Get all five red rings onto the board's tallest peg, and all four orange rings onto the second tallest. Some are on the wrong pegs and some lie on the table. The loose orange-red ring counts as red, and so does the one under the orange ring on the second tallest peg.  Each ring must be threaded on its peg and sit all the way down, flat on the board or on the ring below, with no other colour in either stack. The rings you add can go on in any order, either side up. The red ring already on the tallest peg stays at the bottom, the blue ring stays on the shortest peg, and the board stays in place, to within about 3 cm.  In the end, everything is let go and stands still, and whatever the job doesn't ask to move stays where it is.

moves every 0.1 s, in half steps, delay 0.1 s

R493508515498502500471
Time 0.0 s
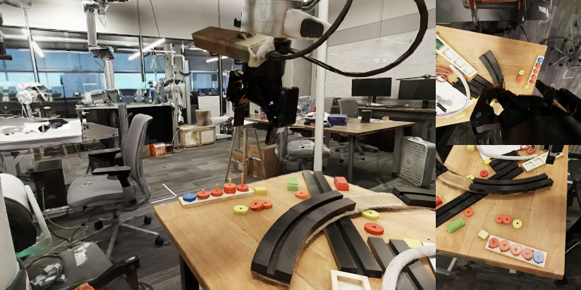C513 R516526368490596524445474579081e432415288

R484516528496504498471
R475530551494506499474
R466540569492510497484
R463546576490512497493
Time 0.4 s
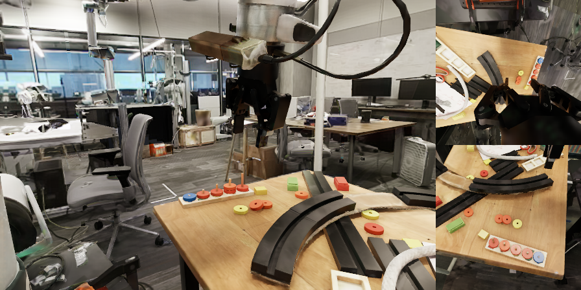C513 R514527372490597522445476580056e433414290

R461550580490512497500
R463552578490514497500
R467550579490514497500
R480538562492512497500
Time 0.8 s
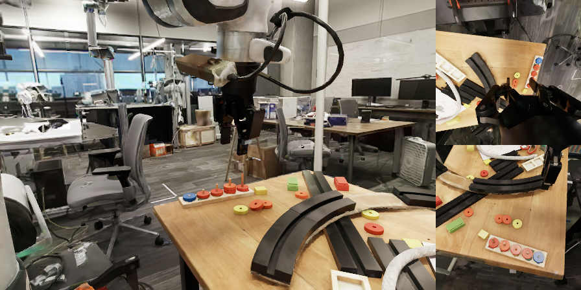C513 R507534383492598517449481584053e437414297

R482536566492510497500
R482536568489510495500
R477540576489512495500
R480534566491510495500
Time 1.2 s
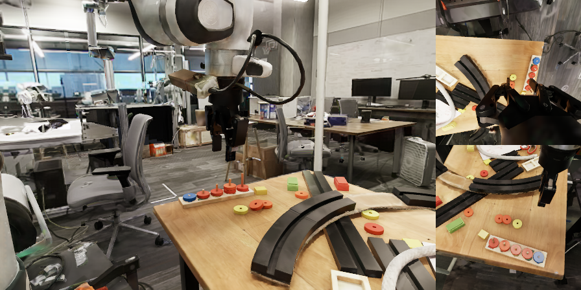C513 R502540392494599513453485587053e441414304

R478538568491510495500
R478540570489510495500
R475544579489512495500
R482536568492510497500
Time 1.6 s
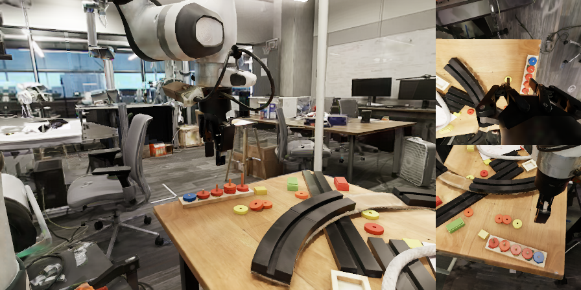C513 R497545401496600509456490589053e445415312

R480540570492510497500
R481542574492510497500
R475546581489510495500
R478538570492508497500
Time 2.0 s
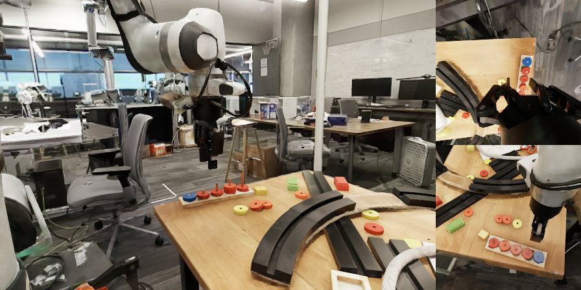C513 R493551410497600504459495591053e450417320

R482552562494508497500
R487566553494508497500
R490568547494508497500
R495572537496506496500
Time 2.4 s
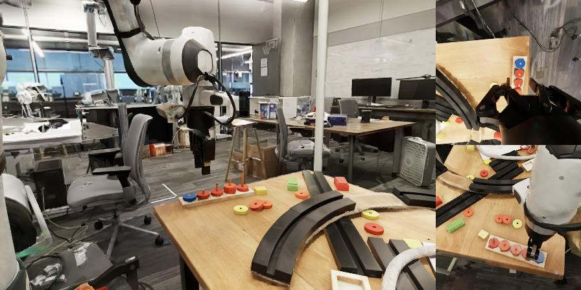C513 R488558418498600501462499593053e455421329

R502568526
R510560517
R511550511
R511540509
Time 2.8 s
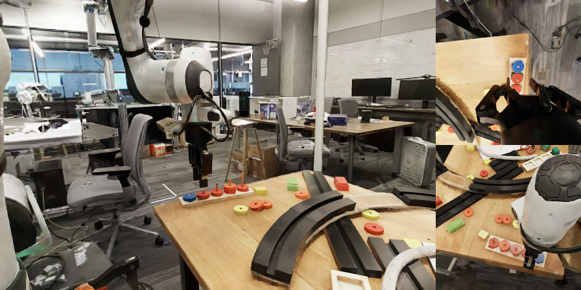C513 R487568420498600499463500593053e459425337

R509526509
R509520509
R509518509
R509518507
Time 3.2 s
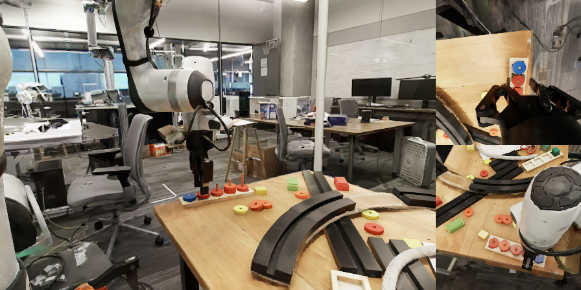C513 R487572421498600499463500593053e461428339

R507520507
R507522505
R507518505
R507512505
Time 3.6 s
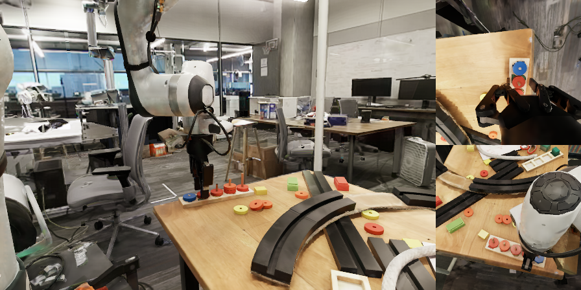C513 R487575421498600499464500593053e461429341

R509506507
R509502507
R509502507
R507502505
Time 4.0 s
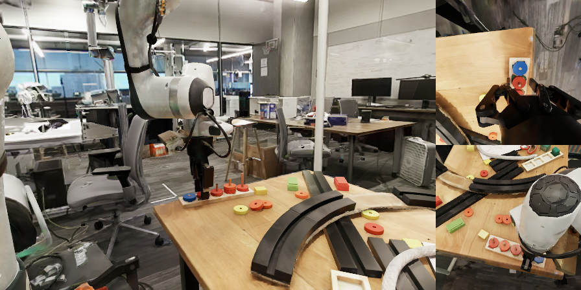C513 R488576421498600499464500593053e462429342

R502502504
hold
hold
hold
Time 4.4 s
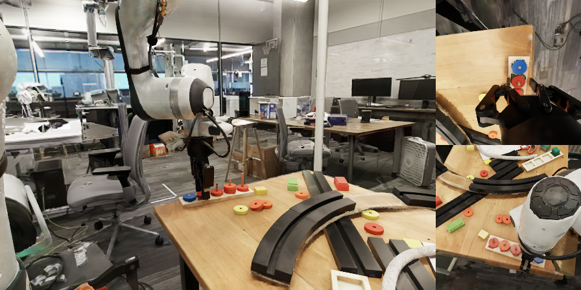C513 R488576422499600499464501593053e462430342

hold
R502498498
R502498496
R502498496
R502498496
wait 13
R498498498500498500460
R498498498500498500460
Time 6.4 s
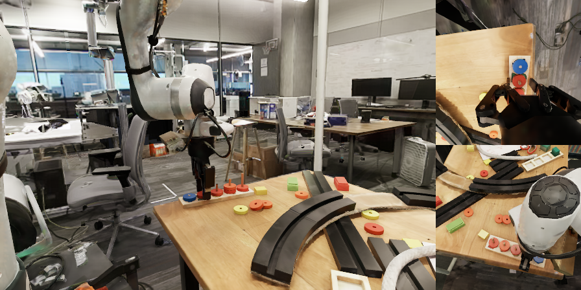C513 R489576421500600499465501594051e462430342

R498498498500498500460
R498498498500498500460
R498500496500500502464
R498500498500500500464
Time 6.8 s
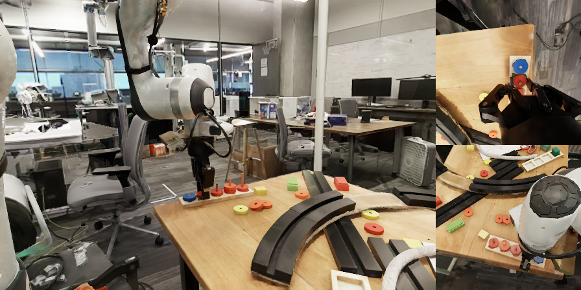C513 R489576421500600499464501593036e462430342

R498498500500500500464
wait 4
R500486498
R500472496498500502490
R502438496
R504408496
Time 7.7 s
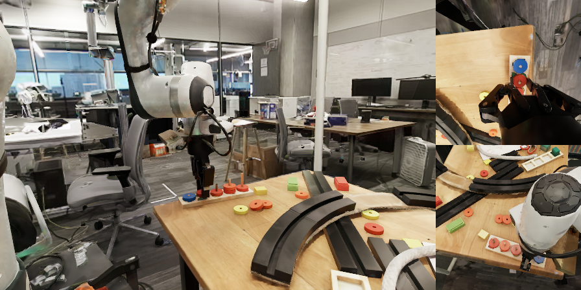C513 R489574421500600500463500593036e461428341

R527398506
R550400515
R571432526
R582466535
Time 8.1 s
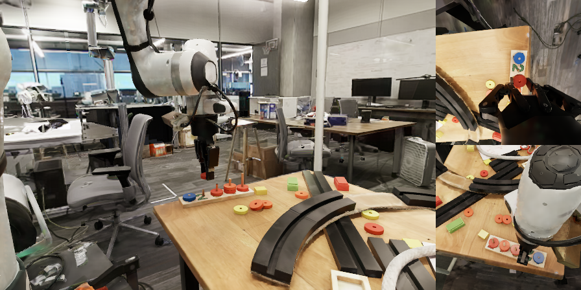C513 R493561422501600500463501593036e458424335

R588492542499502506490
R568508538499502506490
R562518542497502506490
R556520541497502508490
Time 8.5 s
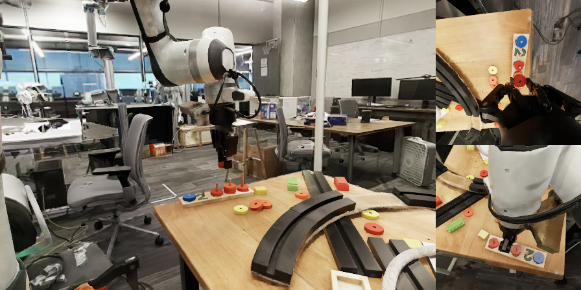C513 R505556425502600501463500593036e461425334

R554518541497502508490
R552516537497502506490
R539516532497502506490
R531520529497502506490
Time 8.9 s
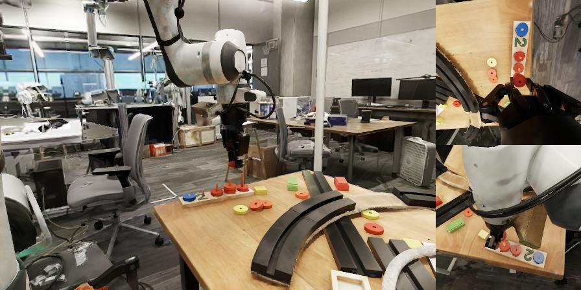C513 R513556428502600500463500593036e465428337

R523524526497500506490
R520526522497500506490
R520526518497502506490
R516528517497502506490
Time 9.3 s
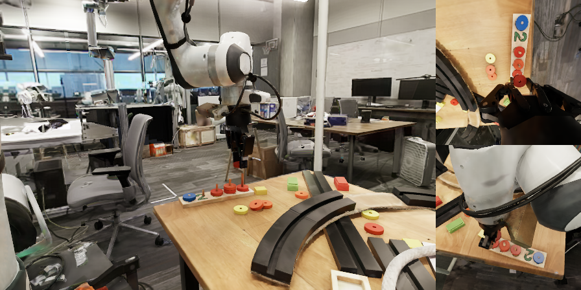C513 R516557430502600500463500593036e467430339

R511530515497502506490
R509532513499502506490
R507528513499500506490
R507524513
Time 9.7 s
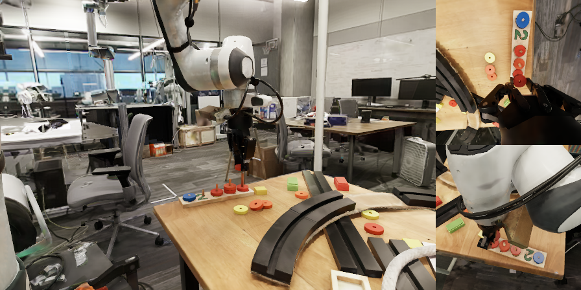C513 R517560430501600500463501593036e468431341

R507518515
R508516517
R508514517
R508514517
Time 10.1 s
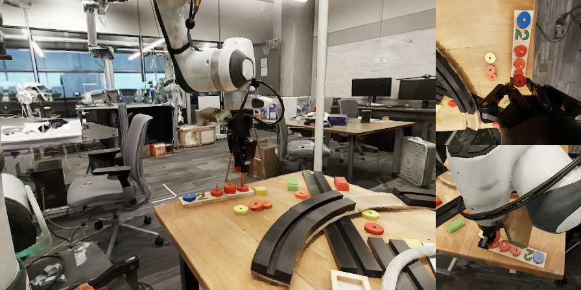C513 R517561430501600499463501593036e468432341

R505514514
R503512510
R500506504
hold
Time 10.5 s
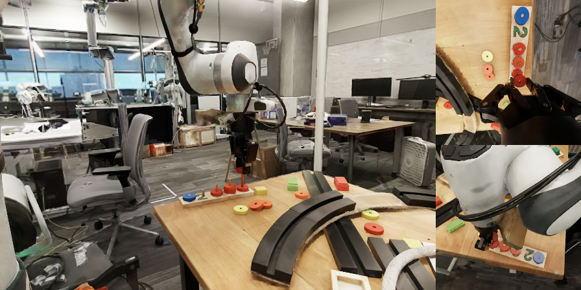C513 R518563432499600500463500593036e470433343

R496496498
R496494496
R496496496
R498496496
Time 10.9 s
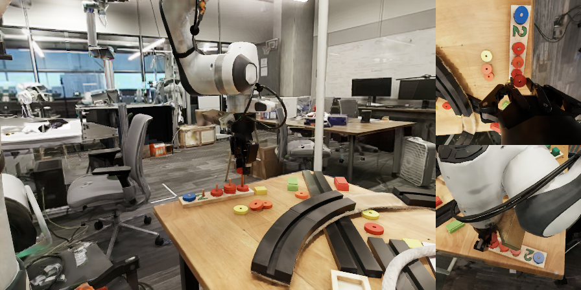C513 R518563432499600500463500593036e470434343

R498496496
R500496496
R500496496
R500496496
R498496496
R498496496
R498496496
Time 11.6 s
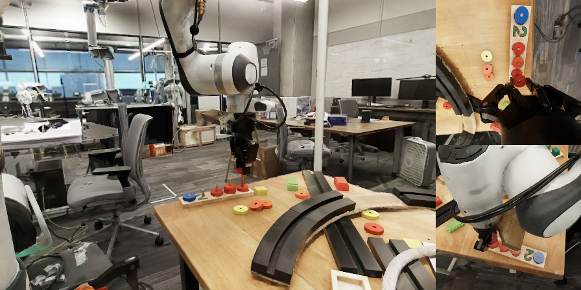C513 R518563432499600499463500593036e470434344

R498498496
R498500496
R498502496
R498502496
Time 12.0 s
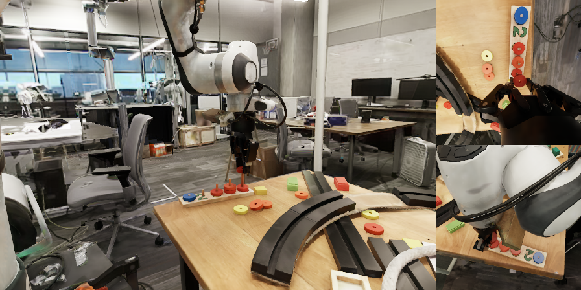C513 R518562432499600499463500593036e469434343

R498502496
hold
hold
hold
hold
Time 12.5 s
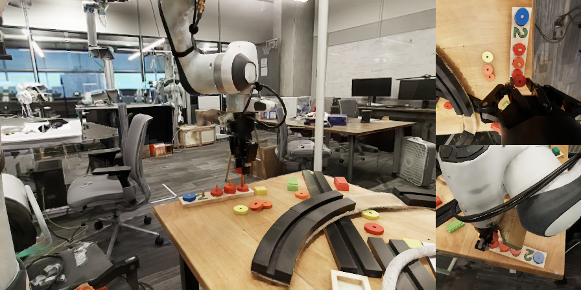C513 R517563432499600499463500593036e469434343

hold
R503504506
R503508510
R503510508
R503512508
R503512508
R503512508
R503512508
R505512508
R505512508
R505512510
R505516508
R503518506
R503518506
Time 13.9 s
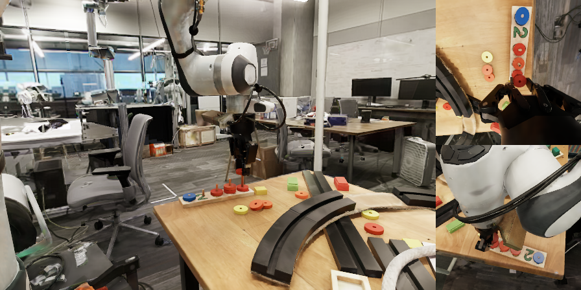C513 R517563432499600500463500593036e470434344

R502518504
R502512504
R504502504
R505496506
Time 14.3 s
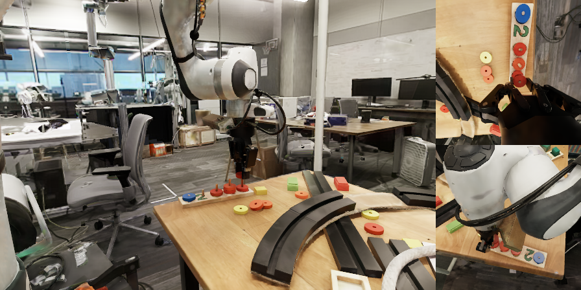C513 R517566432499600499463500593036e470435344

R505496506
R502496504
hold
hold
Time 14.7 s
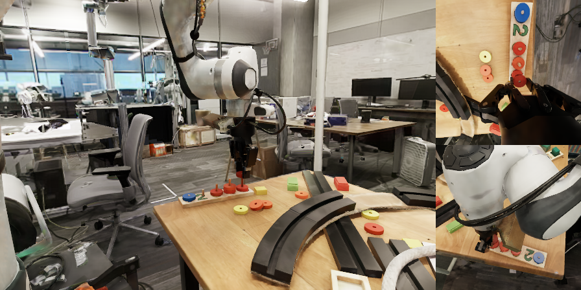C513 R518566432499600500463500593036e470435345

hold
R502510502
R504520504
R504534504
R502546504
R502544504
R502540504
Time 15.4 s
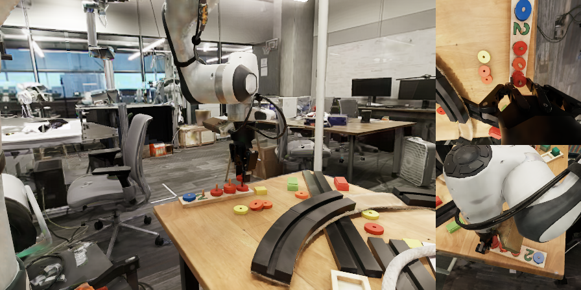C513 R518570433498600499463500593036e471437346

R505524506500502498517
R504512504500502498517
R504504504500500498517
R504500504502500498511
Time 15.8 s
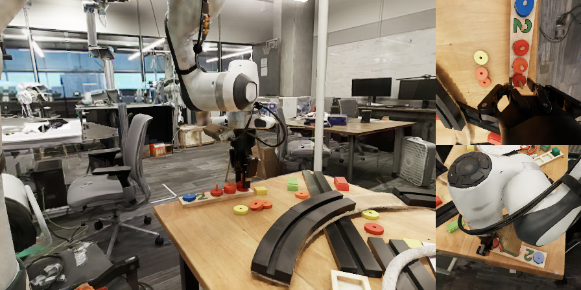C513 R518574433498600499464500593046e472439348

hold
hold
hold
hold
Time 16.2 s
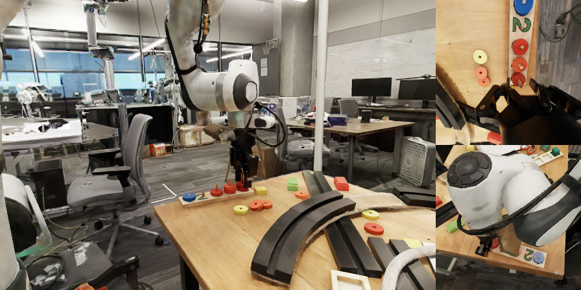C513 R518573433498600499464500593053e472439348

hold
hold
hold
hold
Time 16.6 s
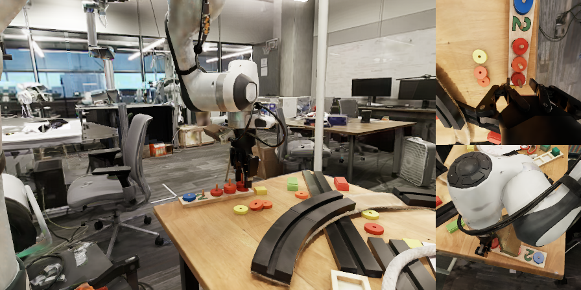C513 R518574434499600500464500593053e472439348

R493490493
R485480491
R458478480
R431476468
R433478468
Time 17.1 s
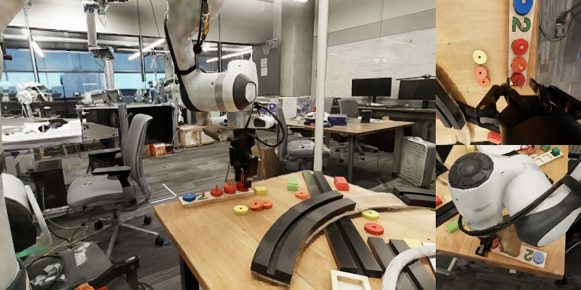C513 R517573433499600500464500593053e472439348

R424478463
R428478461
R430480458
R442482463
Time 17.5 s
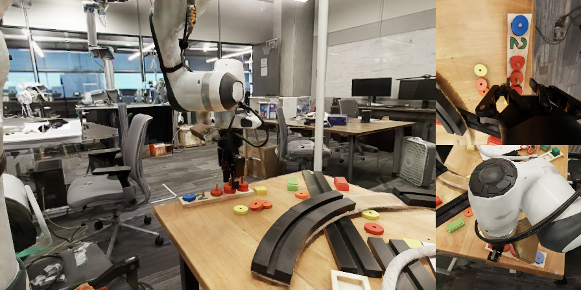C513 R507573430499600500464500593053e468435346

R453488466
R461494471
R468498475
R470500479
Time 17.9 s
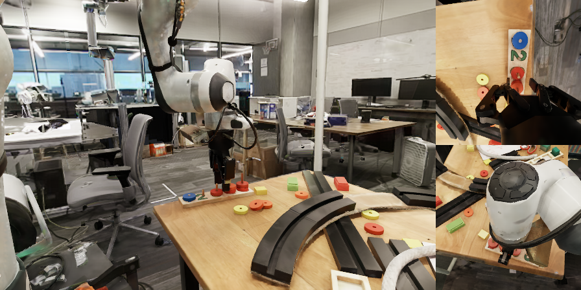C513 R501573427499600500464500593053e465433345

R476494482
R483496486
R487498489
R489502489
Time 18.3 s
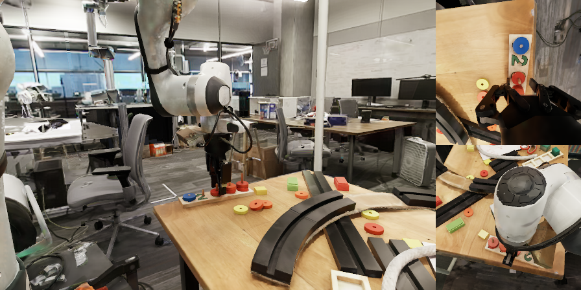C513 R499575426499600500464500593053e465433345

R491506491
R491504493
R493502495
R493500495
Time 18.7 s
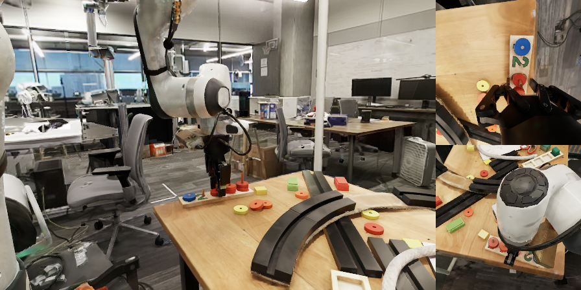C513 R499576425499600500464500593053e465433345

R494500497
R494500497
R496498496
R498498498
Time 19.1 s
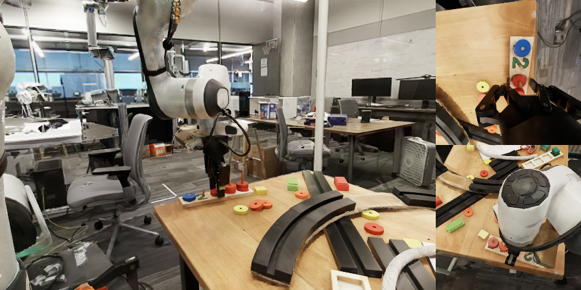C513 R498576425499600500464500593053e465433345

R500496498
R502496498
R502496498
R502496498
R502496498
R502496498
R500496498
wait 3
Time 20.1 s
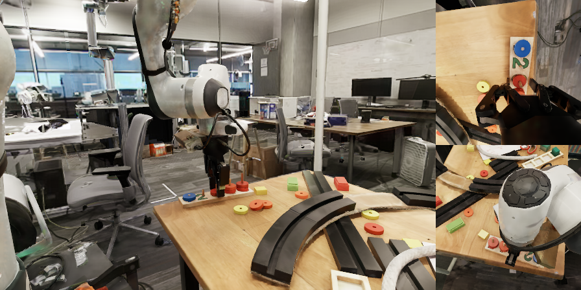C513 R498576425499600500464500593053e465433345

hold
hold
hold
R500500500498500500460
R500500500498500500460
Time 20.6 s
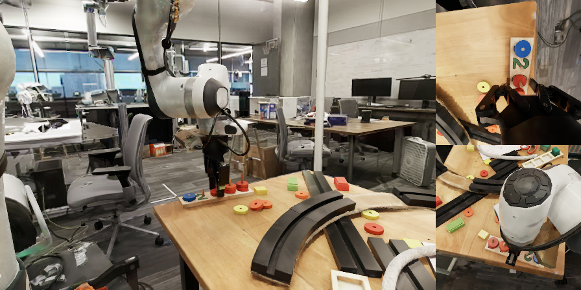C513 R498576425499600500464500593052e465432344

R500500500498500500460
R500500500498500500460
R500500500498500500464
R502500500498502500464
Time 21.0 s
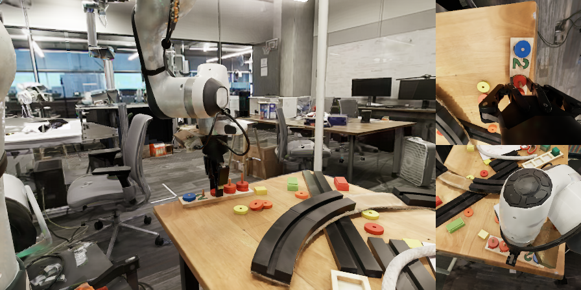C513 R498576425499600500464500593036e464432344

R502500500498502500464
hold
hold
hold
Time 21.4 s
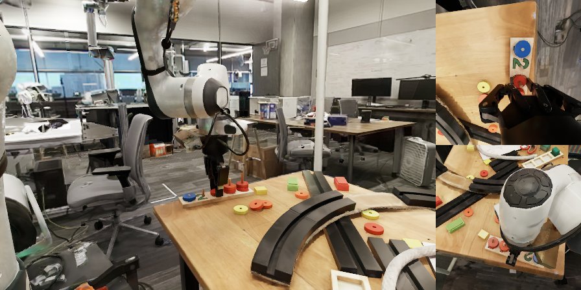C513 R498576425499600499464500593036e464432344

hold
R498490496498500502490
R493480493496500504490
R493450493
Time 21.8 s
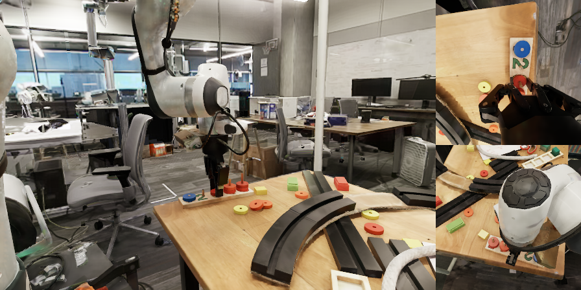C513 R498576424499600498465501594036e464432344

R496424496
R504404504
R513396511
R536422521504500504490
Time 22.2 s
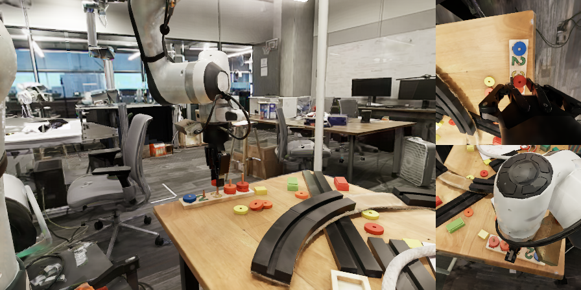C513 R499566424500600496465504594036e462429340

R555452531506498503490
R561482532507498505490
R561502532505496506490
R555514535505496508490
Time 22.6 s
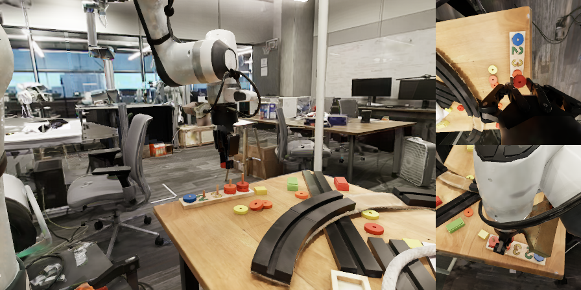C513 R507556426502600497466504594036e461427337

R546520538505494508490
R538520537505494508490
R525520530505496508490
R519522526505496508490
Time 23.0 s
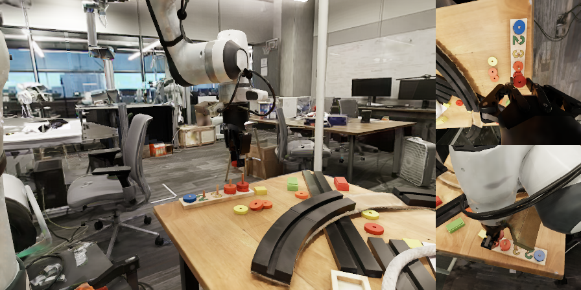C513 R514556429502600497466503594036e464429340

R512526523505496508490
R512528521505496508490
R510526519505496508490
R508528517505496508490
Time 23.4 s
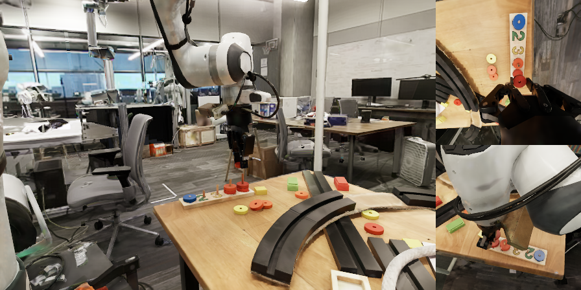C513 R516558430502600497466503594036e466431341

R504530518505496506490
R501530516505496506490
R502526518507496505490
R502522518507496505490
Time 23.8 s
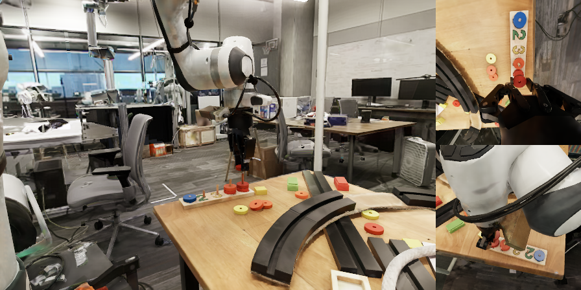C513 R517560430501600496466504594036e467432342

R504518520507496505490
R504516520507496505490
R504516518507496505490
R502516518507494505490
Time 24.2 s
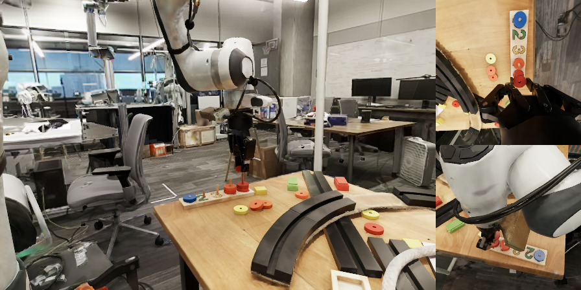C513 R517560430501600496466504594036e467432343

R501514516507496505490
R501510512506498503490
R501506508
R498502504
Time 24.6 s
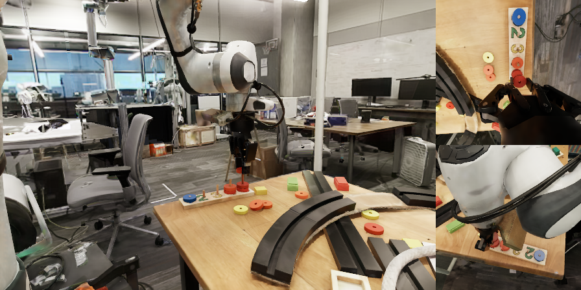C513 R517562431499600498464501593036e468433344

R496498502
R496496502
R496496500
hold
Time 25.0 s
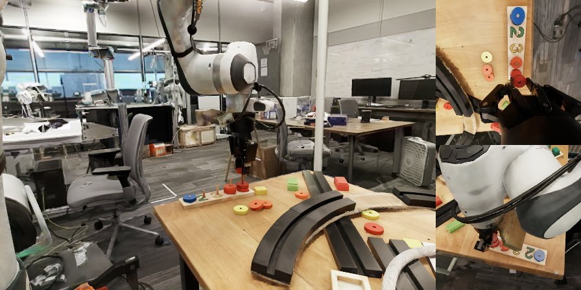C513 R517563432499600499464500593036e468434344

hold
R500498496
R500498496
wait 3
R499498494
R501498492
R501498492
R499498492
R497498492
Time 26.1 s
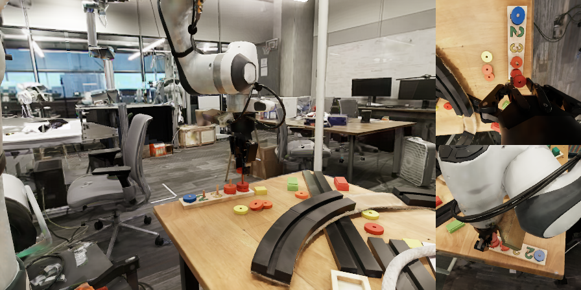C513 R518562432499600500464500593036e469434344

R497498494
R497498494
R497498494
R497498494
R498498496
hold
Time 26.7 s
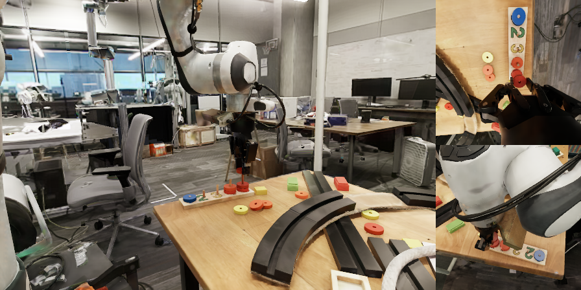C513 R517562431499600499464500593036e468433343

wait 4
R502506504
R505510506
R504512504
R502512502
R502514502
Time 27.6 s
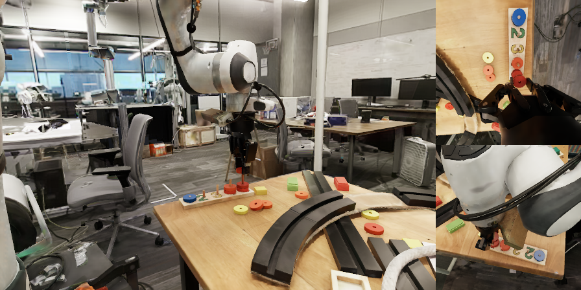C513 R517562431499600500464500593036e468433343

R504512504
R504512504
R505510506
R505510506
R505510506
R505516506
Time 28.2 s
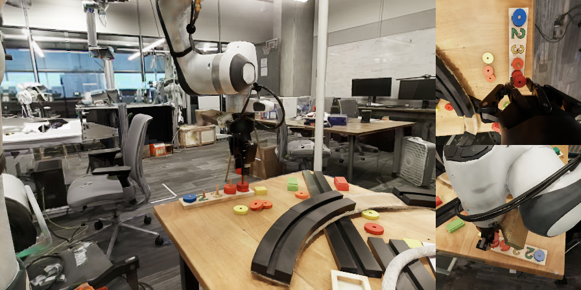C513 R517563431499600500464500593036e468433343

R504520504
R504518504
R504518504
R502518504
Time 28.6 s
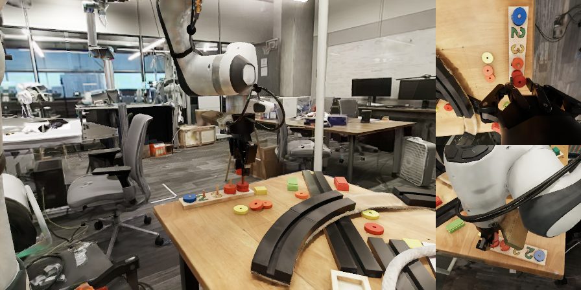C513 R517564431499600500464500593036e468433344

R502510504
R503502506
R505494506
R503492506
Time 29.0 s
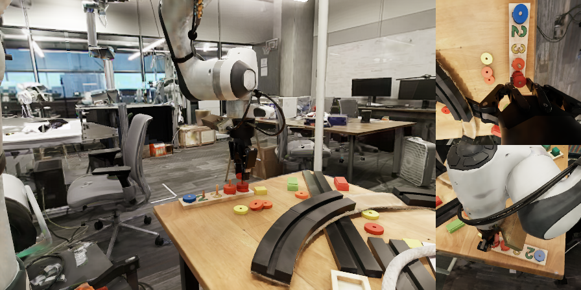C513 R517566431499600500465500593036e469435345

R502494502
hold
hold
hold
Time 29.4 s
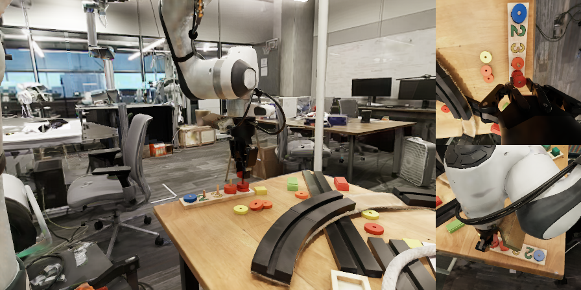C513 R518566432499600500464500593036e469435345

hold
hold
hold
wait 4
R500512502
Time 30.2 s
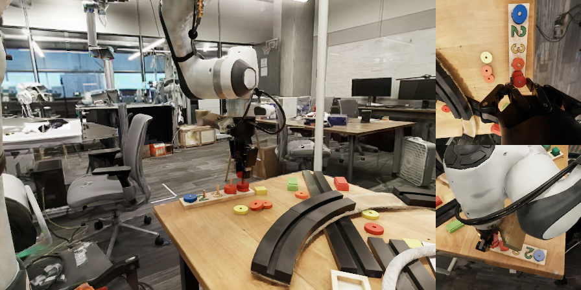C513 R517566432499600499464500593036e469435345

R503524506
R503534506
R505540508
R505532508502500498517
R507522509502500498517
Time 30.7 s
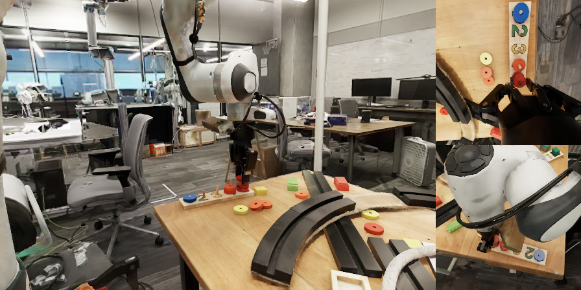C513 R517569431498600498464501593036e470436346

R507512511504500498517
R507506511504500498511
R507504509
R505506510
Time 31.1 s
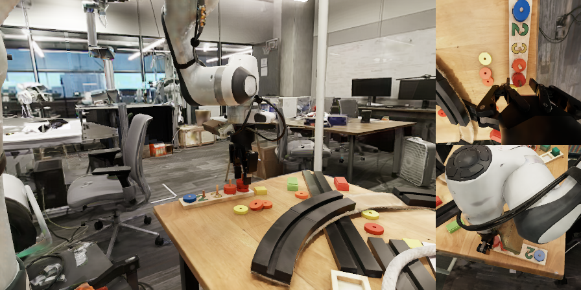C513 R517570431498600498464501593053e470437347

R505506508
R505506506
R502504504
hold
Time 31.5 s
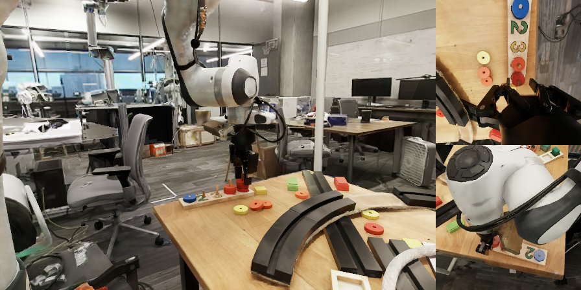C513 R518571432498600499464500593053e471437347

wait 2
R487490493500498498500
R475482486
R460484478500496500500
R451486468
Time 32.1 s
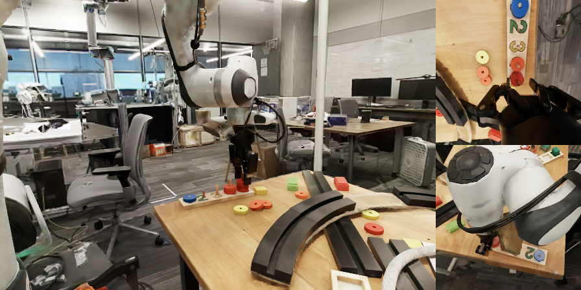C513 R517571433499600499463500593053e470437347

R448490463500496500500
R450490462
R459488466
R469494471
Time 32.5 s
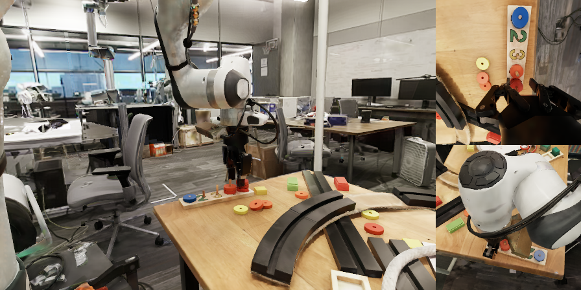C513 R512571431499600499461500592053e469436347

R475498474
R480502478
R482506480
R484508481
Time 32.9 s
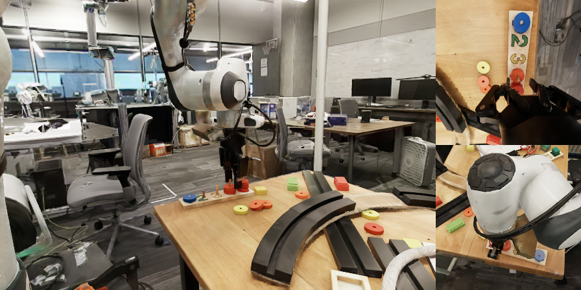C513 R510573430499600499461500592053e468435346

R484506483
R487504485
R489500487
R489500489
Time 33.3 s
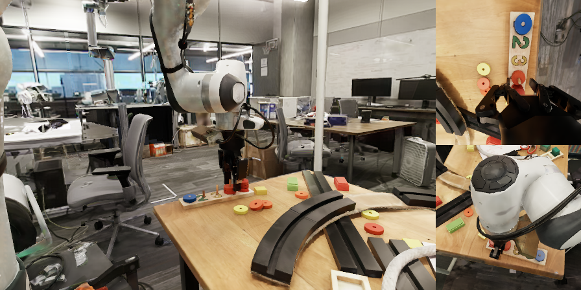C513 R509574429499600499461500592053e468435346

R489498489
R491498489
R491496491
R493492495
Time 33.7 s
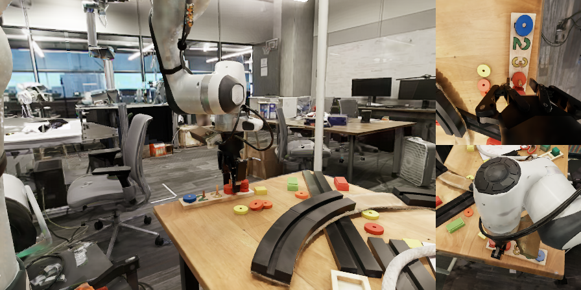C513 R509575428499600499461500592053e468435346

R496490496
R498490498
R500494498
hold
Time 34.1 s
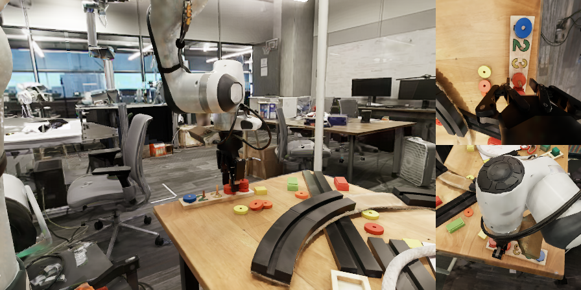C513 R508574428499600500461500592053e467434345

hold
hold
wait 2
R502502500500498500460
R502502500500498500460
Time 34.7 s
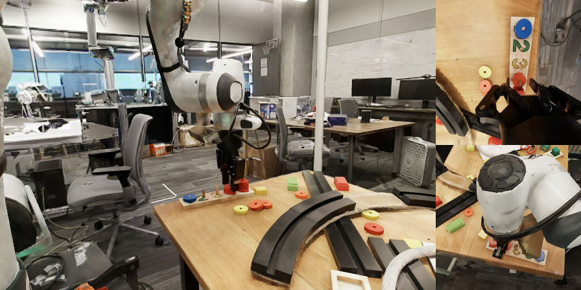C513 R508573427499600500461500592052e467434345

R502502500500498500460
R502502500500498500460
R502502500500498500464
R502502500500498500464
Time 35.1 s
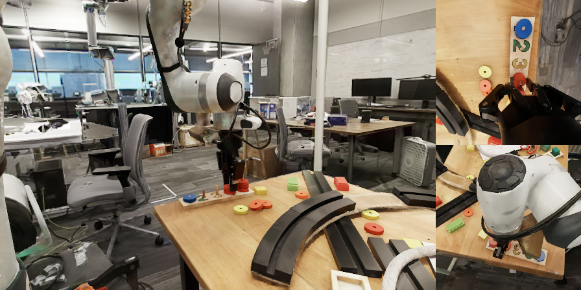C513 R508573427499600500461500592036e467434345

R502502500500500500464
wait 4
R496492496496500502490
R491482491494500505490
R491454491494500505490
R491426493496500504490
R491414489
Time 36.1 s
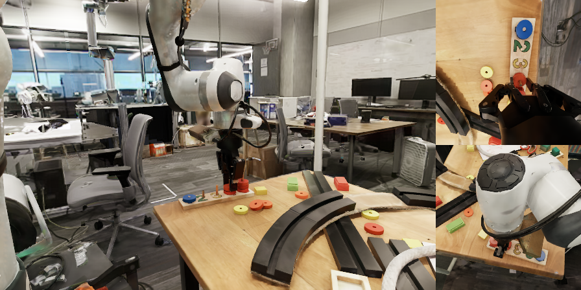C513 R508572426499600498461501592036e466433344

R486414483
R474438454
R461462427
R459480429
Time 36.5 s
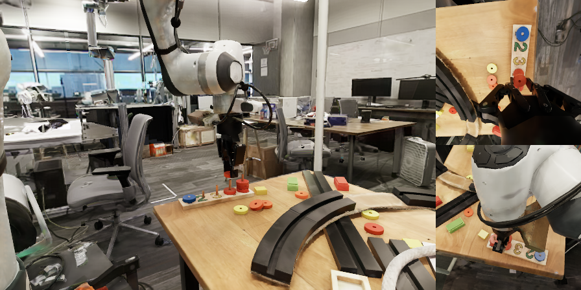C513 R508562424500600498461502592036e463428339

R455486422502500504490
R454486420
R452486414508500501490
R451498410508500501490
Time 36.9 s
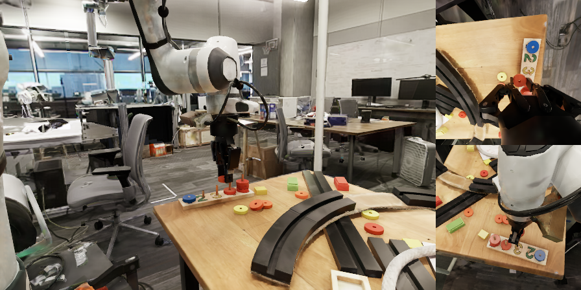C513 R504562413499600496461504592036e460424333

R453508410508500501490
R464506437508500501490
R476524460506500501490
R486534483506500501490
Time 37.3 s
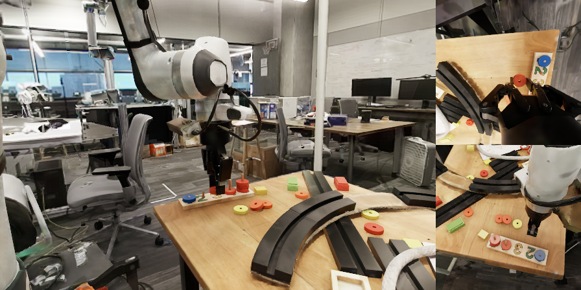C513 R498565401500600496461503592036e456421327

R491544495506500501490
R496538502
R501540506
R505536508
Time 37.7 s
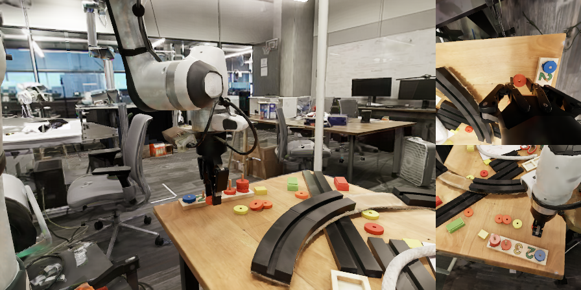C513 R496570398499600498460502592036e457421328

R507534509
R507530509
R507526509
R507518509
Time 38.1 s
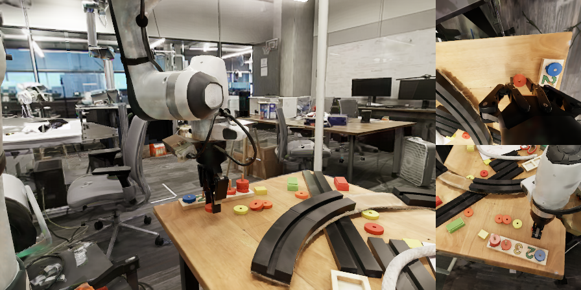C513 R496575398499600498461501592036e459423331

R509518511
R509518511
R509518511
R509514511
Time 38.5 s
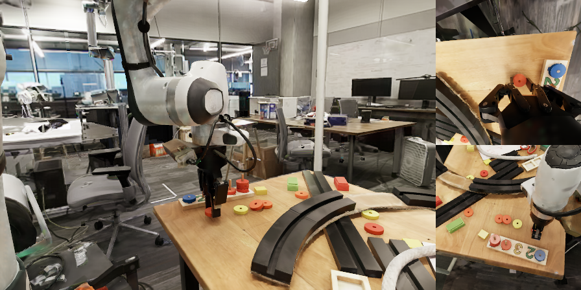C513 R496577398499600498461501592036e461424333

R509508513
R509504513
R509502513
R509502513
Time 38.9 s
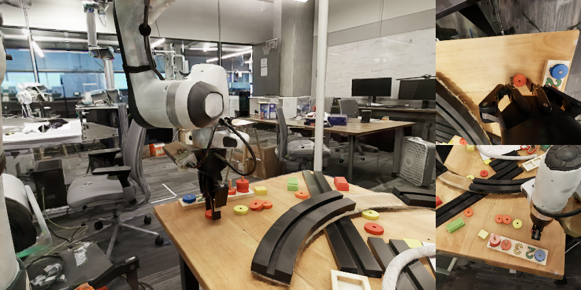C513 R496579398499600499461501592036e461425334

R505502512
R503502508
R498502504
hold
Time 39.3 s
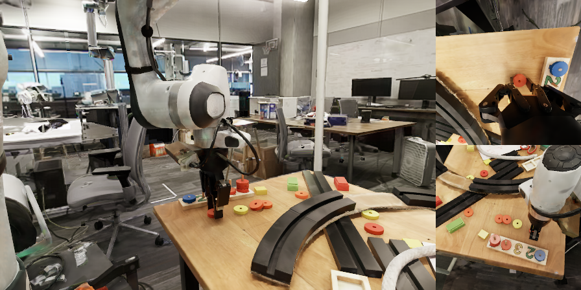C513 R497579399499600499460500592036e462425334

hold
hold
hold
R498500500500502500517
R498500500500502500517
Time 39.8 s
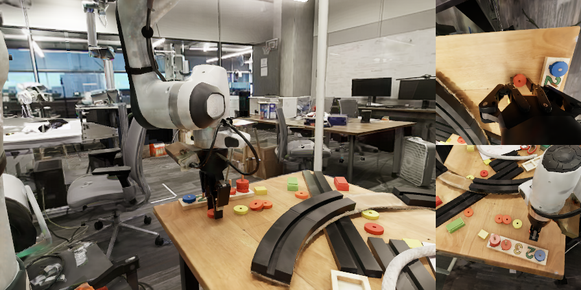C513 R497579399499600499460501592036e462425335

R498500500500502500517
R498500500500502500511
R500500498
R500500498
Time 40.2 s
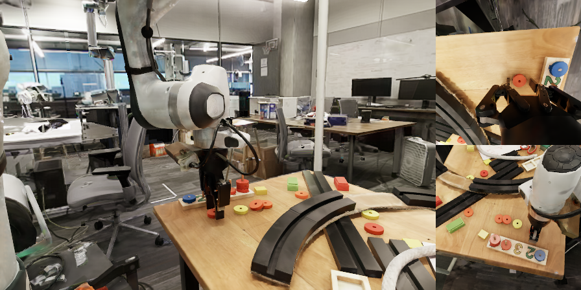C513 R497579399499600499460501592052e461425335

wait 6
R498482500
R498466500
R498434500
R500404500
R505402516
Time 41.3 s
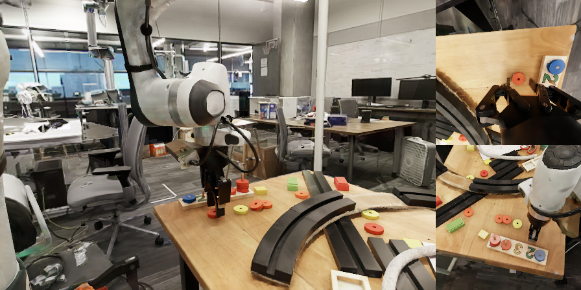C513 R497576400500600500461500592052e460424333

R511410533
R519438556
R525466572496500502500
R530486580
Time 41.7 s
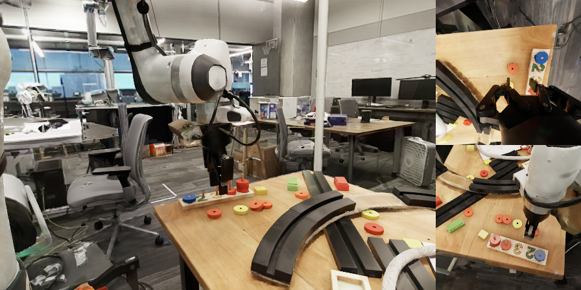C513 R500565406501600501462499592052e457422329

R532500587494502505500
R537508591494502505500
R534510583494502505500
R529522570494502505500
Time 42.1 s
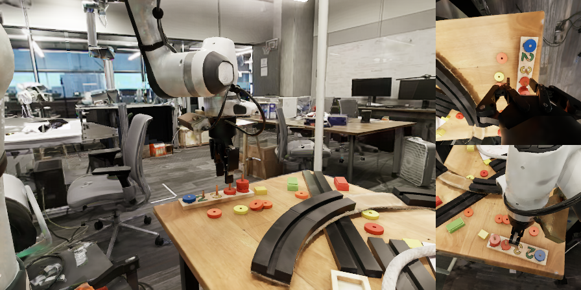C513 R504563418501600502462499593052e460425334

R523534554494502505500
R515530535494502503500
R510534519494500503500
R507534509
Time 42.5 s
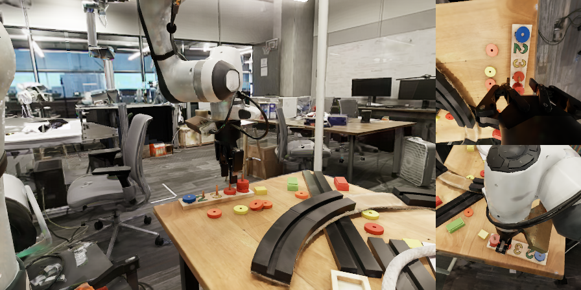C513 R507567425500600501463499593052e464430341

R507532505
R508528503
R509524505
R511522507
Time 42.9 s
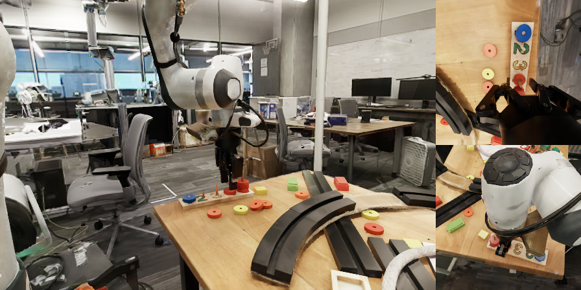C513 R507572425499600500463500593052e465432344

R511520507
R511520505
R511520505
R511514505
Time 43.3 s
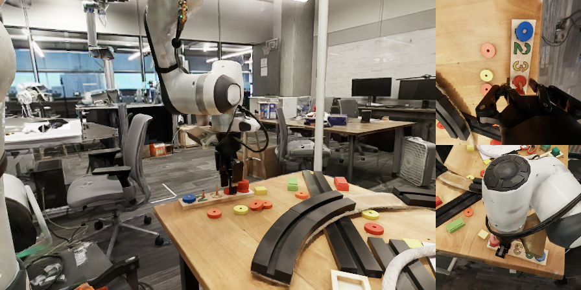C513 R507575425498600500463500593052e466434345

R511508505
R511502505
R511500505
R508500503
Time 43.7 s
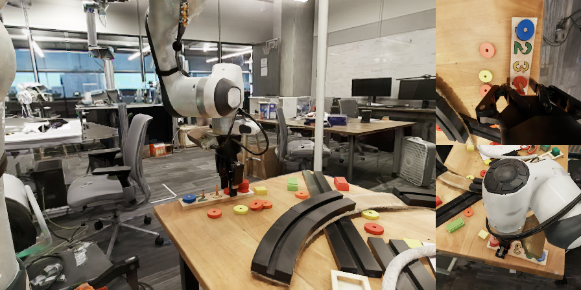C513 R507576426498600500463500593052e467434346

R506500501
R504502500
hold
hold
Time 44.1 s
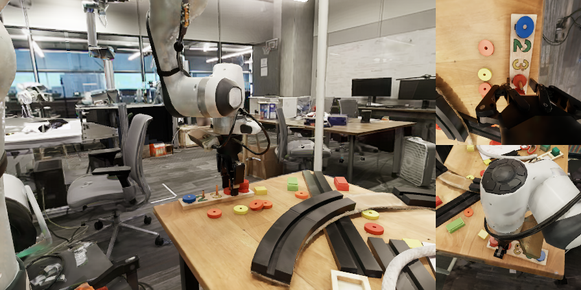C513 R508576426499600500463500593052e467435346

hold
hold
hold
hold
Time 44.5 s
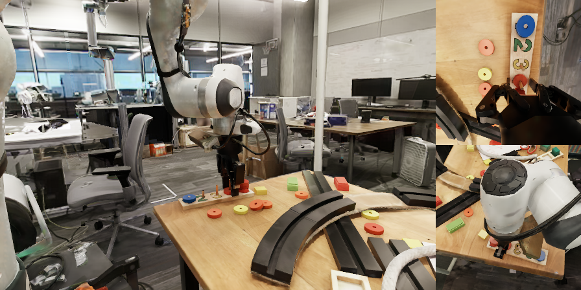C513 R508576426499600500462500593052e467435346

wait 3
R500498496498502500460
R500498498498502500460
R500498498500500500460
R498498500500500500460
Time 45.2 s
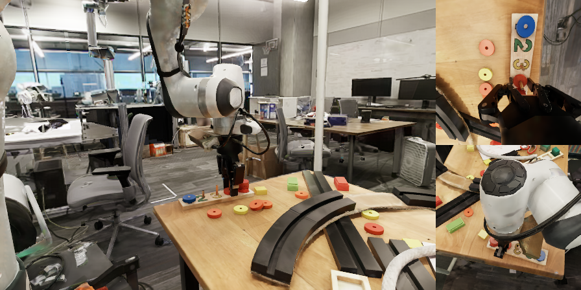C513 R508576426499600499463501593038e467435346

R498500498500500500464
R498500498500500500464
R498500498500500500464
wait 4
R497486494
R495474492498500502490
R495442492
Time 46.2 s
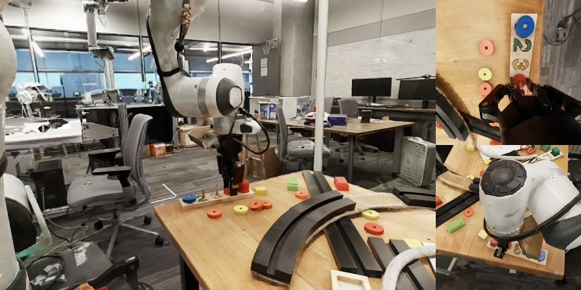C513 R508576426499600499463501593036e467434346

R495410494
R504394502
R513390505
R525420514
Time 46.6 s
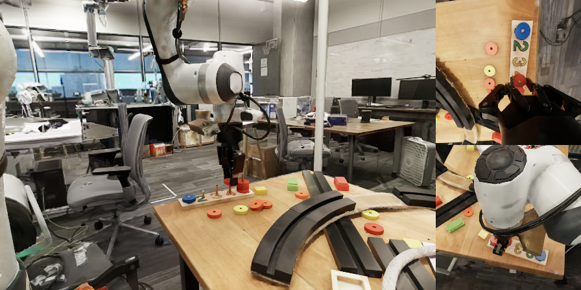C513 R509566426500600497463502593036e465431343

R536452517
R540480520
R538496521
R532508521504496504490
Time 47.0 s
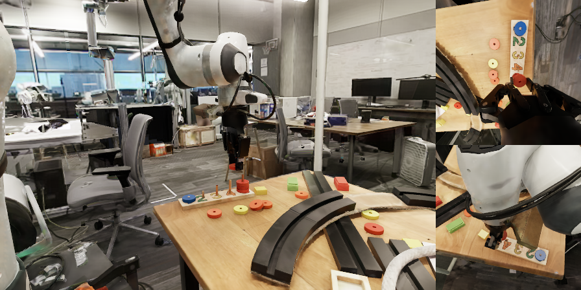C513 R513558427501600497465503594036e463429340

R526516522504496504490
R520520520504496504490
R516518521504494504490
R514520519504494504490
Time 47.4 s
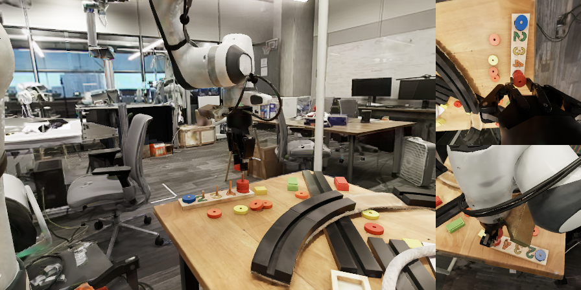C513 R516559428501600497465503594036e465430341

R512520519504494504490
R512522517504496504490
R510518517506496503490
R510512517506496503490
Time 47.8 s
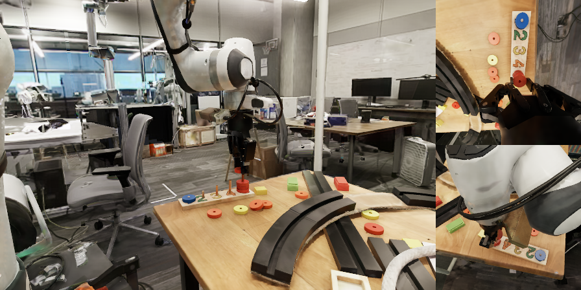C513 R516561428500600496465503594036e466431342

R510508519506496501490
R510504519508496501490
R510504519508496501490
R510504517506494501490
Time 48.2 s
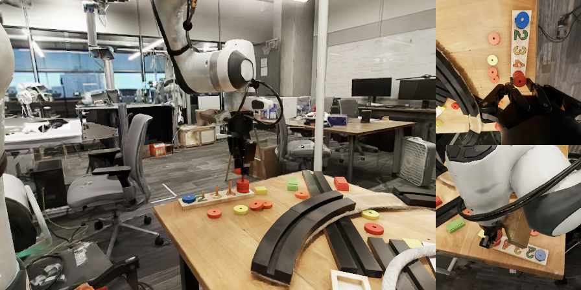C513 R516562428500600496465503594036e466432343

R507506515506496503490
R503506512504498504490
R499504508
R497502506
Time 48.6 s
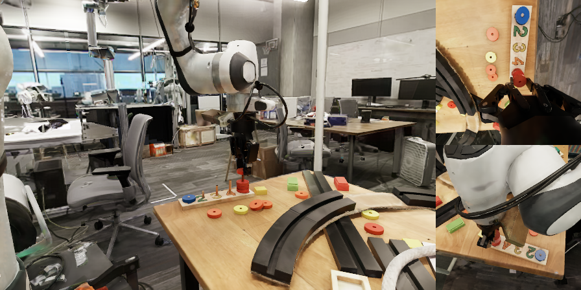C513 R518562429500600499463501593036e467433343

R494498505
R496498502
hold
hold
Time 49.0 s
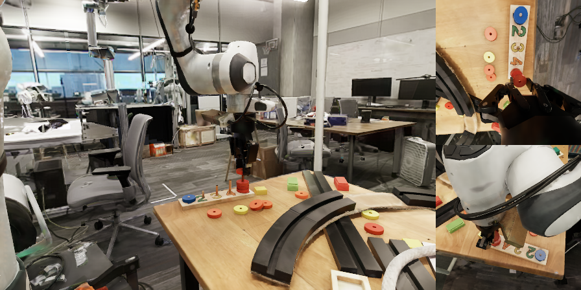C513 R518563430499600499463500593036e467433344

R500498496
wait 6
R499498494
R499498492
R499498492
R499498492
R497498492
R497498492
R497498492
R497498492
R497498494
R497498494
R498496496
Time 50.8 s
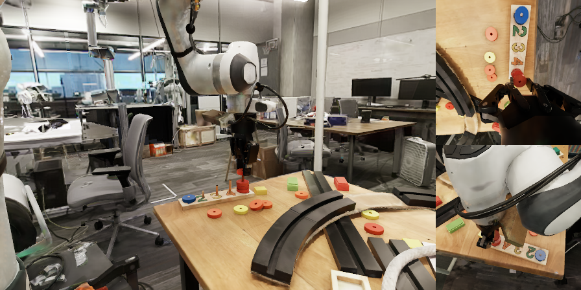C513 R518563430499600499463500593036e467433344

R500496498
hold
hold
hold
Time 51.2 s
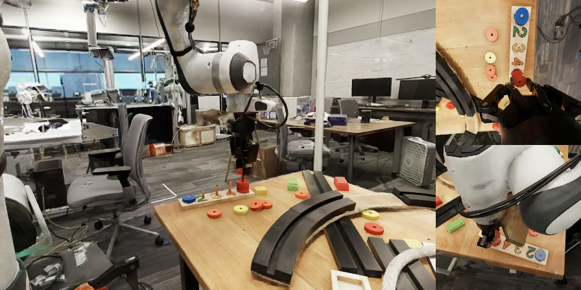C513 R518562429499600499463500593036e467432343

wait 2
R502506502
R502508502
R502510502
R502512502
R502510502
R502510504
R505510506
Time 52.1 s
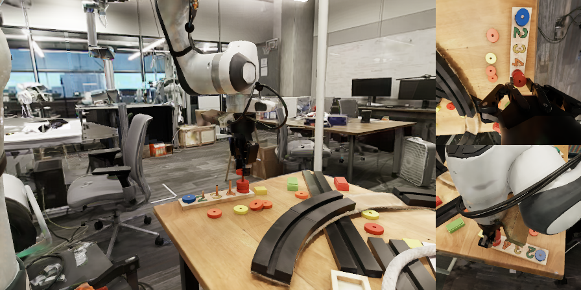C513 R517563429499600499463501593036e467432343

R505510506
R505510506
R505510506
R505516506
R505520506
R505518506
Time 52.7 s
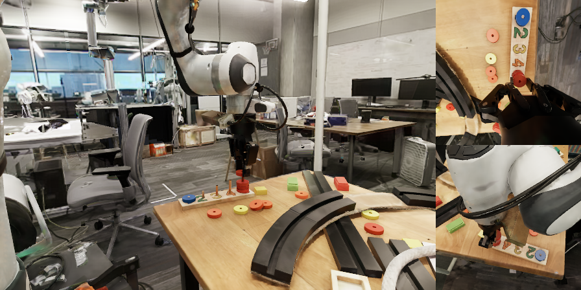C513 R517563429499600499463501593036e467433343

R505518506
R505518506
R503518506
R502518504
R502518504
R502516502
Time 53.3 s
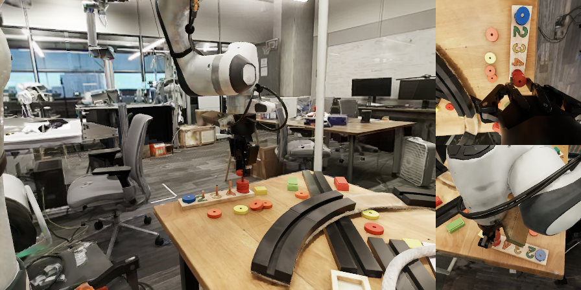C513 R517564429499600499463500593036e467433344

R502504504
R503488506
R503478506
R500478504
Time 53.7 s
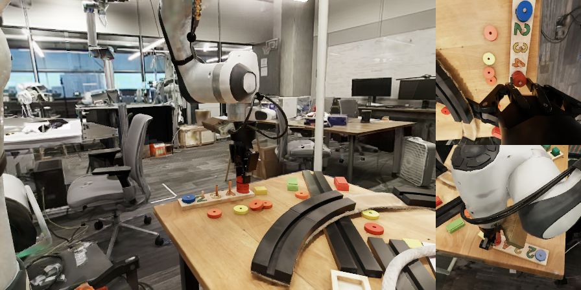C513 R518568429499600499463500593036e469435345

R498484498
R495488494
R493490493
R493494493
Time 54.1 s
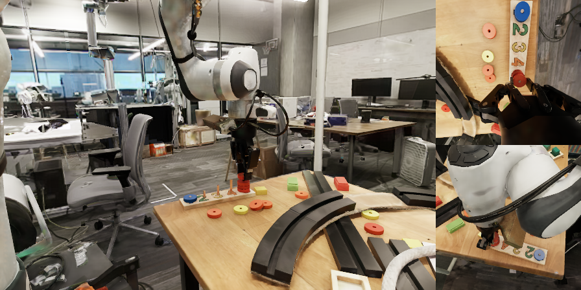C513 R518566430499600500463500593036e468434345

R493498493
R495500494
R497502494
R497502494
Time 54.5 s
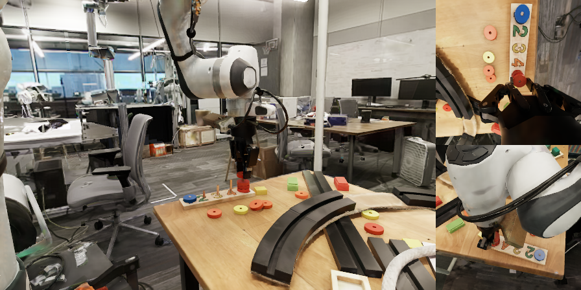C513 R518565430499600499463500593036e468434345

R500502496
R500502496
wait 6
R500506502
R500512504
R502518504
R502522504
R505520506502500500517
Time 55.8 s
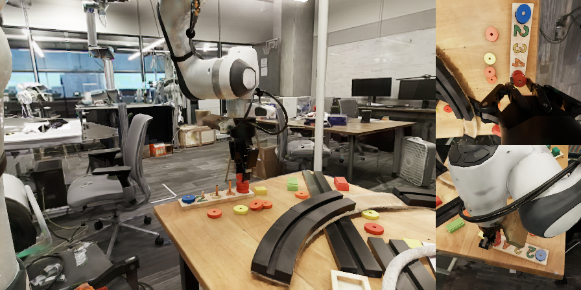C513 R517566429499600498463501593036e468434345

R505518508502500498517
R505516512502500498517
R507514513504500498511
R507514513
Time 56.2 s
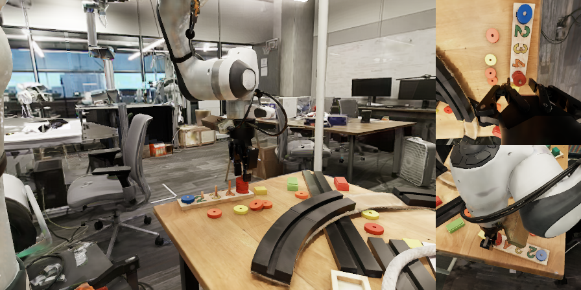C513 R517567428498600498463502593051e468434345

R509514513
R507514511
R505512508
R505506506
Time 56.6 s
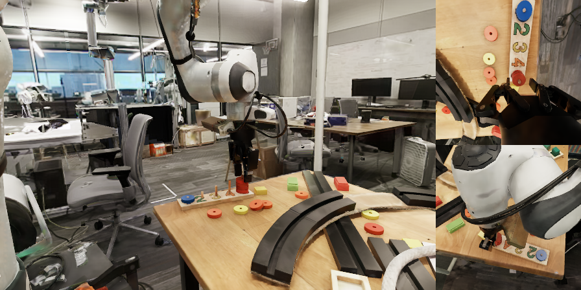C513 R517568429499600499463501593053e468434345

R505502506
R504498504
R502496504
R502478504
R502462502
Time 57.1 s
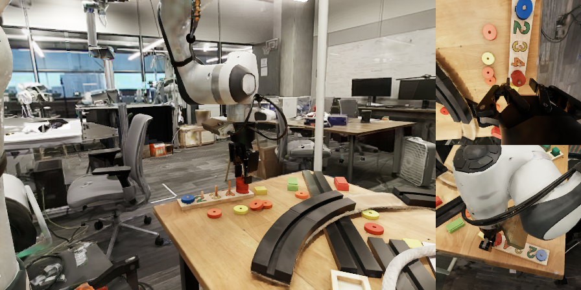C513 R518569429499600500463500593053e468435345

R491448487
R477436466
R458446436
R439460411
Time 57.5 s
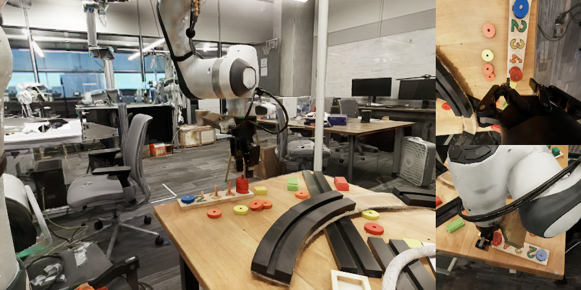C513 R518564431501600501463499593053e467433344

R428474396494500505500
R423482391
R422484393
R422486395
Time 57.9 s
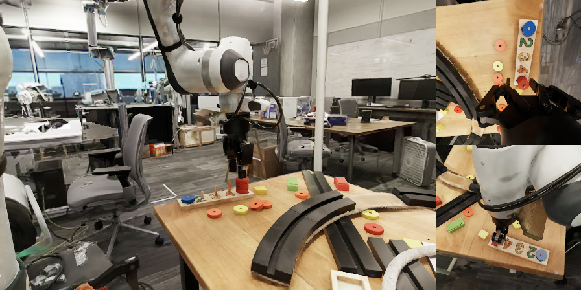C513 R512562419499600498463501593053e463427337

R434484416
R434490418
R434498418
R439502423
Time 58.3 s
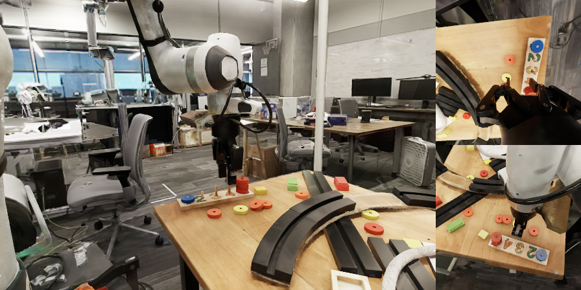C513 R504562408499600498462502593053e458422330

R448526439
R460542454
R469542469
R476546480
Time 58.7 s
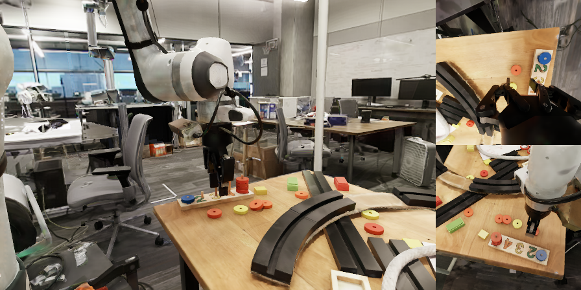C513 R499566401499600498462501592053e456421328

R483546490
R487544495
R488540497
R490534497
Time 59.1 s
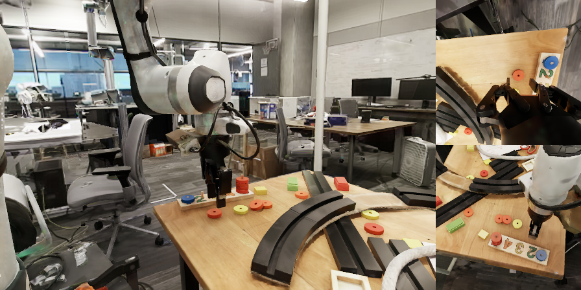C513 R498572399499600499462501592053e458422330

R490524499
R492518499
R492516501
R492518501
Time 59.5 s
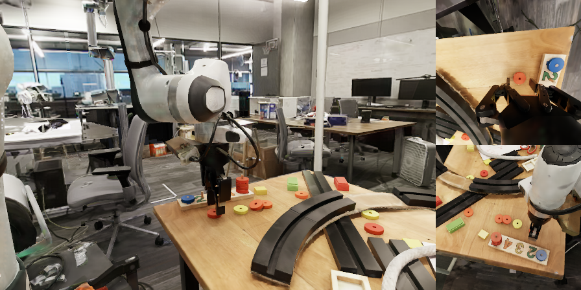C513 R497576399499600499462501592053e460424333

R494520501
R494518501
R494514501
R494508501
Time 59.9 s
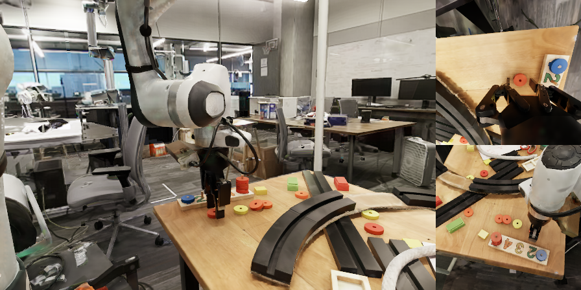C513 R497579399499600499462500592053e461425335

R496504502
R496500502
R496500502
R496500502
R496500502
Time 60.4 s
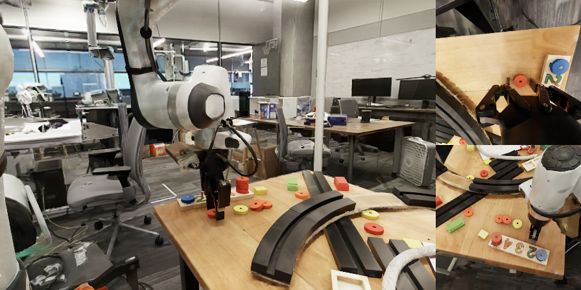C513 R497579399499600499462500593053e461425335

hold
hold
hold
hold
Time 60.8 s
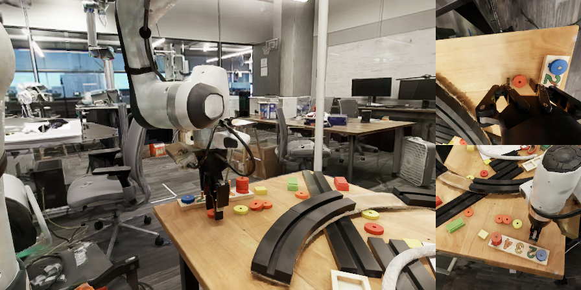C513 R496579399499600499463500593053e461425335

hold
R500500500500500500460
R500500500500500500460
R500500500500500500460
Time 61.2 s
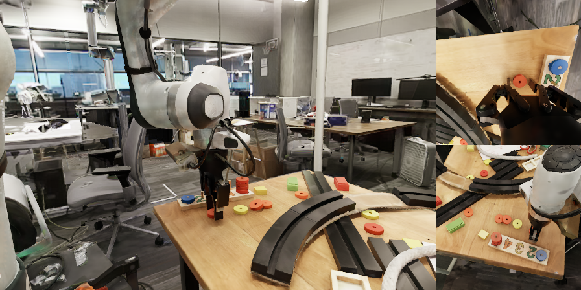C513 R497579399499600499463500593045e461425335

R500500500500500500460
R500500500500500500464
R500500500500500500464
R500500500500500500464
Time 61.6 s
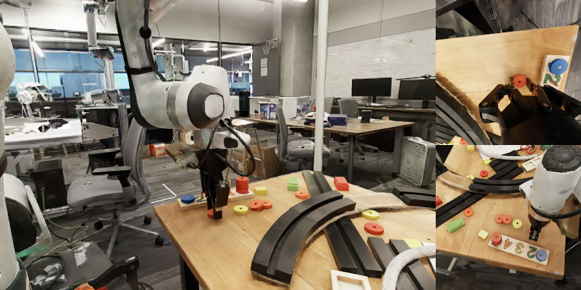C513 R497579399499600499463500593036e461425335

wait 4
R498488496
R495476490498500502490
R497444494
R498412498
R508390521
R514380543498502502490
R520406562
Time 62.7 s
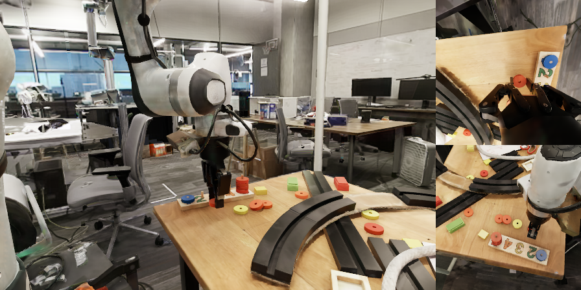C513 R498570402499600499463500593036e458423331

R523440574
R523470578498502502490
R515492557
R515504553496502504490
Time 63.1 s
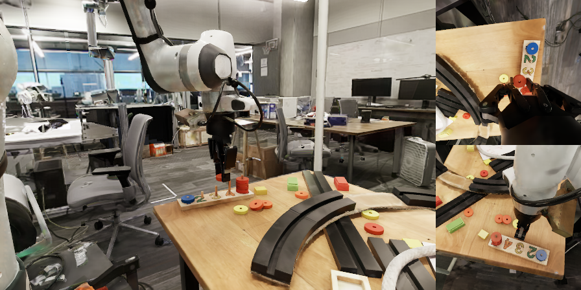C513 R503560412501600501464499593036e457422330

R514508547494502505490
R516506545494502505490
R514504543494502505490
R509502529
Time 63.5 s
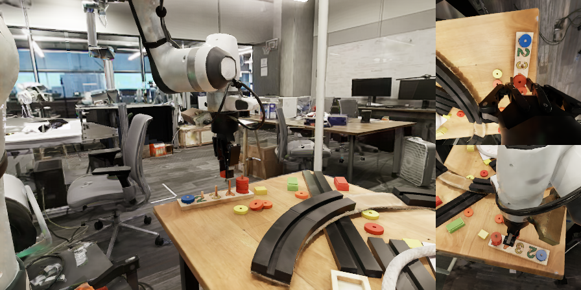C513 R506560420500600501465499594036e459425335

R506506522
R503510514
R501512512
R501510508
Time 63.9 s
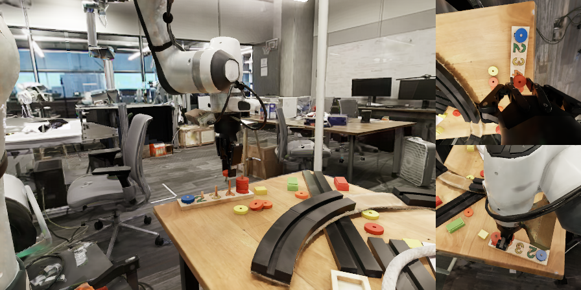C513 R507561424500600501465499594036e461427338

R498512504
R498514500
R496516498
R498512498
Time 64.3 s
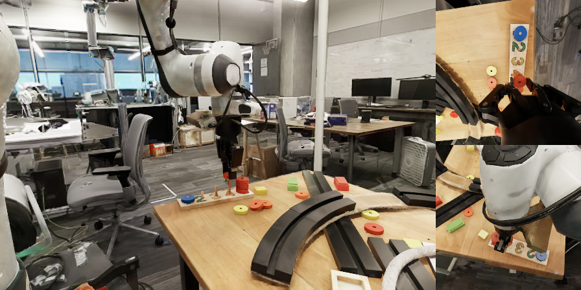C513 R507564425500600500465500594036e462428340

R498506500
hold
hold
hold
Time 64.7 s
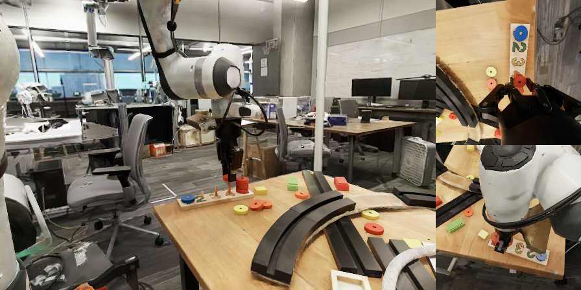C513 R507565425499600500465500594036e463429341

hold
R498500496
R498500496
hold
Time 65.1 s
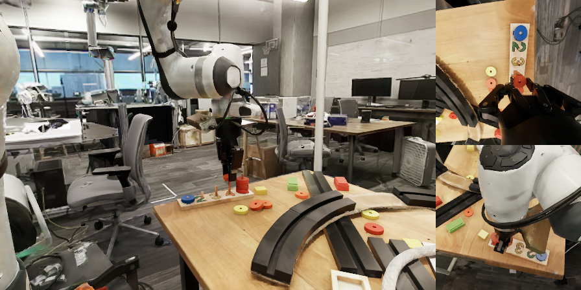C513 R507565425499600499465500594036e463429341

hold
hold
hold
hold
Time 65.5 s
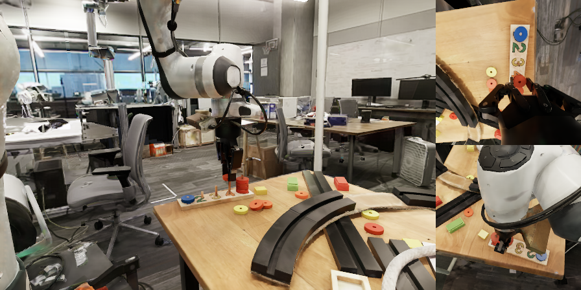C513 R507565425499600499465501594036e463429341

R502504502
R504506504
R504508502
R502508502
R502506500
R500504502
R502502502
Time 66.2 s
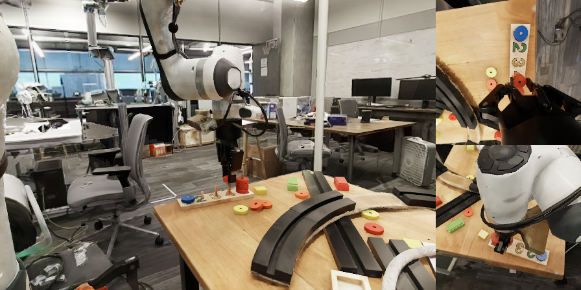C513 R507566425498600498465501594036e463430341

hold
R502502502
hold
R502508502
R502514502
R502514502
R502510504
R502506504
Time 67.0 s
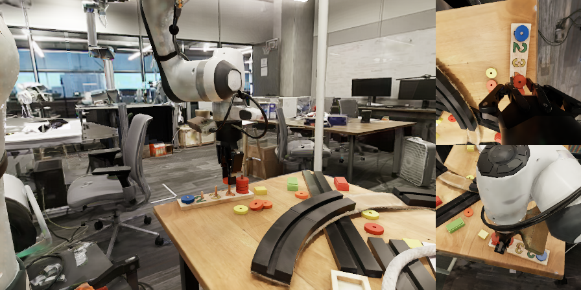C513 R507567424498600497465502594036e464430342

R503502506
R503502506
R503502506
R502502504
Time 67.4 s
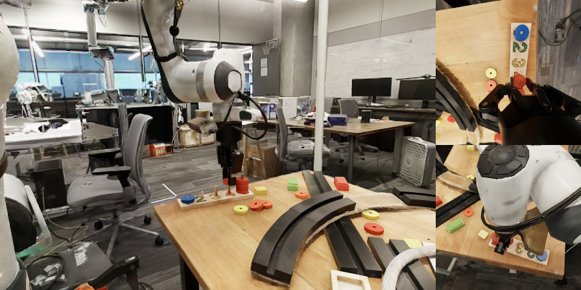C513 R507568424498600498465501594036e464431342

hold
hold
hold
hold
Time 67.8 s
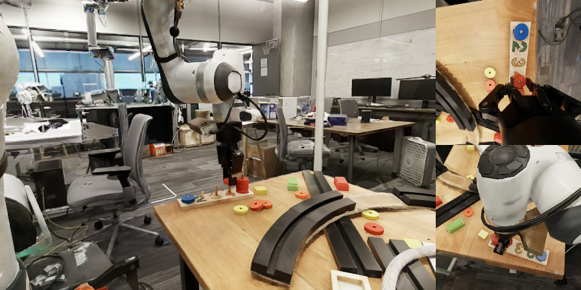C513 R508568425498600499465501594036e464431343

hold
R500510502
R503518508
R503532510
R503542512
R503542512
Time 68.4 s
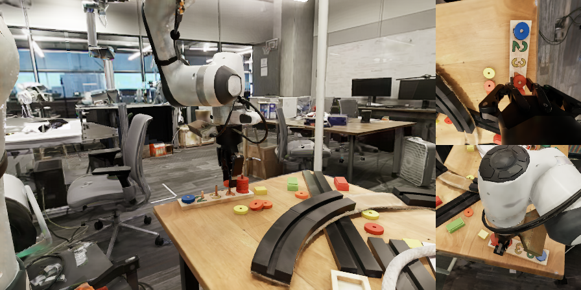C513 R508570425499600499465500594036e465432344

R505536512
R505522512500500498517
R505510512500500498517
R505502510500500498517
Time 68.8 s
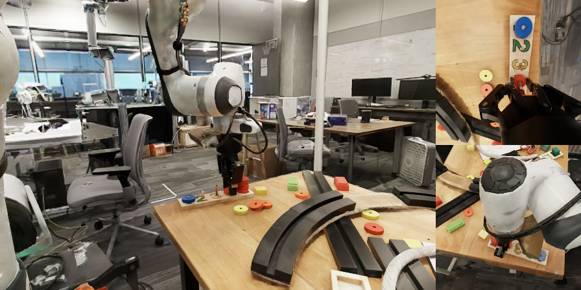C513 R508576426498600499465500594038e466434346

R503498508500500498511
R503498506
R503498506
R502498504
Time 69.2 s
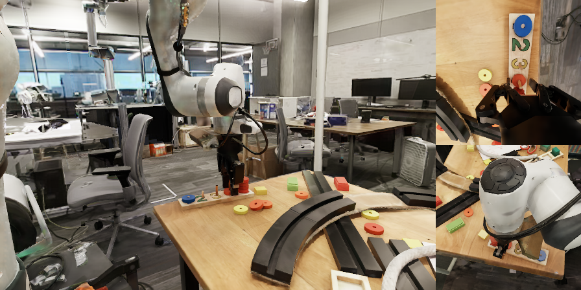C513 R508576426499600500465500594052e466435347

R500500504
hold
hold
R504502496
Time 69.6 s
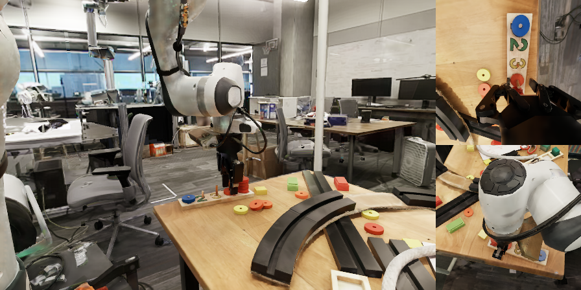C513 R508576427499600500466499594052e466435347

R504500496
R504482496
R502466498
R501432494
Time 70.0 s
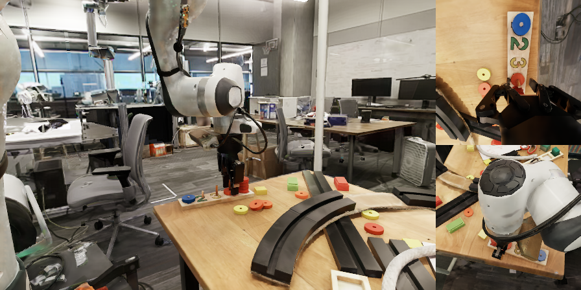C513 R508576428499600500466500594052e466435347

R499400488
R513398465503498492500
R525406443508498483500
R534438416510496475500
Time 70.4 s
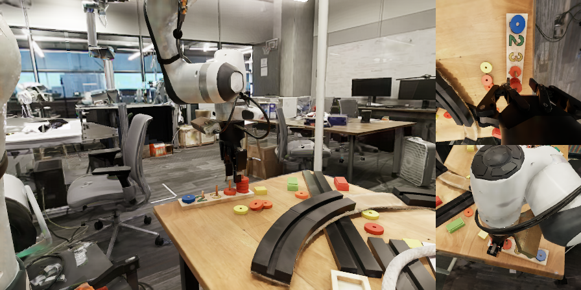C513 R511566428502600501465500594052e464431343

R537466402513496471500
R531484405516496472500
R527498405517494472500
R527506407519494472500
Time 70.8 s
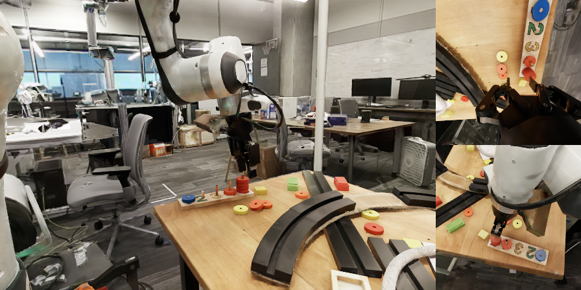C513 R521561418517598506464500593052e461426336

R511502429514496481500
R497524446511498489500
R487536469510498495500
R486536481508498497500
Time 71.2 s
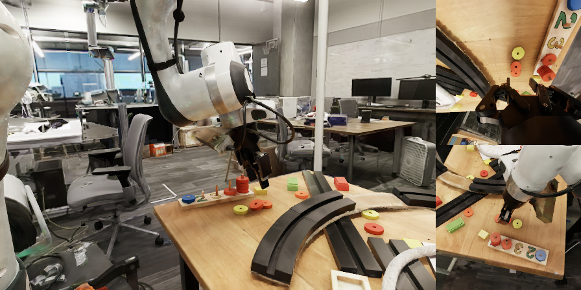C513 R526564408528595512462499592052e461425334

R487546489
R489546493
R492544497
R494538499
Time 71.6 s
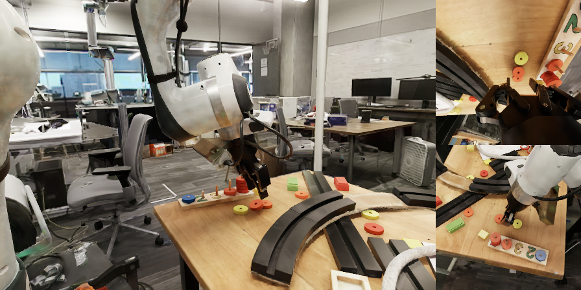C513 R525570407529595514462498592052e461427338

R496530500
R498518502
R500514504
R500514504
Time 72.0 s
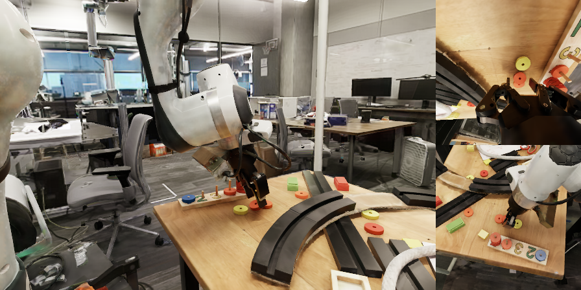C513 R524575406529595514462498592052e462429342

R500516502
R500520502
R500516502
R500510504
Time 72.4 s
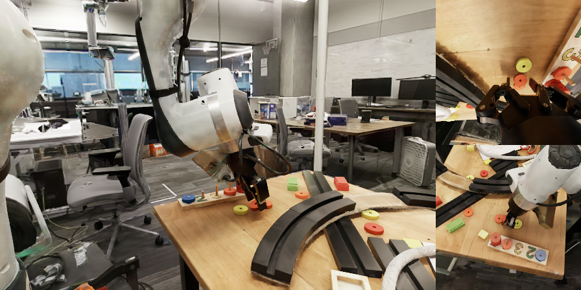C513 R524577406529595514462498592052e462431344

R500504504
R498500504
hold
hold
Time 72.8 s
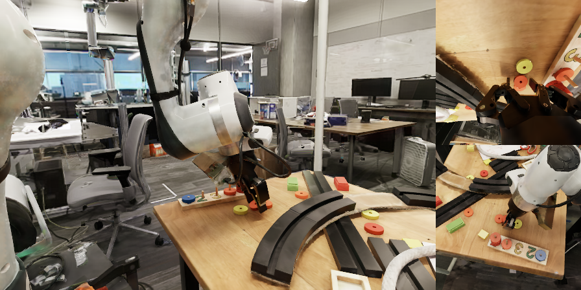C513 R525578406529595514461498592052e462432345

hold
hold
hold
hold
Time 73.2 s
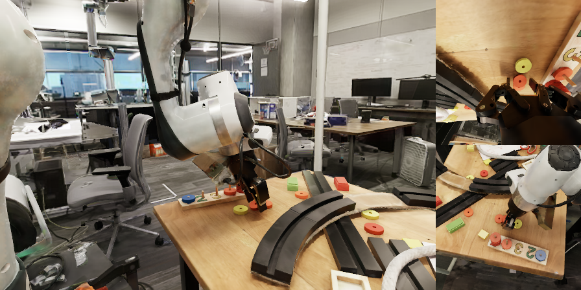C513 R525578407529594515461497592052e462432345

hold
hold
R498500496500500500460
R498500496500500500460
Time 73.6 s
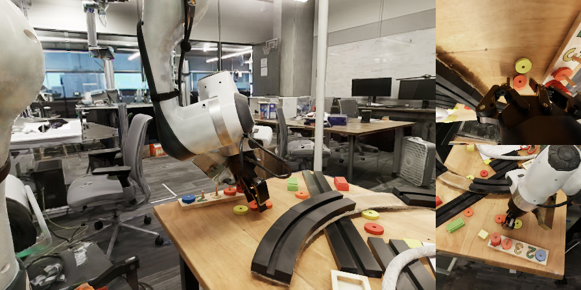C513 R525578407529594515461497592051e462432345

R498500498500500500460
R498500498500500500460
R498500498500500500464
R498500498500500500464
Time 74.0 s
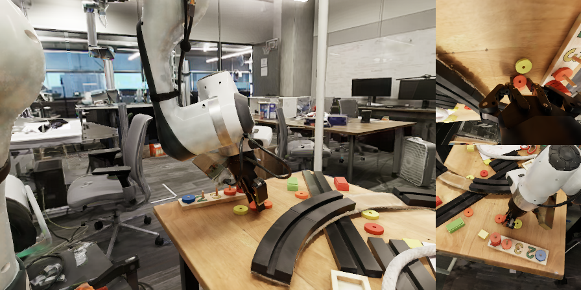C513 R525578407529594515461497592036e462432345

R498500500500500500464
R500500500
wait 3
R500486496496500500490
R501472492494498501490
R497436494494498503490
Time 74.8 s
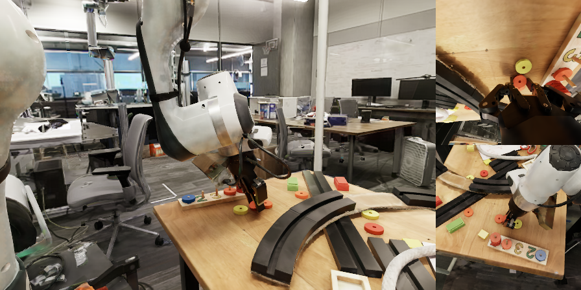C513 R524578406529594515461497592036e462431344

R496400498494498503490
R478382520491500513490
R459378538486500523490
R441410556485500532490
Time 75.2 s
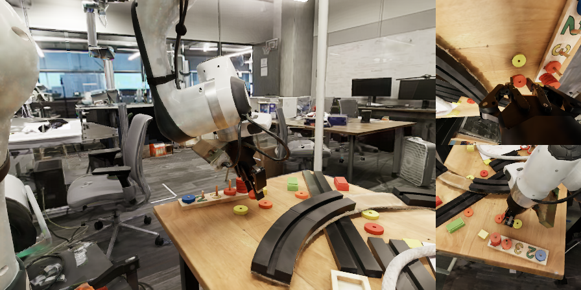C513 R523569408527596513462498593036e461427338

R436442566483500534490
R440472568485500534490
R459492552488498525490
R468504547490498523490
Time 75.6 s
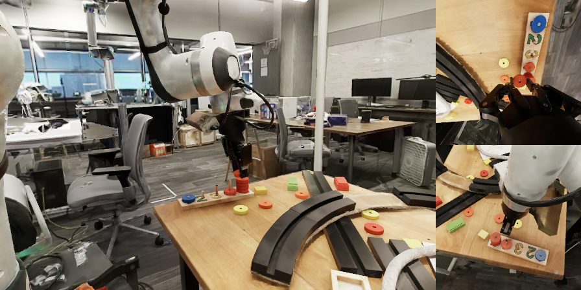C513 R514559417514599506465500594036e459423333

R474512543490498523490
R474512543490498523490
R480510540494498519490
R483512534496498516490
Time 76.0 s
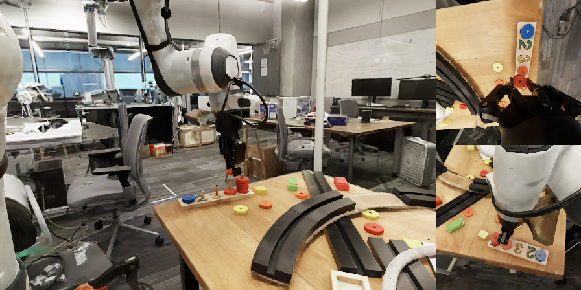C513 R510560421506600501465501594036e460425336

R486516527497496514490
R488516521497496514490
R490512519499496512490
R492512517499498510490
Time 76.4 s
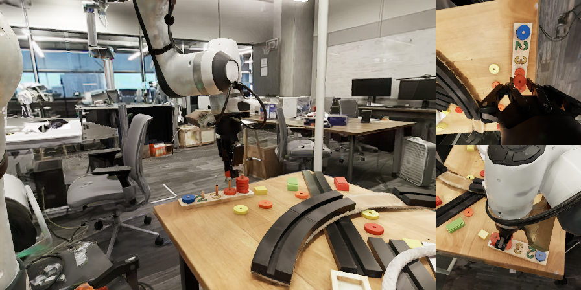C513 R509562423504600500465502594036e461427339

R491512515499498510490
R491514515501498510490
R491510515501498510490
R491506515501496508490
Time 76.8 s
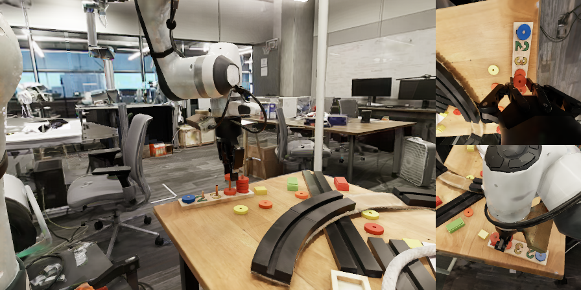C513 R509564423503600499466502594036e462428340

R494502517503496508490
R494498517503496508490
R494498517503496508490
R494498517503496508490
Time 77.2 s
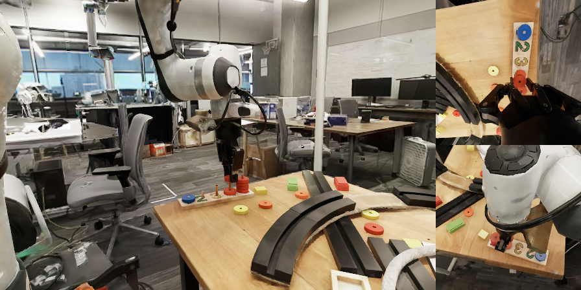C513 R508565423502600498465502594036e462429341

R495498514501498506490
R497500508
hold
hold
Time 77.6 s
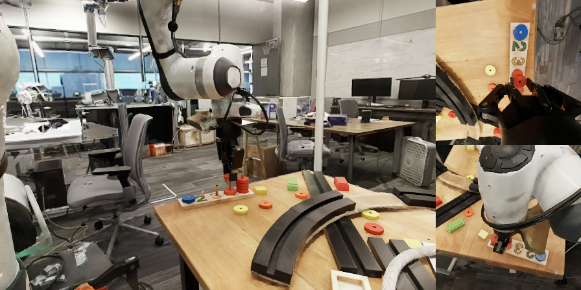C513 R508565426500600500464500593036e463429341

hold
hold
hold
hold
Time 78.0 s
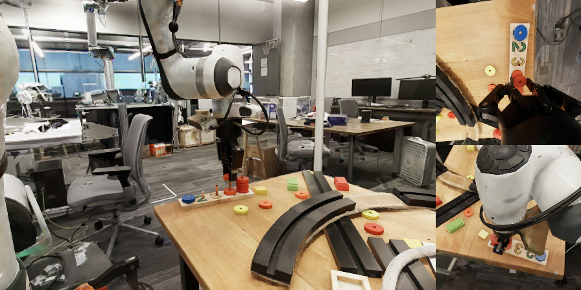C513 R508565426499600499464501593036e463430341

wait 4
R502502500
R502504500
R502506500
R502508498
R502508498
R502508500
R502508500
R502506500
R502506500
R504504502
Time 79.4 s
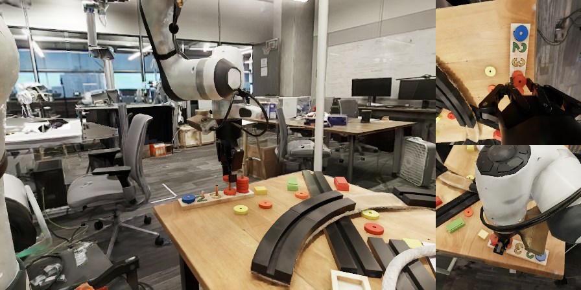C513 R507566425499600498464501593036e463430342

R504510502
R504516502
R504516502
R504516502
R504516502
R504516502
R502514500
R500508500
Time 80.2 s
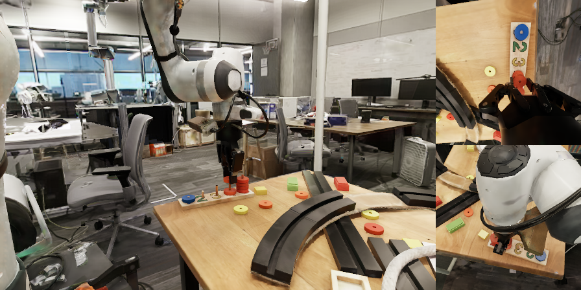C513 R508568425499600499464501593036e464431342

R500496502
R500486504
R500484502
R500486500
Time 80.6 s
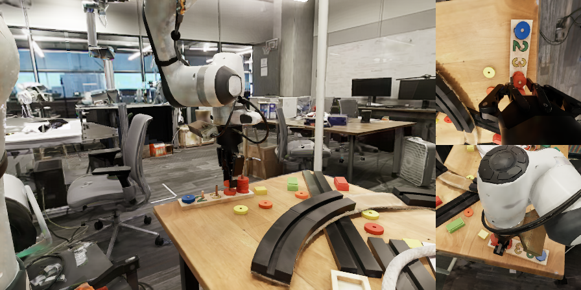C513 R508570426499600499465501593036e464432344

R498488498
R498490496
R498492496
R495494494
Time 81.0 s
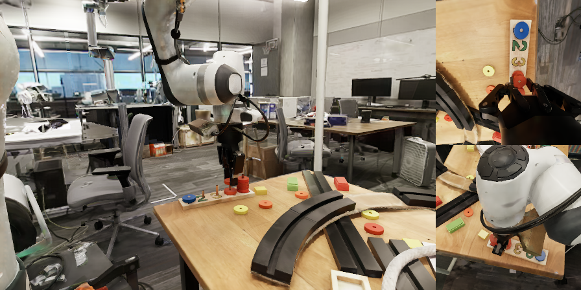C513 R508568426500600500465500593036e464431343

R495498492
R495500492
R495502492
R495502492
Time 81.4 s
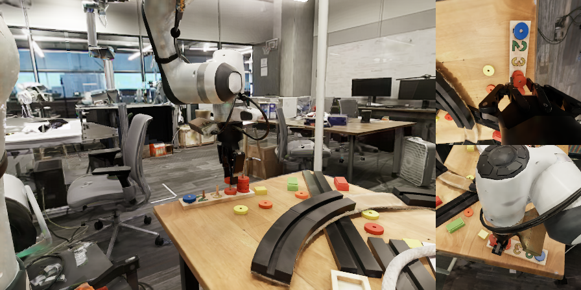C513 R508568426500600500464500593036e464431343

R495500494
R498500496
hold
hold
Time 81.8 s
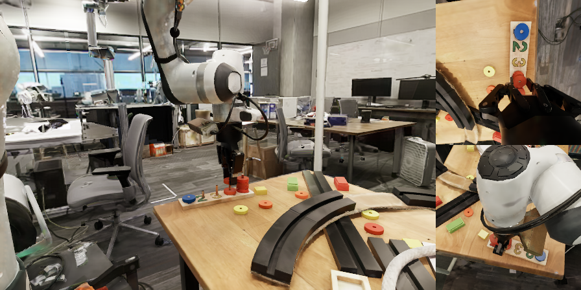C513 R508568426499600499464501593036e464431343

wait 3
R504512504
R507524509
R507532509
R507540509
R507538511502500500517
R507530515502500500517
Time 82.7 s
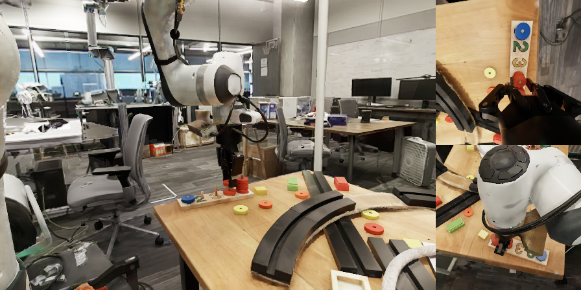C513 R507570425499600498464502593036e464431343

R510522519504500500517
R512518521506500497511
R512516521
R512516521
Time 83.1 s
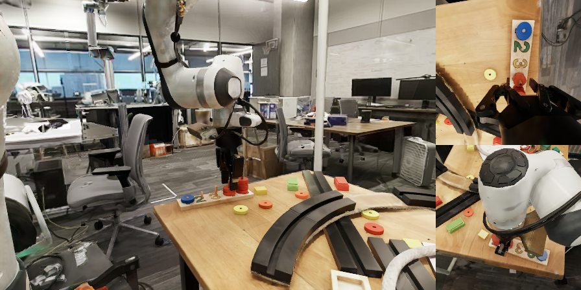C513 R507571424498600497464502593053e465432344

R510514517
R507512513
R507506511
R505500508
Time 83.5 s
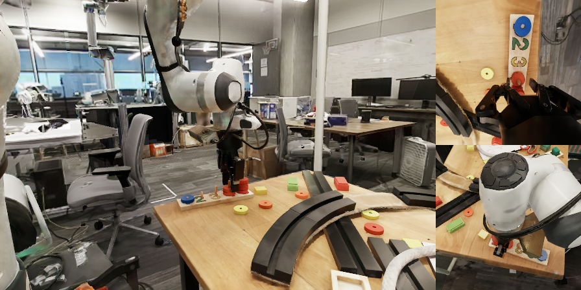C513 R508573426499600499464500593053e465433345

R502498504
hold
R500482498
R500466496
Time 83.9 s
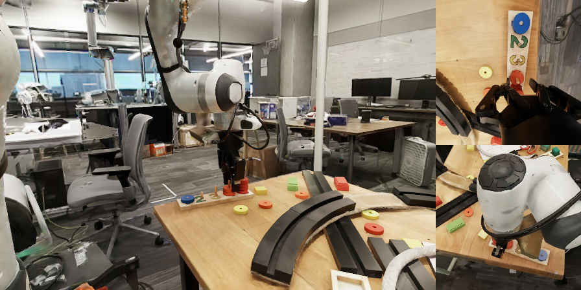C513 R509573427500600500464500593053e466434346

R503438492
R504410484
R525412462
R543424442
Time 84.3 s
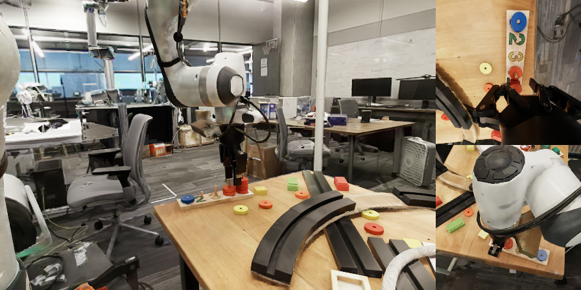C513 R511568428501600501465499594053e465432344

R541450440496496504500
R546474429496496504500
R545488427497496506500
R547492423497496506500
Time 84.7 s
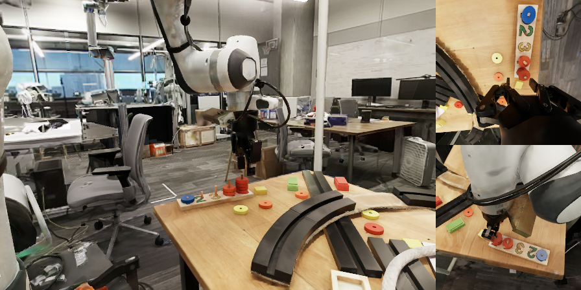C513 R520561423502600501465500594053e465429339

R547504423497496506500
R545518425499496506500
R523542444499496508500
R505558463501498508500
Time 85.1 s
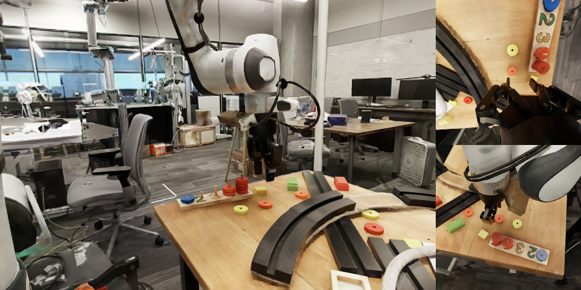C513 R531562413502600499464502593053e468430337

R493558485503498506500
R487558495
R488550497
R488542499
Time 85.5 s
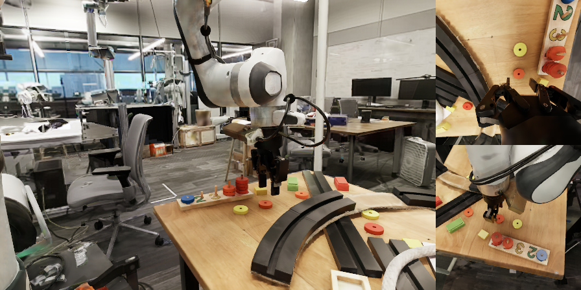C513 R532570410501600498464502593053e472432339

R488534499
R488526499
R488516499
R490514501
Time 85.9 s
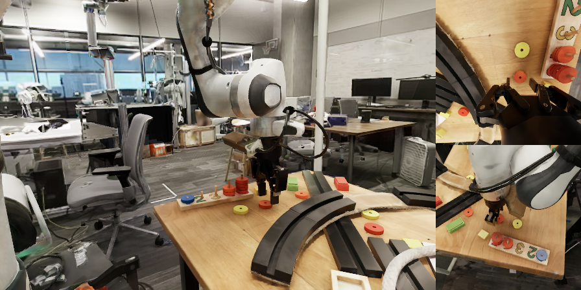C513 R532576410501600498464502593053e473435342

R490516501
R490518501
R490520501
R490516501
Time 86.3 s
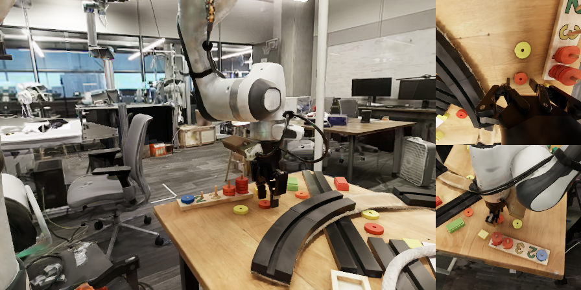C513 R532578410501600498464502593053e474436342

R490508501
R492504503
R492500503
R492500503
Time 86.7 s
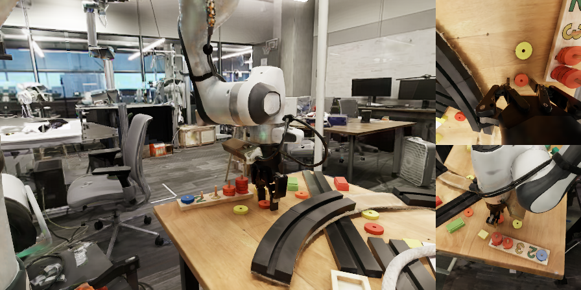C513 R532580409501600498464502593053e475436343

R492500503
R492500501
R494500501
R494500501
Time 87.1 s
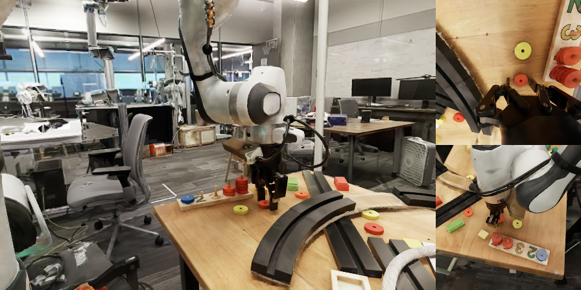C513 R532579410499600499463501593053e475436343

R494500499
R496500498
R496500496
R498500496
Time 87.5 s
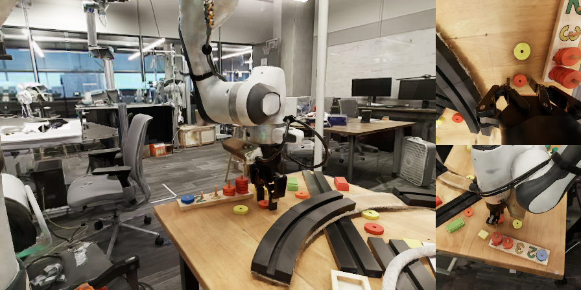C513 R531580410499600499463500593053e474436343

R498498496
hold
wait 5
R500496498500500500460
R500496498500500500460
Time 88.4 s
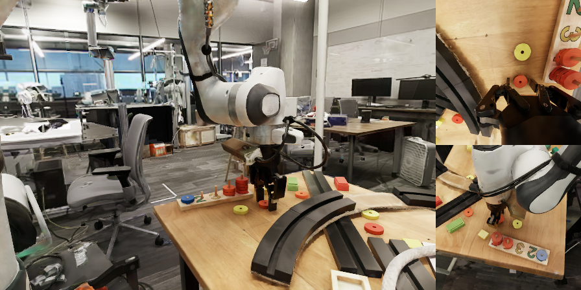C513 R531580410499600499463500593052e474436343

R500496498500500500460
R498500498500500500460
R498500498498500500464
R500500500500500500464
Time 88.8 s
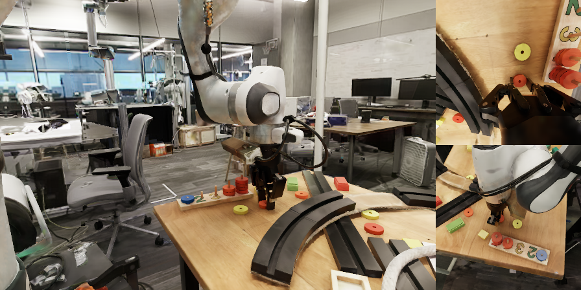C513 R531579410499600500463500593036e474436343

R500500500500500500464
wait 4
R498486496498500502490
R495472492496500502490
R491438495
R488406497
R461390514
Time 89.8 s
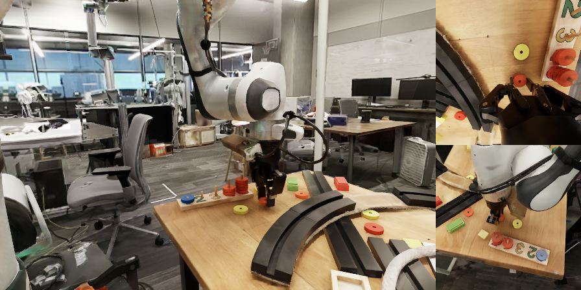C513 R531576410499600500463500593036e473434341

R437388530
R416420542498504500490
R406454545496506500490
R411484540496506498490
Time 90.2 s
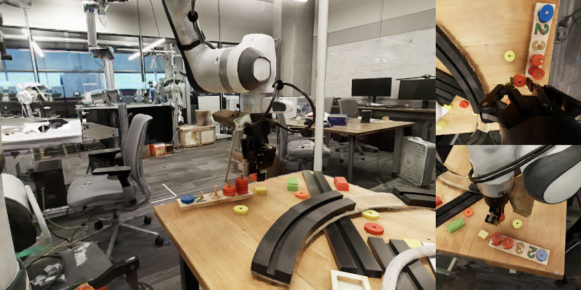C513 R523561416498600501462499593036e466428336

R436498528494506499490
R452506523496506498490
R466506519496506498490
R472506519496506496490
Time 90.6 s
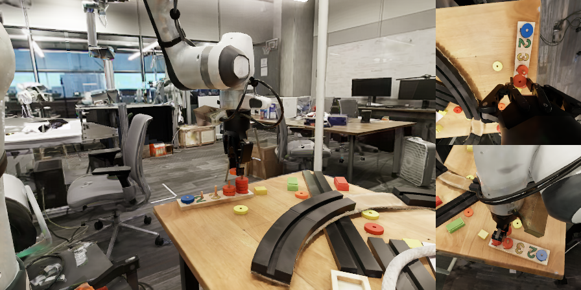C513 R512560421498600501463498593036e462427337

R478506518496506496490
R485514513496504496490
R493520511496504496490
R499524508496504496490
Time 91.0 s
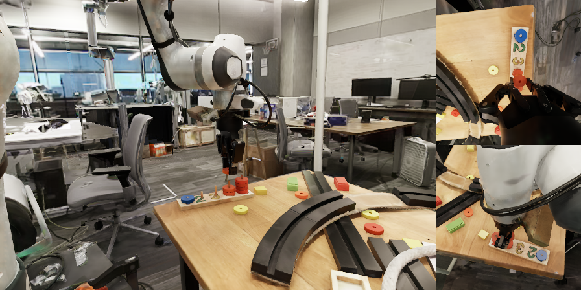C513 R507560424497600501464498593036e461427338

R503522508498504496490
R505526510497504494490
R505528510497502494490
R505530510497502494490
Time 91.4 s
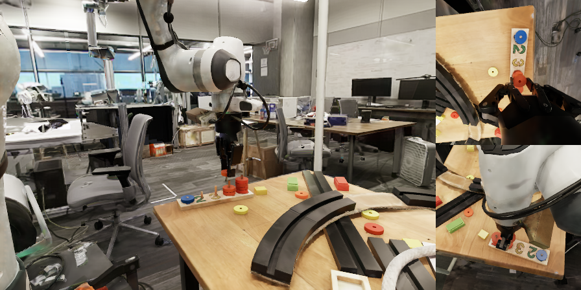C513 R506561423497600500464499593036e461427338

R507528509497502494490
R509522509497502494490
R511516509497502494490
R511514511497502494490
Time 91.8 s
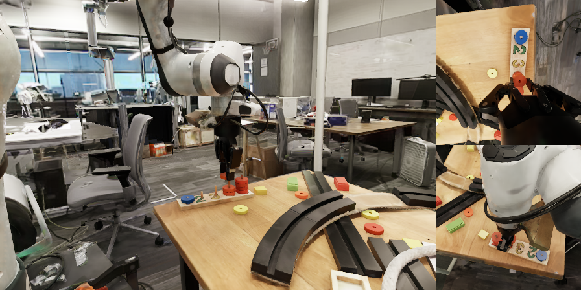C513 R506564423497600500464499593036e462428339

R511512511497502494490
R511512511497502494490
R509510511
R509508511
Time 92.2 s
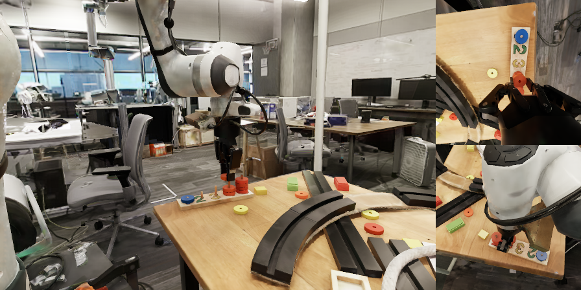C513 R506564423498600499464500593036e462428340

R509504509
R509502505
R506500501
hold
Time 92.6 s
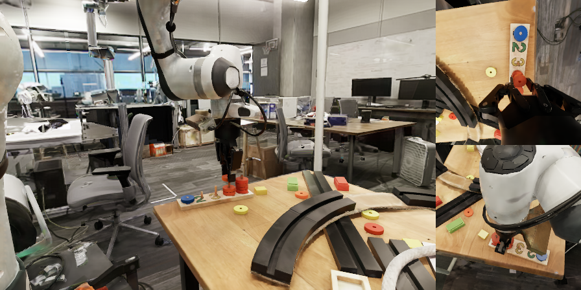C513 R507565425499600499465501594036e462429341

hold
R498498498
R496498496
R496498496
R498498496
R498498496
R498498496
R498498496
R500500498
R502502498
R500504498
R500506498
R500506498
R500508498
R500508498
R500508498
R500506498
R500506498
R500512498
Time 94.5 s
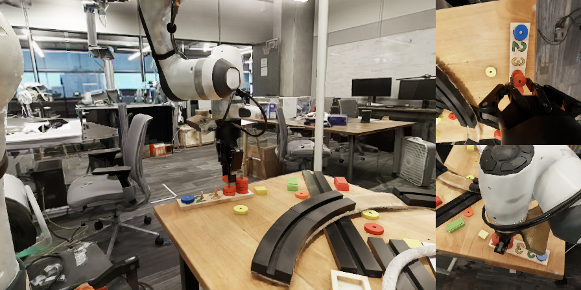C513 R507566425499600499465501594036e462430342

R500516500
R500514500
R502510502
R502506504
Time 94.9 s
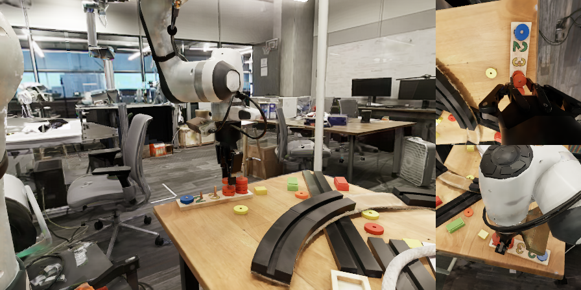C513 R507568424499600498465502594036e463430342

R505502506
R505502506
R505502506
R503502506
R502502504
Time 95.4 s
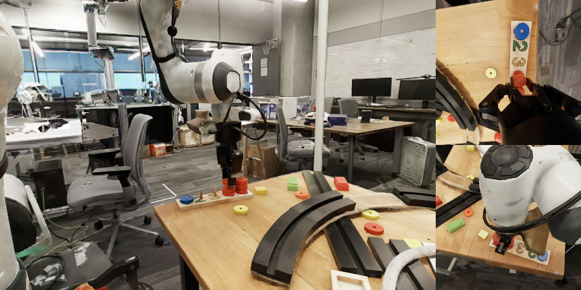C513 R507568424499600498465501594036e463430343

hold
hold
hold
hold
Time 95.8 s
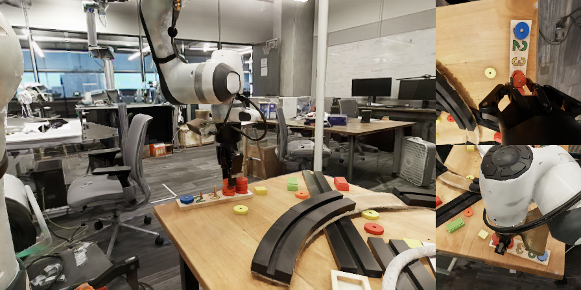C513 R507568425499600499465501594036e463431343

R500504504
R503512506
R503516508
R503518510
R503512510500500500517
R503508510500500500517
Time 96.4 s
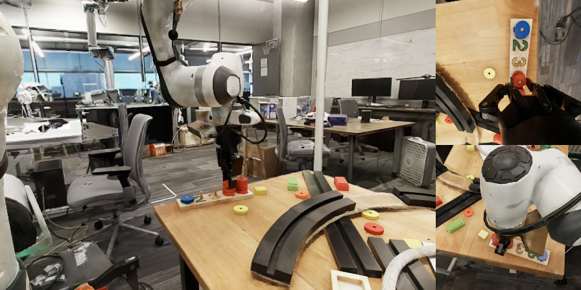C513 R507570425499600499465501594036e463431344

R503502508500500500517
R503500506500500500511
R501498506
R501500506
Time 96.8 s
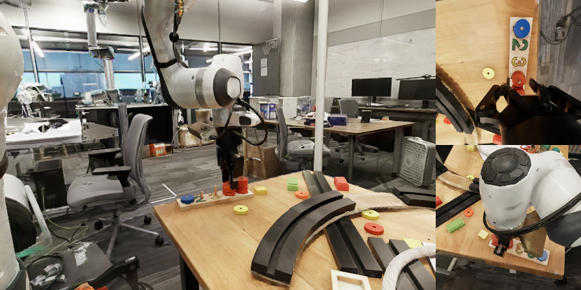C513 R508571425500600499465501594053e464432344

R500500504
hold
hold
hold
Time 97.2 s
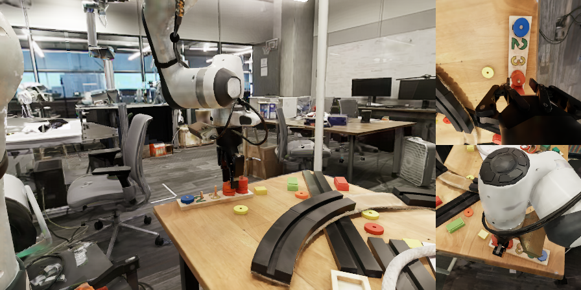C513 R508571426500600499465500594053e464432345

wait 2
R498482498
R500466498
R512442497
R523420492
R549428487498504502500
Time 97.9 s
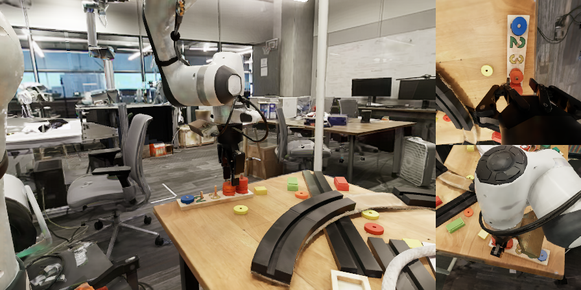C513 R509568428500600500465500594053e464432344

R571444483
R577466481
R583484482500502504500
R585494488500502504500
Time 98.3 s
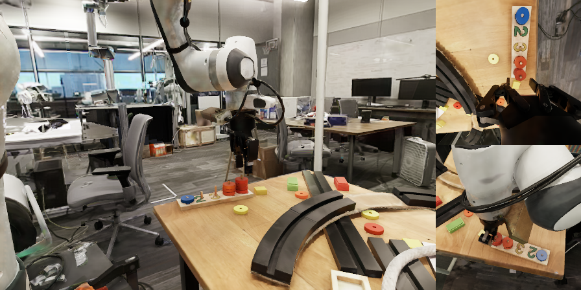C513 R519560426501600499467501594053e465431342

R588500494501504506500
R562504500499502506500
R562506502501502506500
R569504504501502506500
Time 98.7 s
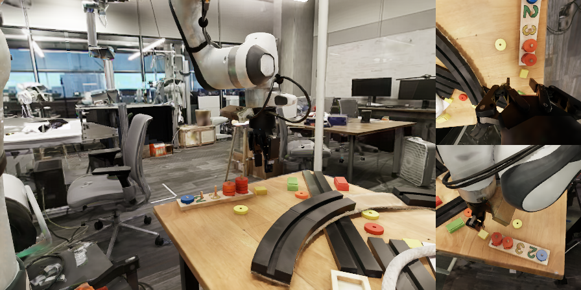C513 R532559424502600499469502595053e469433342

R581504503501502508500
R562502502501502508500
R566504502503502508500
R569504504503502508500
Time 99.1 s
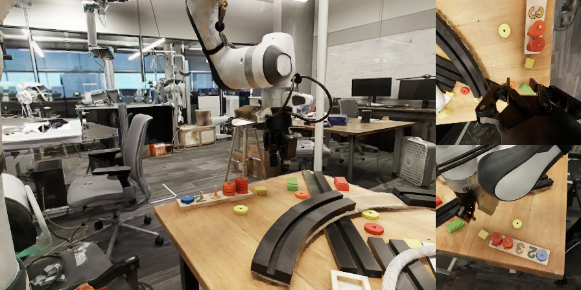C513 R543559424502600498471502596053e474437344

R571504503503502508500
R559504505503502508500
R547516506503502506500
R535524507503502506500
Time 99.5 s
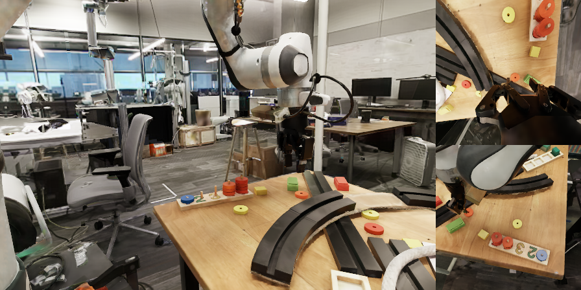C513 R554560423502600498472502596053e478441346

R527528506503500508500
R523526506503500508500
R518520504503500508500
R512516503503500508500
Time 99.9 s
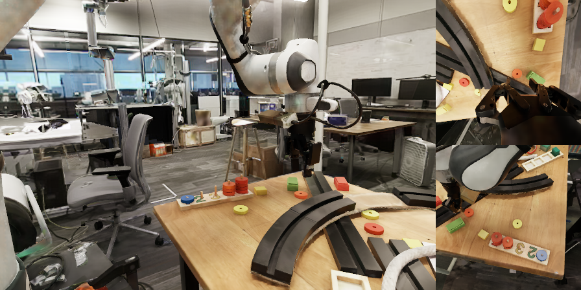C513 R558563424502600498473502596053e481445347

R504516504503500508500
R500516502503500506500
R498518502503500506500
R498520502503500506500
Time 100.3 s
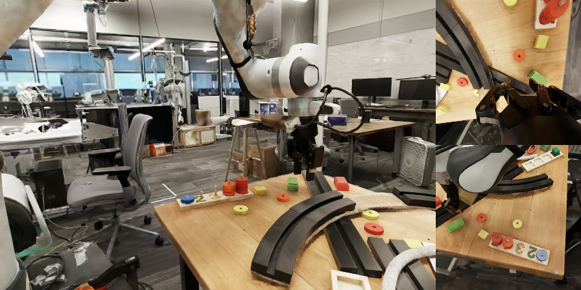C513 R560566424502600498473503596053e482447348

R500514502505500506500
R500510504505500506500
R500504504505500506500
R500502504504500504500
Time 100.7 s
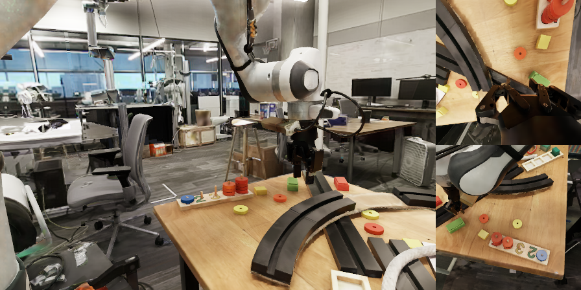C513 R559568424501600497473503596053e483448349

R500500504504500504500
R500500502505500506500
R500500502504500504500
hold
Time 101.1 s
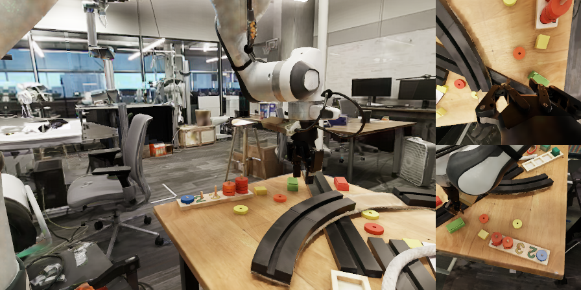C513 R560568424500600498473502596053e483448349

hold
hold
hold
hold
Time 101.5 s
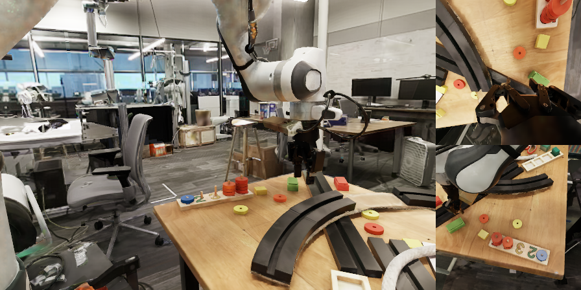C513 R560568424499600499473501596053e483448349

R484502498
R469504495500504500500
R447508487500506500500
R428508479500510500500
R413504474500514498500
R409498468500516498500
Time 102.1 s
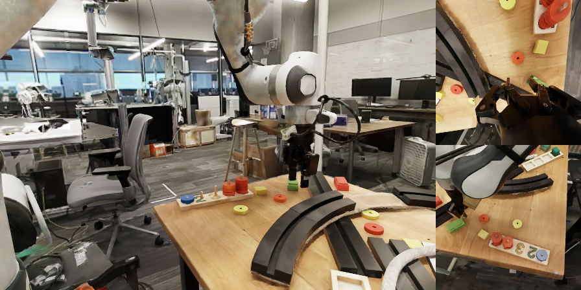C513 R555571424498600499474500597053e482447349

R425490469502514498500
R441496469502512498500
R455504470502512498500
R467514473500510496500
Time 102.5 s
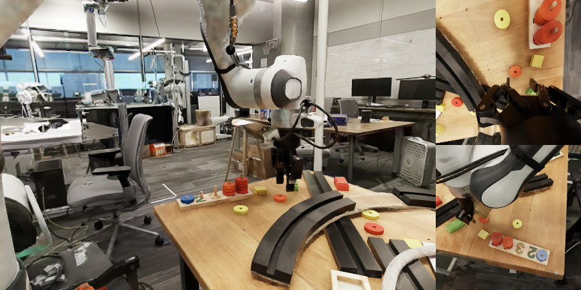C513 R546573423497600499477500597053e479444348

R476518478500508496500
R482516484500506496500
R487514489500506496500
R491516491500506496500
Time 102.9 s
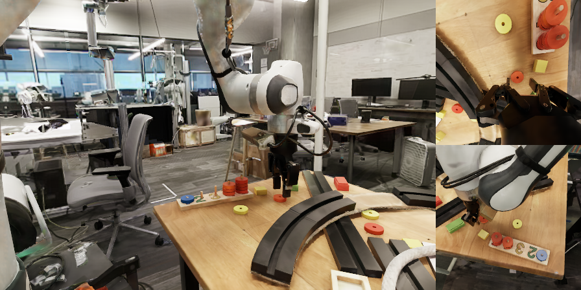C513 R543576421497600499479500598053e478443348

R491518493500506496500
R491520493500506496500
R491518493500506496500
R491512495500506496500
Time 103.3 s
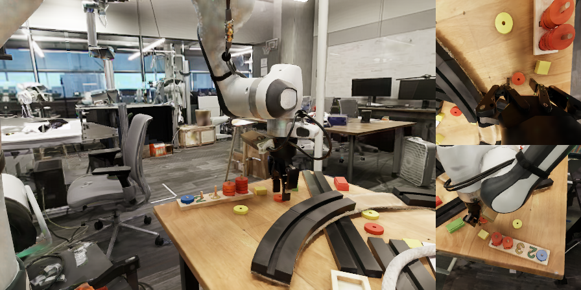C513 R543578420497600499479500598053e479444349

R493506495502506496500
R493502495502506496500
R493500495500506498500
R491500493500506498500
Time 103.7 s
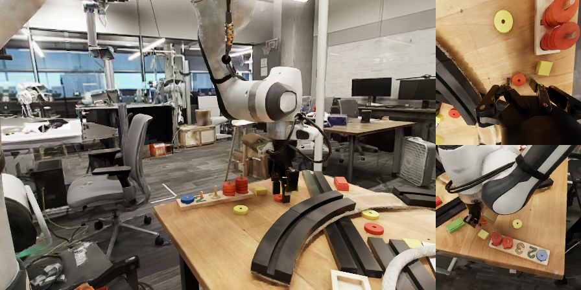C513 R543579420498600499479500598053e479445349

R491500493500506498500
R493500495
R493498495
R495494494
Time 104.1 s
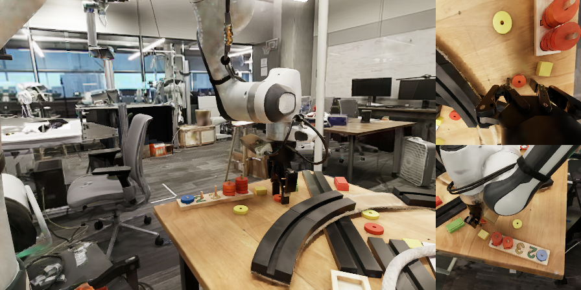C513 R543580420498600500481500598053e479445349

R495494494
R497494494
R500494496
R500494498
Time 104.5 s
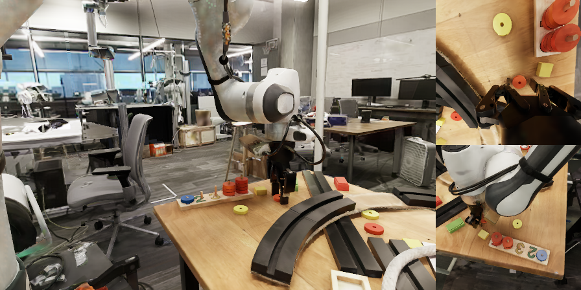C513 R542580420499600499482500598053e478444349

R502496500
hold
hold
hold
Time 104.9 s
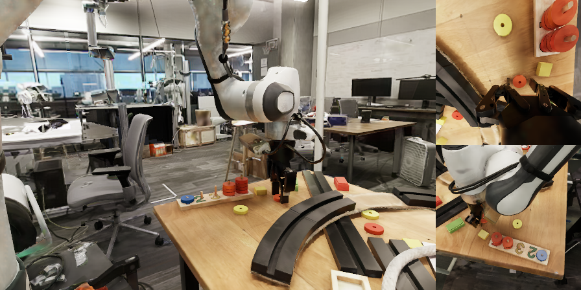C513 R542579419499600500482500598053e478444349

hold
R500502500500498500460
R500502500500498500460
R500502500500498500460
R500500500500498500460
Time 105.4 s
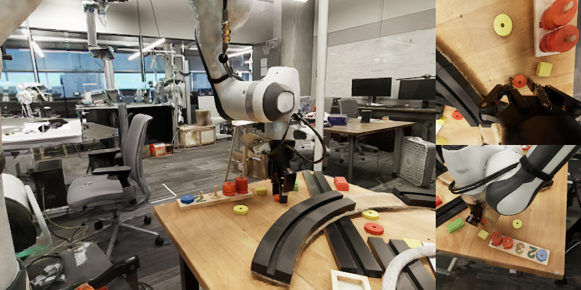C513 R542579419499600500482500598038e478444349

R500502500500498500464
R500502500500498500464
R500502500500498500464
hold
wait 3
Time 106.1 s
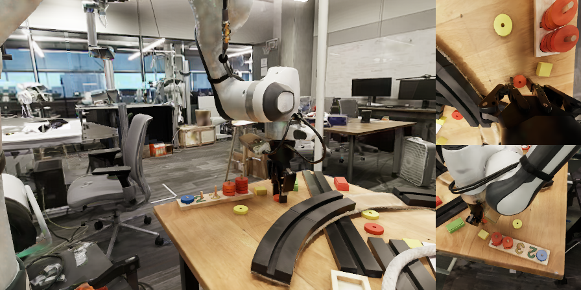C513 R542579419499600500481500598036e478444349

R498488496498500500490
R495476492496500502490
R493442493
R489410493
R464388497496496500490
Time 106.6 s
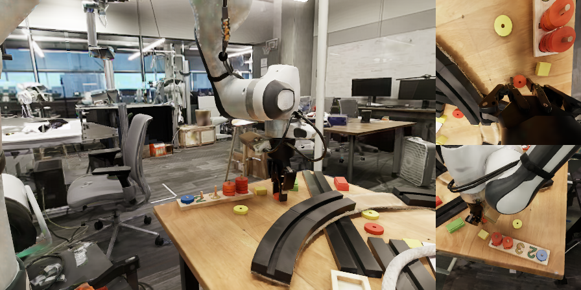C513 R542577420499600500481500598036e477442348

R440380500496492500490
R414408500496490500490
R398440500496490500490
R393468498496490500490
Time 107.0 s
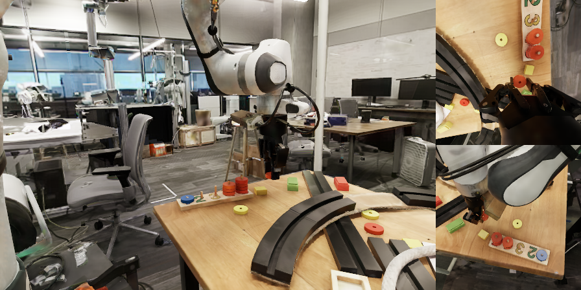C513 R535562422499600500476499597036e471435344

R421484493496494500490
R427490497498496498490
R430492501500496498490
R428492505500496496490
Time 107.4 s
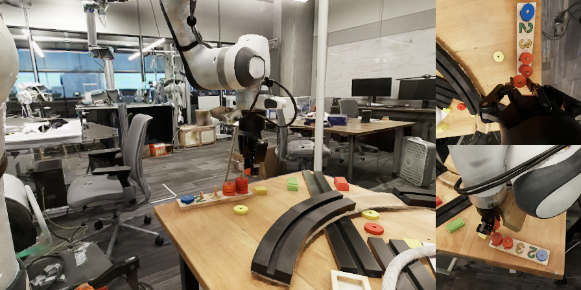C513 R521560423497600499469500595036e465430341

R440490506
R448492505500498496490
R460494504
R466496503502500496490
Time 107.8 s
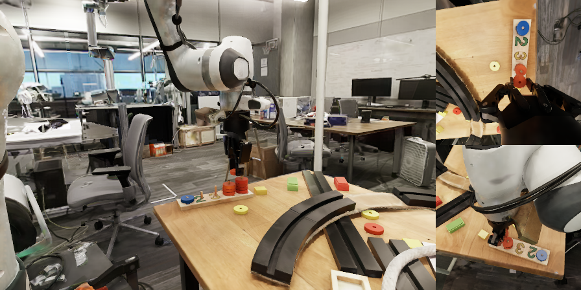C513 R511561424497600499465500594036e462429340

R476496504
R484500503
R490504503
R494506503
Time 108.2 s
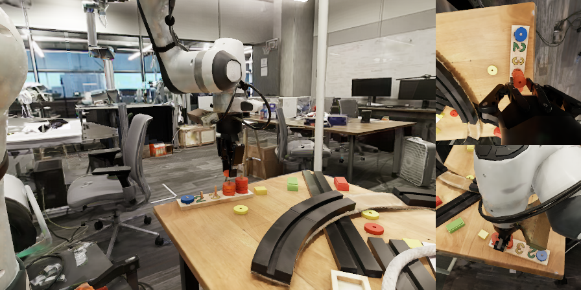C513 R507562424498600499463500593036e461428340

R496510504
R500512504
R503516506
R503512508
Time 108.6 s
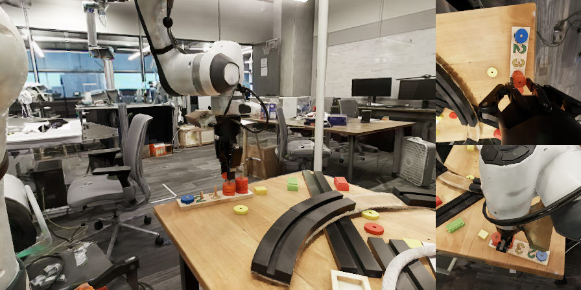C513 R506563424498600499463500593036e460428340

R505510510
R505506512
R505504512
R505504512
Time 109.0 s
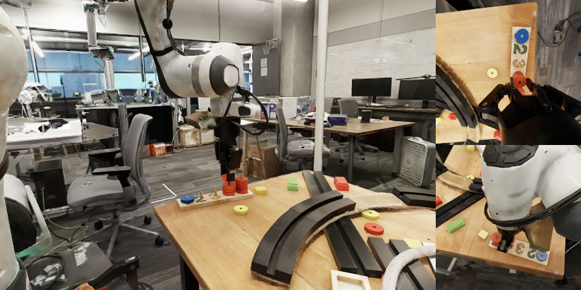C513 R506564423498600499463500593036e461428340

R505504512
R505504510
R505502510
R505502508
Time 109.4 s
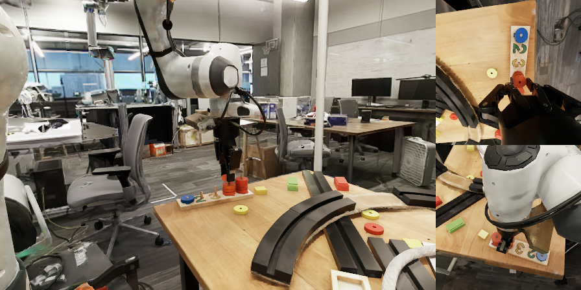C513 R506565424499600499465500594036e461428341

R505500508
R505500506
R502500504
hold
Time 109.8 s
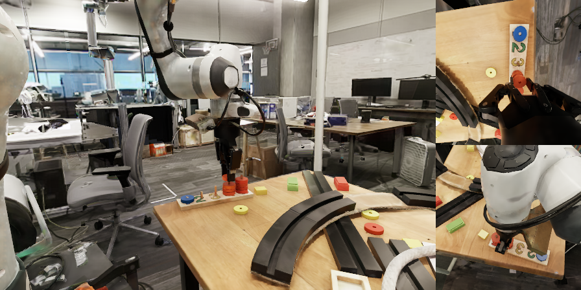C513 R507565425499600500466500594036e461429341

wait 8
R498498496
R497498494
R497498494
R497498494
R497498494
R497498494
R497498494
R500498496
R500498496
R500498496
R500498498
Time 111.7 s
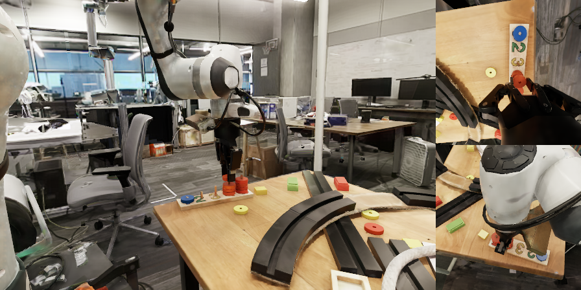C513 R507565425499600499466501594036e461429342

R500498498
R500498498
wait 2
R500500498
R502502498
R500504498
R500506498
R500506498
R502506498
R502504500
R502504500
R502504500
R502506500
R502510502
R502516502
R502516504
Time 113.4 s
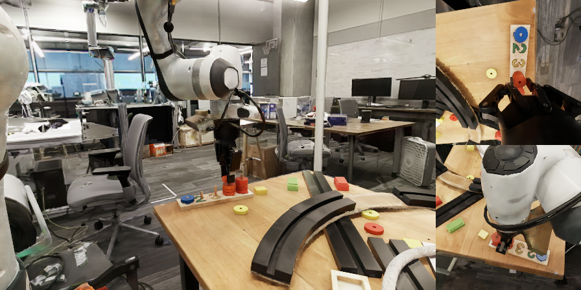C513 R506566424499600499466501594036e461429342

R502514504
R502514504
R502514504
R502514504
R502514504
R502514504
R502514504
R502514502
R502512500
R502502504
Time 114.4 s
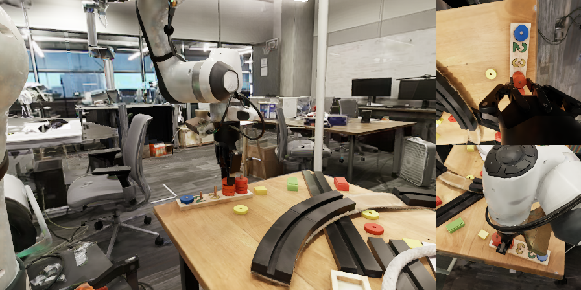C513 R506568424499600499466501594036e461430342

R502494504
R502494504
R502494504
R502494504
R502494504
R502494504
R502494504
R502494504
R502494502
R500496500
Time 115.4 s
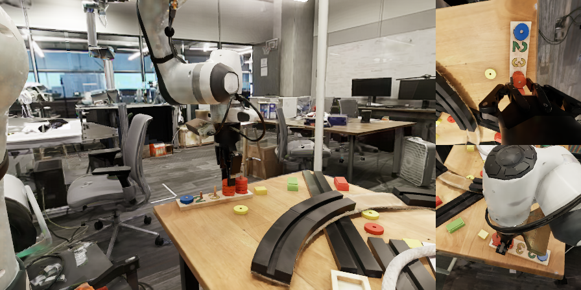C513 R507568424499600499466500594036e462430343

hold
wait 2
R500498498500498502517
R498498498500498502517
R498498498500500502517
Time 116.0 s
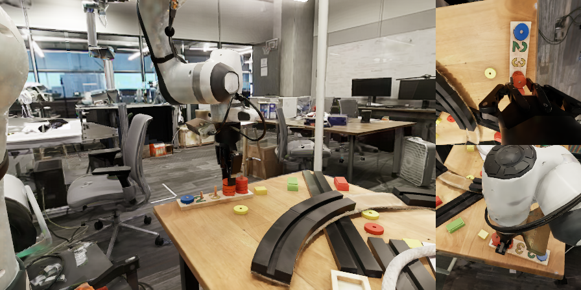C513 R507568424500600500465500594039e462430343

R496498500500500502511
R494498501
R494498501
R494498501
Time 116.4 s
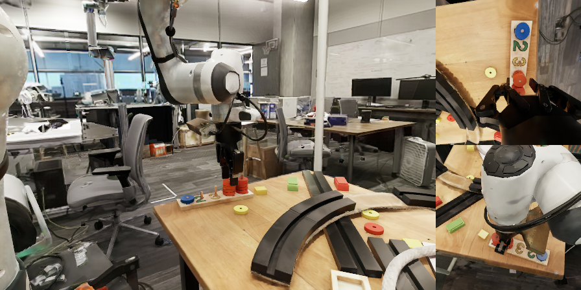C513 R507568424500600500465500594053e462430343

R494498501
R496498498
hold
hold
hold
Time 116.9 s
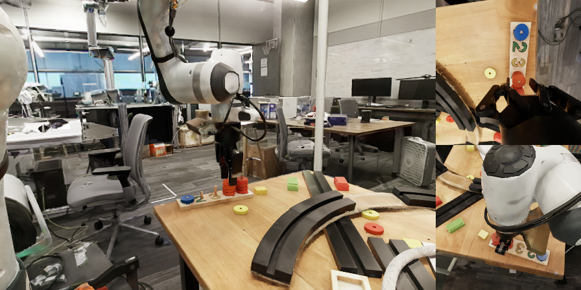C513 R507568425499600500465500594053e462430343

R500482498
R500466500
R515454491500508500500
R530446479500514498500
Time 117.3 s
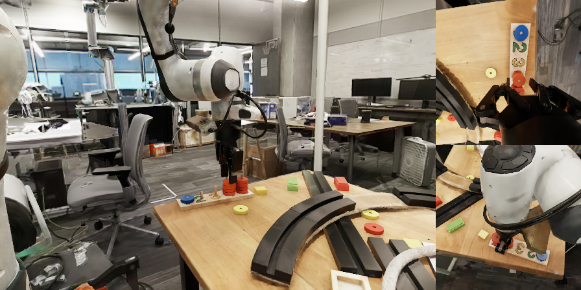C513 R507565424499600500465500594053e461429341

R555460465500524498500
R572478453498532498500
R578494449498536498500
R579504446498538498500
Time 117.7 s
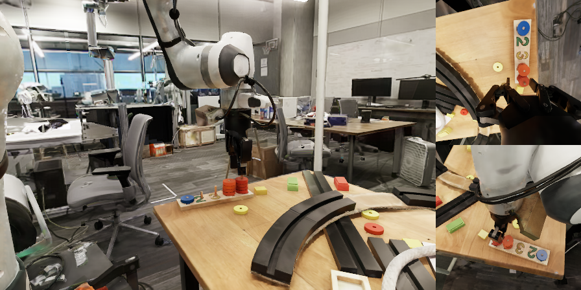C513 R515559420498600500474500596053e462427337

R580506448500538498500
R580506450500540498500
R557506467500530498500
R557506469498532498500
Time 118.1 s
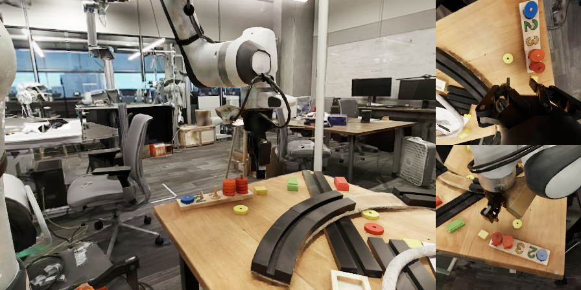C513 R527559411498600500490500599053e464427335

R563508468498534498500
R577508461498538498500
R564510472498530498500
R567514470498530498500
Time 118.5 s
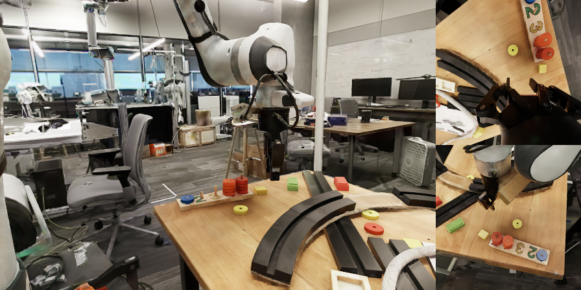C513 R535558405498600500504500600053e466427334

R571516469498534498500
R581516462498538498500
R566516472498530498500
R572516471498530498500
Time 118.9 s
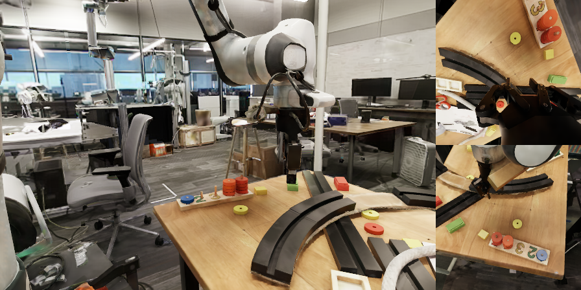C513 R544558399498600501518499598053e469428334

R575516469496532498500
R585516464496538498500
R568516474496530498500
R572518471496530498500
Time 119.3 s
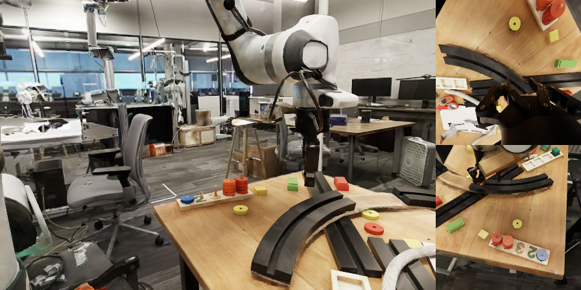C513 R554557393498600501531499595053e472429334

R575518469496534498500
R587516462496538498500
R572516471496530498500
R575518469496530498500
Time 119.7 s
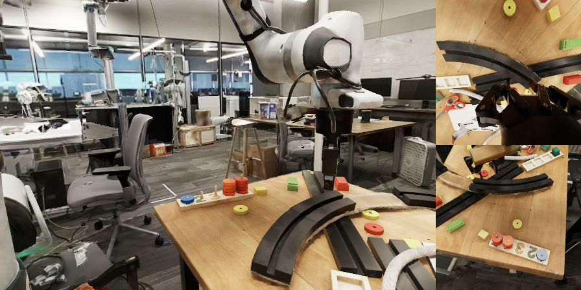C513 R563557387498600501544500590053e476431334

R577518467496534498500
R589518460496538498500
R571518469496530498500
R573528469496530498500
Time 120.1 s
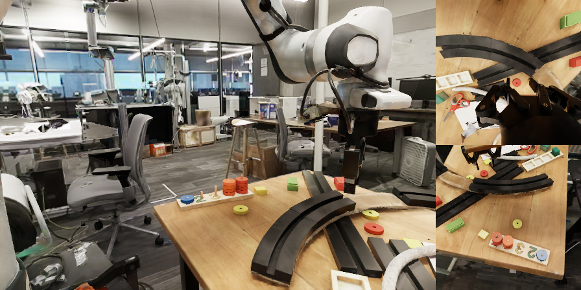C513 R573557381498600502556500583053e480434334

R575540469496532498500
R564540476496526498500
R551562483494520499500
R537576490494514499500
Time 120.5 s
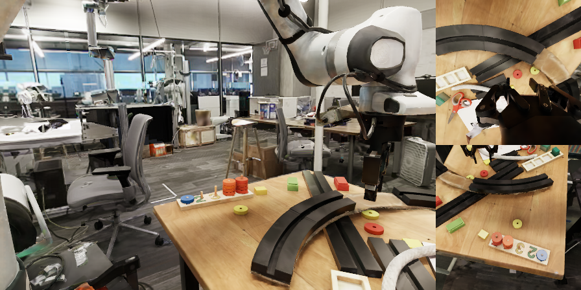C513 R581560377498600503565500576053e484438335

R526572498494512497500
R524572502496510496500
R524564504497508494500
R525558506497506492500
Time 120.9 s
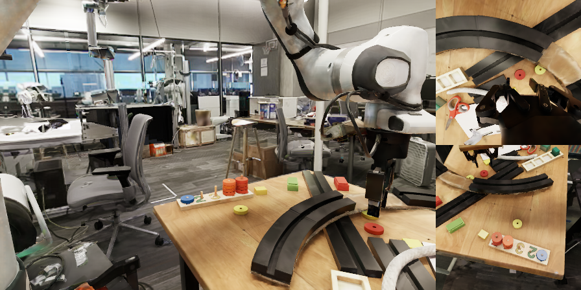C513 R582568375496600501567502574053e488442337

R523552506497506492500
R523548506499506492500
R521538506499506492500
R520536504499504494500
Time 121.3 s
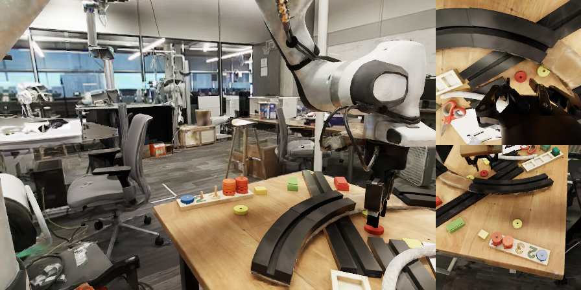C513 R582573375496600501568502573053e489445339

R520534504499504494500
R520536504499504494500
R520538502497504492500
R520534502497504492500
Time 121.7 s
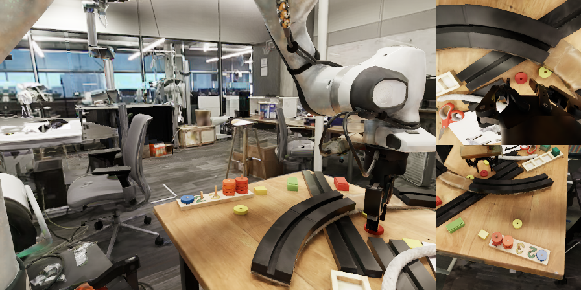C513 R582575375496600501568502573053e490446339

R520530504497504492500
R518524504499504492500
R518520504499504492500
R518520504499504494500
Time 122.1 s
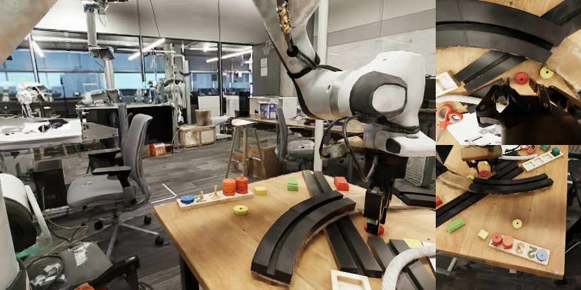C513 R583577375496600501568502573053e491447340

R516520502499504494500
R514518503497504494500
R510514503
R506506501
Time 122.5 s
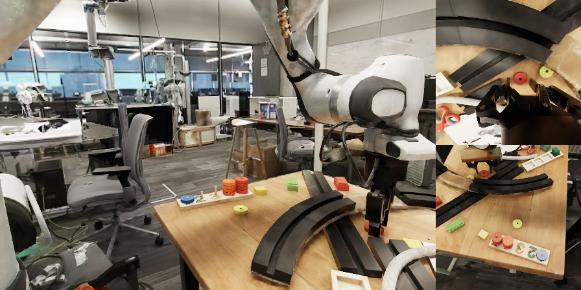C513 R584579376498600501569501572053e492448340

hold
hold
hold
hold
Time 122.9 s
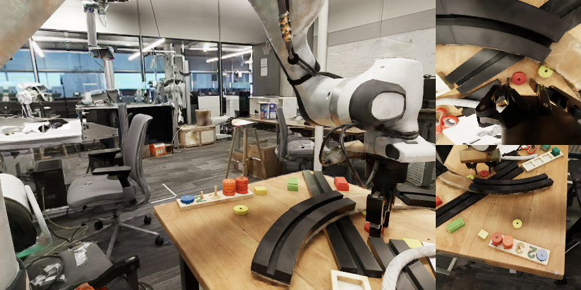C513 R585580376499600501570500571053e492449341

R498498496
R498498496
R499498494
R499498494
R499498494
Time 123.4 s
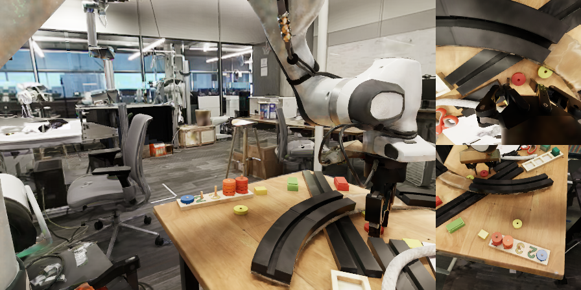C513 R585580376499600501570500572053e492449341

R498500496
hold
hold
hold
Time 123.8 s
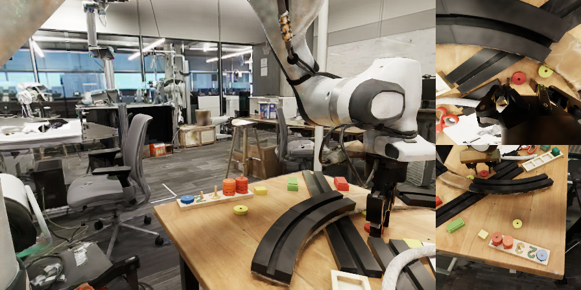C513 R585580376499600500570500572053e492449341

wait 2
R498500498500500502460
R498500498500500502460
R498500498500500502460
R498500498500500502460
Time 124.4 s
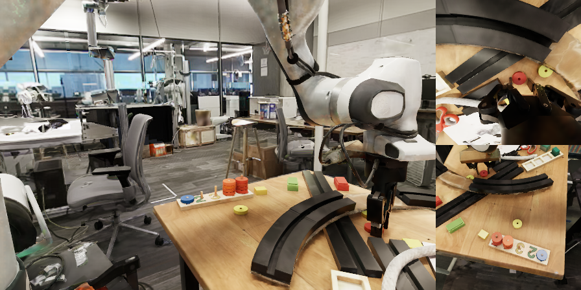C513 R585579376500600500570500572038e492449341

R496502498500500502464
R496502498500500502464
R496502498500500502464
R496502498
R496502498
R496502498
R496502498
R494488497
R489474493498498504490
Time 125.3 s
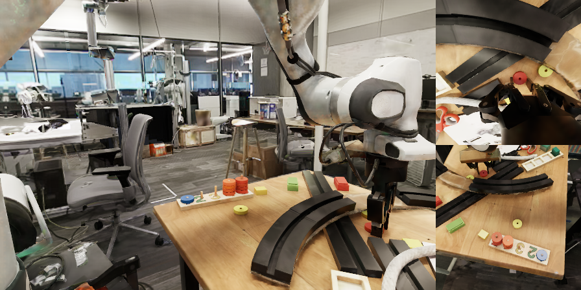C513 R585579376499600500570501572036e492449341

R489438495
R494402501
R480374522500488498490
R460364540502478496490
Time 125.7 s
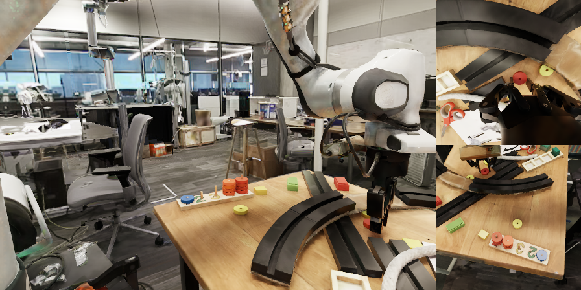C513 R584574375496600498569504572036e490446340

R437394556502470496490
R421430562504464496490
R417462558504460498490
R419480556504458498490
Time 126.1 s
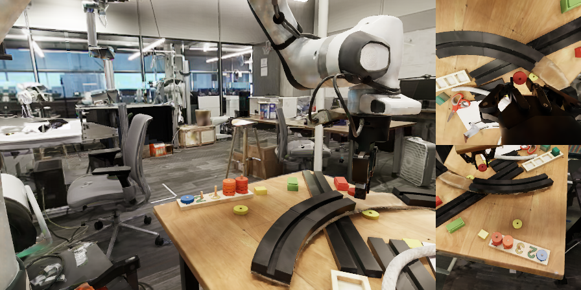C513 R576560383496600498560504580036e483439338

R425486557504458496490
R429484559505458493490
R432482563505456491490
R432480565507456491490
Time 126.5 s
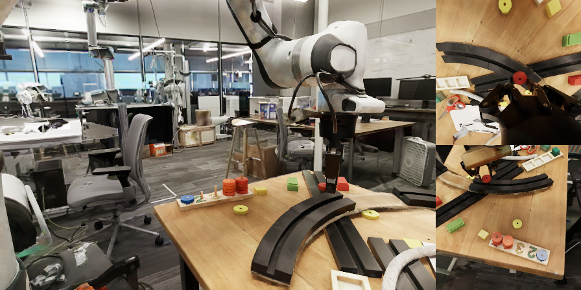C513 R563561391494600496543506590036e478435339

R432480565507456491490
R434480564509456491490
R434480564509456493490
R436482564509458493490
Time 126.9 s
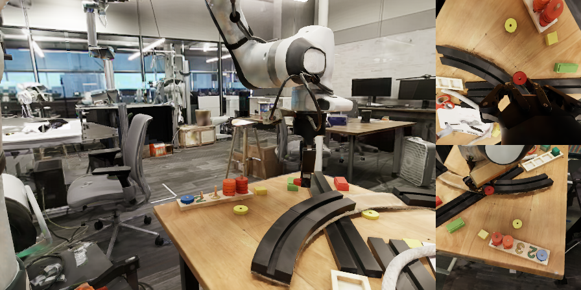C513 R551561401495600496525505597036e473433339

R436482566507458493490
R436482566507456491490
R436482568509456491490
R436482568509456493490
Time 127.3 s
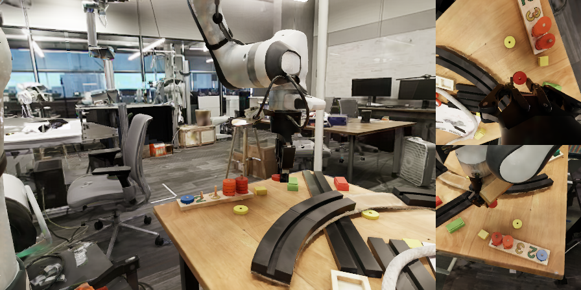C513 R539560410495600496505505600036e470432340

R436482568509458493490
R438480568509458493490
R444482564509460493490
R451482557509464493490
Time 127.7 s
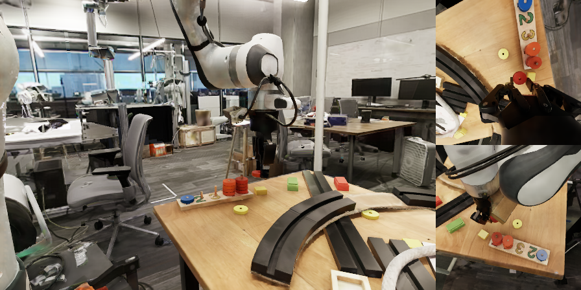C513 R528560419495600496486504599036e467432342

R462482550509468493490
R472482543509474493490
R487482533509480493490
R493488529509484493490
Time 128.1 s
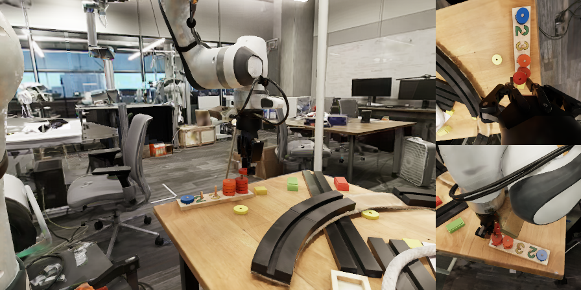C513 R520560424496600495473503596036e465432343

R496492526509486493490
R496494526509486493490
R498496526509488493490
R502502524507490493490
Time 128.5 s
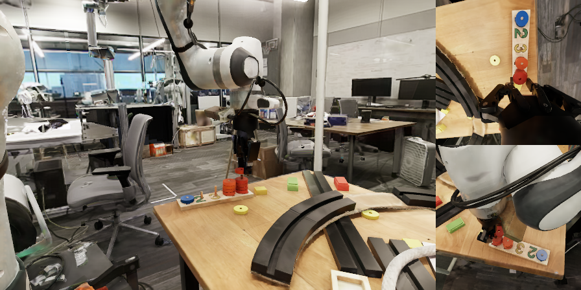C513 R518561426496600496469503595036e464432344

R506506522507492493490
R508512521507492493490
R510510521509494493490
R510506521510494495490
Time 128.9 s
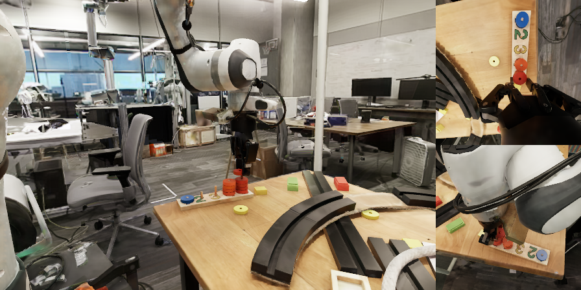C513 R517562426496600495467503594036e464432344

R510500521510494495490
R510496521510494495490
R512494521510494495490
R512494521510496495490
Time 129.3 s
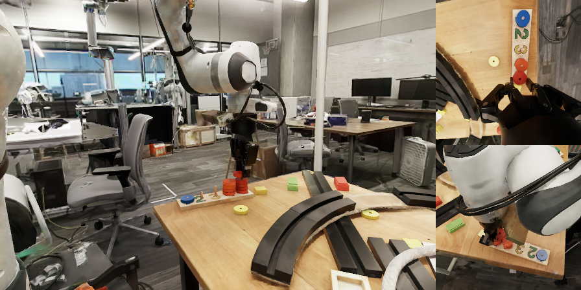C513 R517563426497600496467503594036e465432344

R508496517508496495490
R503498512
R501500506
hold
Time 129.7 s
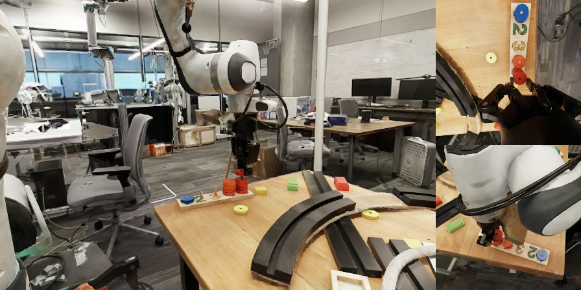C513 R518562429499600499465500594036e465432344

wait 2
R502502502
R502504504
R502506502
R502508502
R502508502
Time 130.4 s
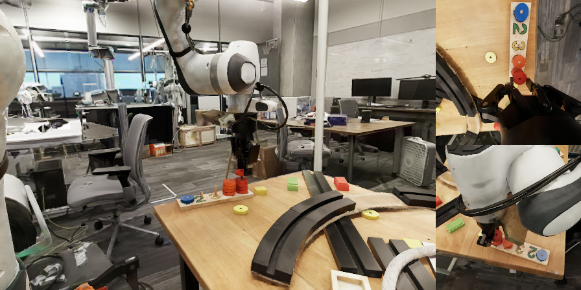C513 R518563429499600500465500594036e465432345

R502506502
R502506502
R502504502
R502504502
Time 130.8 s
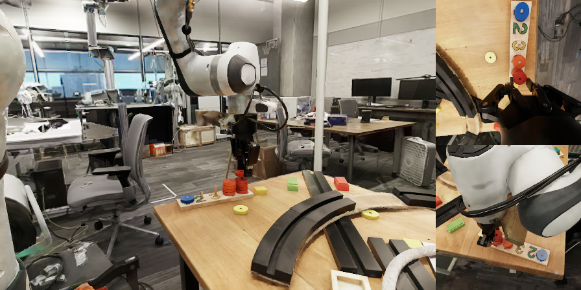C513 R518563429499600500465500594036e465433345

hold
R502508502
R502512502
R502510502
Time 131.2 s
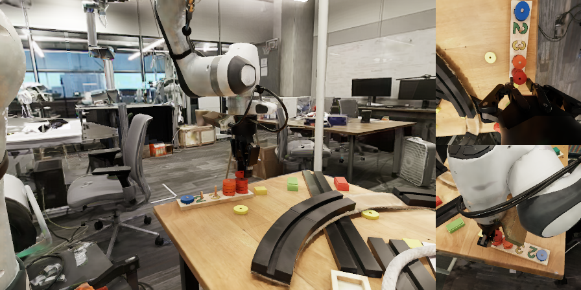C513 R518564429499600500465500594036e465433345

R502508502
R502504502
hold
hold
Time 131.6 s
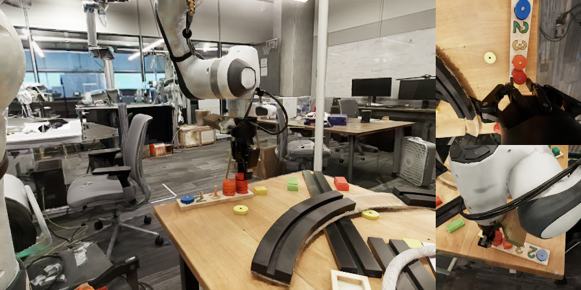C513 R518565429499600500465500594036e465434346

hold
R500498502500500500517
R500498502500500500517
R500498502500500500517
R500498502500500500512
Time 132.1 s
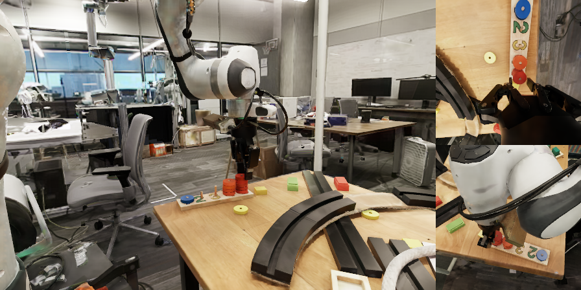C513 R518566429499600500465500594045e465434346

hold
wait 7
R500484500
R500468500
R500438498
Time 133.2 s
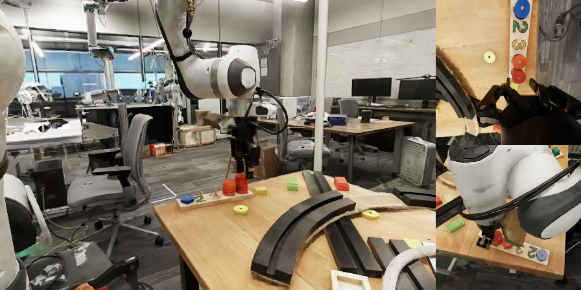C513 R519565430500600500465500594053e465433345

R497410494
R495404488
R493410485
R490440483
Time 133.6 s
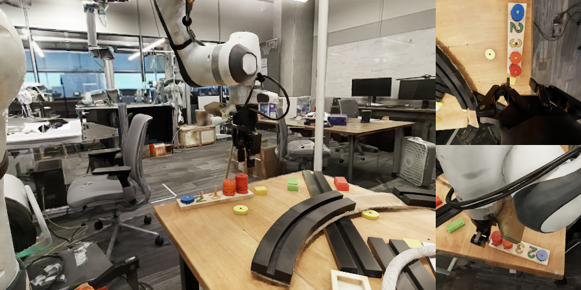C513 R520555431500600501465499594053e464431343

R490468483
R492486483
R492494483
R495496484
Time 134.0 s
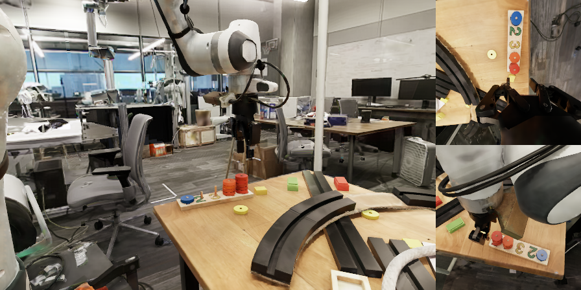C513 R519550431499600501465499594053e462429340

R497494488
R497494490
R497494492
R497496494
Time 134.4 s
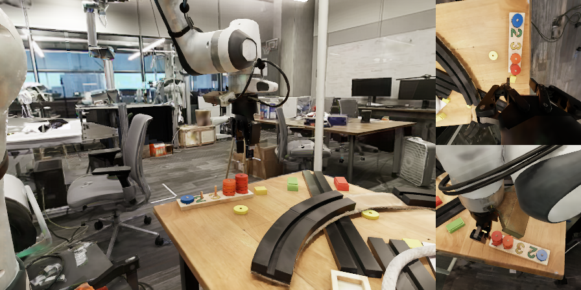C513 R519550430499600500465500594053e462429340

R500500496
hold
hold
R504502502
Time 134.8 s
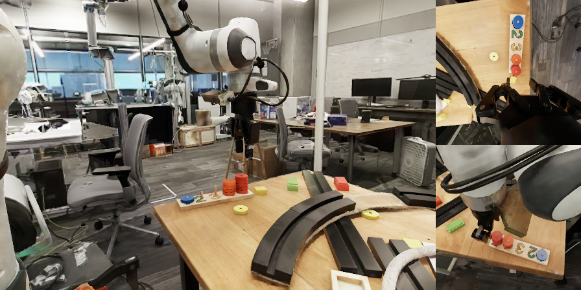C513 R518549429499600500465500594053e462428339

R504500502
R502500504
R502500504
R502500504
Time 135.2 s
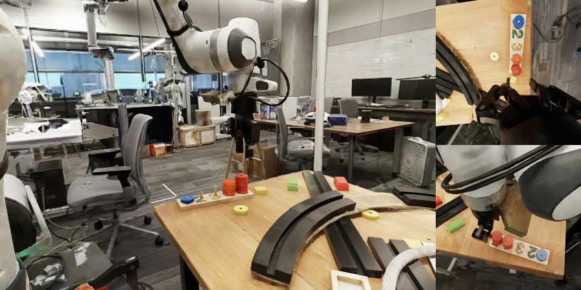C513 R518549429499600499464500593053e462428339

R502500504
R502500504
R502500504
R502500504
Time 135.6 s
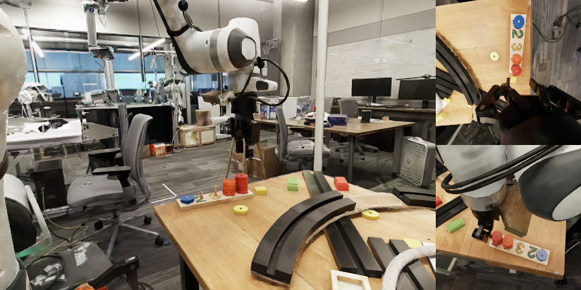C513 R518549429499600499464500593053e462428339

R502500504
R502500504
R502500504
R502500504
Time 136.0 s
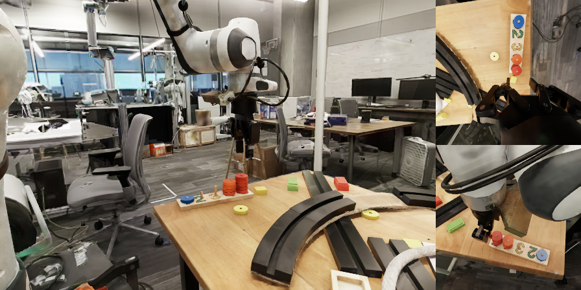C513 R518549429499600499465500594053e462428339

R502500504
hold
hold
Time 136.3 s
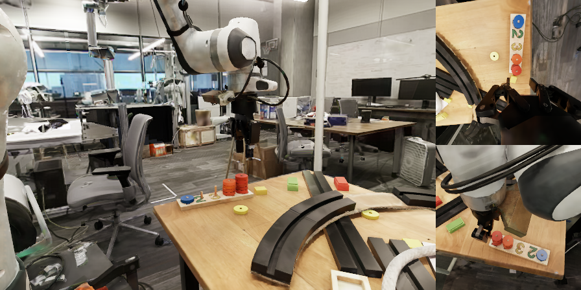C513 R519549429499600499465500594053e462428339

done
